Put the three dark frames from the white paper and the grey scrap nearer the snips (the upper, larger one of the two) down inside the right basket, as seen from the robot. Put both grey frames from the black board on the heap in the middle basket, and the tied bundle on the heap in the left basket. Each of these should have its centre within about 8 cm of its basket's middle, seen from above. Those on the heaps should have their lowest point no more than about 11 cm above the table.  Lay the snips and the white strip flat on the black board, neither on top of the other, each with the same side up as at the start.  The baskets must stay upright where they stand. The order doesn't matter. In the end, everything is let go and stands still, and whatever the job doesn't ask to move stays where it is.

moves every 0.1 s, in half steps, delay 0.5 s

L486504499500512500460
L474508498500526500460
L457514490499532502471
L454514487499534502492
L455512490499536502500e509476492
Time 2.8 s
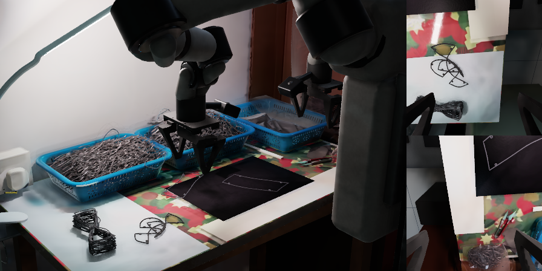C521 R564625590499600501438499578089e641538582 L494627534501600500561499421090e482539459

L455512490499536502500e506480495
L450508496500538503500
L454508497502538501500
L453514489499536502500
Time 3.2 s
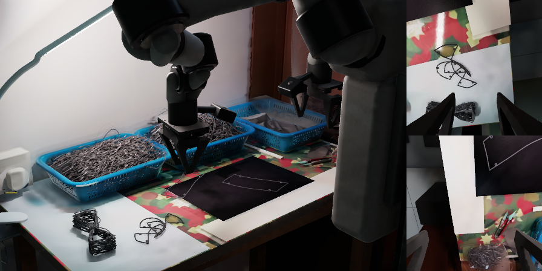C521 R564625590499600501438499578089e641538582 L489629534502600500545500411045e483537457

L456516488499536502500
L459520491498536499500
L461518495498538499500
L463518499500538500500
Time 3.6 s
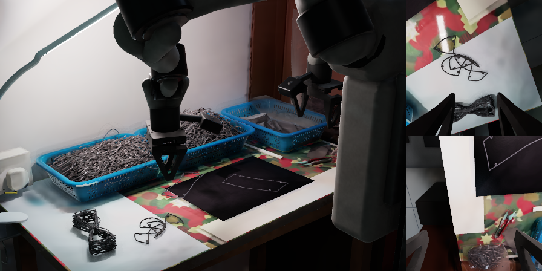C521 R564625590499600501438499578089e641538582 L480631533502600501519500402045e484534456

L466518499501538498500
L462520496501538498500
L462520496500538500500
L467520497500538500500
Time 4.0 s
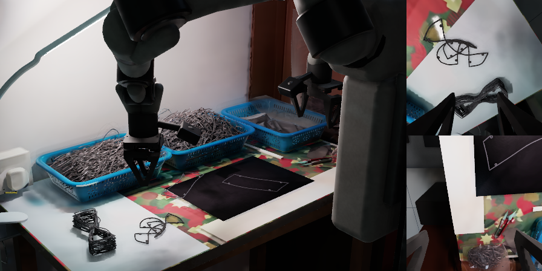C521 R564625590499600501438499578089e641538582 L470634531501600499493499400045e484535456

L468520498501538498500
L466520499500538497500
L466522499500538497500
L470522499500538497500
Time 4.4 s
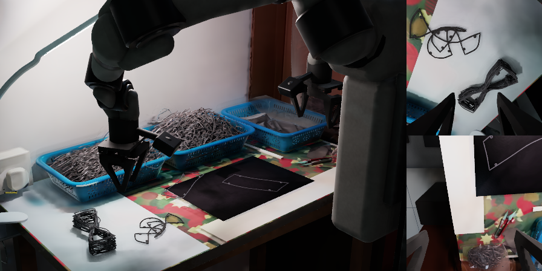C521 R564625590499600501438499578089e641538582 L461636529500600499466499406045e482539459

L474524498500538497500
L477528497500538497500
L481532498500538497500
L491542498500526497500
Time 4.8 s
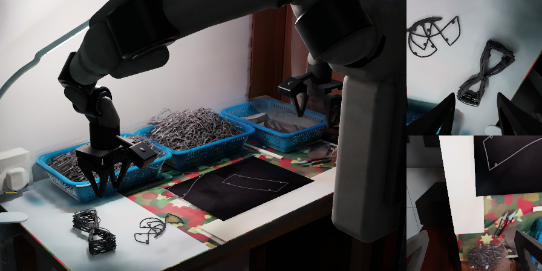C521 R564625590499600501438499578089e641538582 L452639528499600500442499418045e480544464

L498544499498512496500
L500540500498506496500
L499528502
L502522504
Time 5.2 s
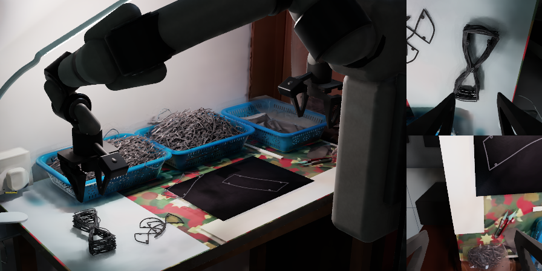C521 R564625590499600501438499578089e641538582 L444642528498600500422499437045e478551469

L503520502
L505520504
L506516505
L504516505
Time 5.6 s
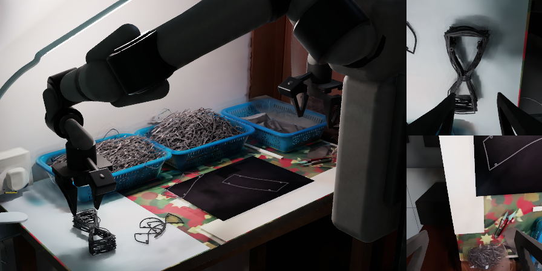C521 R564625590499600501438499578089e641538582 L441649527499600499417499445045e478558472

L502514504
L505516504e501500508
L505514504e501498508
L505506504
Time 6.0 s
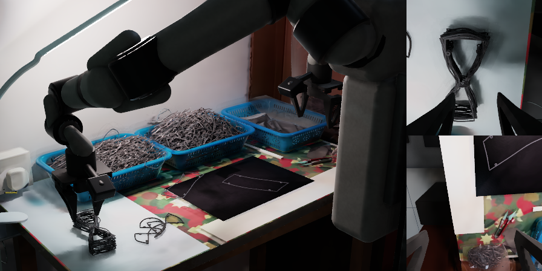C521 R564625590499600501438499578089e641538582 L441652527500600499417499445045e478560473

L500496510
L500496510
L501498508
L501498508
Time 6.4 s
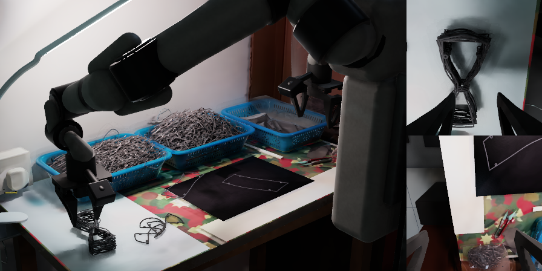C521 R564625590499600501438499578089e641538582 L441655526500600499417500444045e479561474

L501498506
L501500506
L500500503
hold
hold
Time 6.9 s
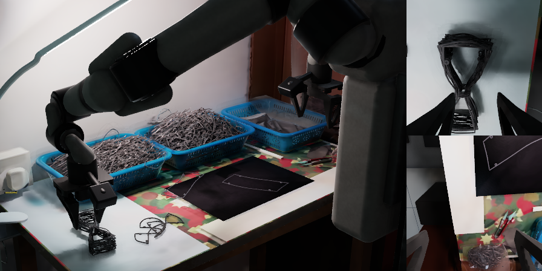C521 R564625590499600501438499578089e641538582 L442656526501600499417500445045e479561475

hold
L505512509500512500500
L512526517500524500500
L518536519501520498500
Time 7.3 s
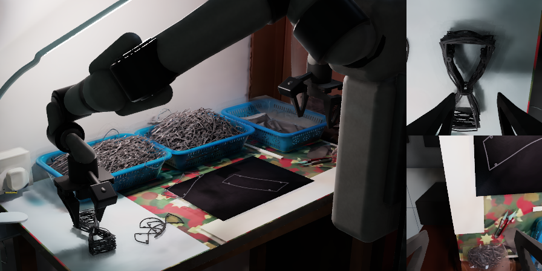C521 R564625590499600501438499578089e641538582 L442655527501600499416500445045e479561475

L516540512500512497500
L508542499
L509542495
L510526497498500499460e502500517
L508514496498500499460e501492511
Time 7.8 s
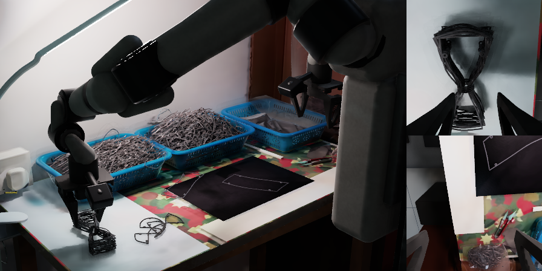C521 R564625590499600501438499578089e641538582 L442657530499600500411499454045e479563477

L502500501500500500470
L503500502501500498482
L503500502501500498482
L502500501501500498482
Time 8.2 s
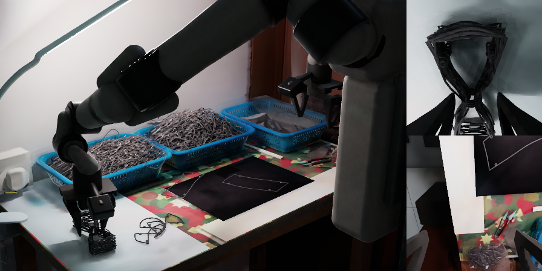C521 R564625590499600501438499578089e641538582 L443664530500600500410500457038e480566480

L500482500
L500464500
L498446499
L489438494
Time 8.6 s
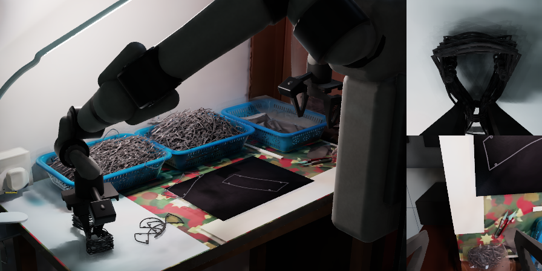C521 R564625590499600501438499578089e641538582 L444665530500600499410500457019e480565481

L492446491e494456488
L493456492e496464492
L495476496
L497490498
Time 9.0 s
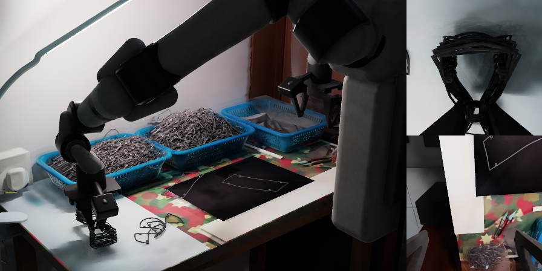C521 R564625590499600501438499578089e641538582 L445661531502600501410502457019e480563480

L499498494
L499500494
L499500494
L499500494
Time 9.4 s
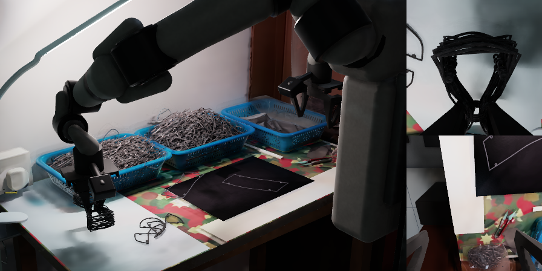C521 R564625590499600501438499578089e641538582 L444652531501600501410502457019e479557478

hold
hold
hold
hold
L499488514499486502490
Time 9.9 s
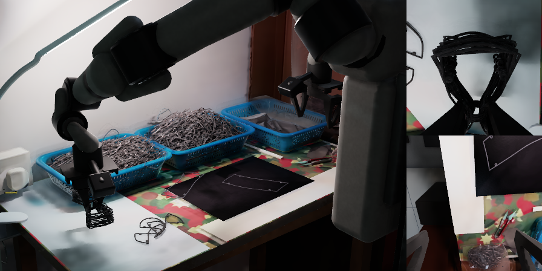C521 R564625590499600501438499578089e641538582 L444651531501600501410501457019e479556478

L498476532500474503490
L496472548503468502490
L495472555504464501490
L497478559504462501490
L495482562506464502490
L497488566506464502490
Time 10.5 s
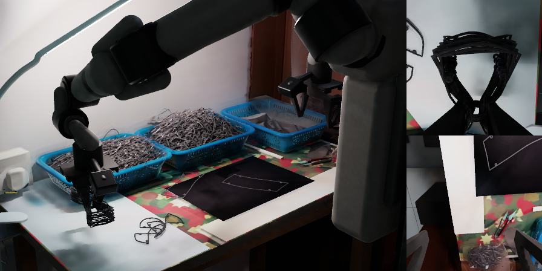C521 R564625590499600501438499578089e641538582 L444650531500600499413500451019e479555478

L498492564504464501490
L498496564504464501490
L497496566504462501490
L500494566504462501490
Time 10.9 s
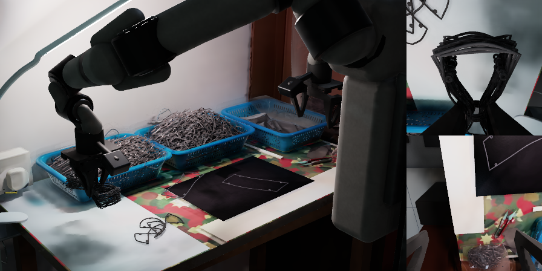C521 R564625590499600501438499578089e641538582 L443645541499600501428500430019e479554483

L500494566504464501490
L499494563504464501490
L499496563506462499490
L498496564506462499490
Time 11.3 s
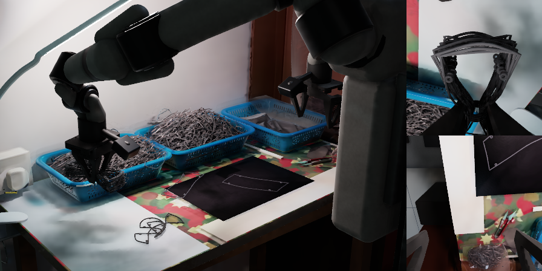C521 R564625590499600501438499578089e641538582 L442644553498600504449502414019e480554489

L498498564504462501490
L504504564506464499490
L505506565506464499490
L503510561504462498490
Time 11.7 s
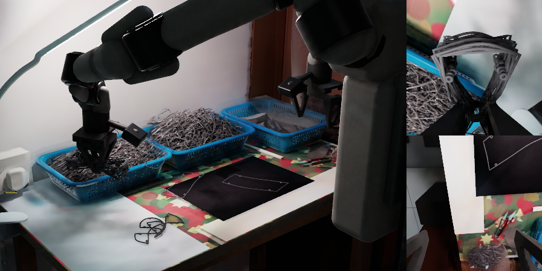C521 R564625590499600501438499578089e641538582 L442643565496600505474504403019e481555495

L507516556505464496490
L509516535501480498490
L508518529501484498490
L501516528501480498490
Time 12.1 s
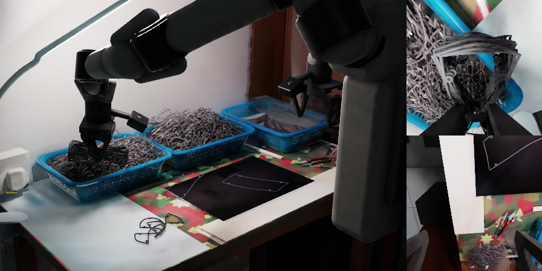C521 R564625590499600501438499578089e641538582 L440642578493599508501508400019e484557502

L505516529501480498490
L515516527501486498490
L512514514500492500490
L505514506498492499490
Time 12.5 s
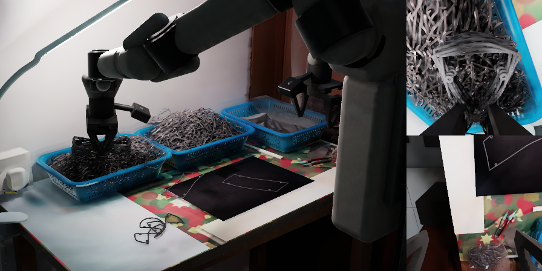C521 R564625590499600501438499578089e641538582 L440643588493599510522511403019e488560511

L499512507498490499490
L505514509498492499490
L513516513498494499490
L510512513500494500490
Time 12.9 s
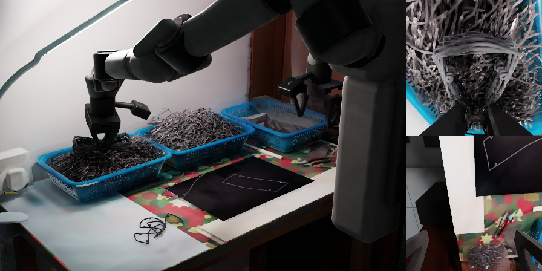C521 R564625590499600501438499578089e641538582 L440644593492599511533513406019e492562517

L507508513502494501490
L506506512501494498490
L504506508
L511508506
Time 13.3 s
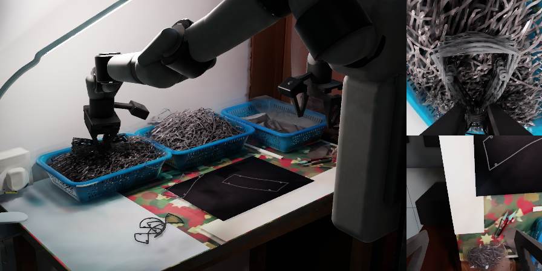C521 R564625590499600501438499578089e641538582 L439645594492599510539513409019e494565519

L513510505500502500522
L508504503500502500522
L502502501500500500518
hold
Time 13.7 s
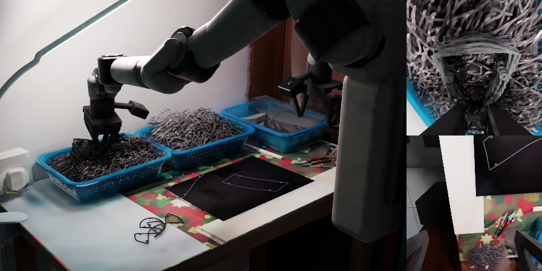C521 R564625590499600501438499578089e641538582 L438645596491599511543514411019e495567520

L503502502
L502500501
L503502502
hold
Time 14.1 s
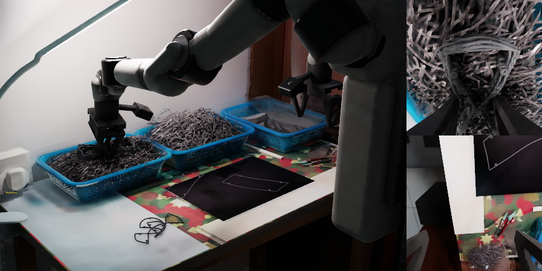C521 R564625590499600501438499578089e641538582 L441647596492599510542513410038e496569521

hold
hold
hold
hold
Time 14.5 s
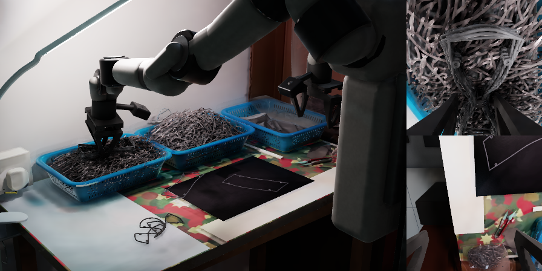C521 R564625590499600501438499578089e641538582 L440646596491599510543513410039e496569521

hold
hold
R481512498500512497460 L502476497
R465524496501526496460 L505452494
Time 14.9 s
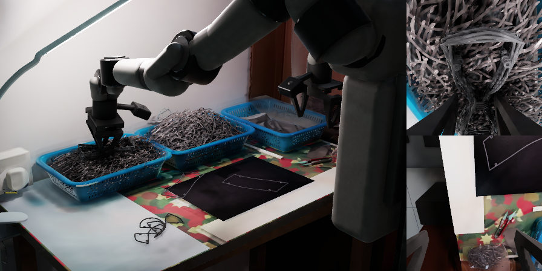C521 R564625590499600501438499578089e641538582 L440647596491599510542513410039e496569521

R445536485498532496460 L484420482502496504500
R441540482496534495464 L464400477504492508500e459430448
R438540485498536493479e410584524 L467412461501494506500e447456421
R438540482499534494494e406572516 L480436441
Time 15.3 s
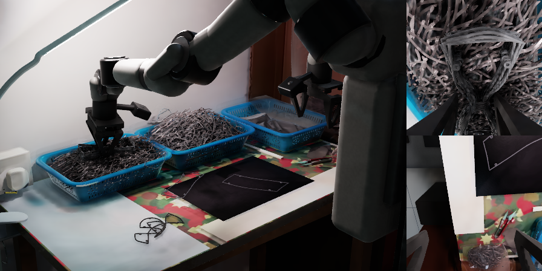C521 R564625591500600502439499580082e639539582 L442647596492599510542512410039e495567521

R438538482499534494500 L475466422496500499500
R438536485499536494500 L470472418496500499500
R436534491501540493500e405540495 L473474421496502499500
R427532493502542494500e378446494 L478476424498504499500
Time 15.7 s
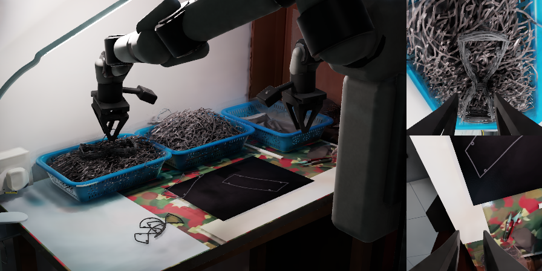C521 R556631591505600502461500592020e627552588 L444634596492599511540514409039e491554515

R427538486499542494500e355392478 L479480423498504499500
R427520509509540495500e356396461 L477480422497502500500
R417504522514536498500 L478478424498502499500
R433520498505534496500 L481478427498502499500
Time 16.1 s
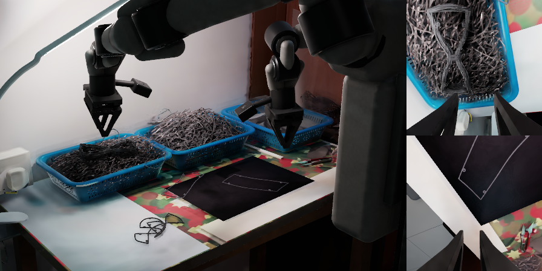C521 R546640589510599500484501599016e609560590 L442628583493599509538511408039e484548500

R460550486501522496500 L479478426498502499500
R470558489501510498500 L482480425498504499500
R490560487e465530473 L481478427498502499500
R503556490e473520476 L482478425498502499500
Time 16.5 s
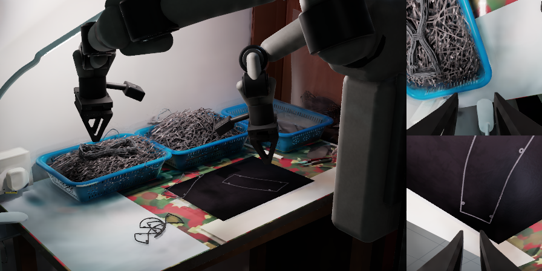C521 R535648587516599496515501599016e585550585 L440625568495600506534507406039e481543488

R496526492 L484480426498502499500
R488504493 L484480426498502499500
R495500496 L484480426498504499500
Re487486487 L484480432
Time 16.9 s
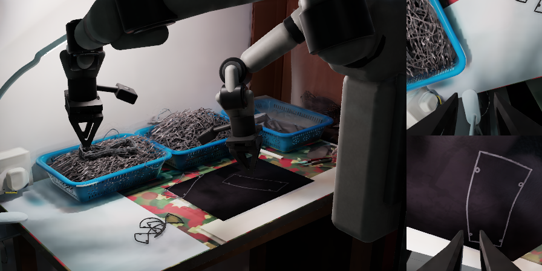C521 R528657587518598496529499596016e572552578 L437623553497600504531505405039e480538478

Re484484485 L488484457
R492496501 L490486464501500498500
R490496500 L494486465
L493488464500502500500
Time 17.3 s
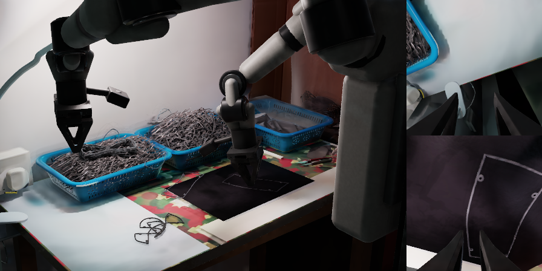C521 R529662586518598496529499596016e569554575 L435620539499600501527502404039e481533469

L490488464
L492490484
L493490487
L494490485
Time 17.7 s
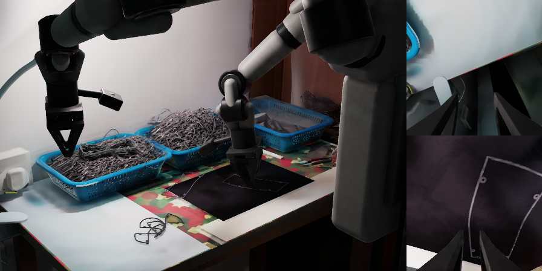C521 R528662586518598495529499596016e567553574 L434618530500600501525501403039e483530464

Re495492494 L492490481500500500500
Re495492494 L492492484
L493494487
L491494483
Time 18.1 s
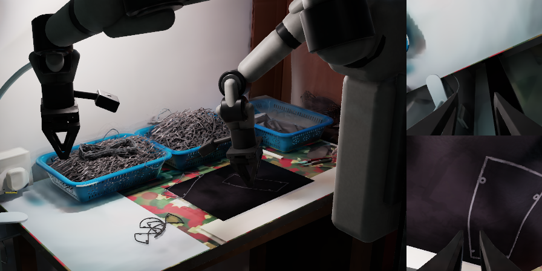C521 R528662586518598495529499596016e567553574 L433617525500600500524500403039e484529461

L490492480
L492492484
L493494489
L494494495
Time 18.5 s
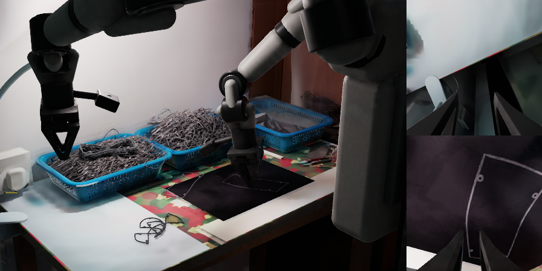C521 R529662586518598496529499596016e566552573 L434616523501600500522500402039e484528460

L494494498
L494494498
L494494498
L497496498
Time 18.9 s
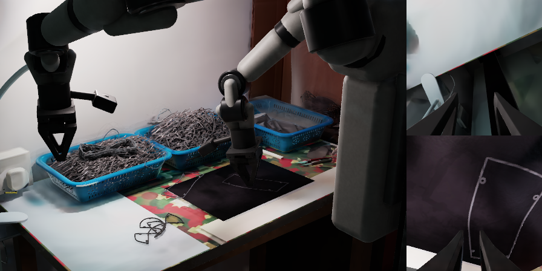C521 R528662586518598495529499596016e566552573 L433616520501600500523499403039e485528459

L497498498
hold
hold
hold
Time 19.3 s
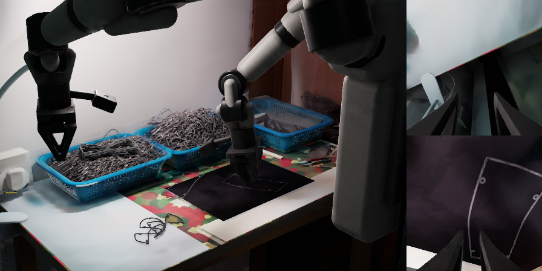C521 R528662586518598495529499596016e566552573 L433616520501600500523500403039e485528459

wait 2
R500502497
R502506494500496500500
R502508494
R503510492
R502510494
R505512496
R504512498
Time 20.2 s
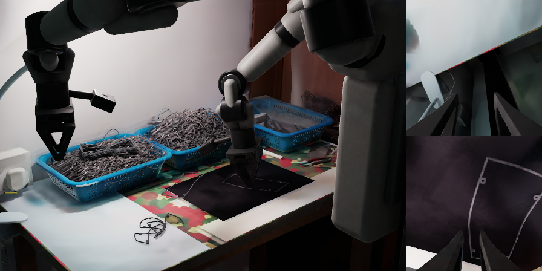C521 R528662586517598495529499596016e566552573 L432615520500600500523500403039e485527459

R503510500
R503510500
R504512498
R504512498
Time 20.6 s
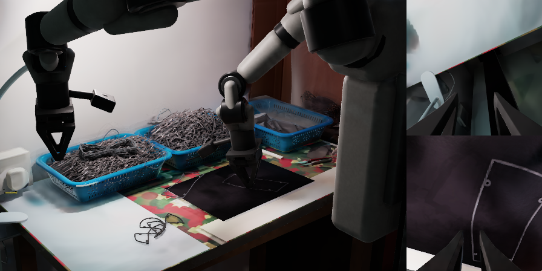C521 R528663585517598495529500596016e566552573 L432615520500600500523500403039e485527459

R504512498
R500500500
R500500500
hold
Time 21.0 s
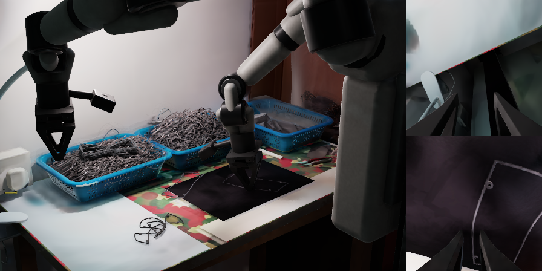C521 R528665585517598495528500596016e565553572 L432615520500600500523500403039e485527459

hold
hold
R501504498
R503504500500500500483
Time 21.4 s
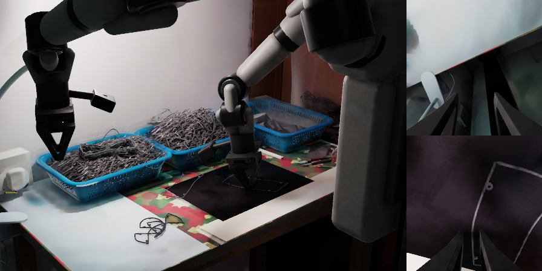C521 R528665585517598495529500596017e565554572 L432615520500600500523500403039e485527459

R503504500500502500483
R504504501500500500495
R502504497
R503504500
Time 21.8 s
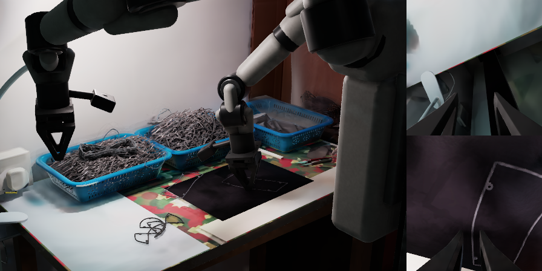C521 R527665585517598496528499596017e565554572 L432615520500600500523500403039e485527459

hold
R502494501
R502486501
R499466502
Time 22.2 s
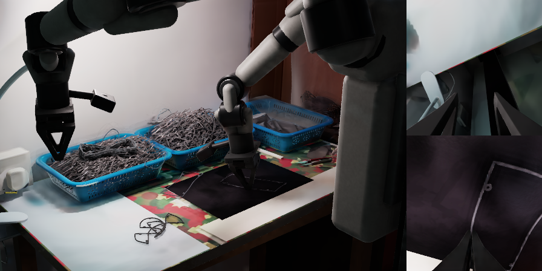C521 R527665584517598495528500596001e565554572 L432615520500600500523500403039e485527459

R491448505
R487438513
R486438512
R492460507
R498482503
R503494500
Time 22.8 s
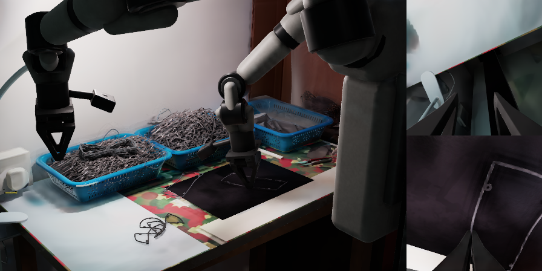C521 R527662584517598495527501596001e566551573 L432615520500600500523500403039e485527459

R501496498
R500494500
R500494500
R500496500
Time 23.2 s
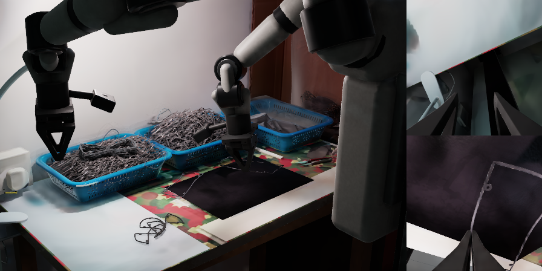C521 R525654586516599496527500596001e566545573 L432615520500600500523500403039e485527459

hold
hold
hold
hold
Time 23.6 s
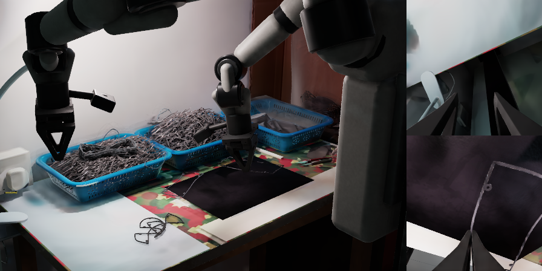C521 R525654585516599495527500596001e566545573 L432615520500600500523500403039e485527459

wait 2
R491490521503490502499
R481482541505478506499
R473474558508468509499
R469472562508466509499
R466472560507466511499
R468472561507466511499
R469472562508464509499
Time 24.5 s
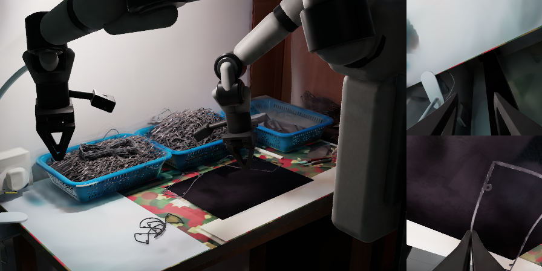C521 R525652587516599497523500597001e566544573 L432615520500600500523500403039e485527459

R468472564508464509499
R467472558507464511499
R469472559508464509499e513492510
R470474561508464509499e515500514
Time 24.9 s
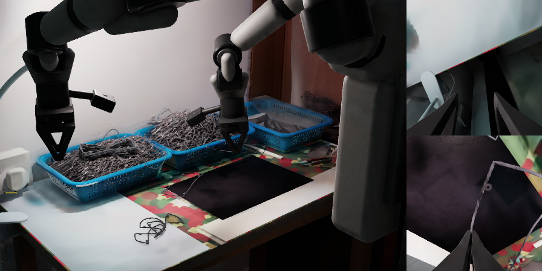C521 R519647600509599504501496600001e565539571 L432615520500600500523500403039e485527459

R475482564505466509499
R483494568508466506499
R479498562508468506499
R488506531503478502499
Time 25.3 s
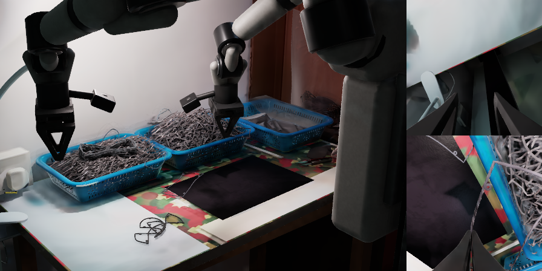C521 R512641612501599511476490597001e565536570 L432615520500600500523500403039e485527459

R492514524504482501499
R483516522504478501499
R488516526506480499499
R491514521506484499499
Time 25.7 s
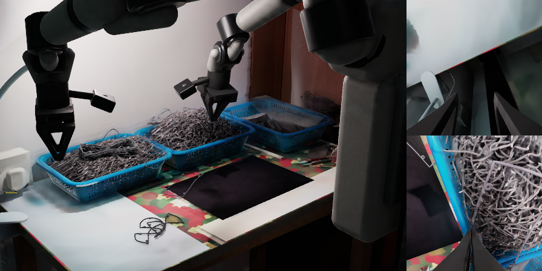C521 R506636626490598516455481587001e566537572 L432615520500600500523500403039e485527459

R495514504501490498499
R494514501501490498499
R494512505501488498499
R497512508501490498499
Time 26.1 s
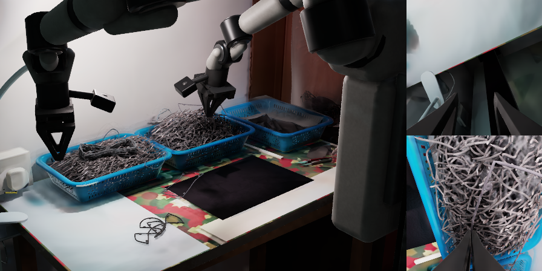C521 R503636633485597519445476580001e566541572 L432615520500600500523500403039e485527459

R498514503501492498499
R494514501501492498499
R494512501501492498499
R496512502500492497499
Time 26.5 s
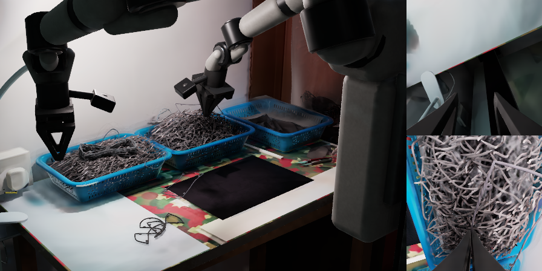C521 R501637637483596521440473575001e565545571 L432615520500600500523500403039e485527459

R496510499500492497499
R498510493e500502503
R497508490e502496507
R502508494
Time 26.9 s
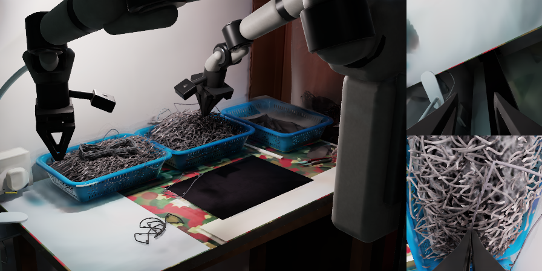C521 R501638639481596522437471572001e563548571 L432615520500600500523500403039e485527459

R512506504
R510506503
R502504497
R499504494
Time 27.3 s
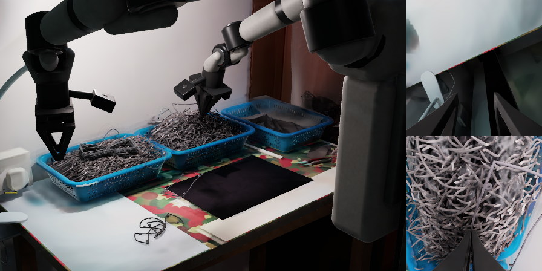C521 R499639639480596521435471570001e562550570 L432615520500600500523500403039e485527459

hold
hold
hold
hold
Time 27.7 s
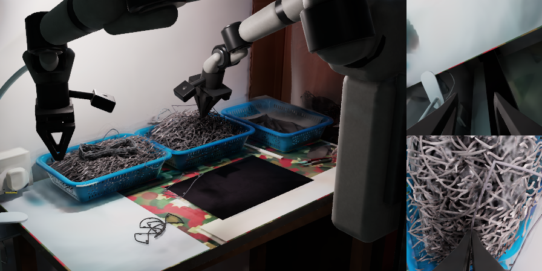C521 R499639639481596522434471569001e563550570 L432615520500600500523500403039e485527459

hold
R500500500500500500516
R500500500500500500516
R500500500500500500512
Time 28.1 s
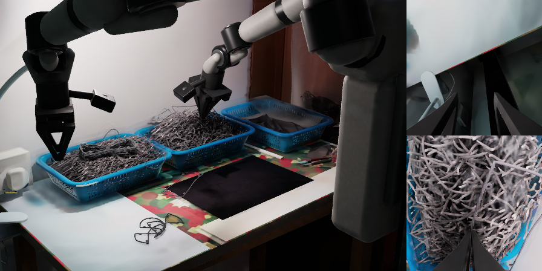C521 R499640639481596521434471569001e563550570 L432615520500600500523500403039e485527459

hold
hold
hold
hold
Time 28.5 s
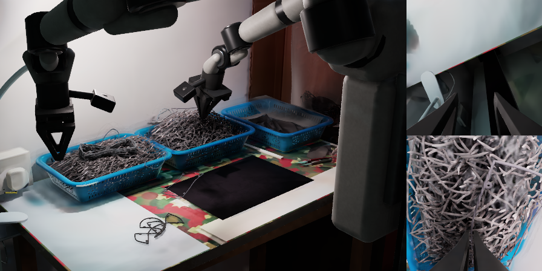C521 R499640639481596521434472569009e563550570 L432615520500600500523500403039e485527459

R503480492500494497500
R507458485498488493500
R502454471498484493500
R497466462498480493500
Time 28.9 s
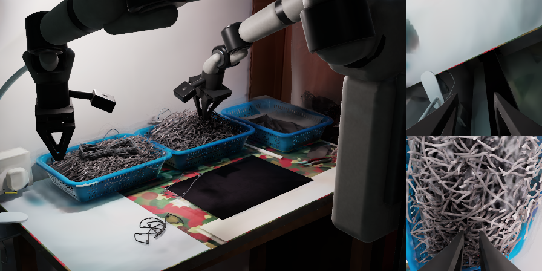C521 R499640639481596521434472569015e563549571 L432615520500600500523500403039e485527459

R492496445496480492500
R486514436493480492500
R485520435493482492500
R482520432495480494500
R479518430495478494500
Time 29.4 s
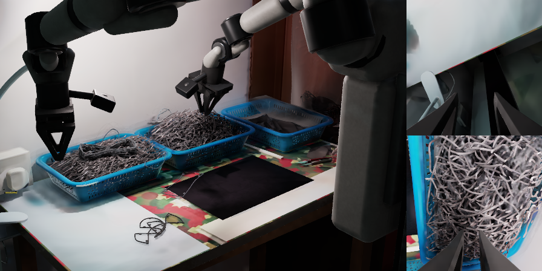C521 R501635634484597518426477563015e566543573 L432615520500600500523500403039e485527459

R479518433495478494500
R482518435495480494500
R484522432495480494500e492506497
R484524429495478494500e492510497
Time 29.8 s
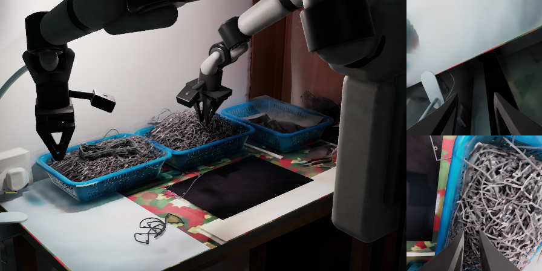C521 R500638622489599512418484555015e566540572 L432615520500600500523500403039e485527459

R484526432493482492500
R490530439495480491500
R487534439493478492500
R491522460496486495500
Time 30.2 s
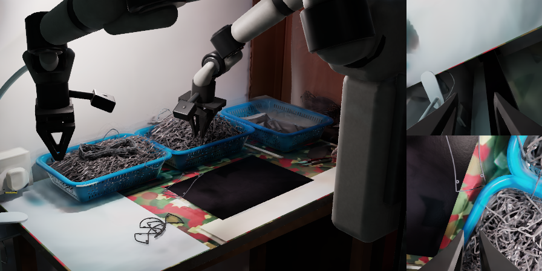C521 R497643609493599507411490544015e564540570 L432615520500600500523500403039e485527459

R494526478500494497500
R495530486
R497534485498496499500
R495528484
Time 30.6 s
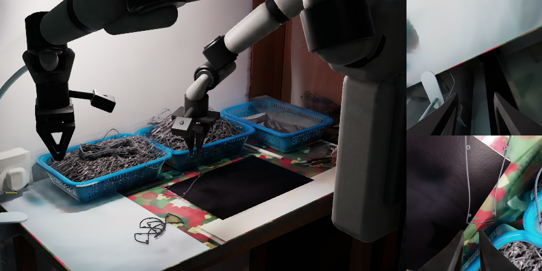C521 R494648596498600502405497531015e562543569 L432615520500600500523500403039e485527459

R495514491
R495512494
R496512499
R497514498
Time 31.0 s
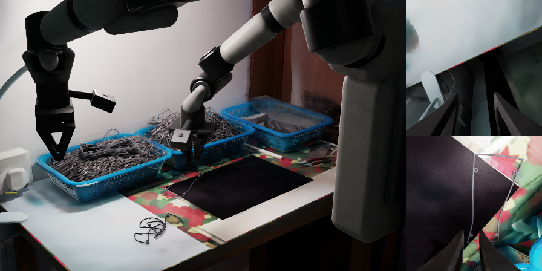C521 R494654591500600501404500527015e560547567 L432615520500600500523500403039e485527459

R496512495
R495512496
R495510496
R495510496
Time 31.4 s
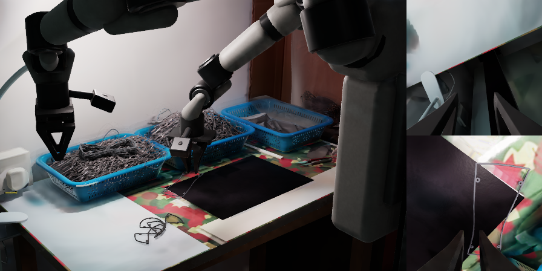C521 R494657590500600500404500526015e559550566 L432615520500600500523500403039e485527459

R495508496
R495504496
R496500499
R496498499
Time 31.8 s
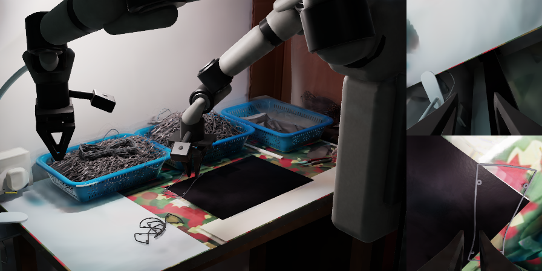C521 R494660590501600500404501526015e558552565 L432615520500600500523500403039e485527459

R496498499
R494498498
R494498498
hold
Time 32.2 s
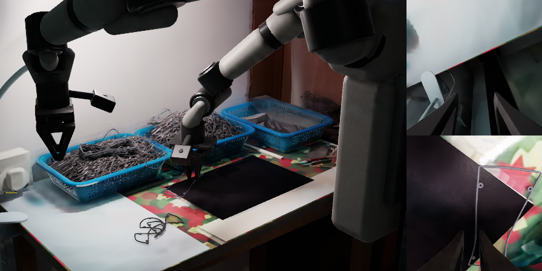C521 R494661590501600500404501526015e558554565 L432615520500600500523500403039e485527459

hold
hold
R500504503
R502508504500498500500
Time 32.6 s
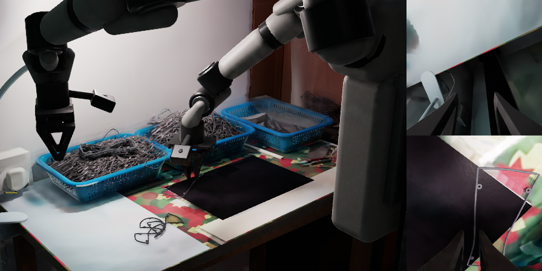C521 R493661590501600500403501526016e558554565 L432615520500600500523500403039e485527459

R503510500
R501512496
R500512497
R500510497500498500500
R500510497
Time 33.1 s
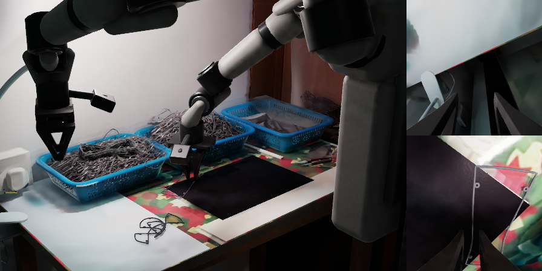C521 R493661590500600500403500525016e558554565 L432615520500600500523500403039e485527459

R498512496
R500510497
R499508494
R498506496
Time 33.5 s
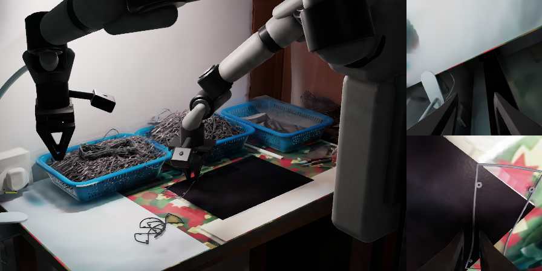C521 R494663591500600500403500525016e558556564 L432615520500600500523500403039e485527459

R498508496
R500500500
R500500500
hold
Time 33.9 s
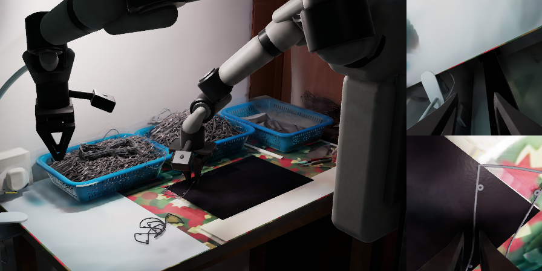C521 R494665591500600501403500524016e557558563 L432615520500600500523500403039e485527459

hold
R501502496
R501504496
R500502497500500500484
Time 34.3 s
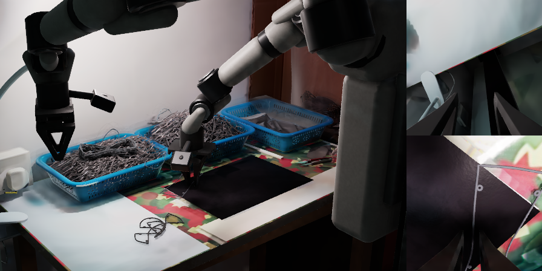C521 R493665591500600501403500524016e557558563 L432615520500600500523500403039e485527459

R500502497500500500484
hold
hold
hold
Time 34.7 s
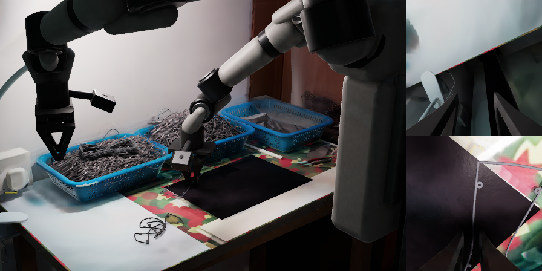C521 R493665592500600501403500524016e557558563 L432615520500600500523500403039e485527459

hold
R501494498
R501486498
R509466489
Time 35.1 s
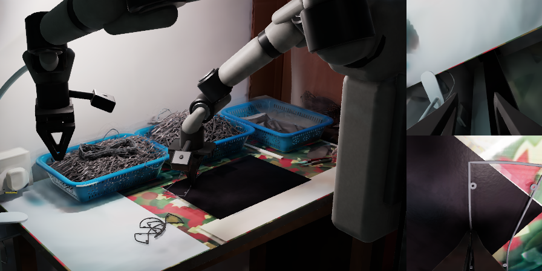C521 R493665592500600501403500524001e557558563 L432615520500600500523500403039e485527459

R517446488
R524436496
R524436498506504502499
R515460507e521458519
R505482514e513488513
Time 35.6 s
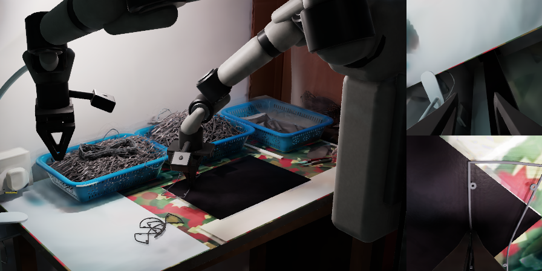C521 R493664588500600500402500522001e557556564 L432615520500600500523500403039e485527459

R503496515
R507500511
R505498509
R505498509
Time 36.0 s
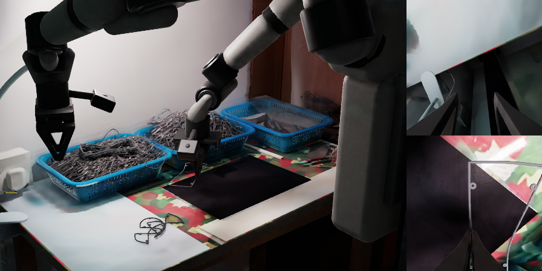C521 R497655583500600500402500522001e561544568 L432615520500600500523500403039e485527459

R504498508
R504498505
hold
hold
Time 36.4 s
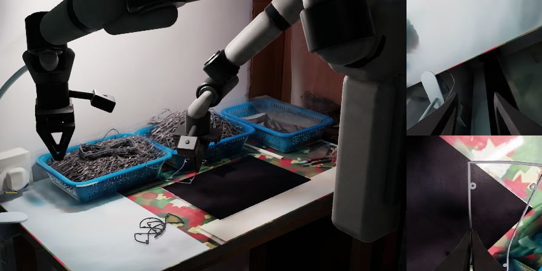C521 R496653584499600501403498523001e562543569 L432615520500600500523500403039e485527459

hold
hold
hold
R516484499
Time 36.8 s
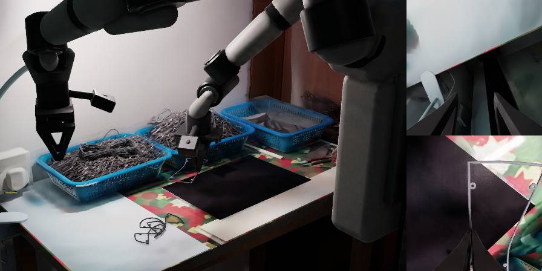C521 R497653584499600501403499524001e562543569 L432615520500600500523500403039e485527459

R530468501
R528456527502502504499
R518454552505502506499
R508464565505502506499
R496474568504502505499
R490480565e513512515
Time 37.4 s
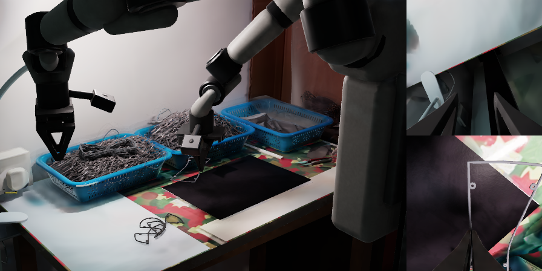C521 R500652584500600501403500522001e564540570 L432615520500600500523500403039e485527459

R492482565502500504499e512514514
R496484563
R498486567500500503499
R492484565
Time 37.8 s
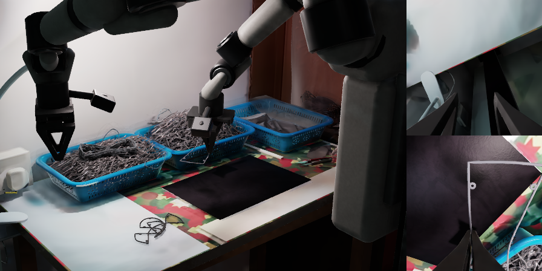C521 R503644593498600504403497523001e568534572 L432615520500600500523500403039e485527459

R492484562502500504499
R493488561
R491492554500498503499
R491500554
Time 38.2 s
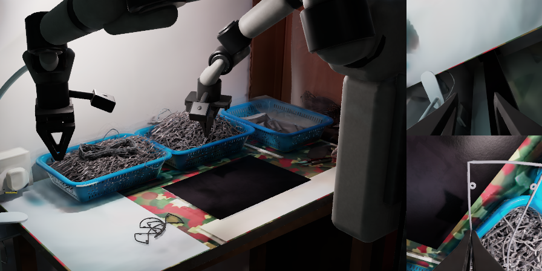C521 R502639607496600506403494523001e569536574 L432615520500600500523500403039e485527459

R493508551500500503499
R494514523e475526496
R494522508e526514545
R494518521
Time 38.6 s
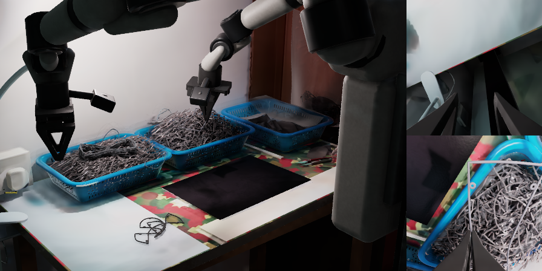C521 R502635623494599509403492524001e568540574 L432615520500600500523500403039e485527459

R514514547502502501499e548542553
R527520549
R520522520
R505520504
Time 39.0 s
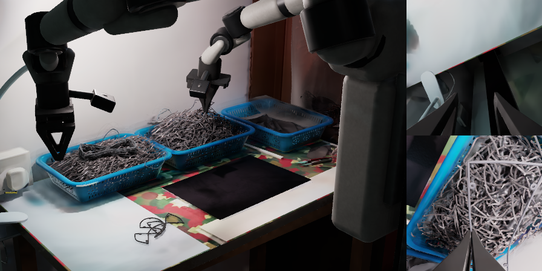C521 R500634632492599510403490523001e562547572 L432615520500600500523500403039e485527459

R494512501
R496512505
R500516500
R498516496499498502499
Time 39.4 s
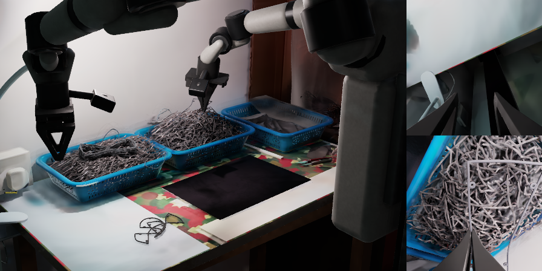C521 R501635639491599511403489524001e569553581 L432615520500600500523500403039e485527459

R494514495
R493508502
R496506502
R496514489
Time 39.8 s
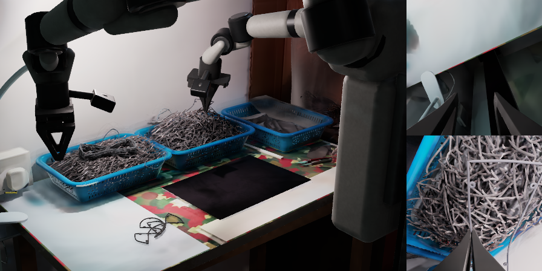C521 R502636642492599511403489524001e571558583 L432615520500600500523500403039e485527459

R494510485
R493504489
R495502494
R495500496
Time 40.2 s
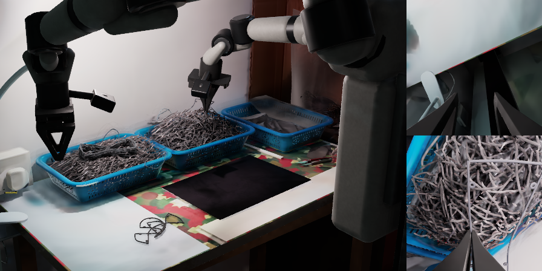C521 R502637644491599512404488524001e572562583 L432615520500600500523500403039e485527459

R498502496
hold
R498502499500500500515
R498502499500500500515
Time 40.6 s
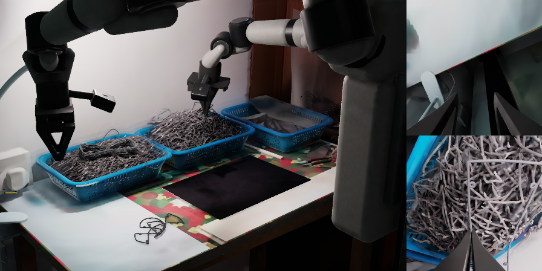C521 R501639643491599511403489522001e571563582 L432615520500600500523500403039e485527459

R498502499499500502511
hold
hold
hold
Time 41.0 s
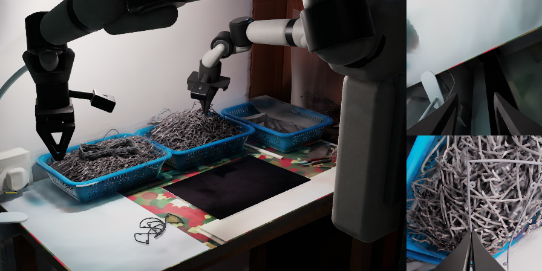C521 R501638643491599511403489523002e571563582 L432615520500600500523500403039e485527459

R501478493498498499500
R501454488
R495446481503498500500
R490450474504498501500e514442501
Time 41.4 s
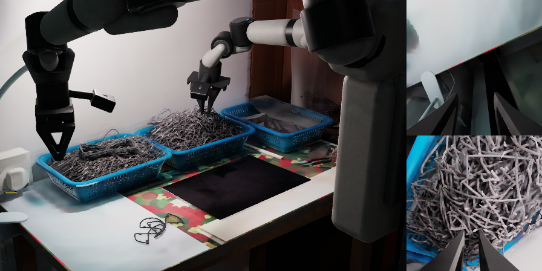C521 R501639643491599510403488523014e571563582 L432615520500600500523500403039e485527459

R482476461503500500500e528482509
R482500448498498499500
R486512446
R481510442498498499500
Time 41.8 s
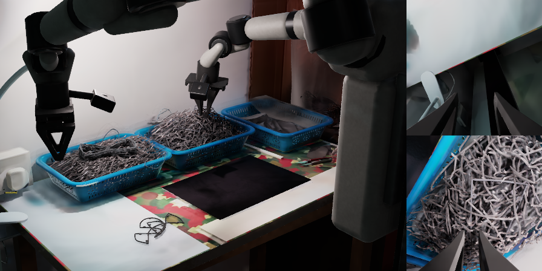C521 R500636637492599507402491519014e571557582 L432615520500600500523500403039e485527459

R480508441498498499500
R479506443498498499500
R480508441497498498500
R480510438497496498500
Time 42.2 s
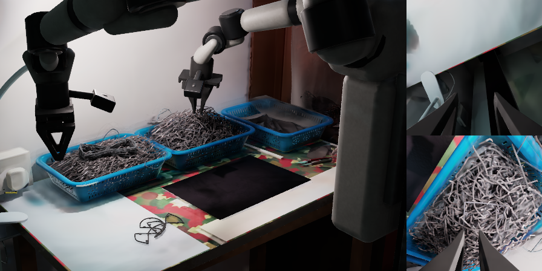C521 R496633627492599508402491517014e574551582 L432615520500600500523500403039e485527459

R476512433
R473512428497496498500
R474514429497496498500
R476514430497496498500
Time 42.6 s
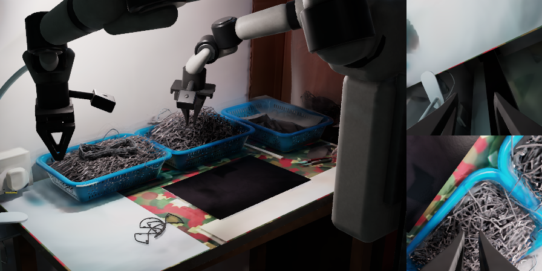C521 R492636615493599507401492515014e574552582 L432615520500600500523500403039e485527459

R475516428496496499500
R477516426496496499500
R478514427495496496500
R477514429495496496500
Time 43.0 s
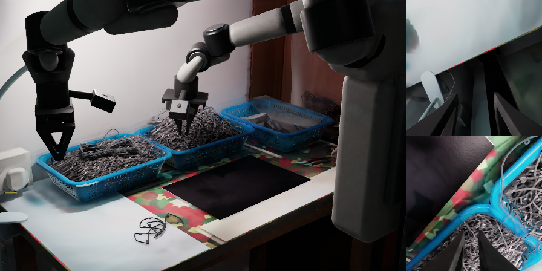C521 R487638603495600507401494513014e572553581 L432615520500600500523500403039e485527459

R474514429497496498500
R477516432497496498500
R479516436
R479516436500496497500
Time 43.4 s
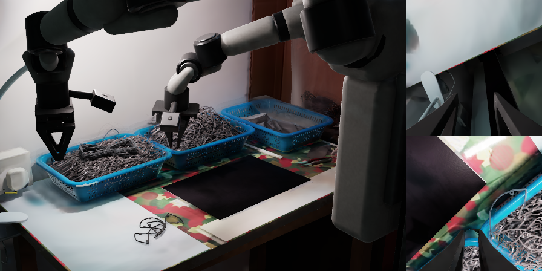C521 R482641590495600505401495509014e569556578 L432615520500600500523500403039e485527459

R479516433498496496500
R477516432498496496500
R478514434
R479516433498496499500e476522466
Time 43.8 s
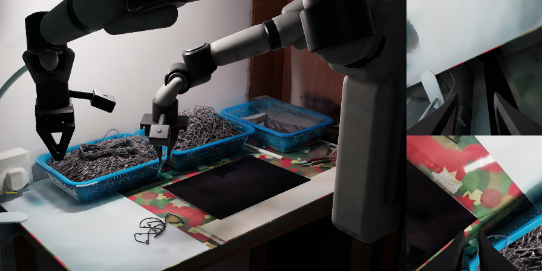C521 R477644575496600502400496506014e563558573 L432615520500600500523500403039e485527459

R478518434497494498500
R481524440498496496500
R486514459
R489518469
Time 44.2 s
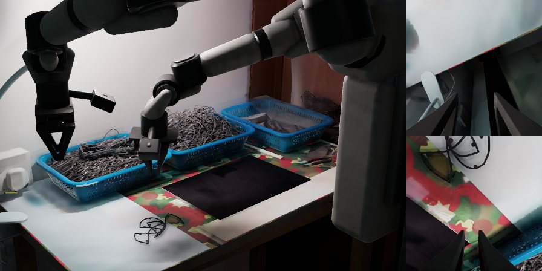C521 R472647562498600501400498504014e558561567 L432615520500600500523500403039e485527459

R495530484
R498534483498500499500
R497526485
R493518487
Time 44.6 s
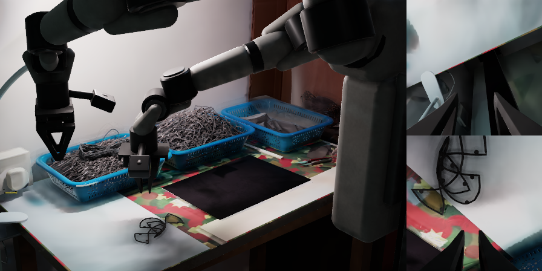C521 R468651551499600501400499501014e553565559 L432615520500600500523500403039e485527459

R493516492
R497514498e501518496
R500512497e504520501
R504514495
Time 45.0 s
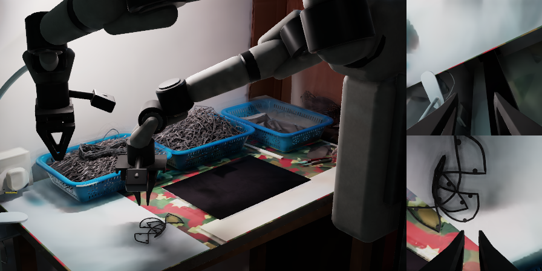C521 R468656547501600501400501500014e550567554 L432615520500600500523500403039e485527459

R503514500
R503514502
R500508497
R497504498
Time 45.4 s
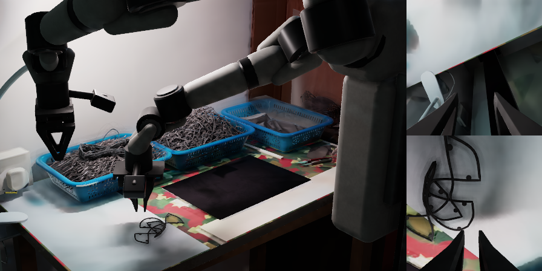C521 R466659546499600501400499500014e549569552 L432615520500600500523500403039e485527459

Re505510504
Re506512505
hold
R503502502
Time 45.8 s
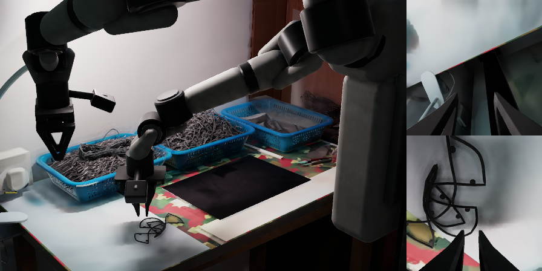C521 R468662546501600501400501500014e549570551 L432615520500600500523500403039e485527459

R505502504
hold
R502502504
hold
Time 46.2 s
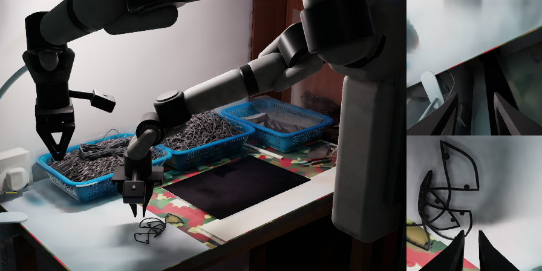C521 R466661545499600500400499499014e549571551 L432615520500600500523500403039e485527459

hold
hold
hold
R500504497
R502508497500498500500
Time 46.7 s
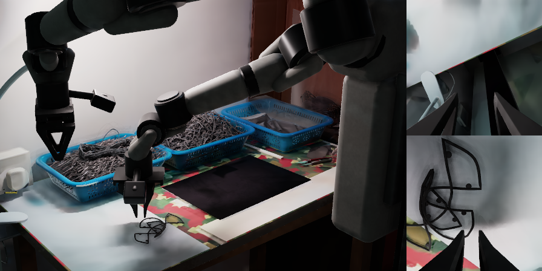C521 R467662545500600500400500499014e549572551 L432615520500600500523500403039e485527459

R502510497
R499510494
R499512494e502516497
R496508492e504518498
R499506492
R501506496
R498506499
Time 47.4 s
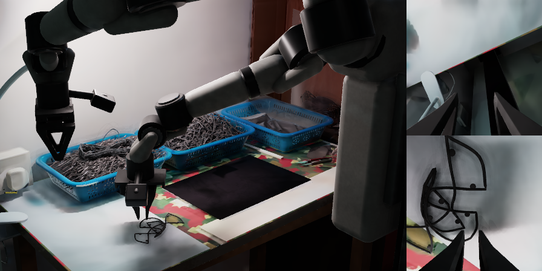C521 R468663546501600501400501499014e549572551 L432615520500600500523500403039e485527459

R498508499
R500500500
R500500500500500500500
hold
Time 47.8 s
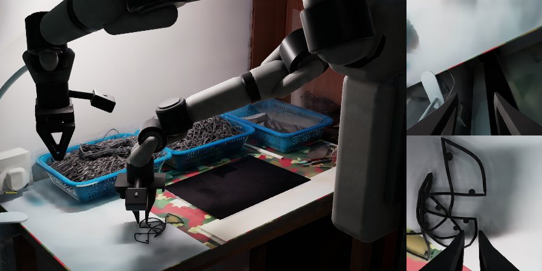C521 R467665545500600501400500499014e549574550 L432615520500600500523500403039e485527459

hold
R502504501
R500506503
R499504502500500500485
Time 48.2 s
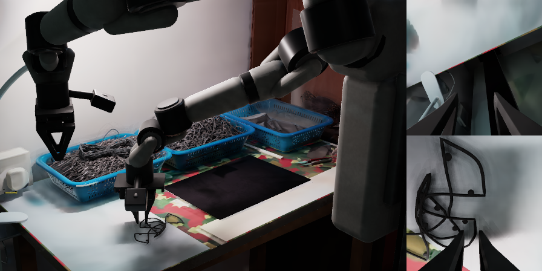C521 R467665545500600501400500499015e549574549 L432615520500600500523500403039e485527459

R498502499500500500485e506512502
R501502496e508514506
R502504497
hold
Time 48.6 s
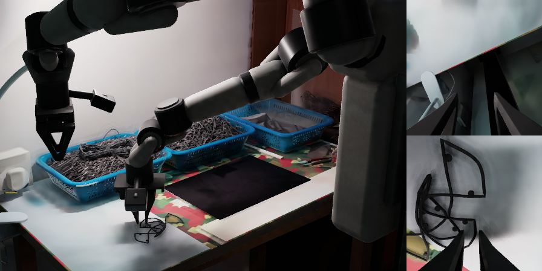C521 R467665545501600501400501499015e549574549 L432615520500600500523500403039e485527459

hold
R500476500
R500450500
R498434506
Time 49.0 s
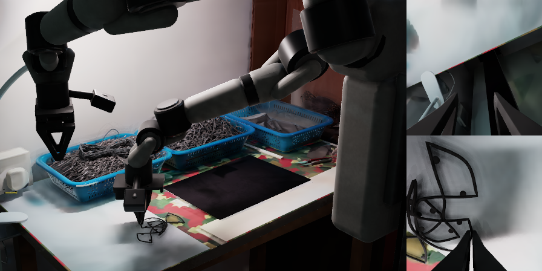C521 R467666545500600501400500499002e549575549 L432615520500600500523500403039e485527459

R495432509
R501464508
R502490507
hold
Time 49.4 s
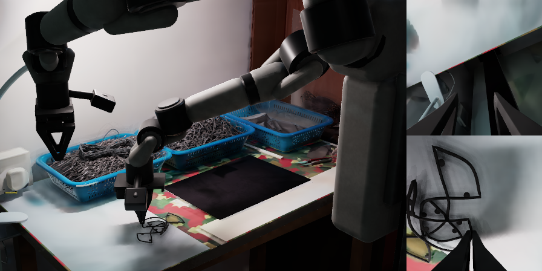C521 R468663544501600500400501499002e550575550 L432615520500600500523500403039e485527459

hold
hold
hold
hold
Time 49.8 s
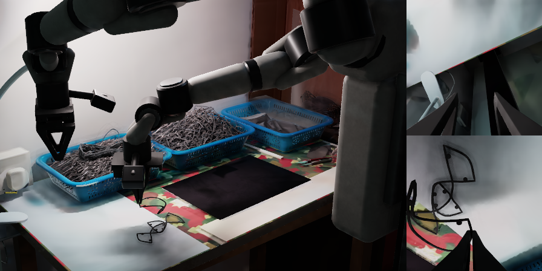C521 R466653545500600501400500499002e553573556 L432615520500600500523500403039e485527459

R512496520500504503498
R526492538502510504498
R538494562505514504498
R541496570504516501498
R541494570504516501498
R540490566505516504498
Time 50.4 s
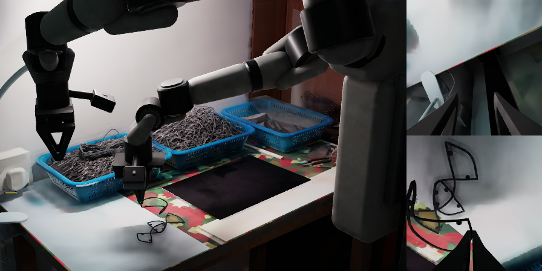C521 R467653545500600501400500500002e554574557 L432615520500600500523500403039e485527459

R538488565505514504498
R540490566505514504498e542484540
R538490568505516504498
R537488570506516505498
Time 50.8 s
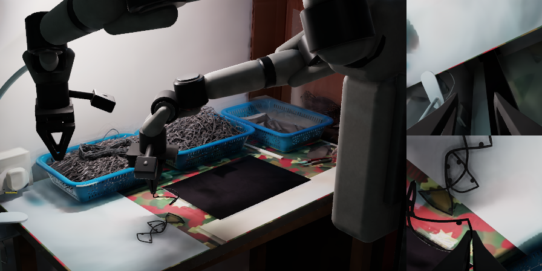C521 R474652556498600502400498509002e562575566 L432615520500600500523500403039e485527459

R535488565504516505498
R535488565504514505498
R536486568504516505498
R536486568504516505498
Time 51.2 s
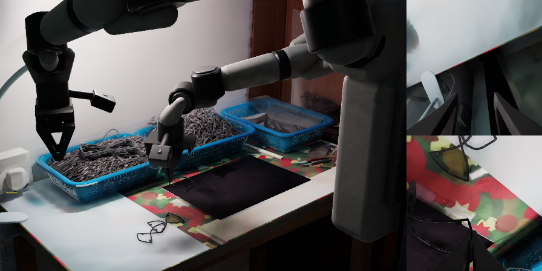C521 R483650568497600504402496520002e571574574 L432615520500600500523500403039e485527459

R534486567505516506498
R535486565505516506498
R535486565504516505498
R537484567504516505498
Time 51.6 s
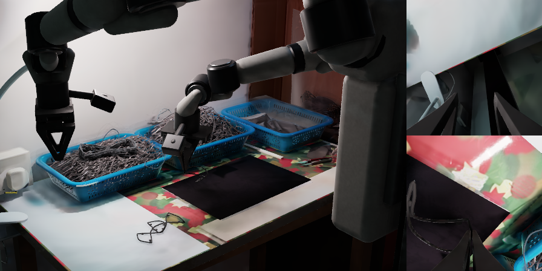C521 R491649580496600507405494530002e579572580 L432615520500600500523500403039e485527459

R534484567505516506498
R535486565506514505498
R535486565505514504498
R536484564504516505498
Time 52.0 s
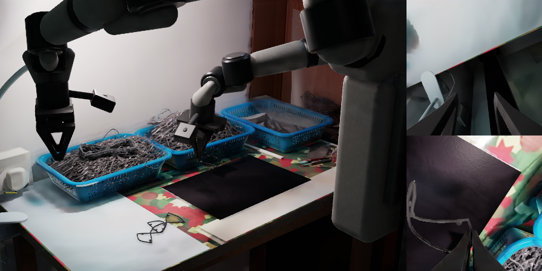C521 R498647592494599509409491540002e587570584 L432615520500600500523500403039e485527459

R535484565505516506498
R536486564505516506498
R536488564504516505498
R536488564504516505498
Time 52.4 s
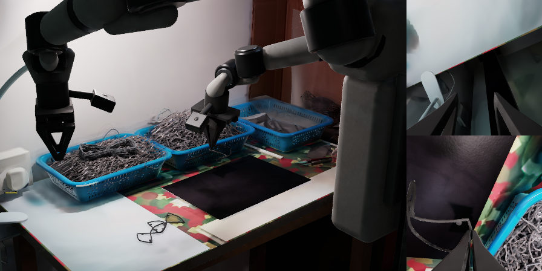C521 R506645604493599512414488549002e595568587 L432615520500600500523500403039e485527459

R538492562504514505498
R539494561505514504498
R539492561503514502498
R539490561502516504498
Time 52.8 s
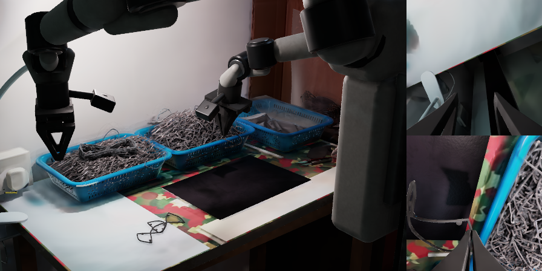C521 R514642617491598515420484558002e601566589 L432615520500600500523500403039e485527459

R541490565504516505498
R540494562505516504498
R540496562505514504498
R539494561504514505498
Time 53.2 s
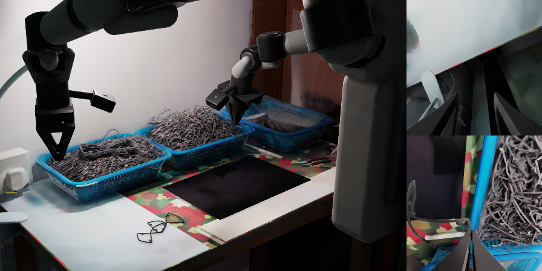C521 R521640628490598518428481566002e606565590 L432615520500600500523500403039e485527459

R539490564504516505498
R540492562503516502498
R539496561502514504498
R539498561504514505498
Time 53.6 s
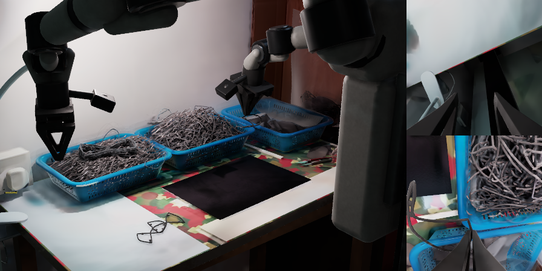C521 R529637641490597521436477574002e610564591 L432615520500600500523500403039e485527459

R540506562505516504498
R539514558505516504498
R535526555504516505498
R525534550502514507498
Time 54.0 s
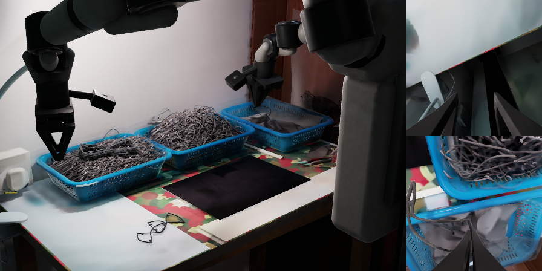C521 R537636653490597524445475580002e612563591 L432615520500600500523500403039e485527459

R523542546502512507498
R519546540502512507498
R508532522502506504498
R503528515502504504498
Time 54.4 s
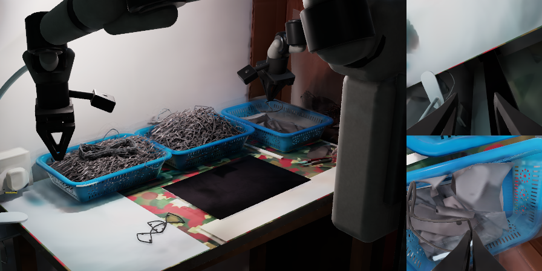C521 R547637666491596527457472586002e612564591 L432615520500600500523500403039e485527459

R501524521504504505498
R507526523503506502498
R508528516502504501498
R494516505
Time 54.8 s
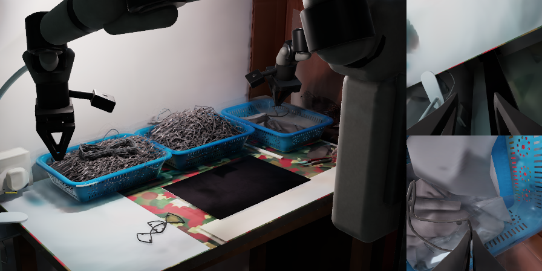C521 R553644675490595529467469589002e607568591 L432615520500600500523500403039e485527459

R492510504503500502498
R498510509
R501514508502502501498
R501514506
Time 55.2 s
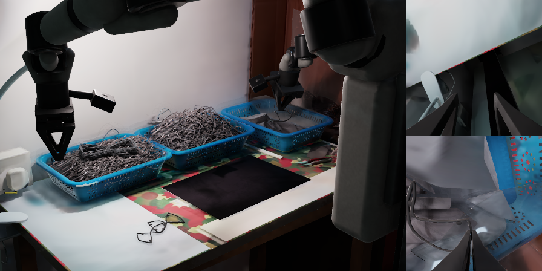C521 R556649679489595530472468590002e602570590 L432615520500600500523500403039e485527459

R494508505502500501498
R494508505
R496508505503500502498
R496510502
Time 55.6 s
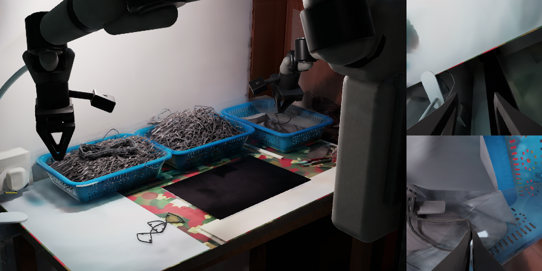C521 R556651681489594531474467591002e599571590 L432615520500600500523500403039e485527459

R498510499
R495508496
R495504496
R495504496
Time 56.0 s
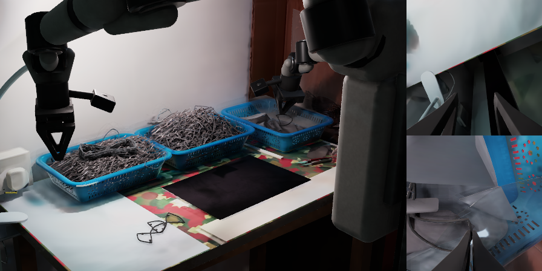C521 R557652683488594532476466591002e595572589 L432615520500600500523500403039e485527459

hold
hold
hold
hold
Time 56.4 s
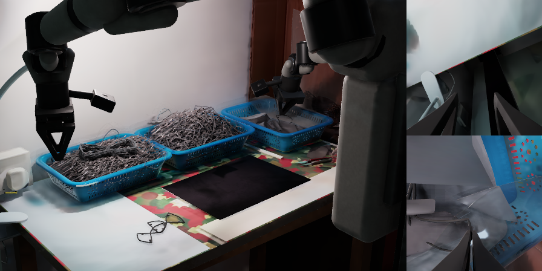C521 R557653683488594533476465591002e594572589 L432615520500600500523500403039e485527459

hold
R499500502500500500514
R500500500500500500514
R498502499498500499511
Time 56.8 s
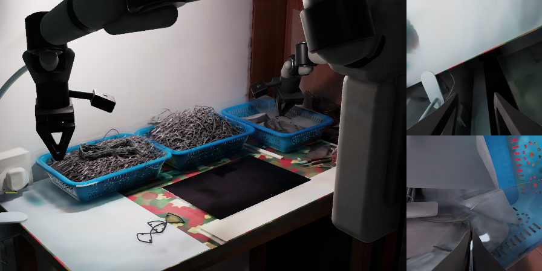C521 R557653683488594532476466591002e594572589 L432615520500600500523500403039e485527459

hold
hold
hold
hold
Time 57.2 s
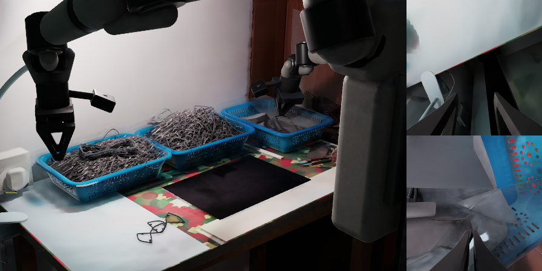C521 R556653683488594533476465591009e594572589 L432615520500600500523500403039e485527459

R505480491497500498500
R508460483496500495500
R521434486498504493514
R536418495501508493514e580446514
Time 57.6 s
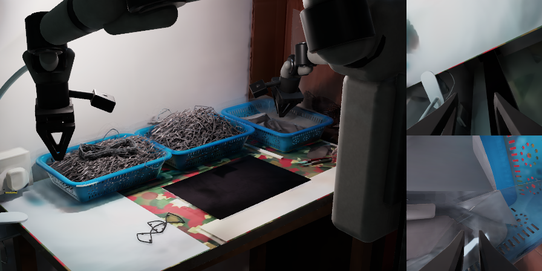C521 R556653683488594533476465591014e593572589 L432615520500600500523500403039e485527459

R533438477499506494508e582462508
R531472451493502492500
R538498441490502490500
R532494446493502492500
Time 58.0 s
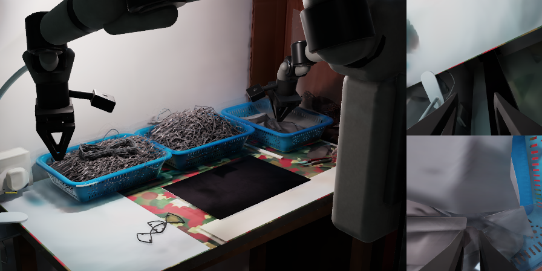C521 R555653676490596526472472592018e597567590 L432615520500600500523500403039e485527459

R528488451495502494500
R525490448495502494500
R526494447493502492500
R525494446493502492500
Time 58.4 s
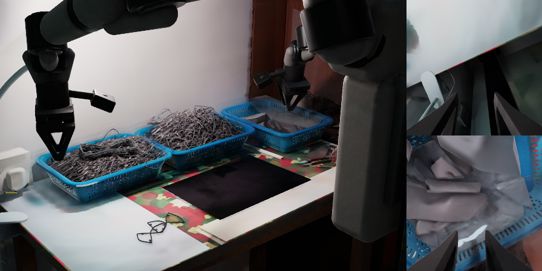C521 R561644668496597524473476593028e610558591 L432615520500600500523500403039e485527459

R523494447495502494500
R523494447495502494500
R525494446495502494500
R523492447495502494500
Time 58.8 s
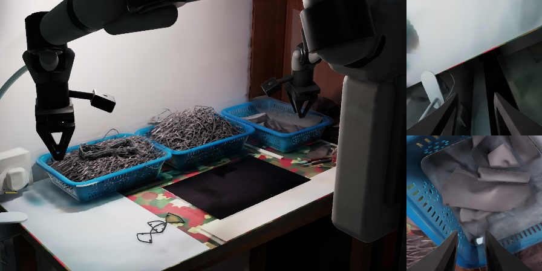C521 R566644656502598518472483595028e619554591 L432615520500600500523500403039e485527459

R522494449495502494500
R522496449495500494500
R521512453495500494500
R521524460496502495500
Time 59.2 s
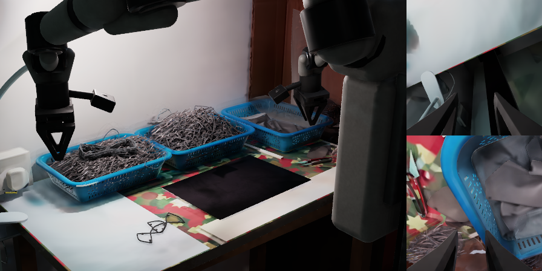C521 R572645643508599512472491596028e624550589 L432615520500600500523500403039e485527459

R512518479
R509526489
R506530499
R504534498
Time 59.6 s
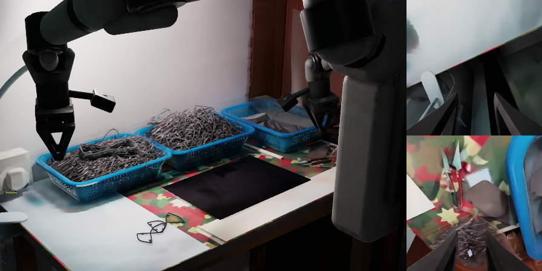C521 R577646631514599506472498596028e628548588 L432615520500600500523500403039e485527459

R500528500
R492512504
R491510505
R491510508
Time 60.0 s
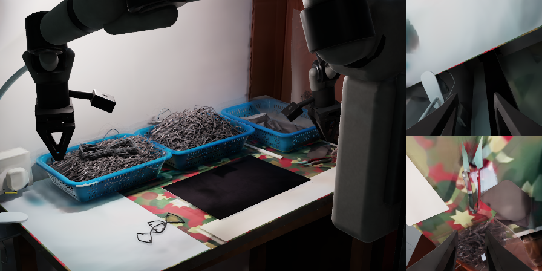C521 R580651626516599505473500596028e629549588 L432615520500600500523500403039e485527459

R494512505
R494510505
R491510508
R493508509
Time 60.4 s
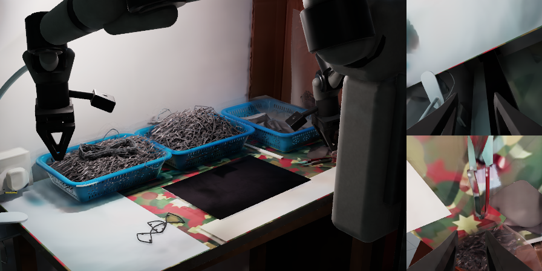C521 R583656625517598504474501597028e629552588 L432615520500600500523500403039e485527459

R492510507
R489506507
R491502508
R491498508
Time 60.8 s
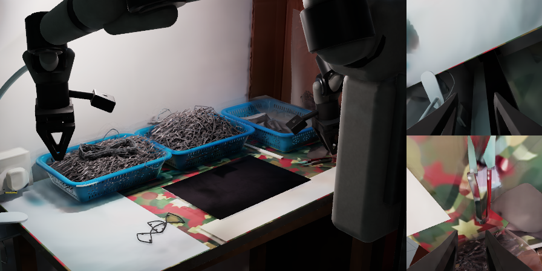C521 R583658625517598503474501597028e628554588 L432615520500600500523500403039e485527459

R491496508
R491496508
R491496508
R494498505
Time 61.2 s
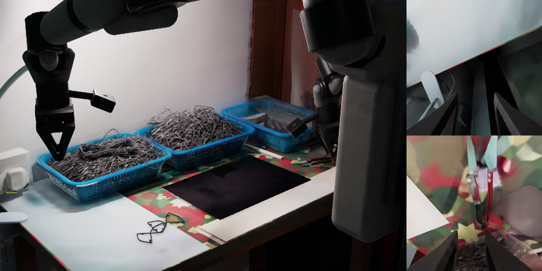C521 R583660625517598503474501597028e628555588 L432615520500600500523500403039e485527459

R496500502
hold
hold
hold
hold
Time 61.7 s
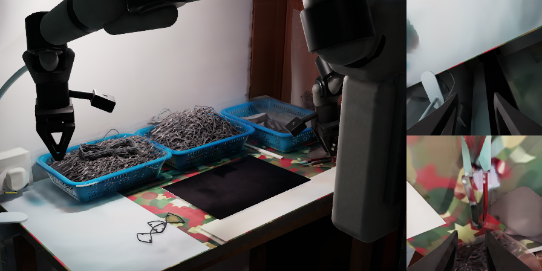C521 R583660626516599504474500597028e628555588 L432615520500600500523500403039e485527459

R499504502500498500500
R499508502498496499500
R500510500
R503512500498498499500
R504514498498496499500
R505512496
R504510498
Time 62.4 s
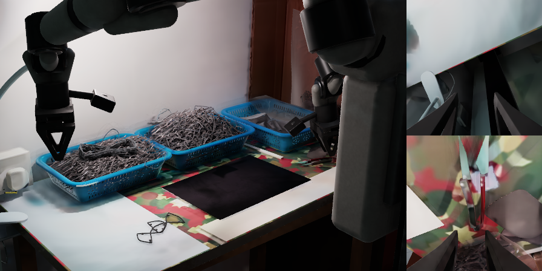C521 R582660627516599505472499596028e628555588 L432615520500600500523500403039e485527459

R504512498
R507512498
R507512498
R504510501
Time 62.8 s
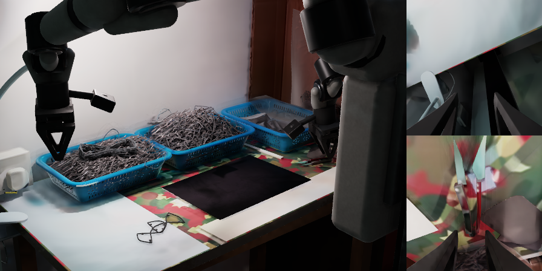C521 R581662628516599506470499595028e627556588 L432615520500600500523500403039e485527459

R503510500
R503508500
R503508500
R500500500
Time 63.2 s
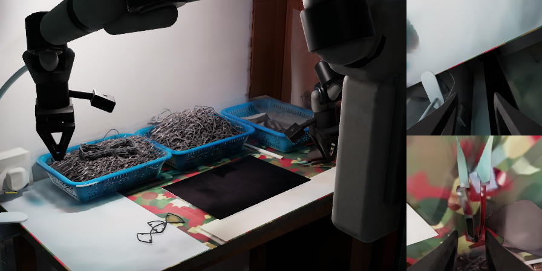C521 R582664627516599505470500595028e626558588 L432615520500600500523500403039e485527459

hold
R501500498
R501498498
R502496497
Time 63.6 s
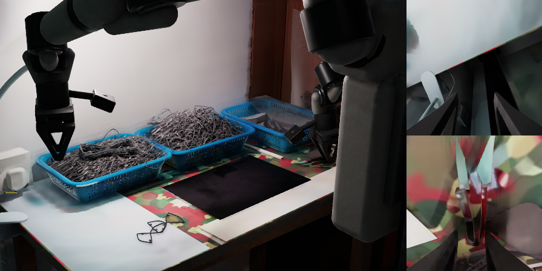C521 R582665627516599505470500595028e626558588 L432615520500600500523500403039e485527459

R504494498
R504496498
R501496498500500500472
R503496500500500500472
R503498500500500500484
R503498500500502500484
R503498500500502500484
R503490500
R502482501
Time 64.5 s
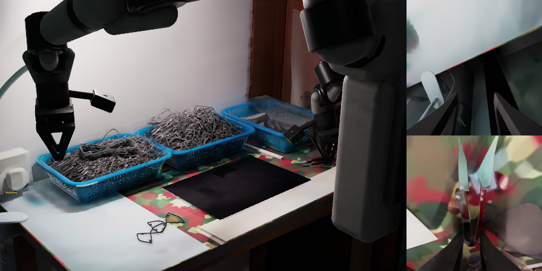C521 R582665627516599505469500595017e626558588 L432615520500600500523500403039e485527459

R497466500
R492454497
R495468496
R500488500
R505502496
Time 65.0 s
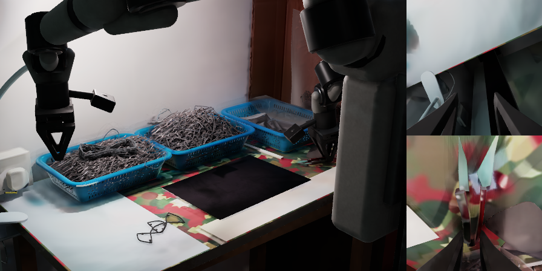C521 R582664627516599506469499595017e627557588 L432615520500600500523500403039e485527459

R505504494
R505504494
R504504495
R502504497
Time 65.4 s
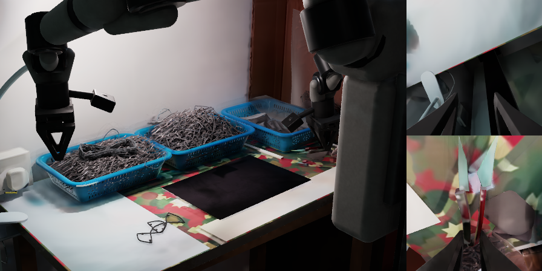C521 R580657628515599507469498595017e628553588 L432615520500600500523500403039e485527459

R502502497
hold
hold
hold
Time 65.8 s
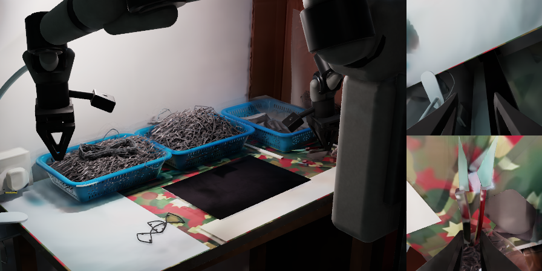C521 R580657627515599507469498595017e628553588 L432615520500600500523500403039e485527459

R483500486
R465502473
R447502461
R432500454
R433500456
R436500458
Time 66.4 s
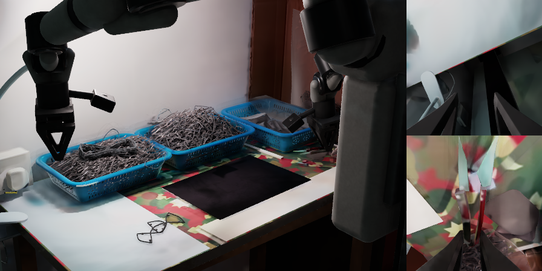C521 R581657627516599506470499595017e627554588 L432615520500600500523500403039e485527459

R435500457
R434500454
R434500454
R434500454500496500490
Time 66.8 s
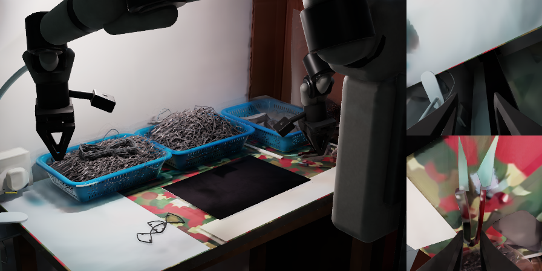C521 R573657620517598505471500596017e624556589 L432615520500600500523500403039e485527459

R435500457
R434500458
R438498462
R438500459
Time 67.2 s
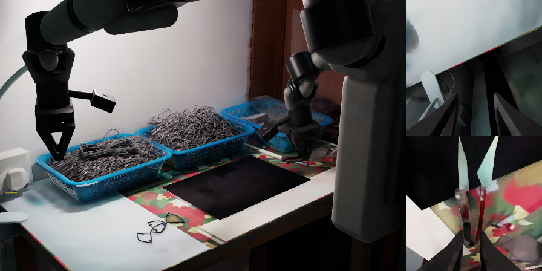C521 R562658612517598505471500596017e617560589 L432615520500600500523500403039e485527459

R435498460
R435498462
R435500462
R439500465
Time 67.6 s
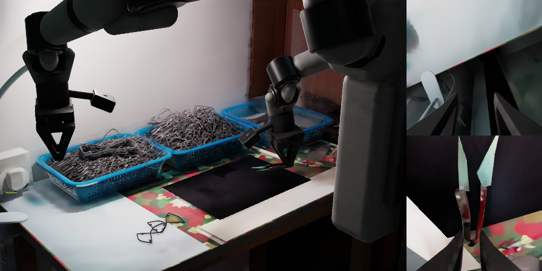C521 R551658602518598505470501595017e608565589 L432615520500600500523500403039e485527459

R456498478
R463504486
R466508489e465502490
R470510487e466502489
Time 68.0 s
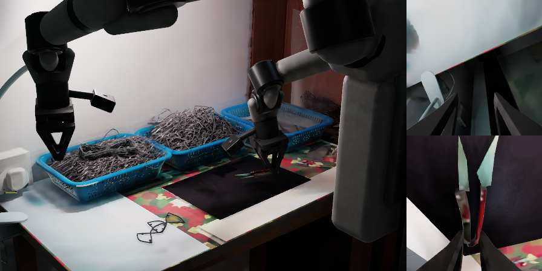C521 R541658593518598504470502595017e599570587 L432615520500600500523500403039e485527459

R465504483
R472500493
R481502498
R483506499
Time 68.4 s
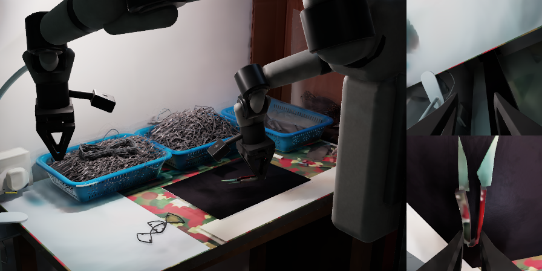C521 R533660588518598504470501595017e592573584 L432615520500600500523500403039e485527459

R481506498
R481504498
R483504499e482492496
R484504501e482490496
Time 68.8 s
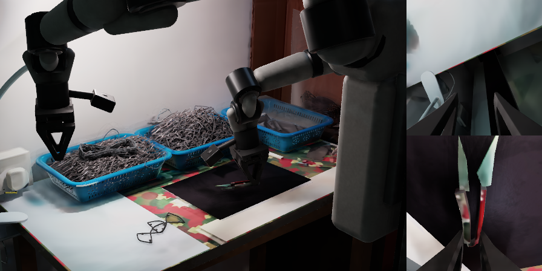C521 R530661585518598504470502595017e587574583 L432615520500600500523500403039e485527459

R484502498
R482498501
R486496502
R489496504
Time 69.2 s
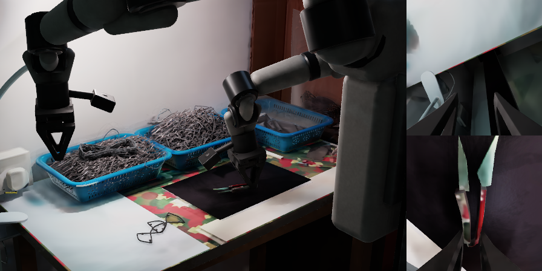C521 R528663584518598504470502595017e585575582 L432615520500600500523500403039e485527459

R491498505503498502514
R491498505503498502514
R491498505503498502512
R493498502
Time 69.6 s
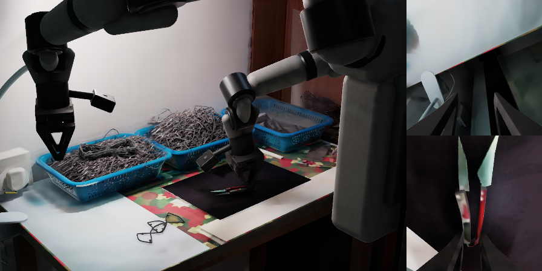C521 R527664583518598504470501595017e584574581 L432615520500600500523500403039e485527459

R496498502
R498498503
hold
hold
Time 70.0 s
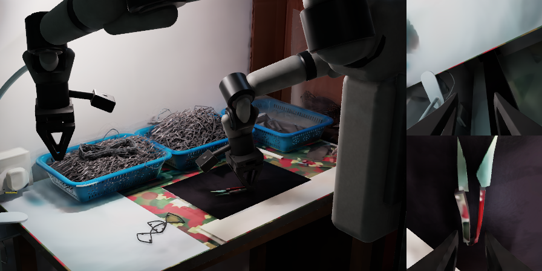C521 R527664583518598505470501595028e583574581 L432615520500600500523500403039e485527459

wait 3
R494478498497490500500
R489458494493478502500
R474450485490470503490
R467456477490468503490
R461474462489466504494
R453486450489464507500
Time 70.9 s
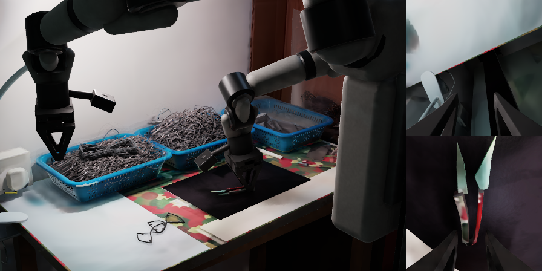C521 R526663583517598506468500595028e583572581 L432615520500600500523500403039e485527459

R449492448491464505500
R452494447492466504500
R448494449492466504500
R451494449491466505500
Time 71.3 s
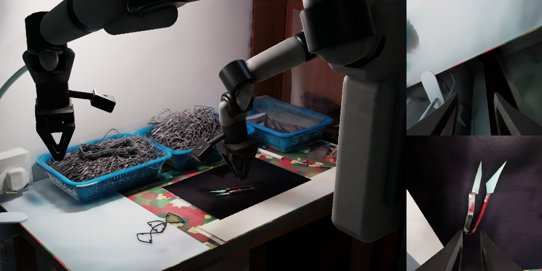C521 R521656580514599504449504586018e580562583 L432615520500600500523500403039e485527459

R451494449491466505500
R454494449492466504500
R454496449492464504500
R452496447492464504500
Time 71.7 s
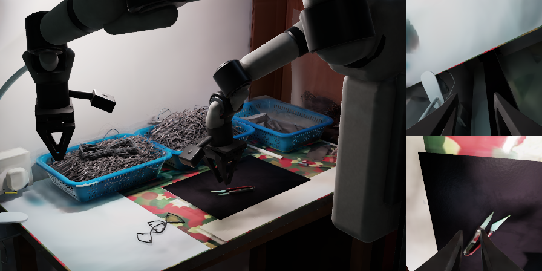C521 R511654570509600500428507569018e575558580 L432615520500600500523500403039e485527459

R454496449492466504500
R454494449492466504500
R455496447490466503500
R455498447489466504500
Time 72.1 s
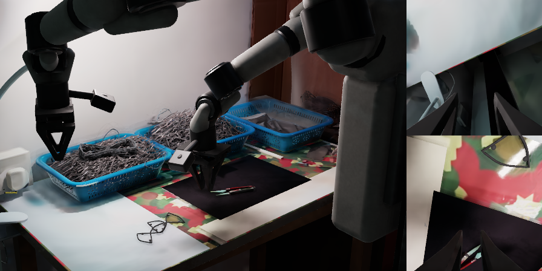C521 R500653560506600496413507549018e569557576 L432615520500600500523500403039e485527459

R456498443489466504500
R453496443489466504500
R456502443489464504500
R462508448490466503500
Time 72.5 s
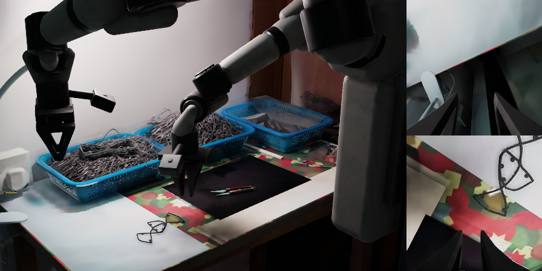C521 R490652550503600493403505525018e563557572 L432615520500600500523500403039e485527459

R481508465494480501500
R488516473496492499500
R490526477496494499500
R494528475496496499500
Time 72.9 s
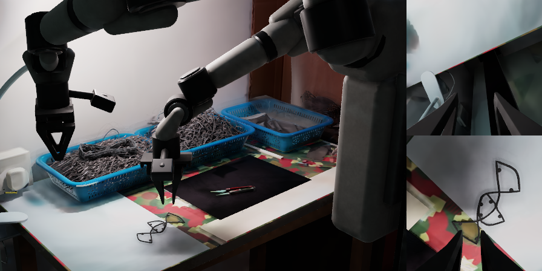C521 R480652541502599487400502499018e557559566 L432615520500600500523500403039e485527459

R496520476
R496516482
R499516489
R501516493
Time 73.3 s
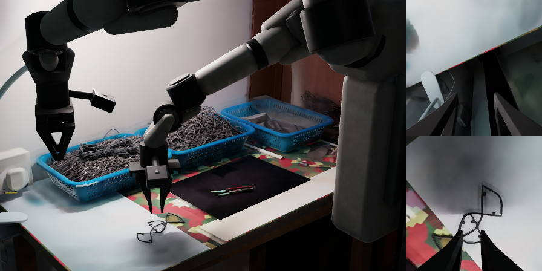C521 R476655535502599485401500485018e553561560 L432615520500600500523500403039e485527459

R501514493
R500512490e504518501
R500510490e504518501
R505512491
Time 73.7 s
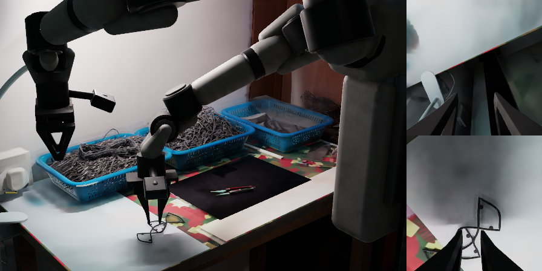C521 R475659533503599484401501484018e551565556 L432615520500600500523500403039e485527459

R505510496
R506508499
R504502495
R502502494
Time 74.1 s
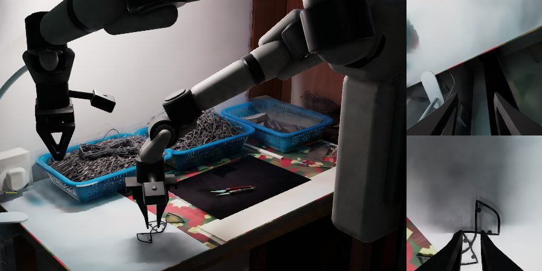C521 R474661532502599484401499484018e551567555 L432615520500600500523500403039e485527459

R502502497
R502500494
hold
hold
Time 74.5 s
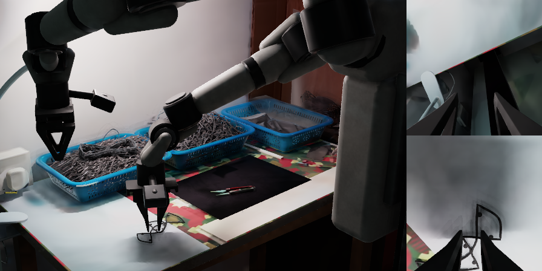C521 R474662532502599484401500484018e551568554 L432615520500600500523500403039e485527459

R500504497498498499500
R498508493
R495506494
R496504492
R496504492502498501500
R498504493
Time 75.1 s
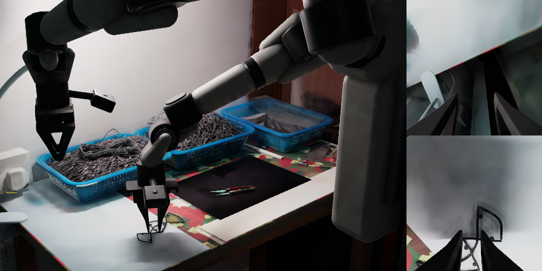C521 R475663531503599483401500484018e551568554 L432615520500600500523500403039e485527459

R496504495e504514501
R497506500e506516502
R501508496
R504510501
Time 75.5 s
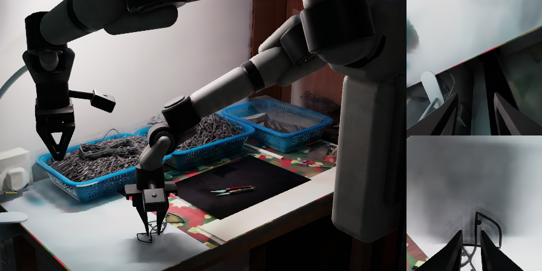C521 R474664530503599483401500483018e550569552 L432615520500600500523500403039e485527459

R502508501
R500508503
R501510506
R500500500
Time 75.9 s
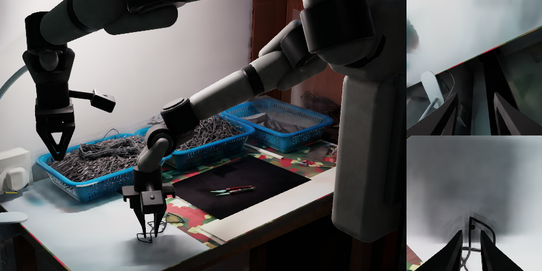C521 R473664529502599483402499482018e550571552 L432615520500600500523500403039e485527459

hold
R500502503
R499502504
R499502504
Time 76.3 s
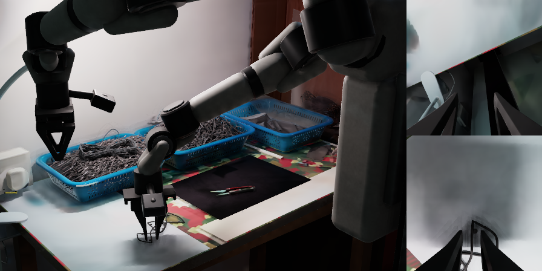C521 R474665529504599484402500481018e550571551 L432615520500600500523500403039e485527459

R500506503
R500506503500500500481
R499504502500500500481
R502500501500500500494
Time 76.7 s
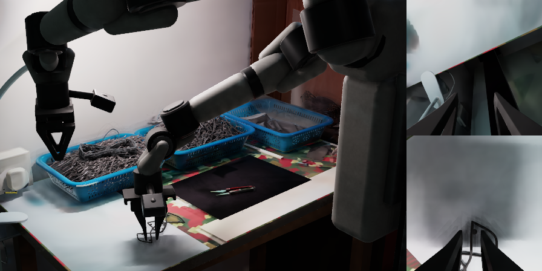C521 R474665528503599484402500481018e550571551 L432615520500600500523500403039e485527459

R502500504
R504500505
R504502505
R502494504
R501486506
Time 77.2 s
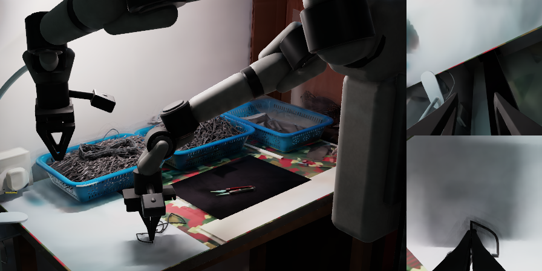C521 R474665528504599484402501481001e550571551 L432615520500600500523500403039e485527459

R498466509e515496529
R499452514e517490536
R500448520
R500450523
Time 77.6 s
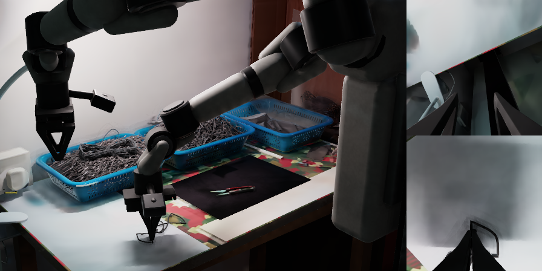C521 R474665528504599484402501481001e550571551 L432615520500600500523500403039e485527459

R499470517
R500488510
R502500504
hold
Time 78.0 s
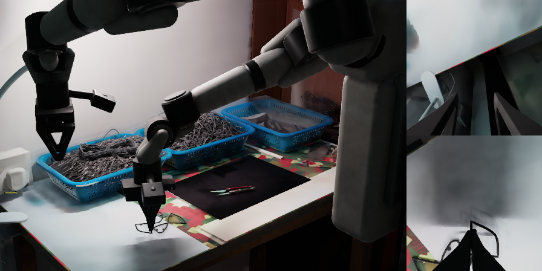C521 R474658529504599483402500480001e552570556 L432615520500600500523500403039e485527459

hold
hold
R511496521500506500499
R522494543502512501499
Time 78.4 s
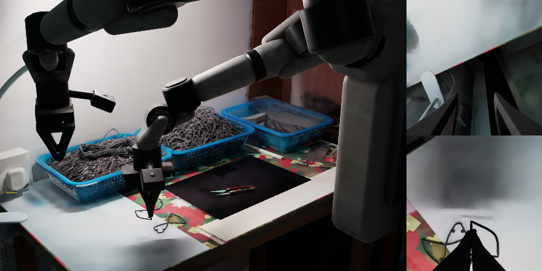C521 R473653531503599484402500480001e554568559 L432615520500600500523500403039e485527459

R531496567506516502499
R537500577507518501499
R535498575506516502499
R533494574506516502499
R535494573504516501499
R536496571504516501499
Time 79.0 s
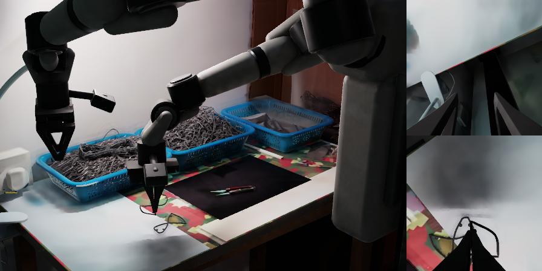C521 R476652535503599484401500486001e557567563 L432615520500600500523500403039e485527459

R534496570506518502499
R533494571505518504499
R534494570505516504499
R535494573506516502499
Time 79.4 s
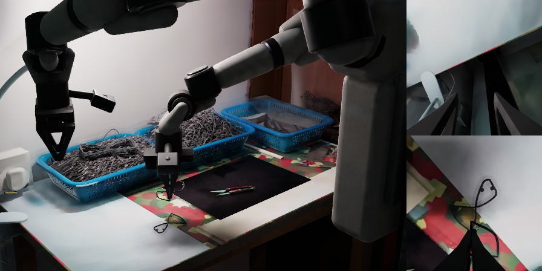C521 R483651549501599487400500497001e565564572 L432615520500600500523500403039e485527459

R533492571504516501499
R533492569503516502499
R531490570505518504499
R533490571506518502499
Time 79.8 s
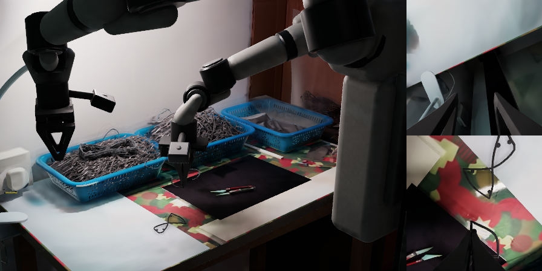C521 R490650562498599490400499509001e572562579 L432615520500600500523500403039e485527459

R531490570506516502499
R530490569505516504499
R531490570505518504499
R533490571506518502499
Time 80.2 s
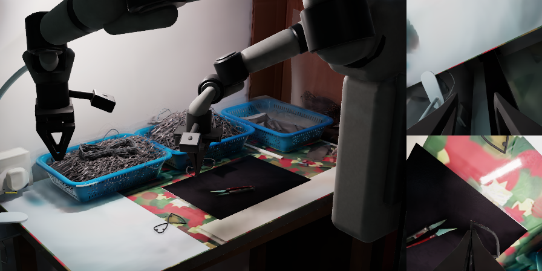C521 R497650575497600492402499520001e580559583 L432615520500600500523500403039e485527459

R533490569506516502499
R531490567505516504499
R533490569505516504499e533498510
R533490569505516504499
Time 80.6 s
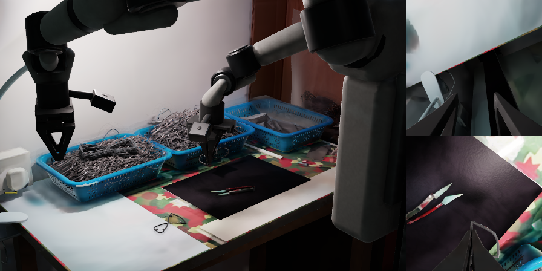C521 R504648588496600496405497531001e586556586 L432615520500600500523500403039e485527459

R536494568504516501499
R538498565504516501499
R538498568504518501499
R539496571504518501499
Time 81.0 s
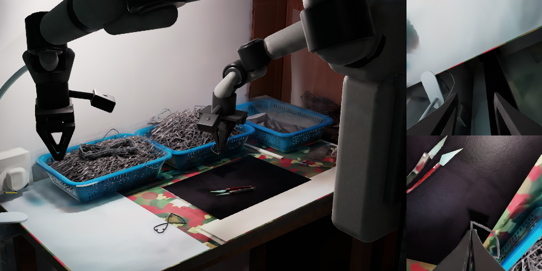C521 R511647601494600499409495542001e592554588 L432615520500600500523500403039e485527459

R536496568504516501499
R535496565503516502499
R534496564503516502499
R537498567503516502499
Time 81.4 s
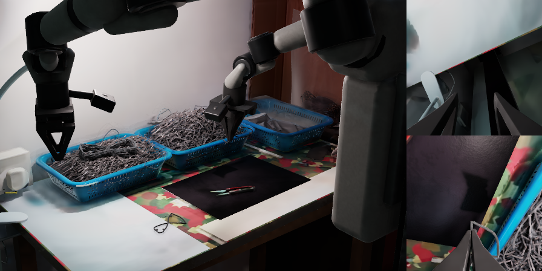C521 R517645614494600503414493551001e597553590 L432615520500600500523500403039e485527459

R537498567504516501499
R538498565506516502499
R536496564506516502499
R535496565504516501499
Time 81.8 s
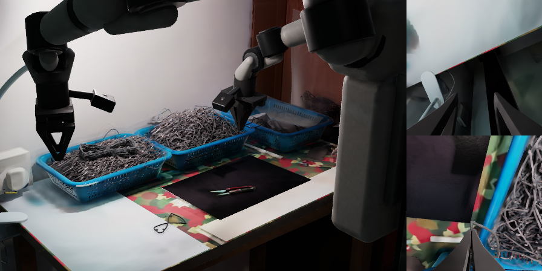C521 R524643628494600506421491561001e600552590 L432615520500600500523500403039e485527459

R537498567504516501499
R535500565504514501499
R533508561504514501499
R531514557504516501499
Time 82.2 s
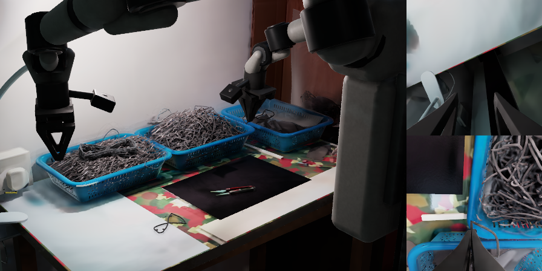C521 R531642641494599510429489570001e602552591 L432615520500600500523500403039e485527459

R528528552503516502499
R524538547503514502499
R512532524502508501499
R503534512502504501499
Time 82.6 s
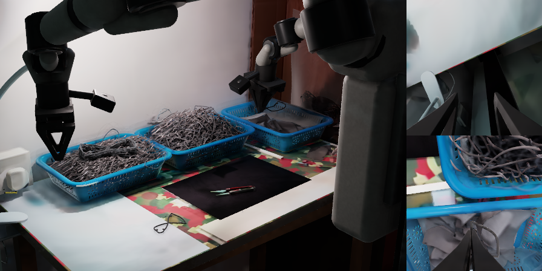C521 R540641655494599514439485578001e601553591 L432615520500600500523500403039e485527459

R499532517503504502499
R505534516503506502499
R505534509502506501499e484528495
R501530506
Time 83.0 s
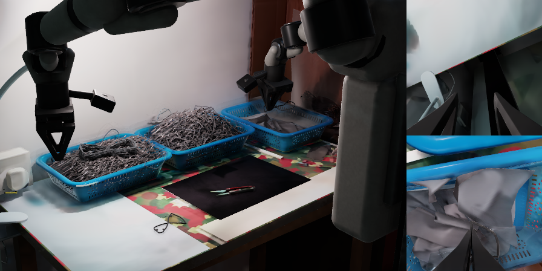C521 R547645667495598517450483585001e596557591 L432615520500600500523500403039e485527459

R499524502500502500499
R501524496
R502522497500500500499
R503518500
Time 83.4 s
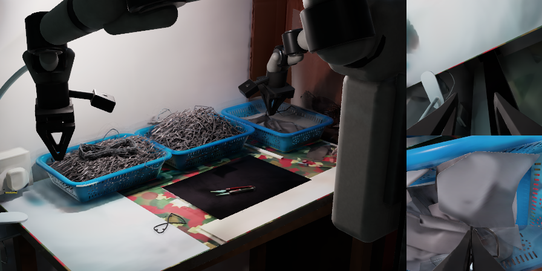C521 R548650671494598519454480587001e591561590 L432615520500600500523500403039e485527459

R499514502500500500499
R494512501
R492514497499500502499
R495512494
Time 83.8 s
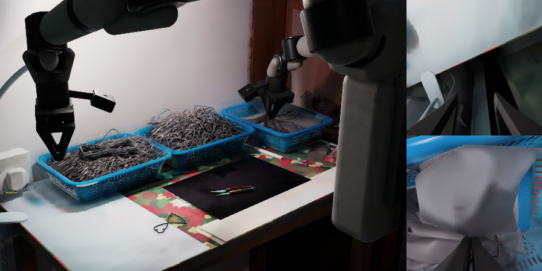C521 R549653672494598520457479588001e590566589 L432615520500600500523500403039e485527459

R495508494
R495502496
R495500496
R497500500
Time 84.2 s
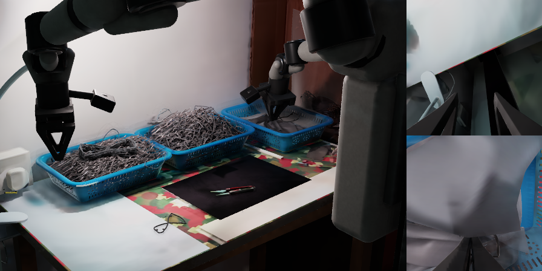C521 R550655674493598520459479589001e590570588 L432615520500600500523500403039e485527459

R498496503
hold
R501504498
hold
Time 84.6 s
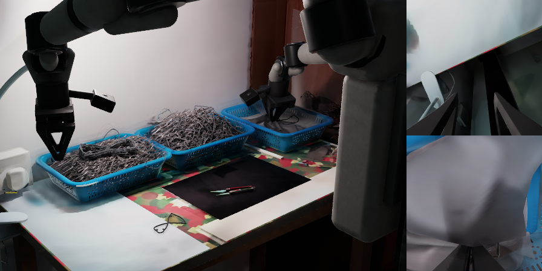C521 R549657673493598519458480589001e590571588 L432615520500600500523500403039e485527459

hold
R498504496
R497502498
hold
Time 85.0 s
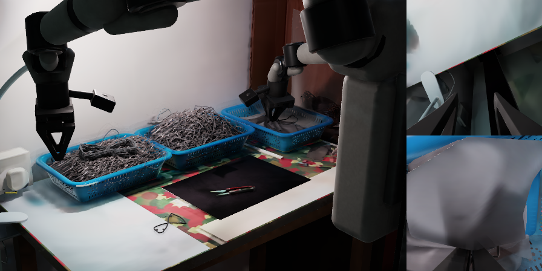C521 R549656673493598520458479588001e589571588 L432615520500600500523500403039e485527459

hold
hold
hold
R500500500500498500515
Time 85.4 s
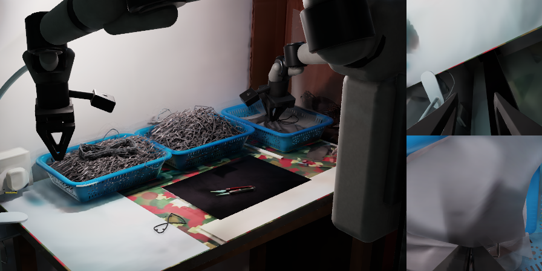C521 R549656673493598520458479589001e590571588 L432615520500600500523500403039e485527459

R500500500500500500515
R503500500500500500511
hold
hold
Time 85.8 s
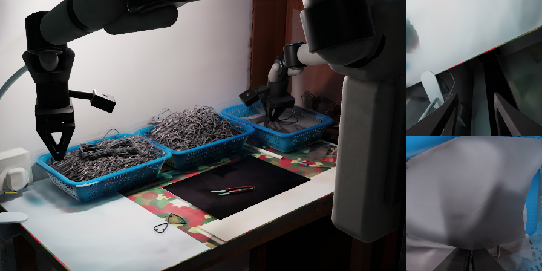C521 R549656673493598520458479589001e589572588 L432615520500600500523500403039e485527459

R500496503
R491482495502504504500
R502476494504510505500
R515454504507514508500
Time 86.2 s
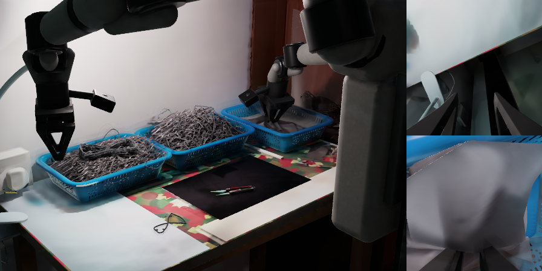C521 R548657672493598519457480588014e589571588 L432615520500600500523500403039e485527459

R525458514506514505500
R525446510508518509500
R516440489508522516500e583452514
R516434479506526518500e597452512
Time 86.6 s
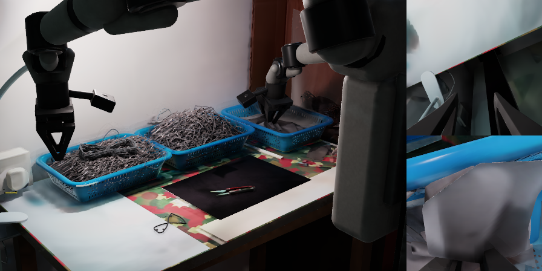C521 R546657669491598518458480588014e590568588 L432615520500600500523500403039e485527459

R525430484511528519500
R534452473508530519510
R532472462504530521510
R530488458500528523506
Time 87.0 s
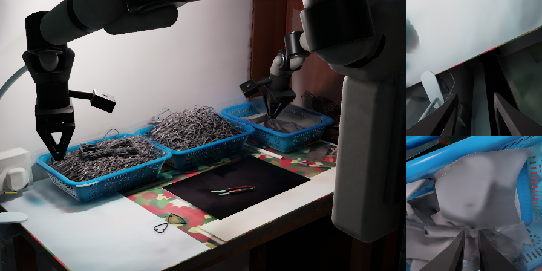C521 R548649668487597522470475592014e596557590 L432615520500600500523500403039e485527459

R532502456497526523500
R534518453496526525500
R533520452498528526500
R531528448498526526500
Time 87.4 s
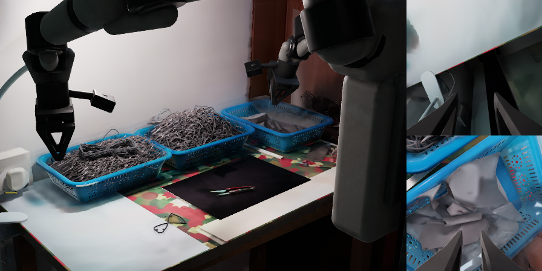C521 R548636662477592531493466594021e613550591 L432615520500600500523500403039e485527459

R530532445496526525500
R531532443496526525500
R531532443496526525500
R533536442496526525500
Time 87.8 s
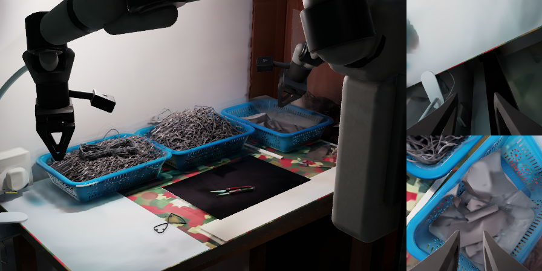C521 R552635653466587536516468593024e625549589 L432615520500600500523500403039e485527459

R533536442495526526500
R531536441495526526500
R531534443491522528500
R523522464495516513500
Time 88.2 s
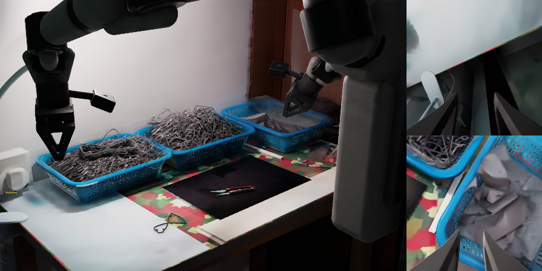C521 R555639642455579542538474589024e635551586 L432615520500600500523500403039e485527459

R515510487501512498500e361398526
R505502496507518508500e321400531
R495486504518522519500e321424528
R498486539525522517500e353464520
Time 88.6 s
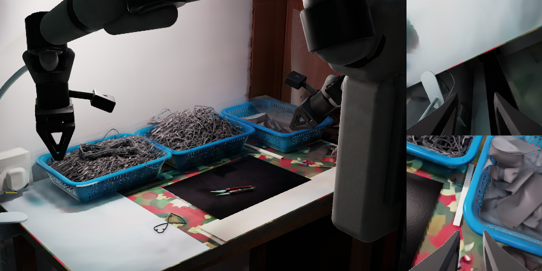C521 R559644631447570547556487582024e640553583 L432615520500600500523500403039e485527459

R502500560526520512500e395502512
R471506551517506508500
R457520520
R479532507
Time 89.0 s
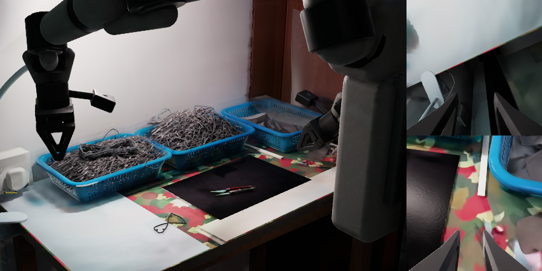C521 R561653618445571544564503576024e631549585 L432615520500600500523500403039e485527459

R496530512e504528501
R501518508e512520501
R506514505
R512518507
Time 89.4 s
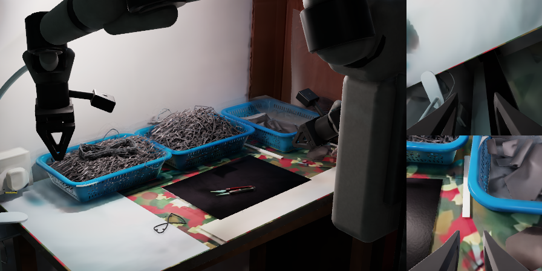C521 R558653626445560558572499570024e613548587 L432615520500600500523500403039e485527459

R507516508
R499512507
R496512505
R496512502
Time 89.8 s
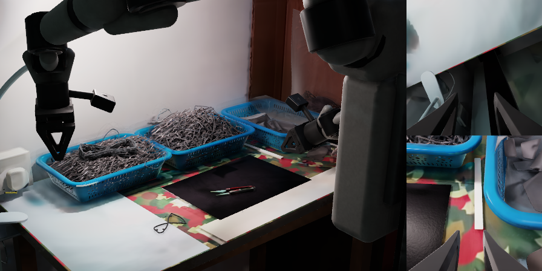C521 R553657628444561556571501570024e611553588 L432615520500600500523500403039e485527459

R498512503
R500512503
R503510500
R504506498
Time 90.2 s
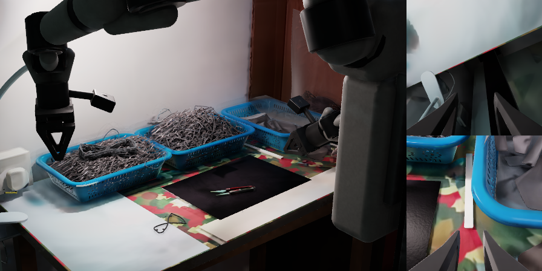C521 R555659630445561557572499569024e611554588 L432615520500600500523500403039e485527459

R504506498
R506506499
R504504498
R504502498
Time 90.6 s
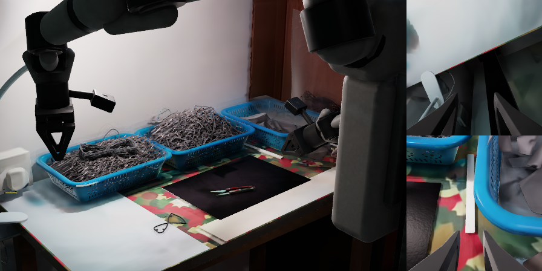C521 R554660631445561557571499570024e610555588 L432615520500600500523500403039e485527459

hold
hold
R497504500
R493506502
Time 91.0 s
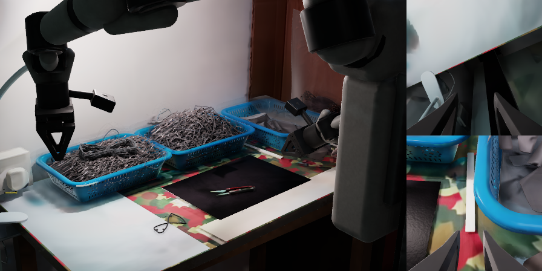C521 R554660631445561557572499570024e610556588 L432615520500600500523500403039e485527459

R493508499
R490506500
R489506501500498500500
R490506503
R489504504
R491506505
R491506505
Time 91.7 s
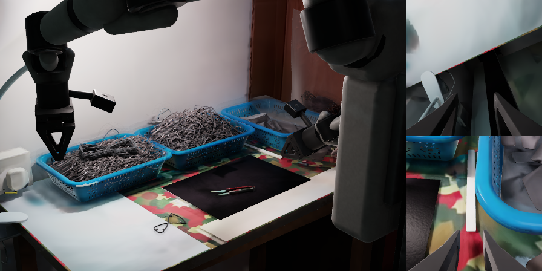C521 R553662630446562557572499570024e609557587 L432615520500600500523500403039e485527459

R491506505
R491506505
R491504505
R496504502
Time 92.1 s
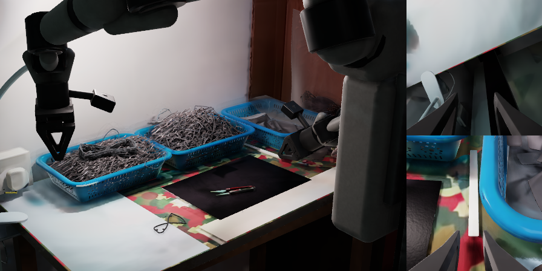C521 R552663631445562557571499570024e608558587 L432615520500600500523500403039e485527459

R497506500
R497506500
R497506500
R497506498
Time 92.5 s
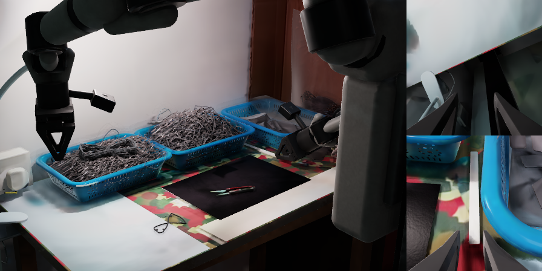C521 R550664633445562557571499570024e607559587 L432615520500600500523500403039e485527459

R500500500
hold
hold
hold
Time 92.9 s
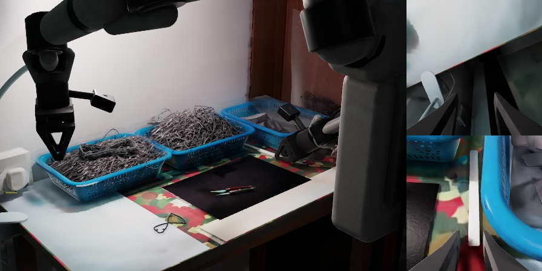C521 R550665633445562557571499570024e607560587 L432615520500600500523500403039e485527459

R500500500
R500502500
R500502500500500500476
R500502500500500500476
R502502501501500498490
R502502501501500498490
R500502500500500500490
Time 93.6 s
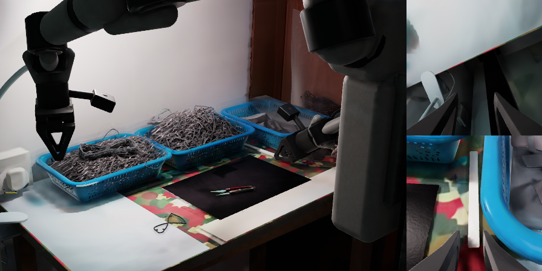C521 R550665633445562557571499570024e607560587 L432615520500600500523500403039e485527459

R498492499
R501484498
R507486491
R516488489
R522492492
R510490497
R504488498
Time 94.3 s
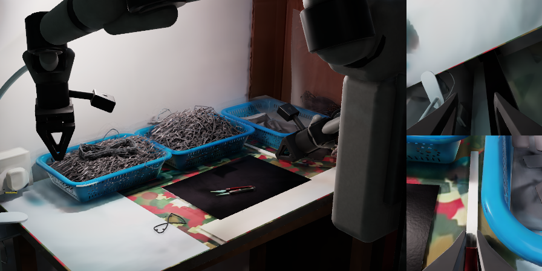C521 R549664633445562556571499571010e607560587 L432615520500600500523500403039e485527459

R505490496
R508492496
R508492496
R506490495
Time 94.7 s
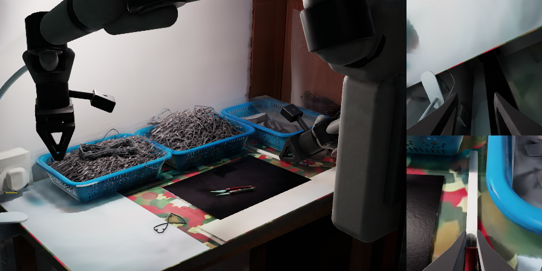C521 R552664629445563555571500570010e608559587 L432615520500600500523500403039e485527459

R508490496
R504490501
R502490504
R499490504
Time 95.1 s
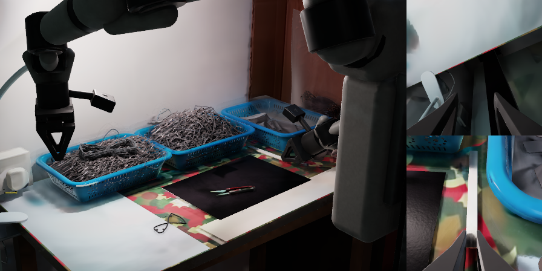C521 R553664628445563556571500570010e609558587 L432615520500600500523500403039e485527459

R499490504
R499490504
R499490504
R499494504
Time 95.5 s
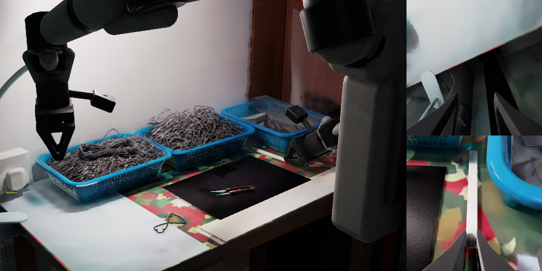C521 R554664626445563555571500570010e610558587 L432615520500600500523500403039e485527459

hold
hold
hold
R506494479500490500490
R512490459498482499490
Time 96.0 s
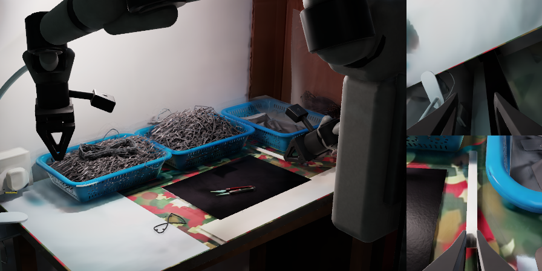C521 R554663627445562556571499570010e610557587 L432615520500600500523500403039e485527459

R516490444498474496490
R510484442497470498490
R485482445497468500490e530484501
R467484454499468502490e526494500
R480494474500482500490
R484508472498484499490
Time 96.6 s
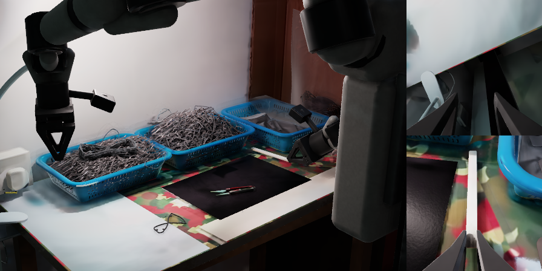C521 R556662621441563551565498576010e612555587 L432615520500600500523500403039e485527459

R476510476499482502490
R471510475497480500490e507516501
R473510479498484499490e513516500
R490508487497494500490
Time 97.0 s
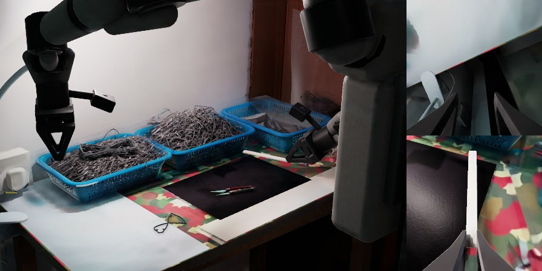C521 R553658612432562538547498588010e616552587 L432615520500600500523500403039e485527459

R504516488498494499490
R503520487498492499490
R499518489497492500490
R496516489499494502490
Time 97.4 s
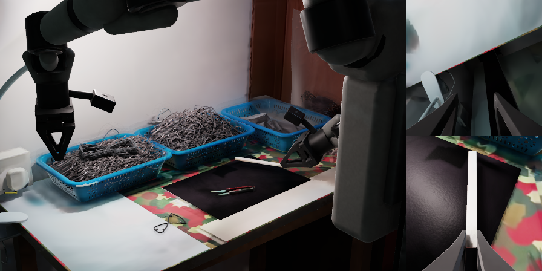C521 R548659608427562529536498593010e615553587 L432615520500600500523500403039e485527459

R491514488499492502490
R491514488499492502490e507518498
R493514489499494502490e510518497
R499514492
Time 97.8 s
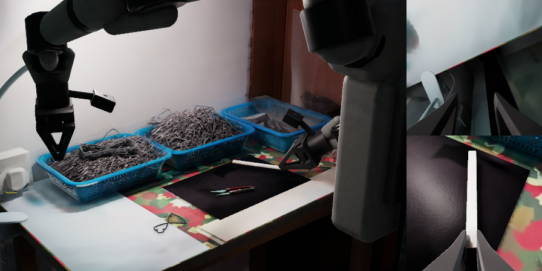C521 R548660606427562527533498594010e616555587 L432615520500600500523500403039e485527459

R508512493
R505508496
R502506497498498499514
R502506497498498499514
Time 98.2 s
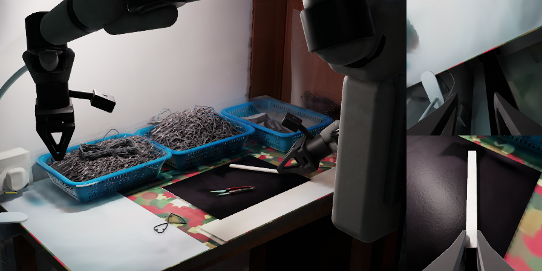C521 R546662605424561523528498596010e616557587 L432615520500600500523500403039e485527459

R501506498498500499511
R504506498
R501504498
hold
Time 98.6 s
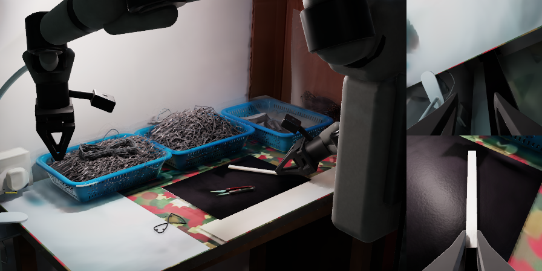C521 R545663604424561522528499596011e617558587 L432615520500600500523500403039e485527459

hold
hold
hold
hold
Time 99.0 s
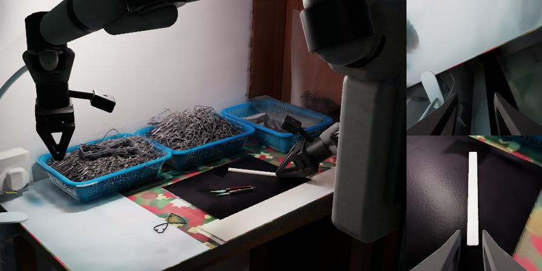C521 R546663604424561522527500596022e617558587 L432615520500600500523500403039e485527459

hold
R516484492503494492500
R531470483507490485500
R510464475509486479496
R475466470509484479500
R445470460508480483500e486476505
R432478454505480487500e481492505
R440488456503484487500
R448496452504484482500
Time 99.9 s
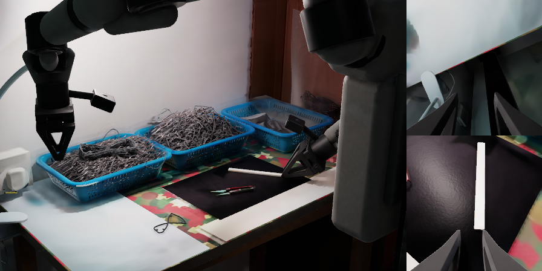C521 R551662600429568519522496597022e618553587 L432615520500600500523500403039e485527459

R434486454504484485500
R430484453503482487500
R432484457504484485500
R436486455504484485500e451504497
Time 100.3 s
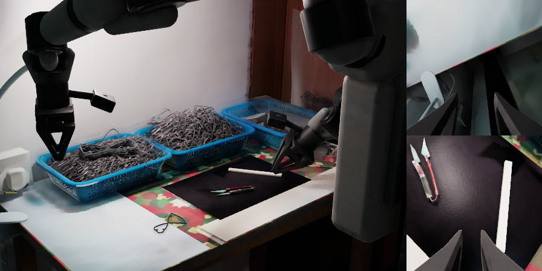C521 R542658593436576513509490599019e614548588 L432615520500600500523500403039e485527459

R434486454504482485500e448506495
R438490452503482487500
R442494447502482484500
R439490455502484484500
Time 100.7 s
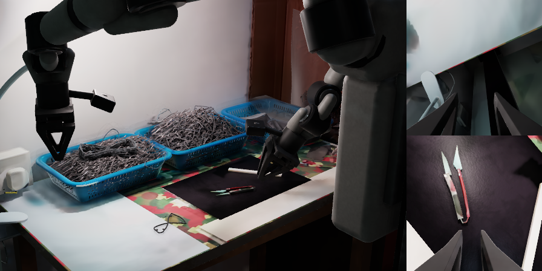C521 R532658584446584508496488599019e605548588 L432615520500600500523500403039e485527459

R432484454503484487500
R437486451504482485500
R440490450502482484500
R437488451502482484500
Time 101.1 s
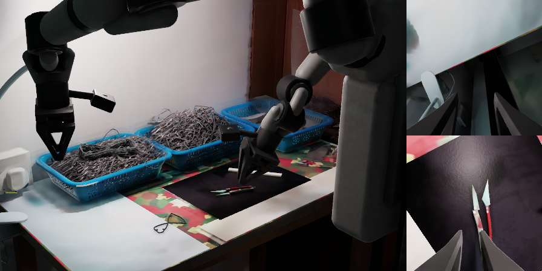C521 R520656575456589504483487598019e594548587 L432615520500600500523500403039e485527459

R435486450502482484500
R437488448501482486500
R437488448503482487500
R438488449504482485500
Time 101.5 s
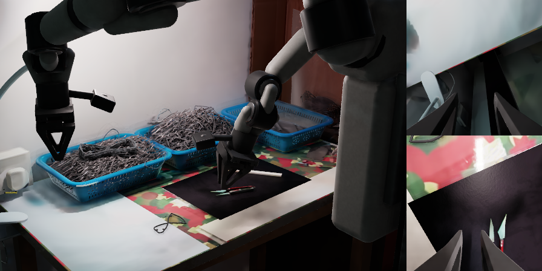C521 R509655567467594502471488595019e580549582 L432615520500600500523500403039e485527459

R437488448504482485500
R436488445501480486500
R439494442502480484500
R443496446504482485500
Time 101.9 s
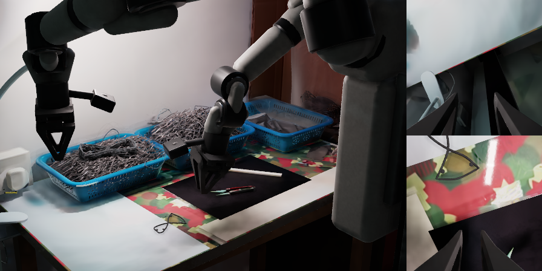C521 R498654559479598500459491591019e566549574 L432615520500600500523500403039e485527459

R463498456500486490500e469516443
R473510463499490494500
R482528478501494496500
R484530482501494496500
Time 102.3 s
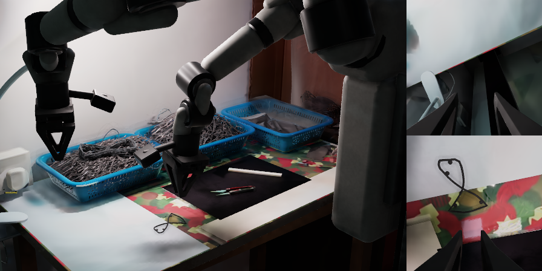C521 R486652551491600500448495586019e553550560 L432615520500600500523500403039e485527459

R483520476498494499500
R484514475
R492514484
R496514495
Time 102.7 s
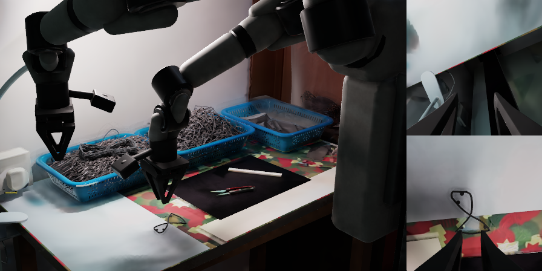C521 R479653545498600501442498581019e546553547 L432615520500600500523500403039e485527459

R496512499e501518506
R496510495
R501512496
R503516500
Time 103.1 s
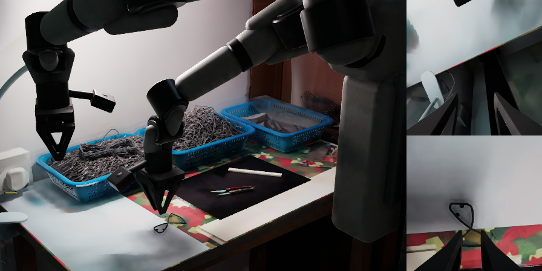C521 R477658542500600501440499580019e544558541 L432615520500600500523500403039e485527459

R499510502
R495504494
R492496491
R495496494
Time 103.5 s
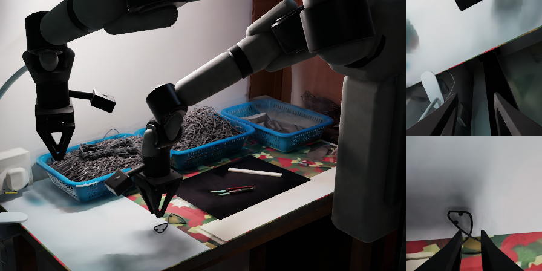C521 R476659542499600501439499580019e544560540 L432615520500600500523500403039e485527459

R497498498
R495498496
hold
hold
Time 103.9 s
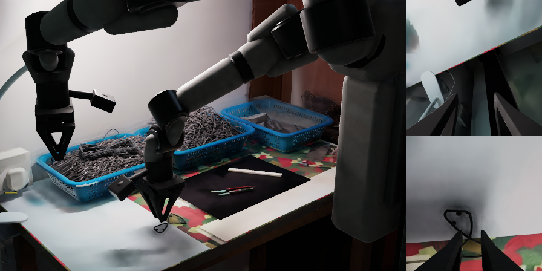C521 R477662543500600502440499580019e544562540 L432615520500600500523500403039e485527459

hold
hold
hold
R499504502
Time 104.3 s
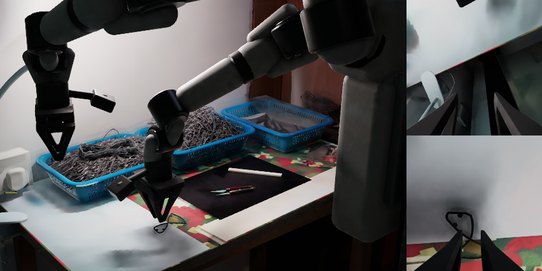C521 R477662542500600502439499580019e544562540 L432615520500600500523500403039e485527459

R498506503
R499508504
R500510503
R499510504
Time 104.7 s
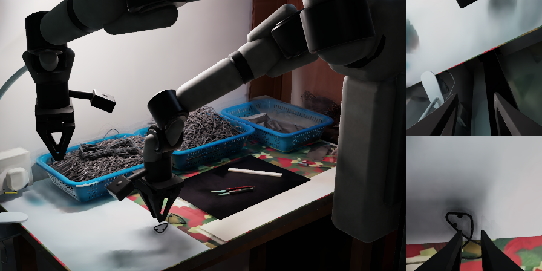C521 R477662542499600502439498579019e544562540 L432615520500600500523500403039e485527459

R502510504
R503510502
R502510501
R503510500
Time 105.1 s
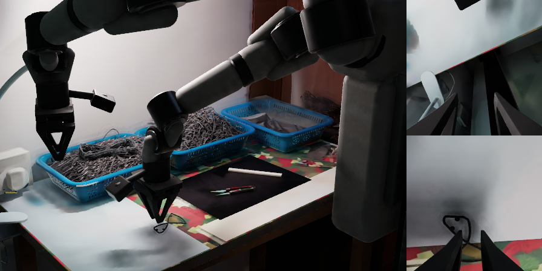C521 R476662543499600501439498579019e544563540 L432615520500600500523500403039e485527459

R504508498
R504508501e506520512
R503508502e507524513
R503510500
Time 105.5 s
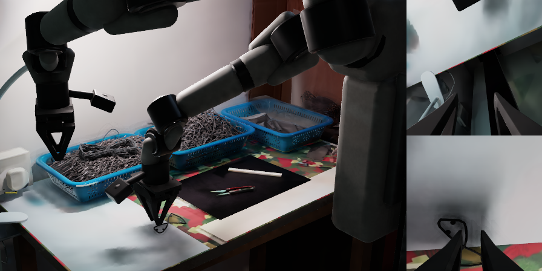C521 R475664543499600501439498579019e544565540 L432615520500600500523500403039e485527459

R508512503
R506512505
R500500500
R500500500
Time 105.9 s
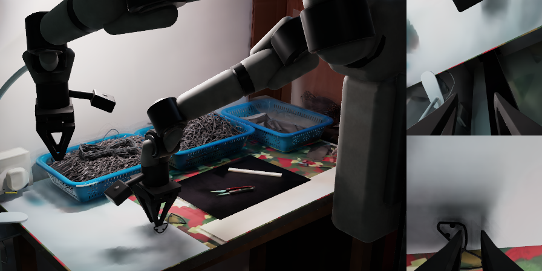C521 R474665543498600501439498579019e545567541 L432615520500600500523500403039e485527459

hold
R503504502
R502506501
R502506501
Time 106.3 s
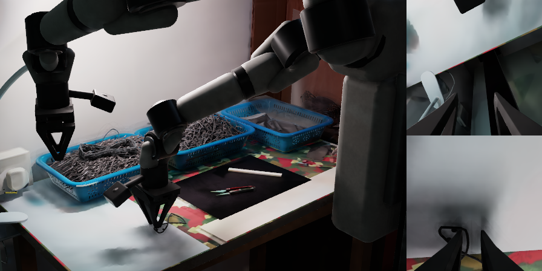C521 R474665542499600501439498579019e545568541 L432615520500600500523500403039e485527459

R502506501500500500481e505514509
R503506500499500502481e505512509
R504504501500500500494
R500500500500500500505
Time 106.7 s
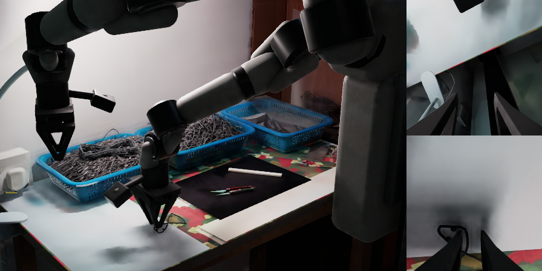C521 R475666543499600501439498579019e545568541 L432615520500600500523500403039e485527459

R500500500500500500505
R502500501500500500505
R502502504500500500505
R500500503500500500505
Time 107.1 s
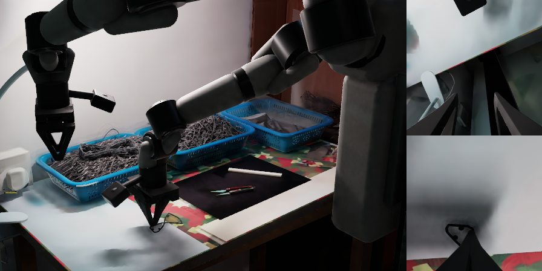C521 R474665542498600501439498579000e545569541 L432615520500600500523500403039e485527459

R501500506503500500505
R499500504503500500505
R502494504500488500500
R503488502500476500500
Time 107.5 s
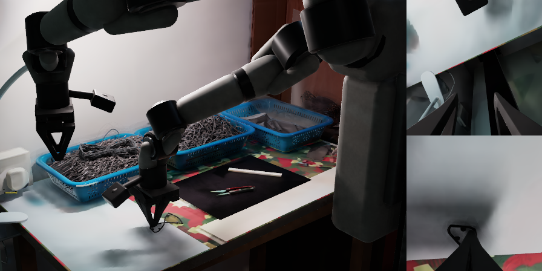C521 R474665541498600501438498579000e545569541 L432615520500600500523500403039e485527459

R502484507500466500519
R506486518503464500519e524506547
R511490519503464500510e524506547
R511494521503462500500
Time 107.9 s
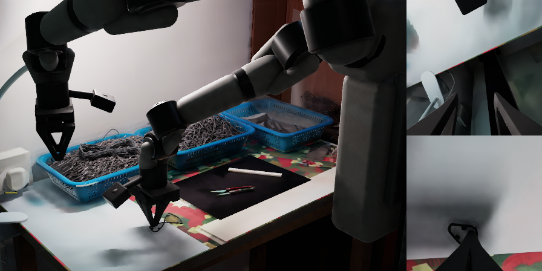C521 R474665541498600501437498578000e545569542 L432615520500600500523500403039e485527459

R513494523504462498500
R511492521503464500500
R508492519504462501500
R510492520504462501500
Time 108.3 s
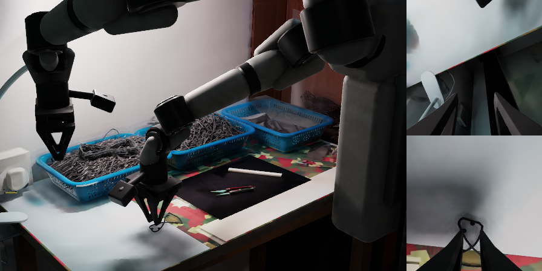C521 R474662540498600499420499561017e549569549 L432615520500600500523500403039e485527459

R512492520503462500500
R510492520503462500500
R511494521503462500500
R511494519503462500500
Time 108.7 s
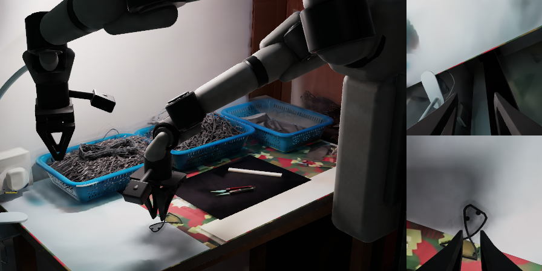C521 R477661542499600499407499537017e553567556 L432615520500600500523500403039e485527459

R511492519504462501500
R511492519504462501500
R511492516503462500500e512492517
R509494517503462500500e510494513
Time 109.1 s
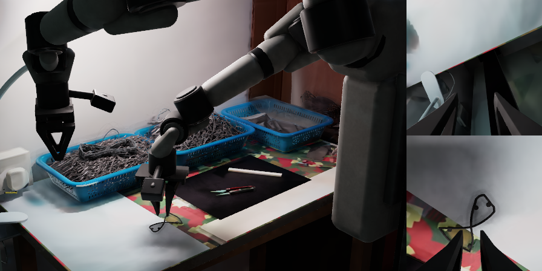C521 R479660545499600499401499510017e555564561 L432615520500600500523500403039e485527459

R511494516500462500500
R509492515502462501500
R506494522504464501500
R505498519504464501500
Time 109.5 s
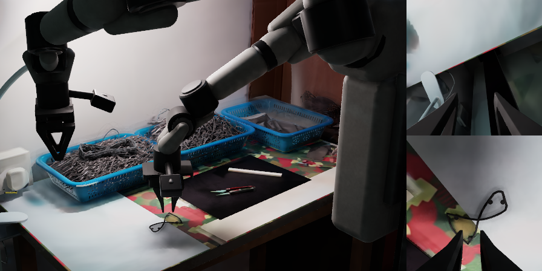C521 R481659547499600500402499483017e557561565 L432615520500600500523500403039e485527459

R503500515502462501500
R503500510502462501500
R499506507502478501500
R496508499500492503500
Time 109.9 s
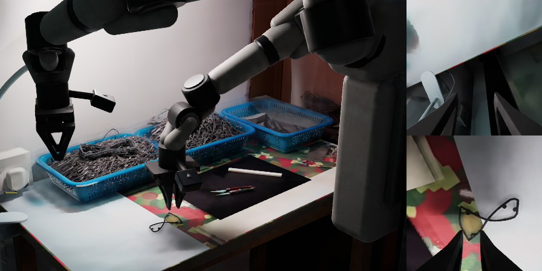C521 R484658548500600499410500456017e558559566 L432615520500600500523500403039e485527459

R497510498
R498514499
R499514502
R500512497
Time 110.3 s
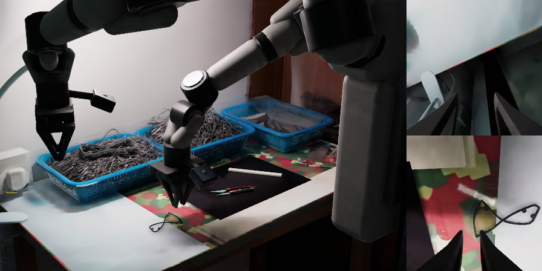C521 R486658552501600500423501436017e558558566 L432615520500600500523500403039e485527459

R499510494
R498506496
R498504499
hold
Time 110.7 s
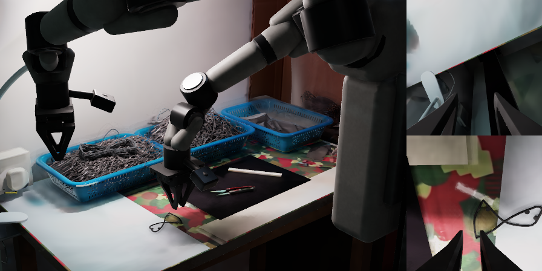C521 R486660552500600500424500435017e557559565 L432615520500600500523500403039e485527459

R497502498
R497502498
R498500496
hold
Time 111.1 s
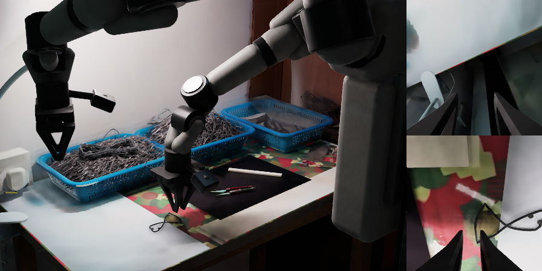C521 R487662552500600500424500435017e557560565 L432615520500600500523500403039e485527459

hold
hold
hold
R498504499500504500500
R501508496500510500500
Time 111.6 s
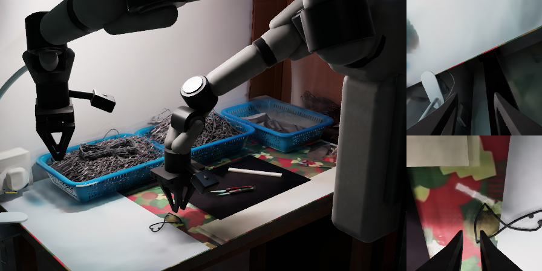C521 R486662552500600500424500434017e557560565 L432615520500600500523500403039e485527459

R502510491500512500500
R505510491498510499500
R505512496500508497500
R505510496500506497500
R504508498
R504508501
R503508500
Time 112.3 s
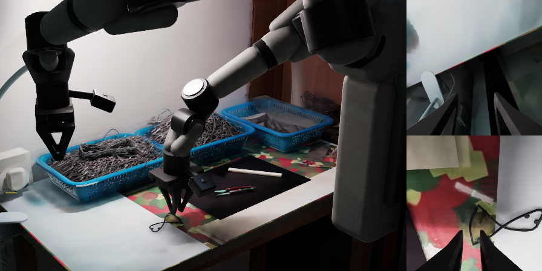C521 R485663551498600501422499438017e557561565 L432615520500600500523500403039e485527459

R501508498
R501508498
R502508501
R503506500
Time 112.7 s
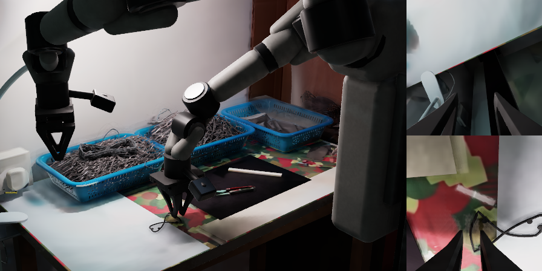C521 R486665551499600500420500440017e557562565 L432615520500600500523500403039e485527459

R500500500
hold
hold
hold
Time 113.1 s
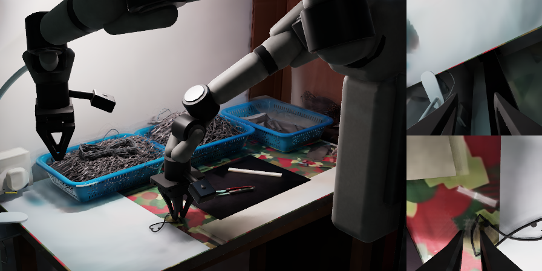C521 R486666551500600500420500441017e557563564 L432615520500600500523500403039e485527459

R500502500
R500506500
R500506500500500500482
R502504501500500500482
R500502497499500502494
R498498499
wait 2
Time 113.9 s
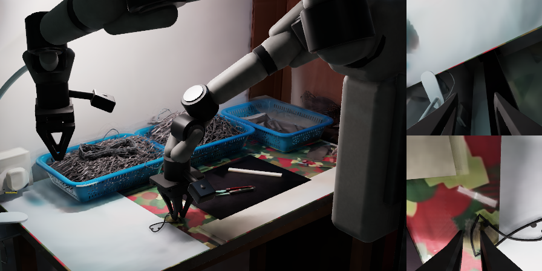C521 R486666551501600501420501440012e557563564 L432615520500600500523500403039e485527459

R502474504
R502450504
R498436509
R500436513
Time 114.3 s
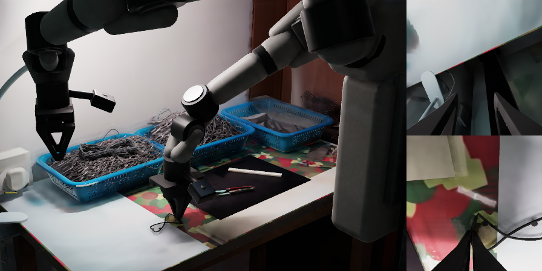C521 R486666550500600500420500440002e557563564 L432615520500600500523500403039e485527459

R501460511
R499484507
R502498504
hold
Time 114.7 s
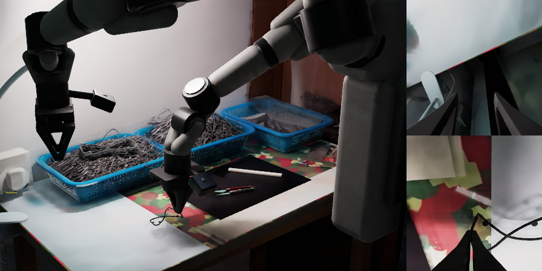C521 R486660549499600500421499439002e558560566 L432615520500600500523500403039e485527459

hold
hold
hold
hold
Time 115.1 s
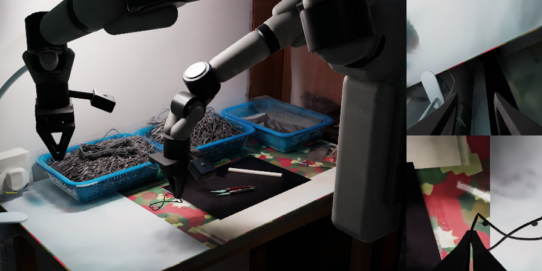C521 R486653551499600501421500439002e559554568 L432615520500600500523500403039e485527459

hold
hold
R512496520
R525492540
R532488563
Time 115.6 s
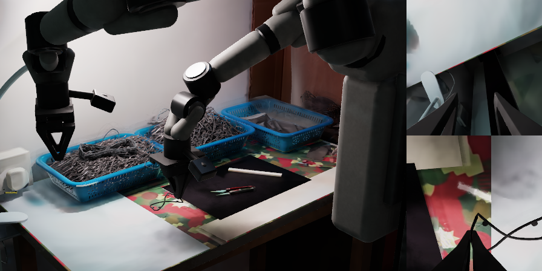C521 R486653551500600501420500440002e560554569 L432615520500600500523500403039e485527459

R534488567
R536488564500508503498
R536488561500516503498
R536490564500526503498
R536490568502532504498
R537492567502534504498
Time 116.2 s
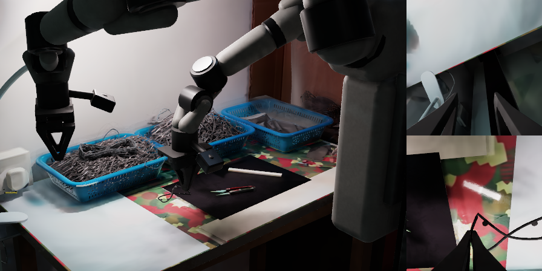C521 R491652559500600501420501440002e564552572 L432615520500600500523500403039e485527459

R536492564502536504498
R536492564502536504498
R536492564500534503498
R535492565502534504498
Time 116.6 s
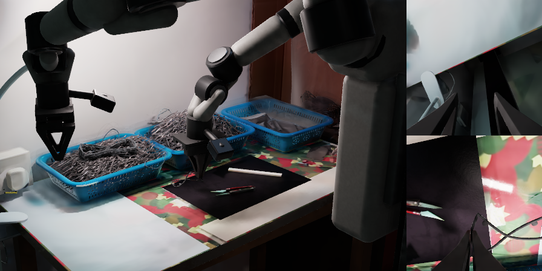C521 R498650571499600501412499452002e571548578 L432615520500600500523500403039e485527459

R535490565502534504498e546496518
R535490563501534506498e545496517
R536492564501536506498
R539496561500536503498
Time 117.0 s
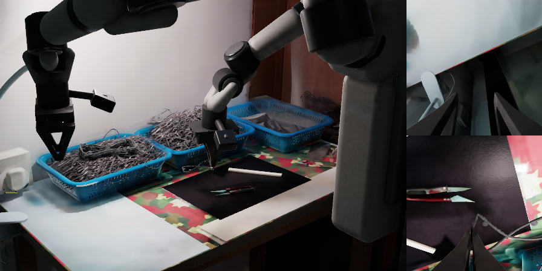C521 R506648583498600502403498475002e580545583 L432615520500600500523500403039e485527459

R536492561502534504498
R533492561502534504498
R532492563501536506498
R532492563501536506498
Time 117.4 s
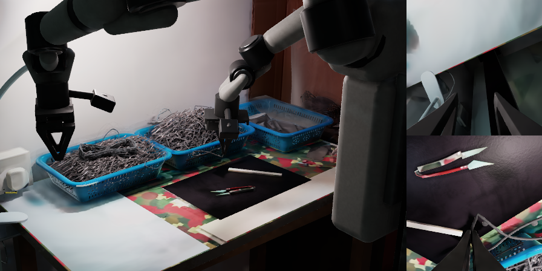C521 R513646596495600504400495500002e588543586 L432615520500600500523500403039e485527459

R536494564502536504498
R538496565502536504498
R535494565502536504498
R537494567502536504498
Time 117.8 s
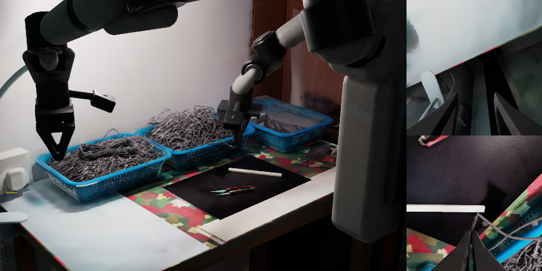C521 R521645608495600506403494525002e594542587 L432615520500600500523500403039e485527459

R538496565502536504498
R538496565502536504498
R538496565502536504498
R536496564502536504498
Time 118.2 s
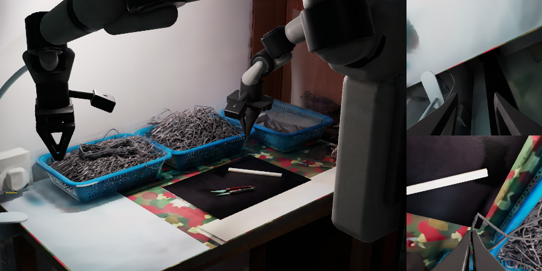C521 R528644620495600507413492549002e599542588 L432615520500600500523500403039e485527459

R538496562502536504498e513516505
R539502564502536504498e511522506
R542510563502536501498
R546520561500532500498
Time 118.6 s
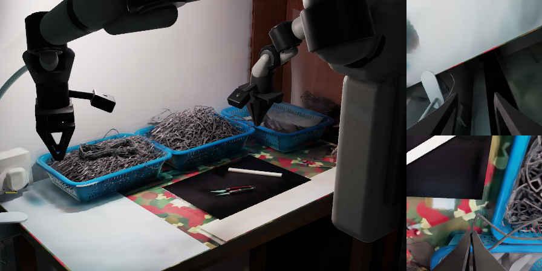C521 R535642633495599509428490569002e602543589 L432615520500600500523500403039e485527459

R537526554499528502498
R526534545499514502498
R520542539
R513532523
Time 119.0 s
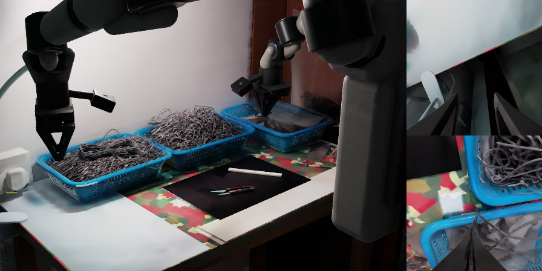C521 R542641646494599513449486585002e603545590 L432615520500600500523500403039e485527459

R511530516
R504528518
R508528519
R511528511
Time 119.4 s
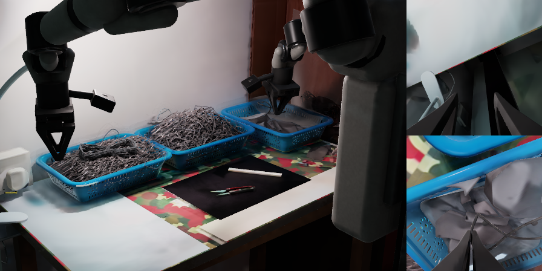C521 R551645659495599514465486592002e601550590 L432615520500600500523500403039e485527459

R500518503
R496514502
R496514505
R504516505
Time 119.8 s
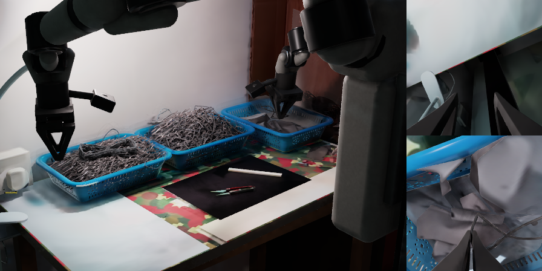C521 R554650664495599514465485592002e597555590 L432615520500600500523500403039e485527459

R504518501
R500516500
R499514502
R500514500
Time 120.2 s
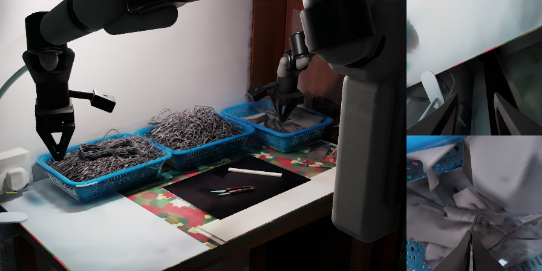C521 R555652666495599514465486592002e594558590 L432615520500600500523500403039e485527459

R501514498
R501512496
R498508496
R498504496
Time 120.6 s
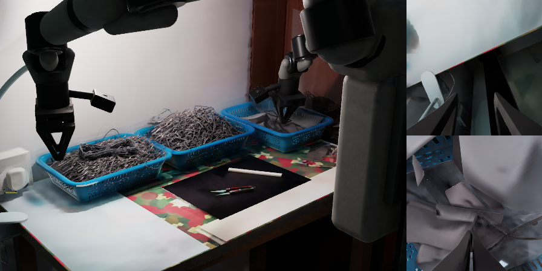C521 R557654668495599514465485592002e592560589 L432615520500600500523500403039e485527459

R498506496
R497504498
R497504498
R498504496
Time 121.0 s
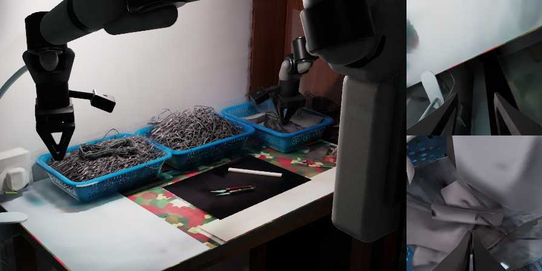C521 R557655669495599514465486592002e591561589 L432615520500600500523500403039e485527459

hold
hold
hold
hold
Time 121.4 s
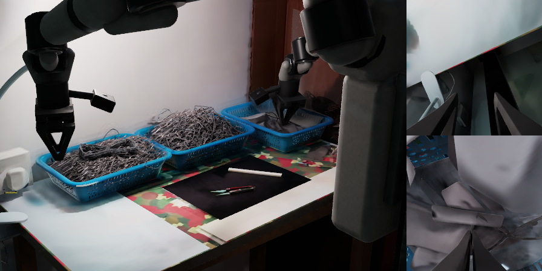C521 R557656668495599513464486592002e591561589 L432615520500600500523500403039e485527459

R497498500502500501514
R499498502502500501514
R500498503500500500511
R502496504
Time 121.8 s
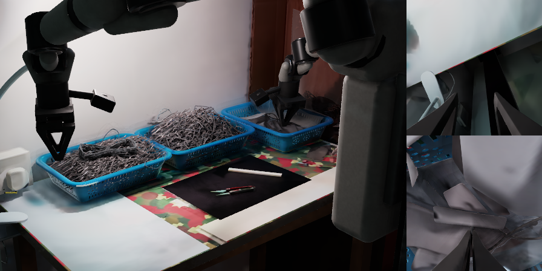C521 R557656668496599513464486592002e591562589 L432615520500600500523500403039e485527459

hold
R500502497
R502480494501506506500
R507458488500512510500
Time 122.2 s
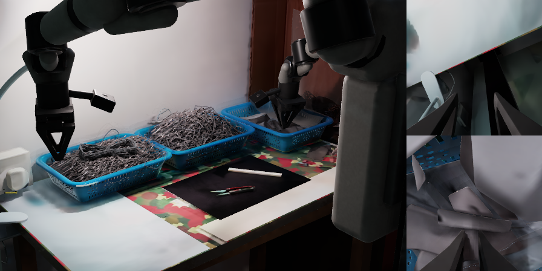C521 R557657668496599513464486592014e591562589 L432615520500600500523500403039e485527459

R514430498505518514500
R521410512507520513500
R527418501506522515500
R528432487503522515500
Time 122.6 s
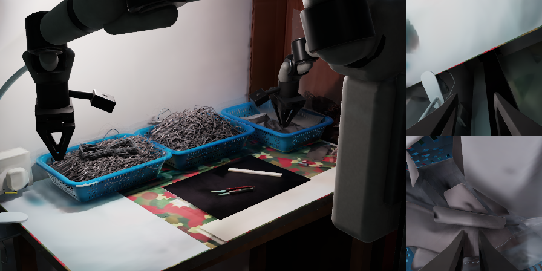C521 R557656667495599513463487592014e592560589 L432615520500600500523500403039e485527459

R537450475501524518540
R547462473501526521540
R556484467500528520540
R560502463497528520540
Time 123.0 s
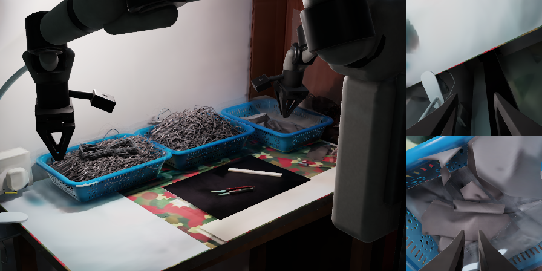C521 R557645663487598514475483595014e601549590 L432615520500600500523500403039e485527459

R555518459495524519529
R554530456494522518513
R554534456494522518500
R550532458495522519500
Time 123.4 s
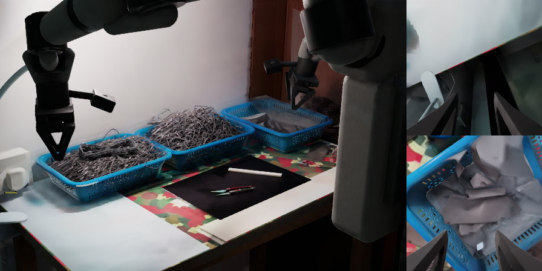C521 R561637656474595517493481598054e617540589 L432615520500600500523500403039e485527459

R550532458495522519500
R550534455494522518500
R545540459494524518500
R537544465495524519500
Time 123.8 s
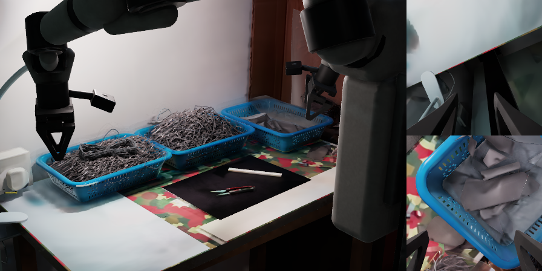C521 R571640648464591519512485598088e629538586 L432615520500600500523500403039e485527459

R523532477496514512500
R507534488498504503500
R492530501
R488530506
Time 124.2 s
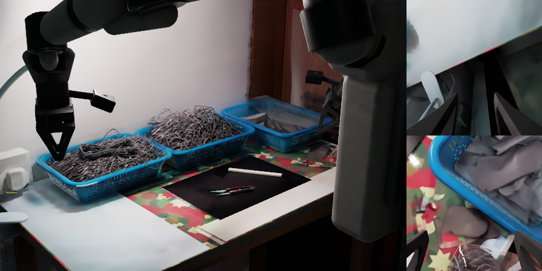C521 R579646640454586522529491595088e638540583 L432615520500600500523500403039e485527459

R485528496
R492516501
R494510505
R492510507
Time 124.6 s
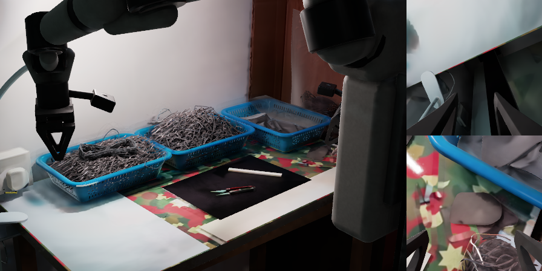C521 R583653636450583524537496593088e640543582 L432615520500600500523500403039e485527459

R489512504e500518503
R490512503e502518501
R497514498
R501516496
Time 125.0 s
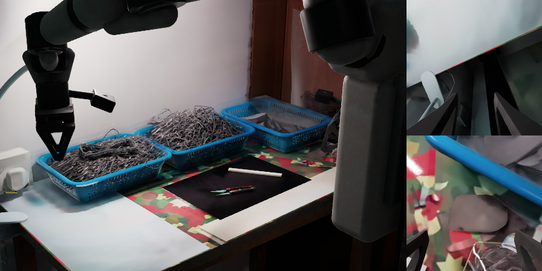C521 R581657636450583524538496593088e638547583 L432615520500600500523500403039e485527459

R497514500
R496508502
R499504502
hold
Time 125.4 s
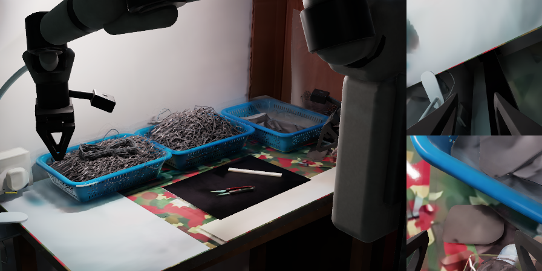C521 R579658638449582525538496592088e638550584 L432615520500600500523500403039e485527459

hold
hold
R500506503
R501508506500502500500
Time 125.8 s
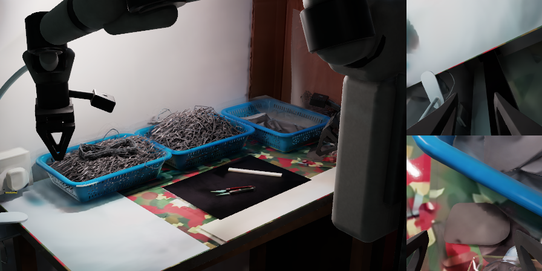C521 R579660637449582524538496593088e637551584 L432615520500600500523500403039e485527459

R501508506
R498508506500502500500
R496510505
R494508505500502500500
R493508502
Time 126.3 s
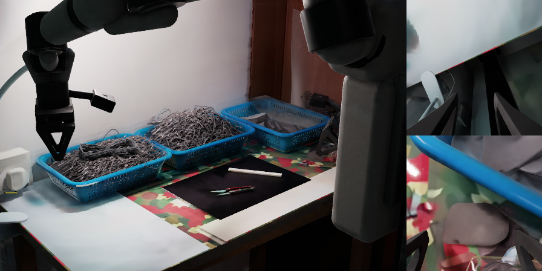C521 R579661638449583525538496593088e637552584 L432615520500600500523500403039e485527459

R494508505
R495508504
R497508500
R498508499
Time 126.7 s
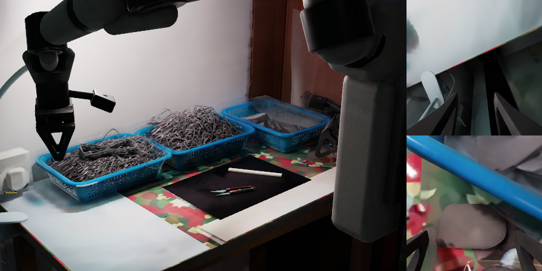C521 R579662639450583525539495592088e636553585 L432615520500600500523500403039e485527459

R500506500
R499506502
R500508500
R500500500
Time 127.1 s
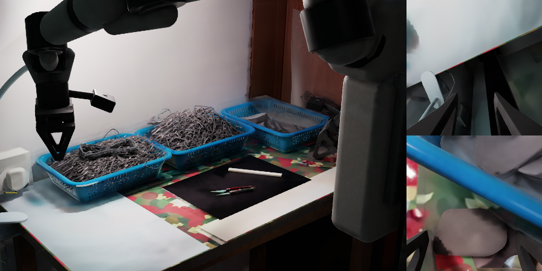C521 R578664640450583526539495592088e635555585 L432615520500600500523500403039e485527459

R500500500
hold
hold
R500500500500500500460
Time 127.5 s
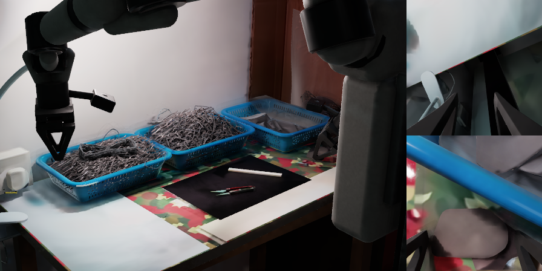C521 R577665640450583526540495592089e634555585 L432615520500600500523500403039e485527459

R500500500500500500460
R500500500500500500460
R500500500500500500460
R500500500500500500460
R500492500
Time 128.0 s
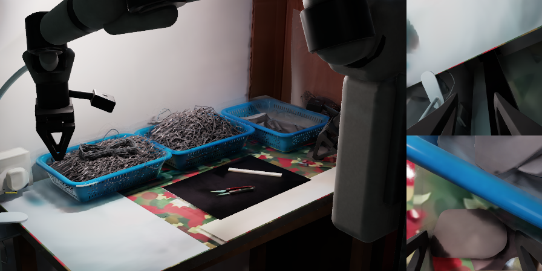C521 R577665640450583526540495592083e634556585 L432615520500600500523500403039e485527459

R500484500
R508486493
R513488490
R521494489
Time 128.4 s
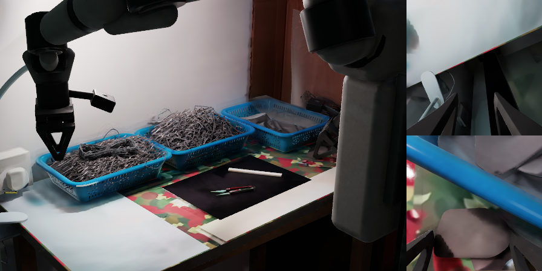C521 R577665640450583526540495592077e634555585 L432615520500600500523500403039e485527459

R516494489
R509492492
R508494493
R509494495
R509494495
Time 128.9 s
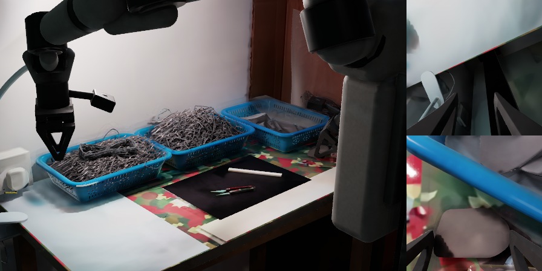C521 R578663639450583525539495592077e635554585 L432615520500600500523500403039e485527459

R508494493
R504494498
R502494501
R502494501
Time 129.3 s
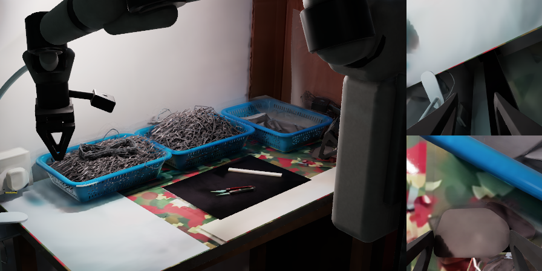C521 R580663637450583525539495592077e637553584 L432615520500600500523500403039e485527459

R499494502
R502496501
hold
hold
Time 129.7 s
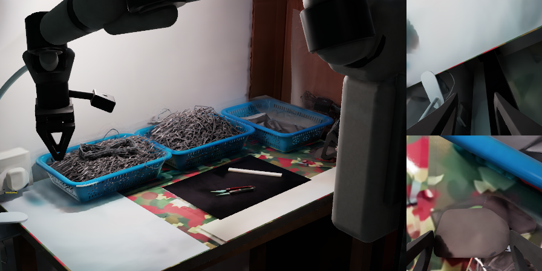C521 R582663635450583525539495592077e638552584 L432615520500600500523500403039e485527459

hold
hold
hold
R500476500
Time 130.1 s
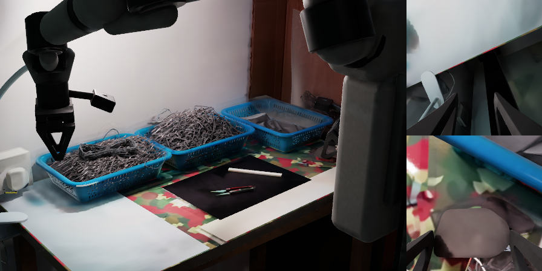C521 R582662636450583526539495592077e638551583 L432615520500600500523500403039e485527459

R500452500
R500432510
R502426514
R494434518500500497490
R486442527498500493490
R475460539493500479490
R465470549491500470490
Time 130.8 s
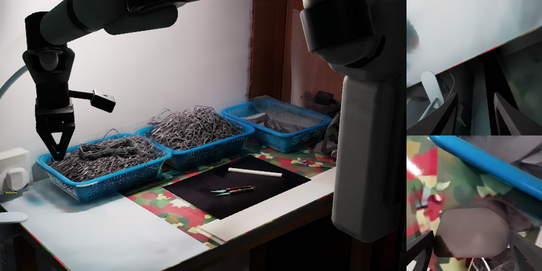C521 R581656635449582525539496592077e640547583 L432615520500600500523500403039e485527459

R445484554491500470490
R444498553491500470490
R448510551489498469490
R449514549488498470490
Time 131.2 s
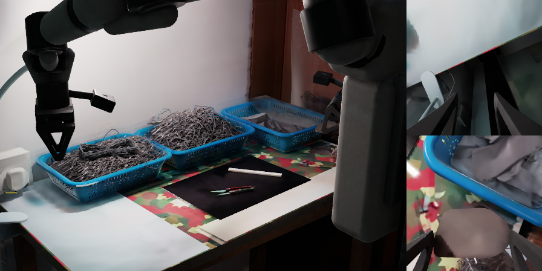C521 R582645640455586526540494591077e640540582 L432615520500600500523500403039e485527459

R446518549490498474490
R446522544491498475490
R460518519494498485490
R460522509495498496490
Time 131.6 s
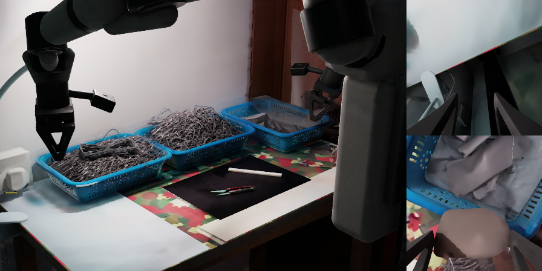C521 R575642652477595520541491591077e626542588 L432615520500600500523500403039e485527459

R474524518
R484526521e432528490
R481530505
R482526491
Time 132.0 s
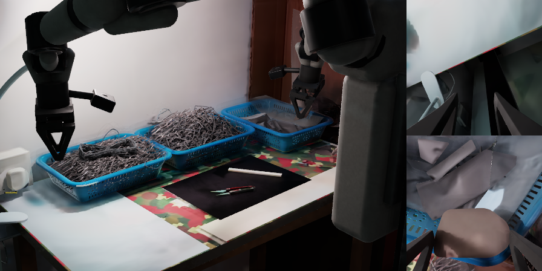C521 R568644663495599516539488591077e602550591 L432615520500600500523500403039e485527459

R486526489
R496522499
R498522499
R501524496
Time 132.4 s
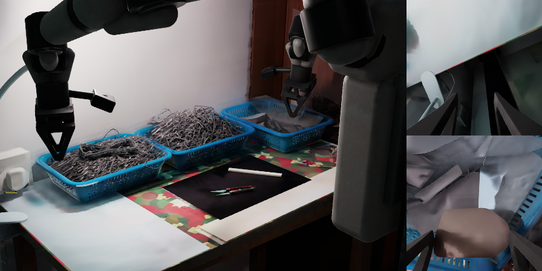C521 R565646669496599516540487591077e589554589 L432615520500600500523500403039e485527459

R496522495
R492520494
R492520494
R493518492
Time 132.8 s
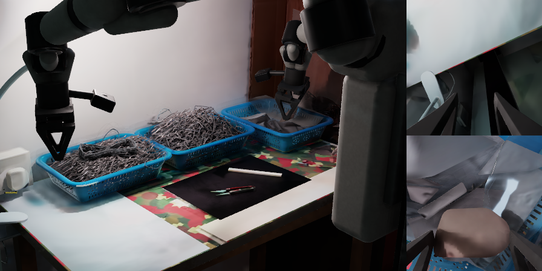C521 R561648670495599516539488591077e588559590 L432615520500600500523500403039e485527459

R497516488
R497514488
R501508493498500499514
R501508493498500499514
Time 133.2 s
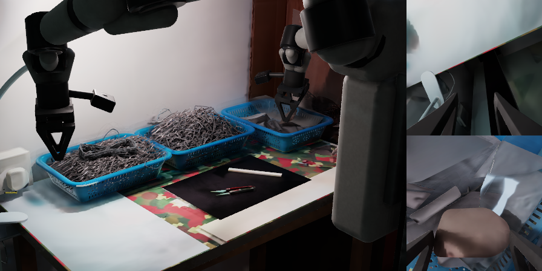C521 R561650672495599515539487591077e588565589 L432615520500600500523500403039e485527459

R501506493497500500512
R501504496
hold
hold
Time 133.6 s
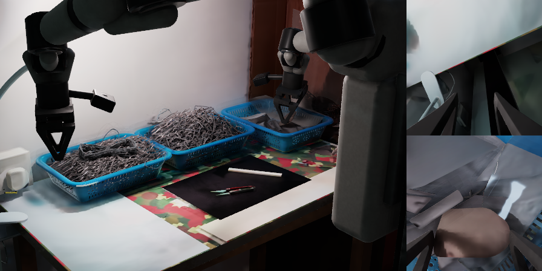C521 R560651671496599515538488592077e587567589 L432615520500600500523500403039e485527459

hold
hold
hold
hold
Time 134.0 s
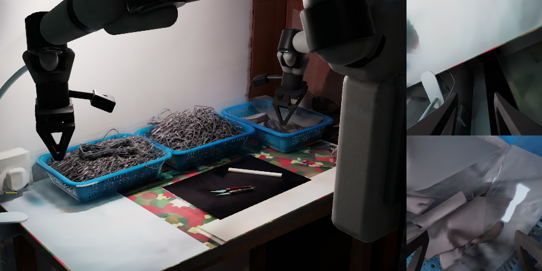C521 R560652671495599514538489592088e588566589 L432615520500600500523500403039e485527459

hold
R502478497
R505454494
R516422502
R527400514508504499500
R534408501506504499500e587444515
R531422489e599458513
R542440475
R553450468
R545454474
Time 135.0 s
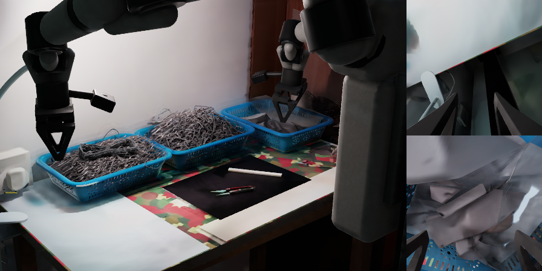C521 R560646666495599511537492593088e591557590 L432615520500600500523500403039e485527459

R533454480
R519472492
R509488502
R502494507
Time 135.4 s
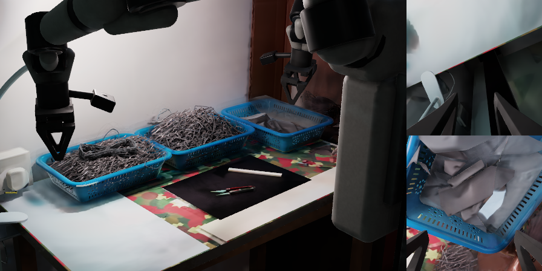C521 R565633660495599512537491592088e607548592 L432615520500600500523500403039e485527459

R501494506
R501494506
R501494506
R501496506
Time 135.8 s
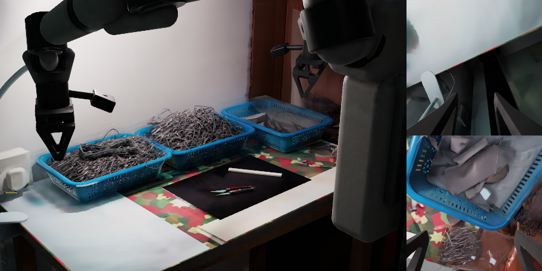C521 R570627656495599512538490592088e617543591 L432615520500600500523500403039e485527459

R500496503
hold
hold
hold
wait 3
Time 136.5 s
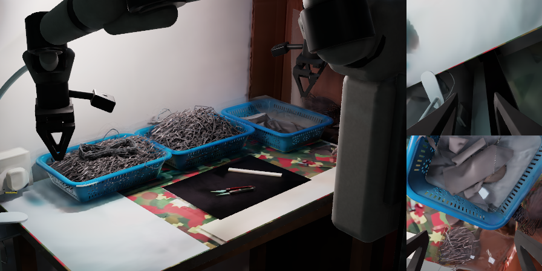C521 R570626656495599513538490592088e617542591 L432615520500600500523500403039e485527459

hold
hold
hold
hold
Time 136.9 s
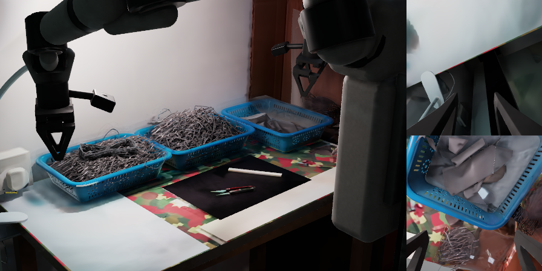C521 R570626657495599513538490592088e617542591 L432615520500600500523500403039e485527459

hold
hold
hold
hold
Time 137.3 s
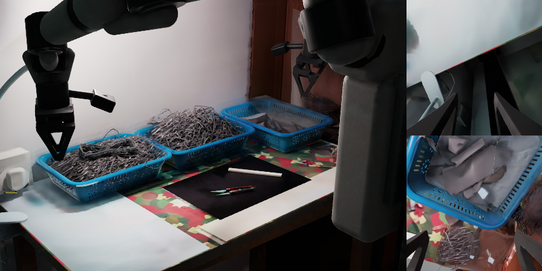C521 R570626657495599513538490592088e617542591 L432615520500600500523500403039e485527459

done
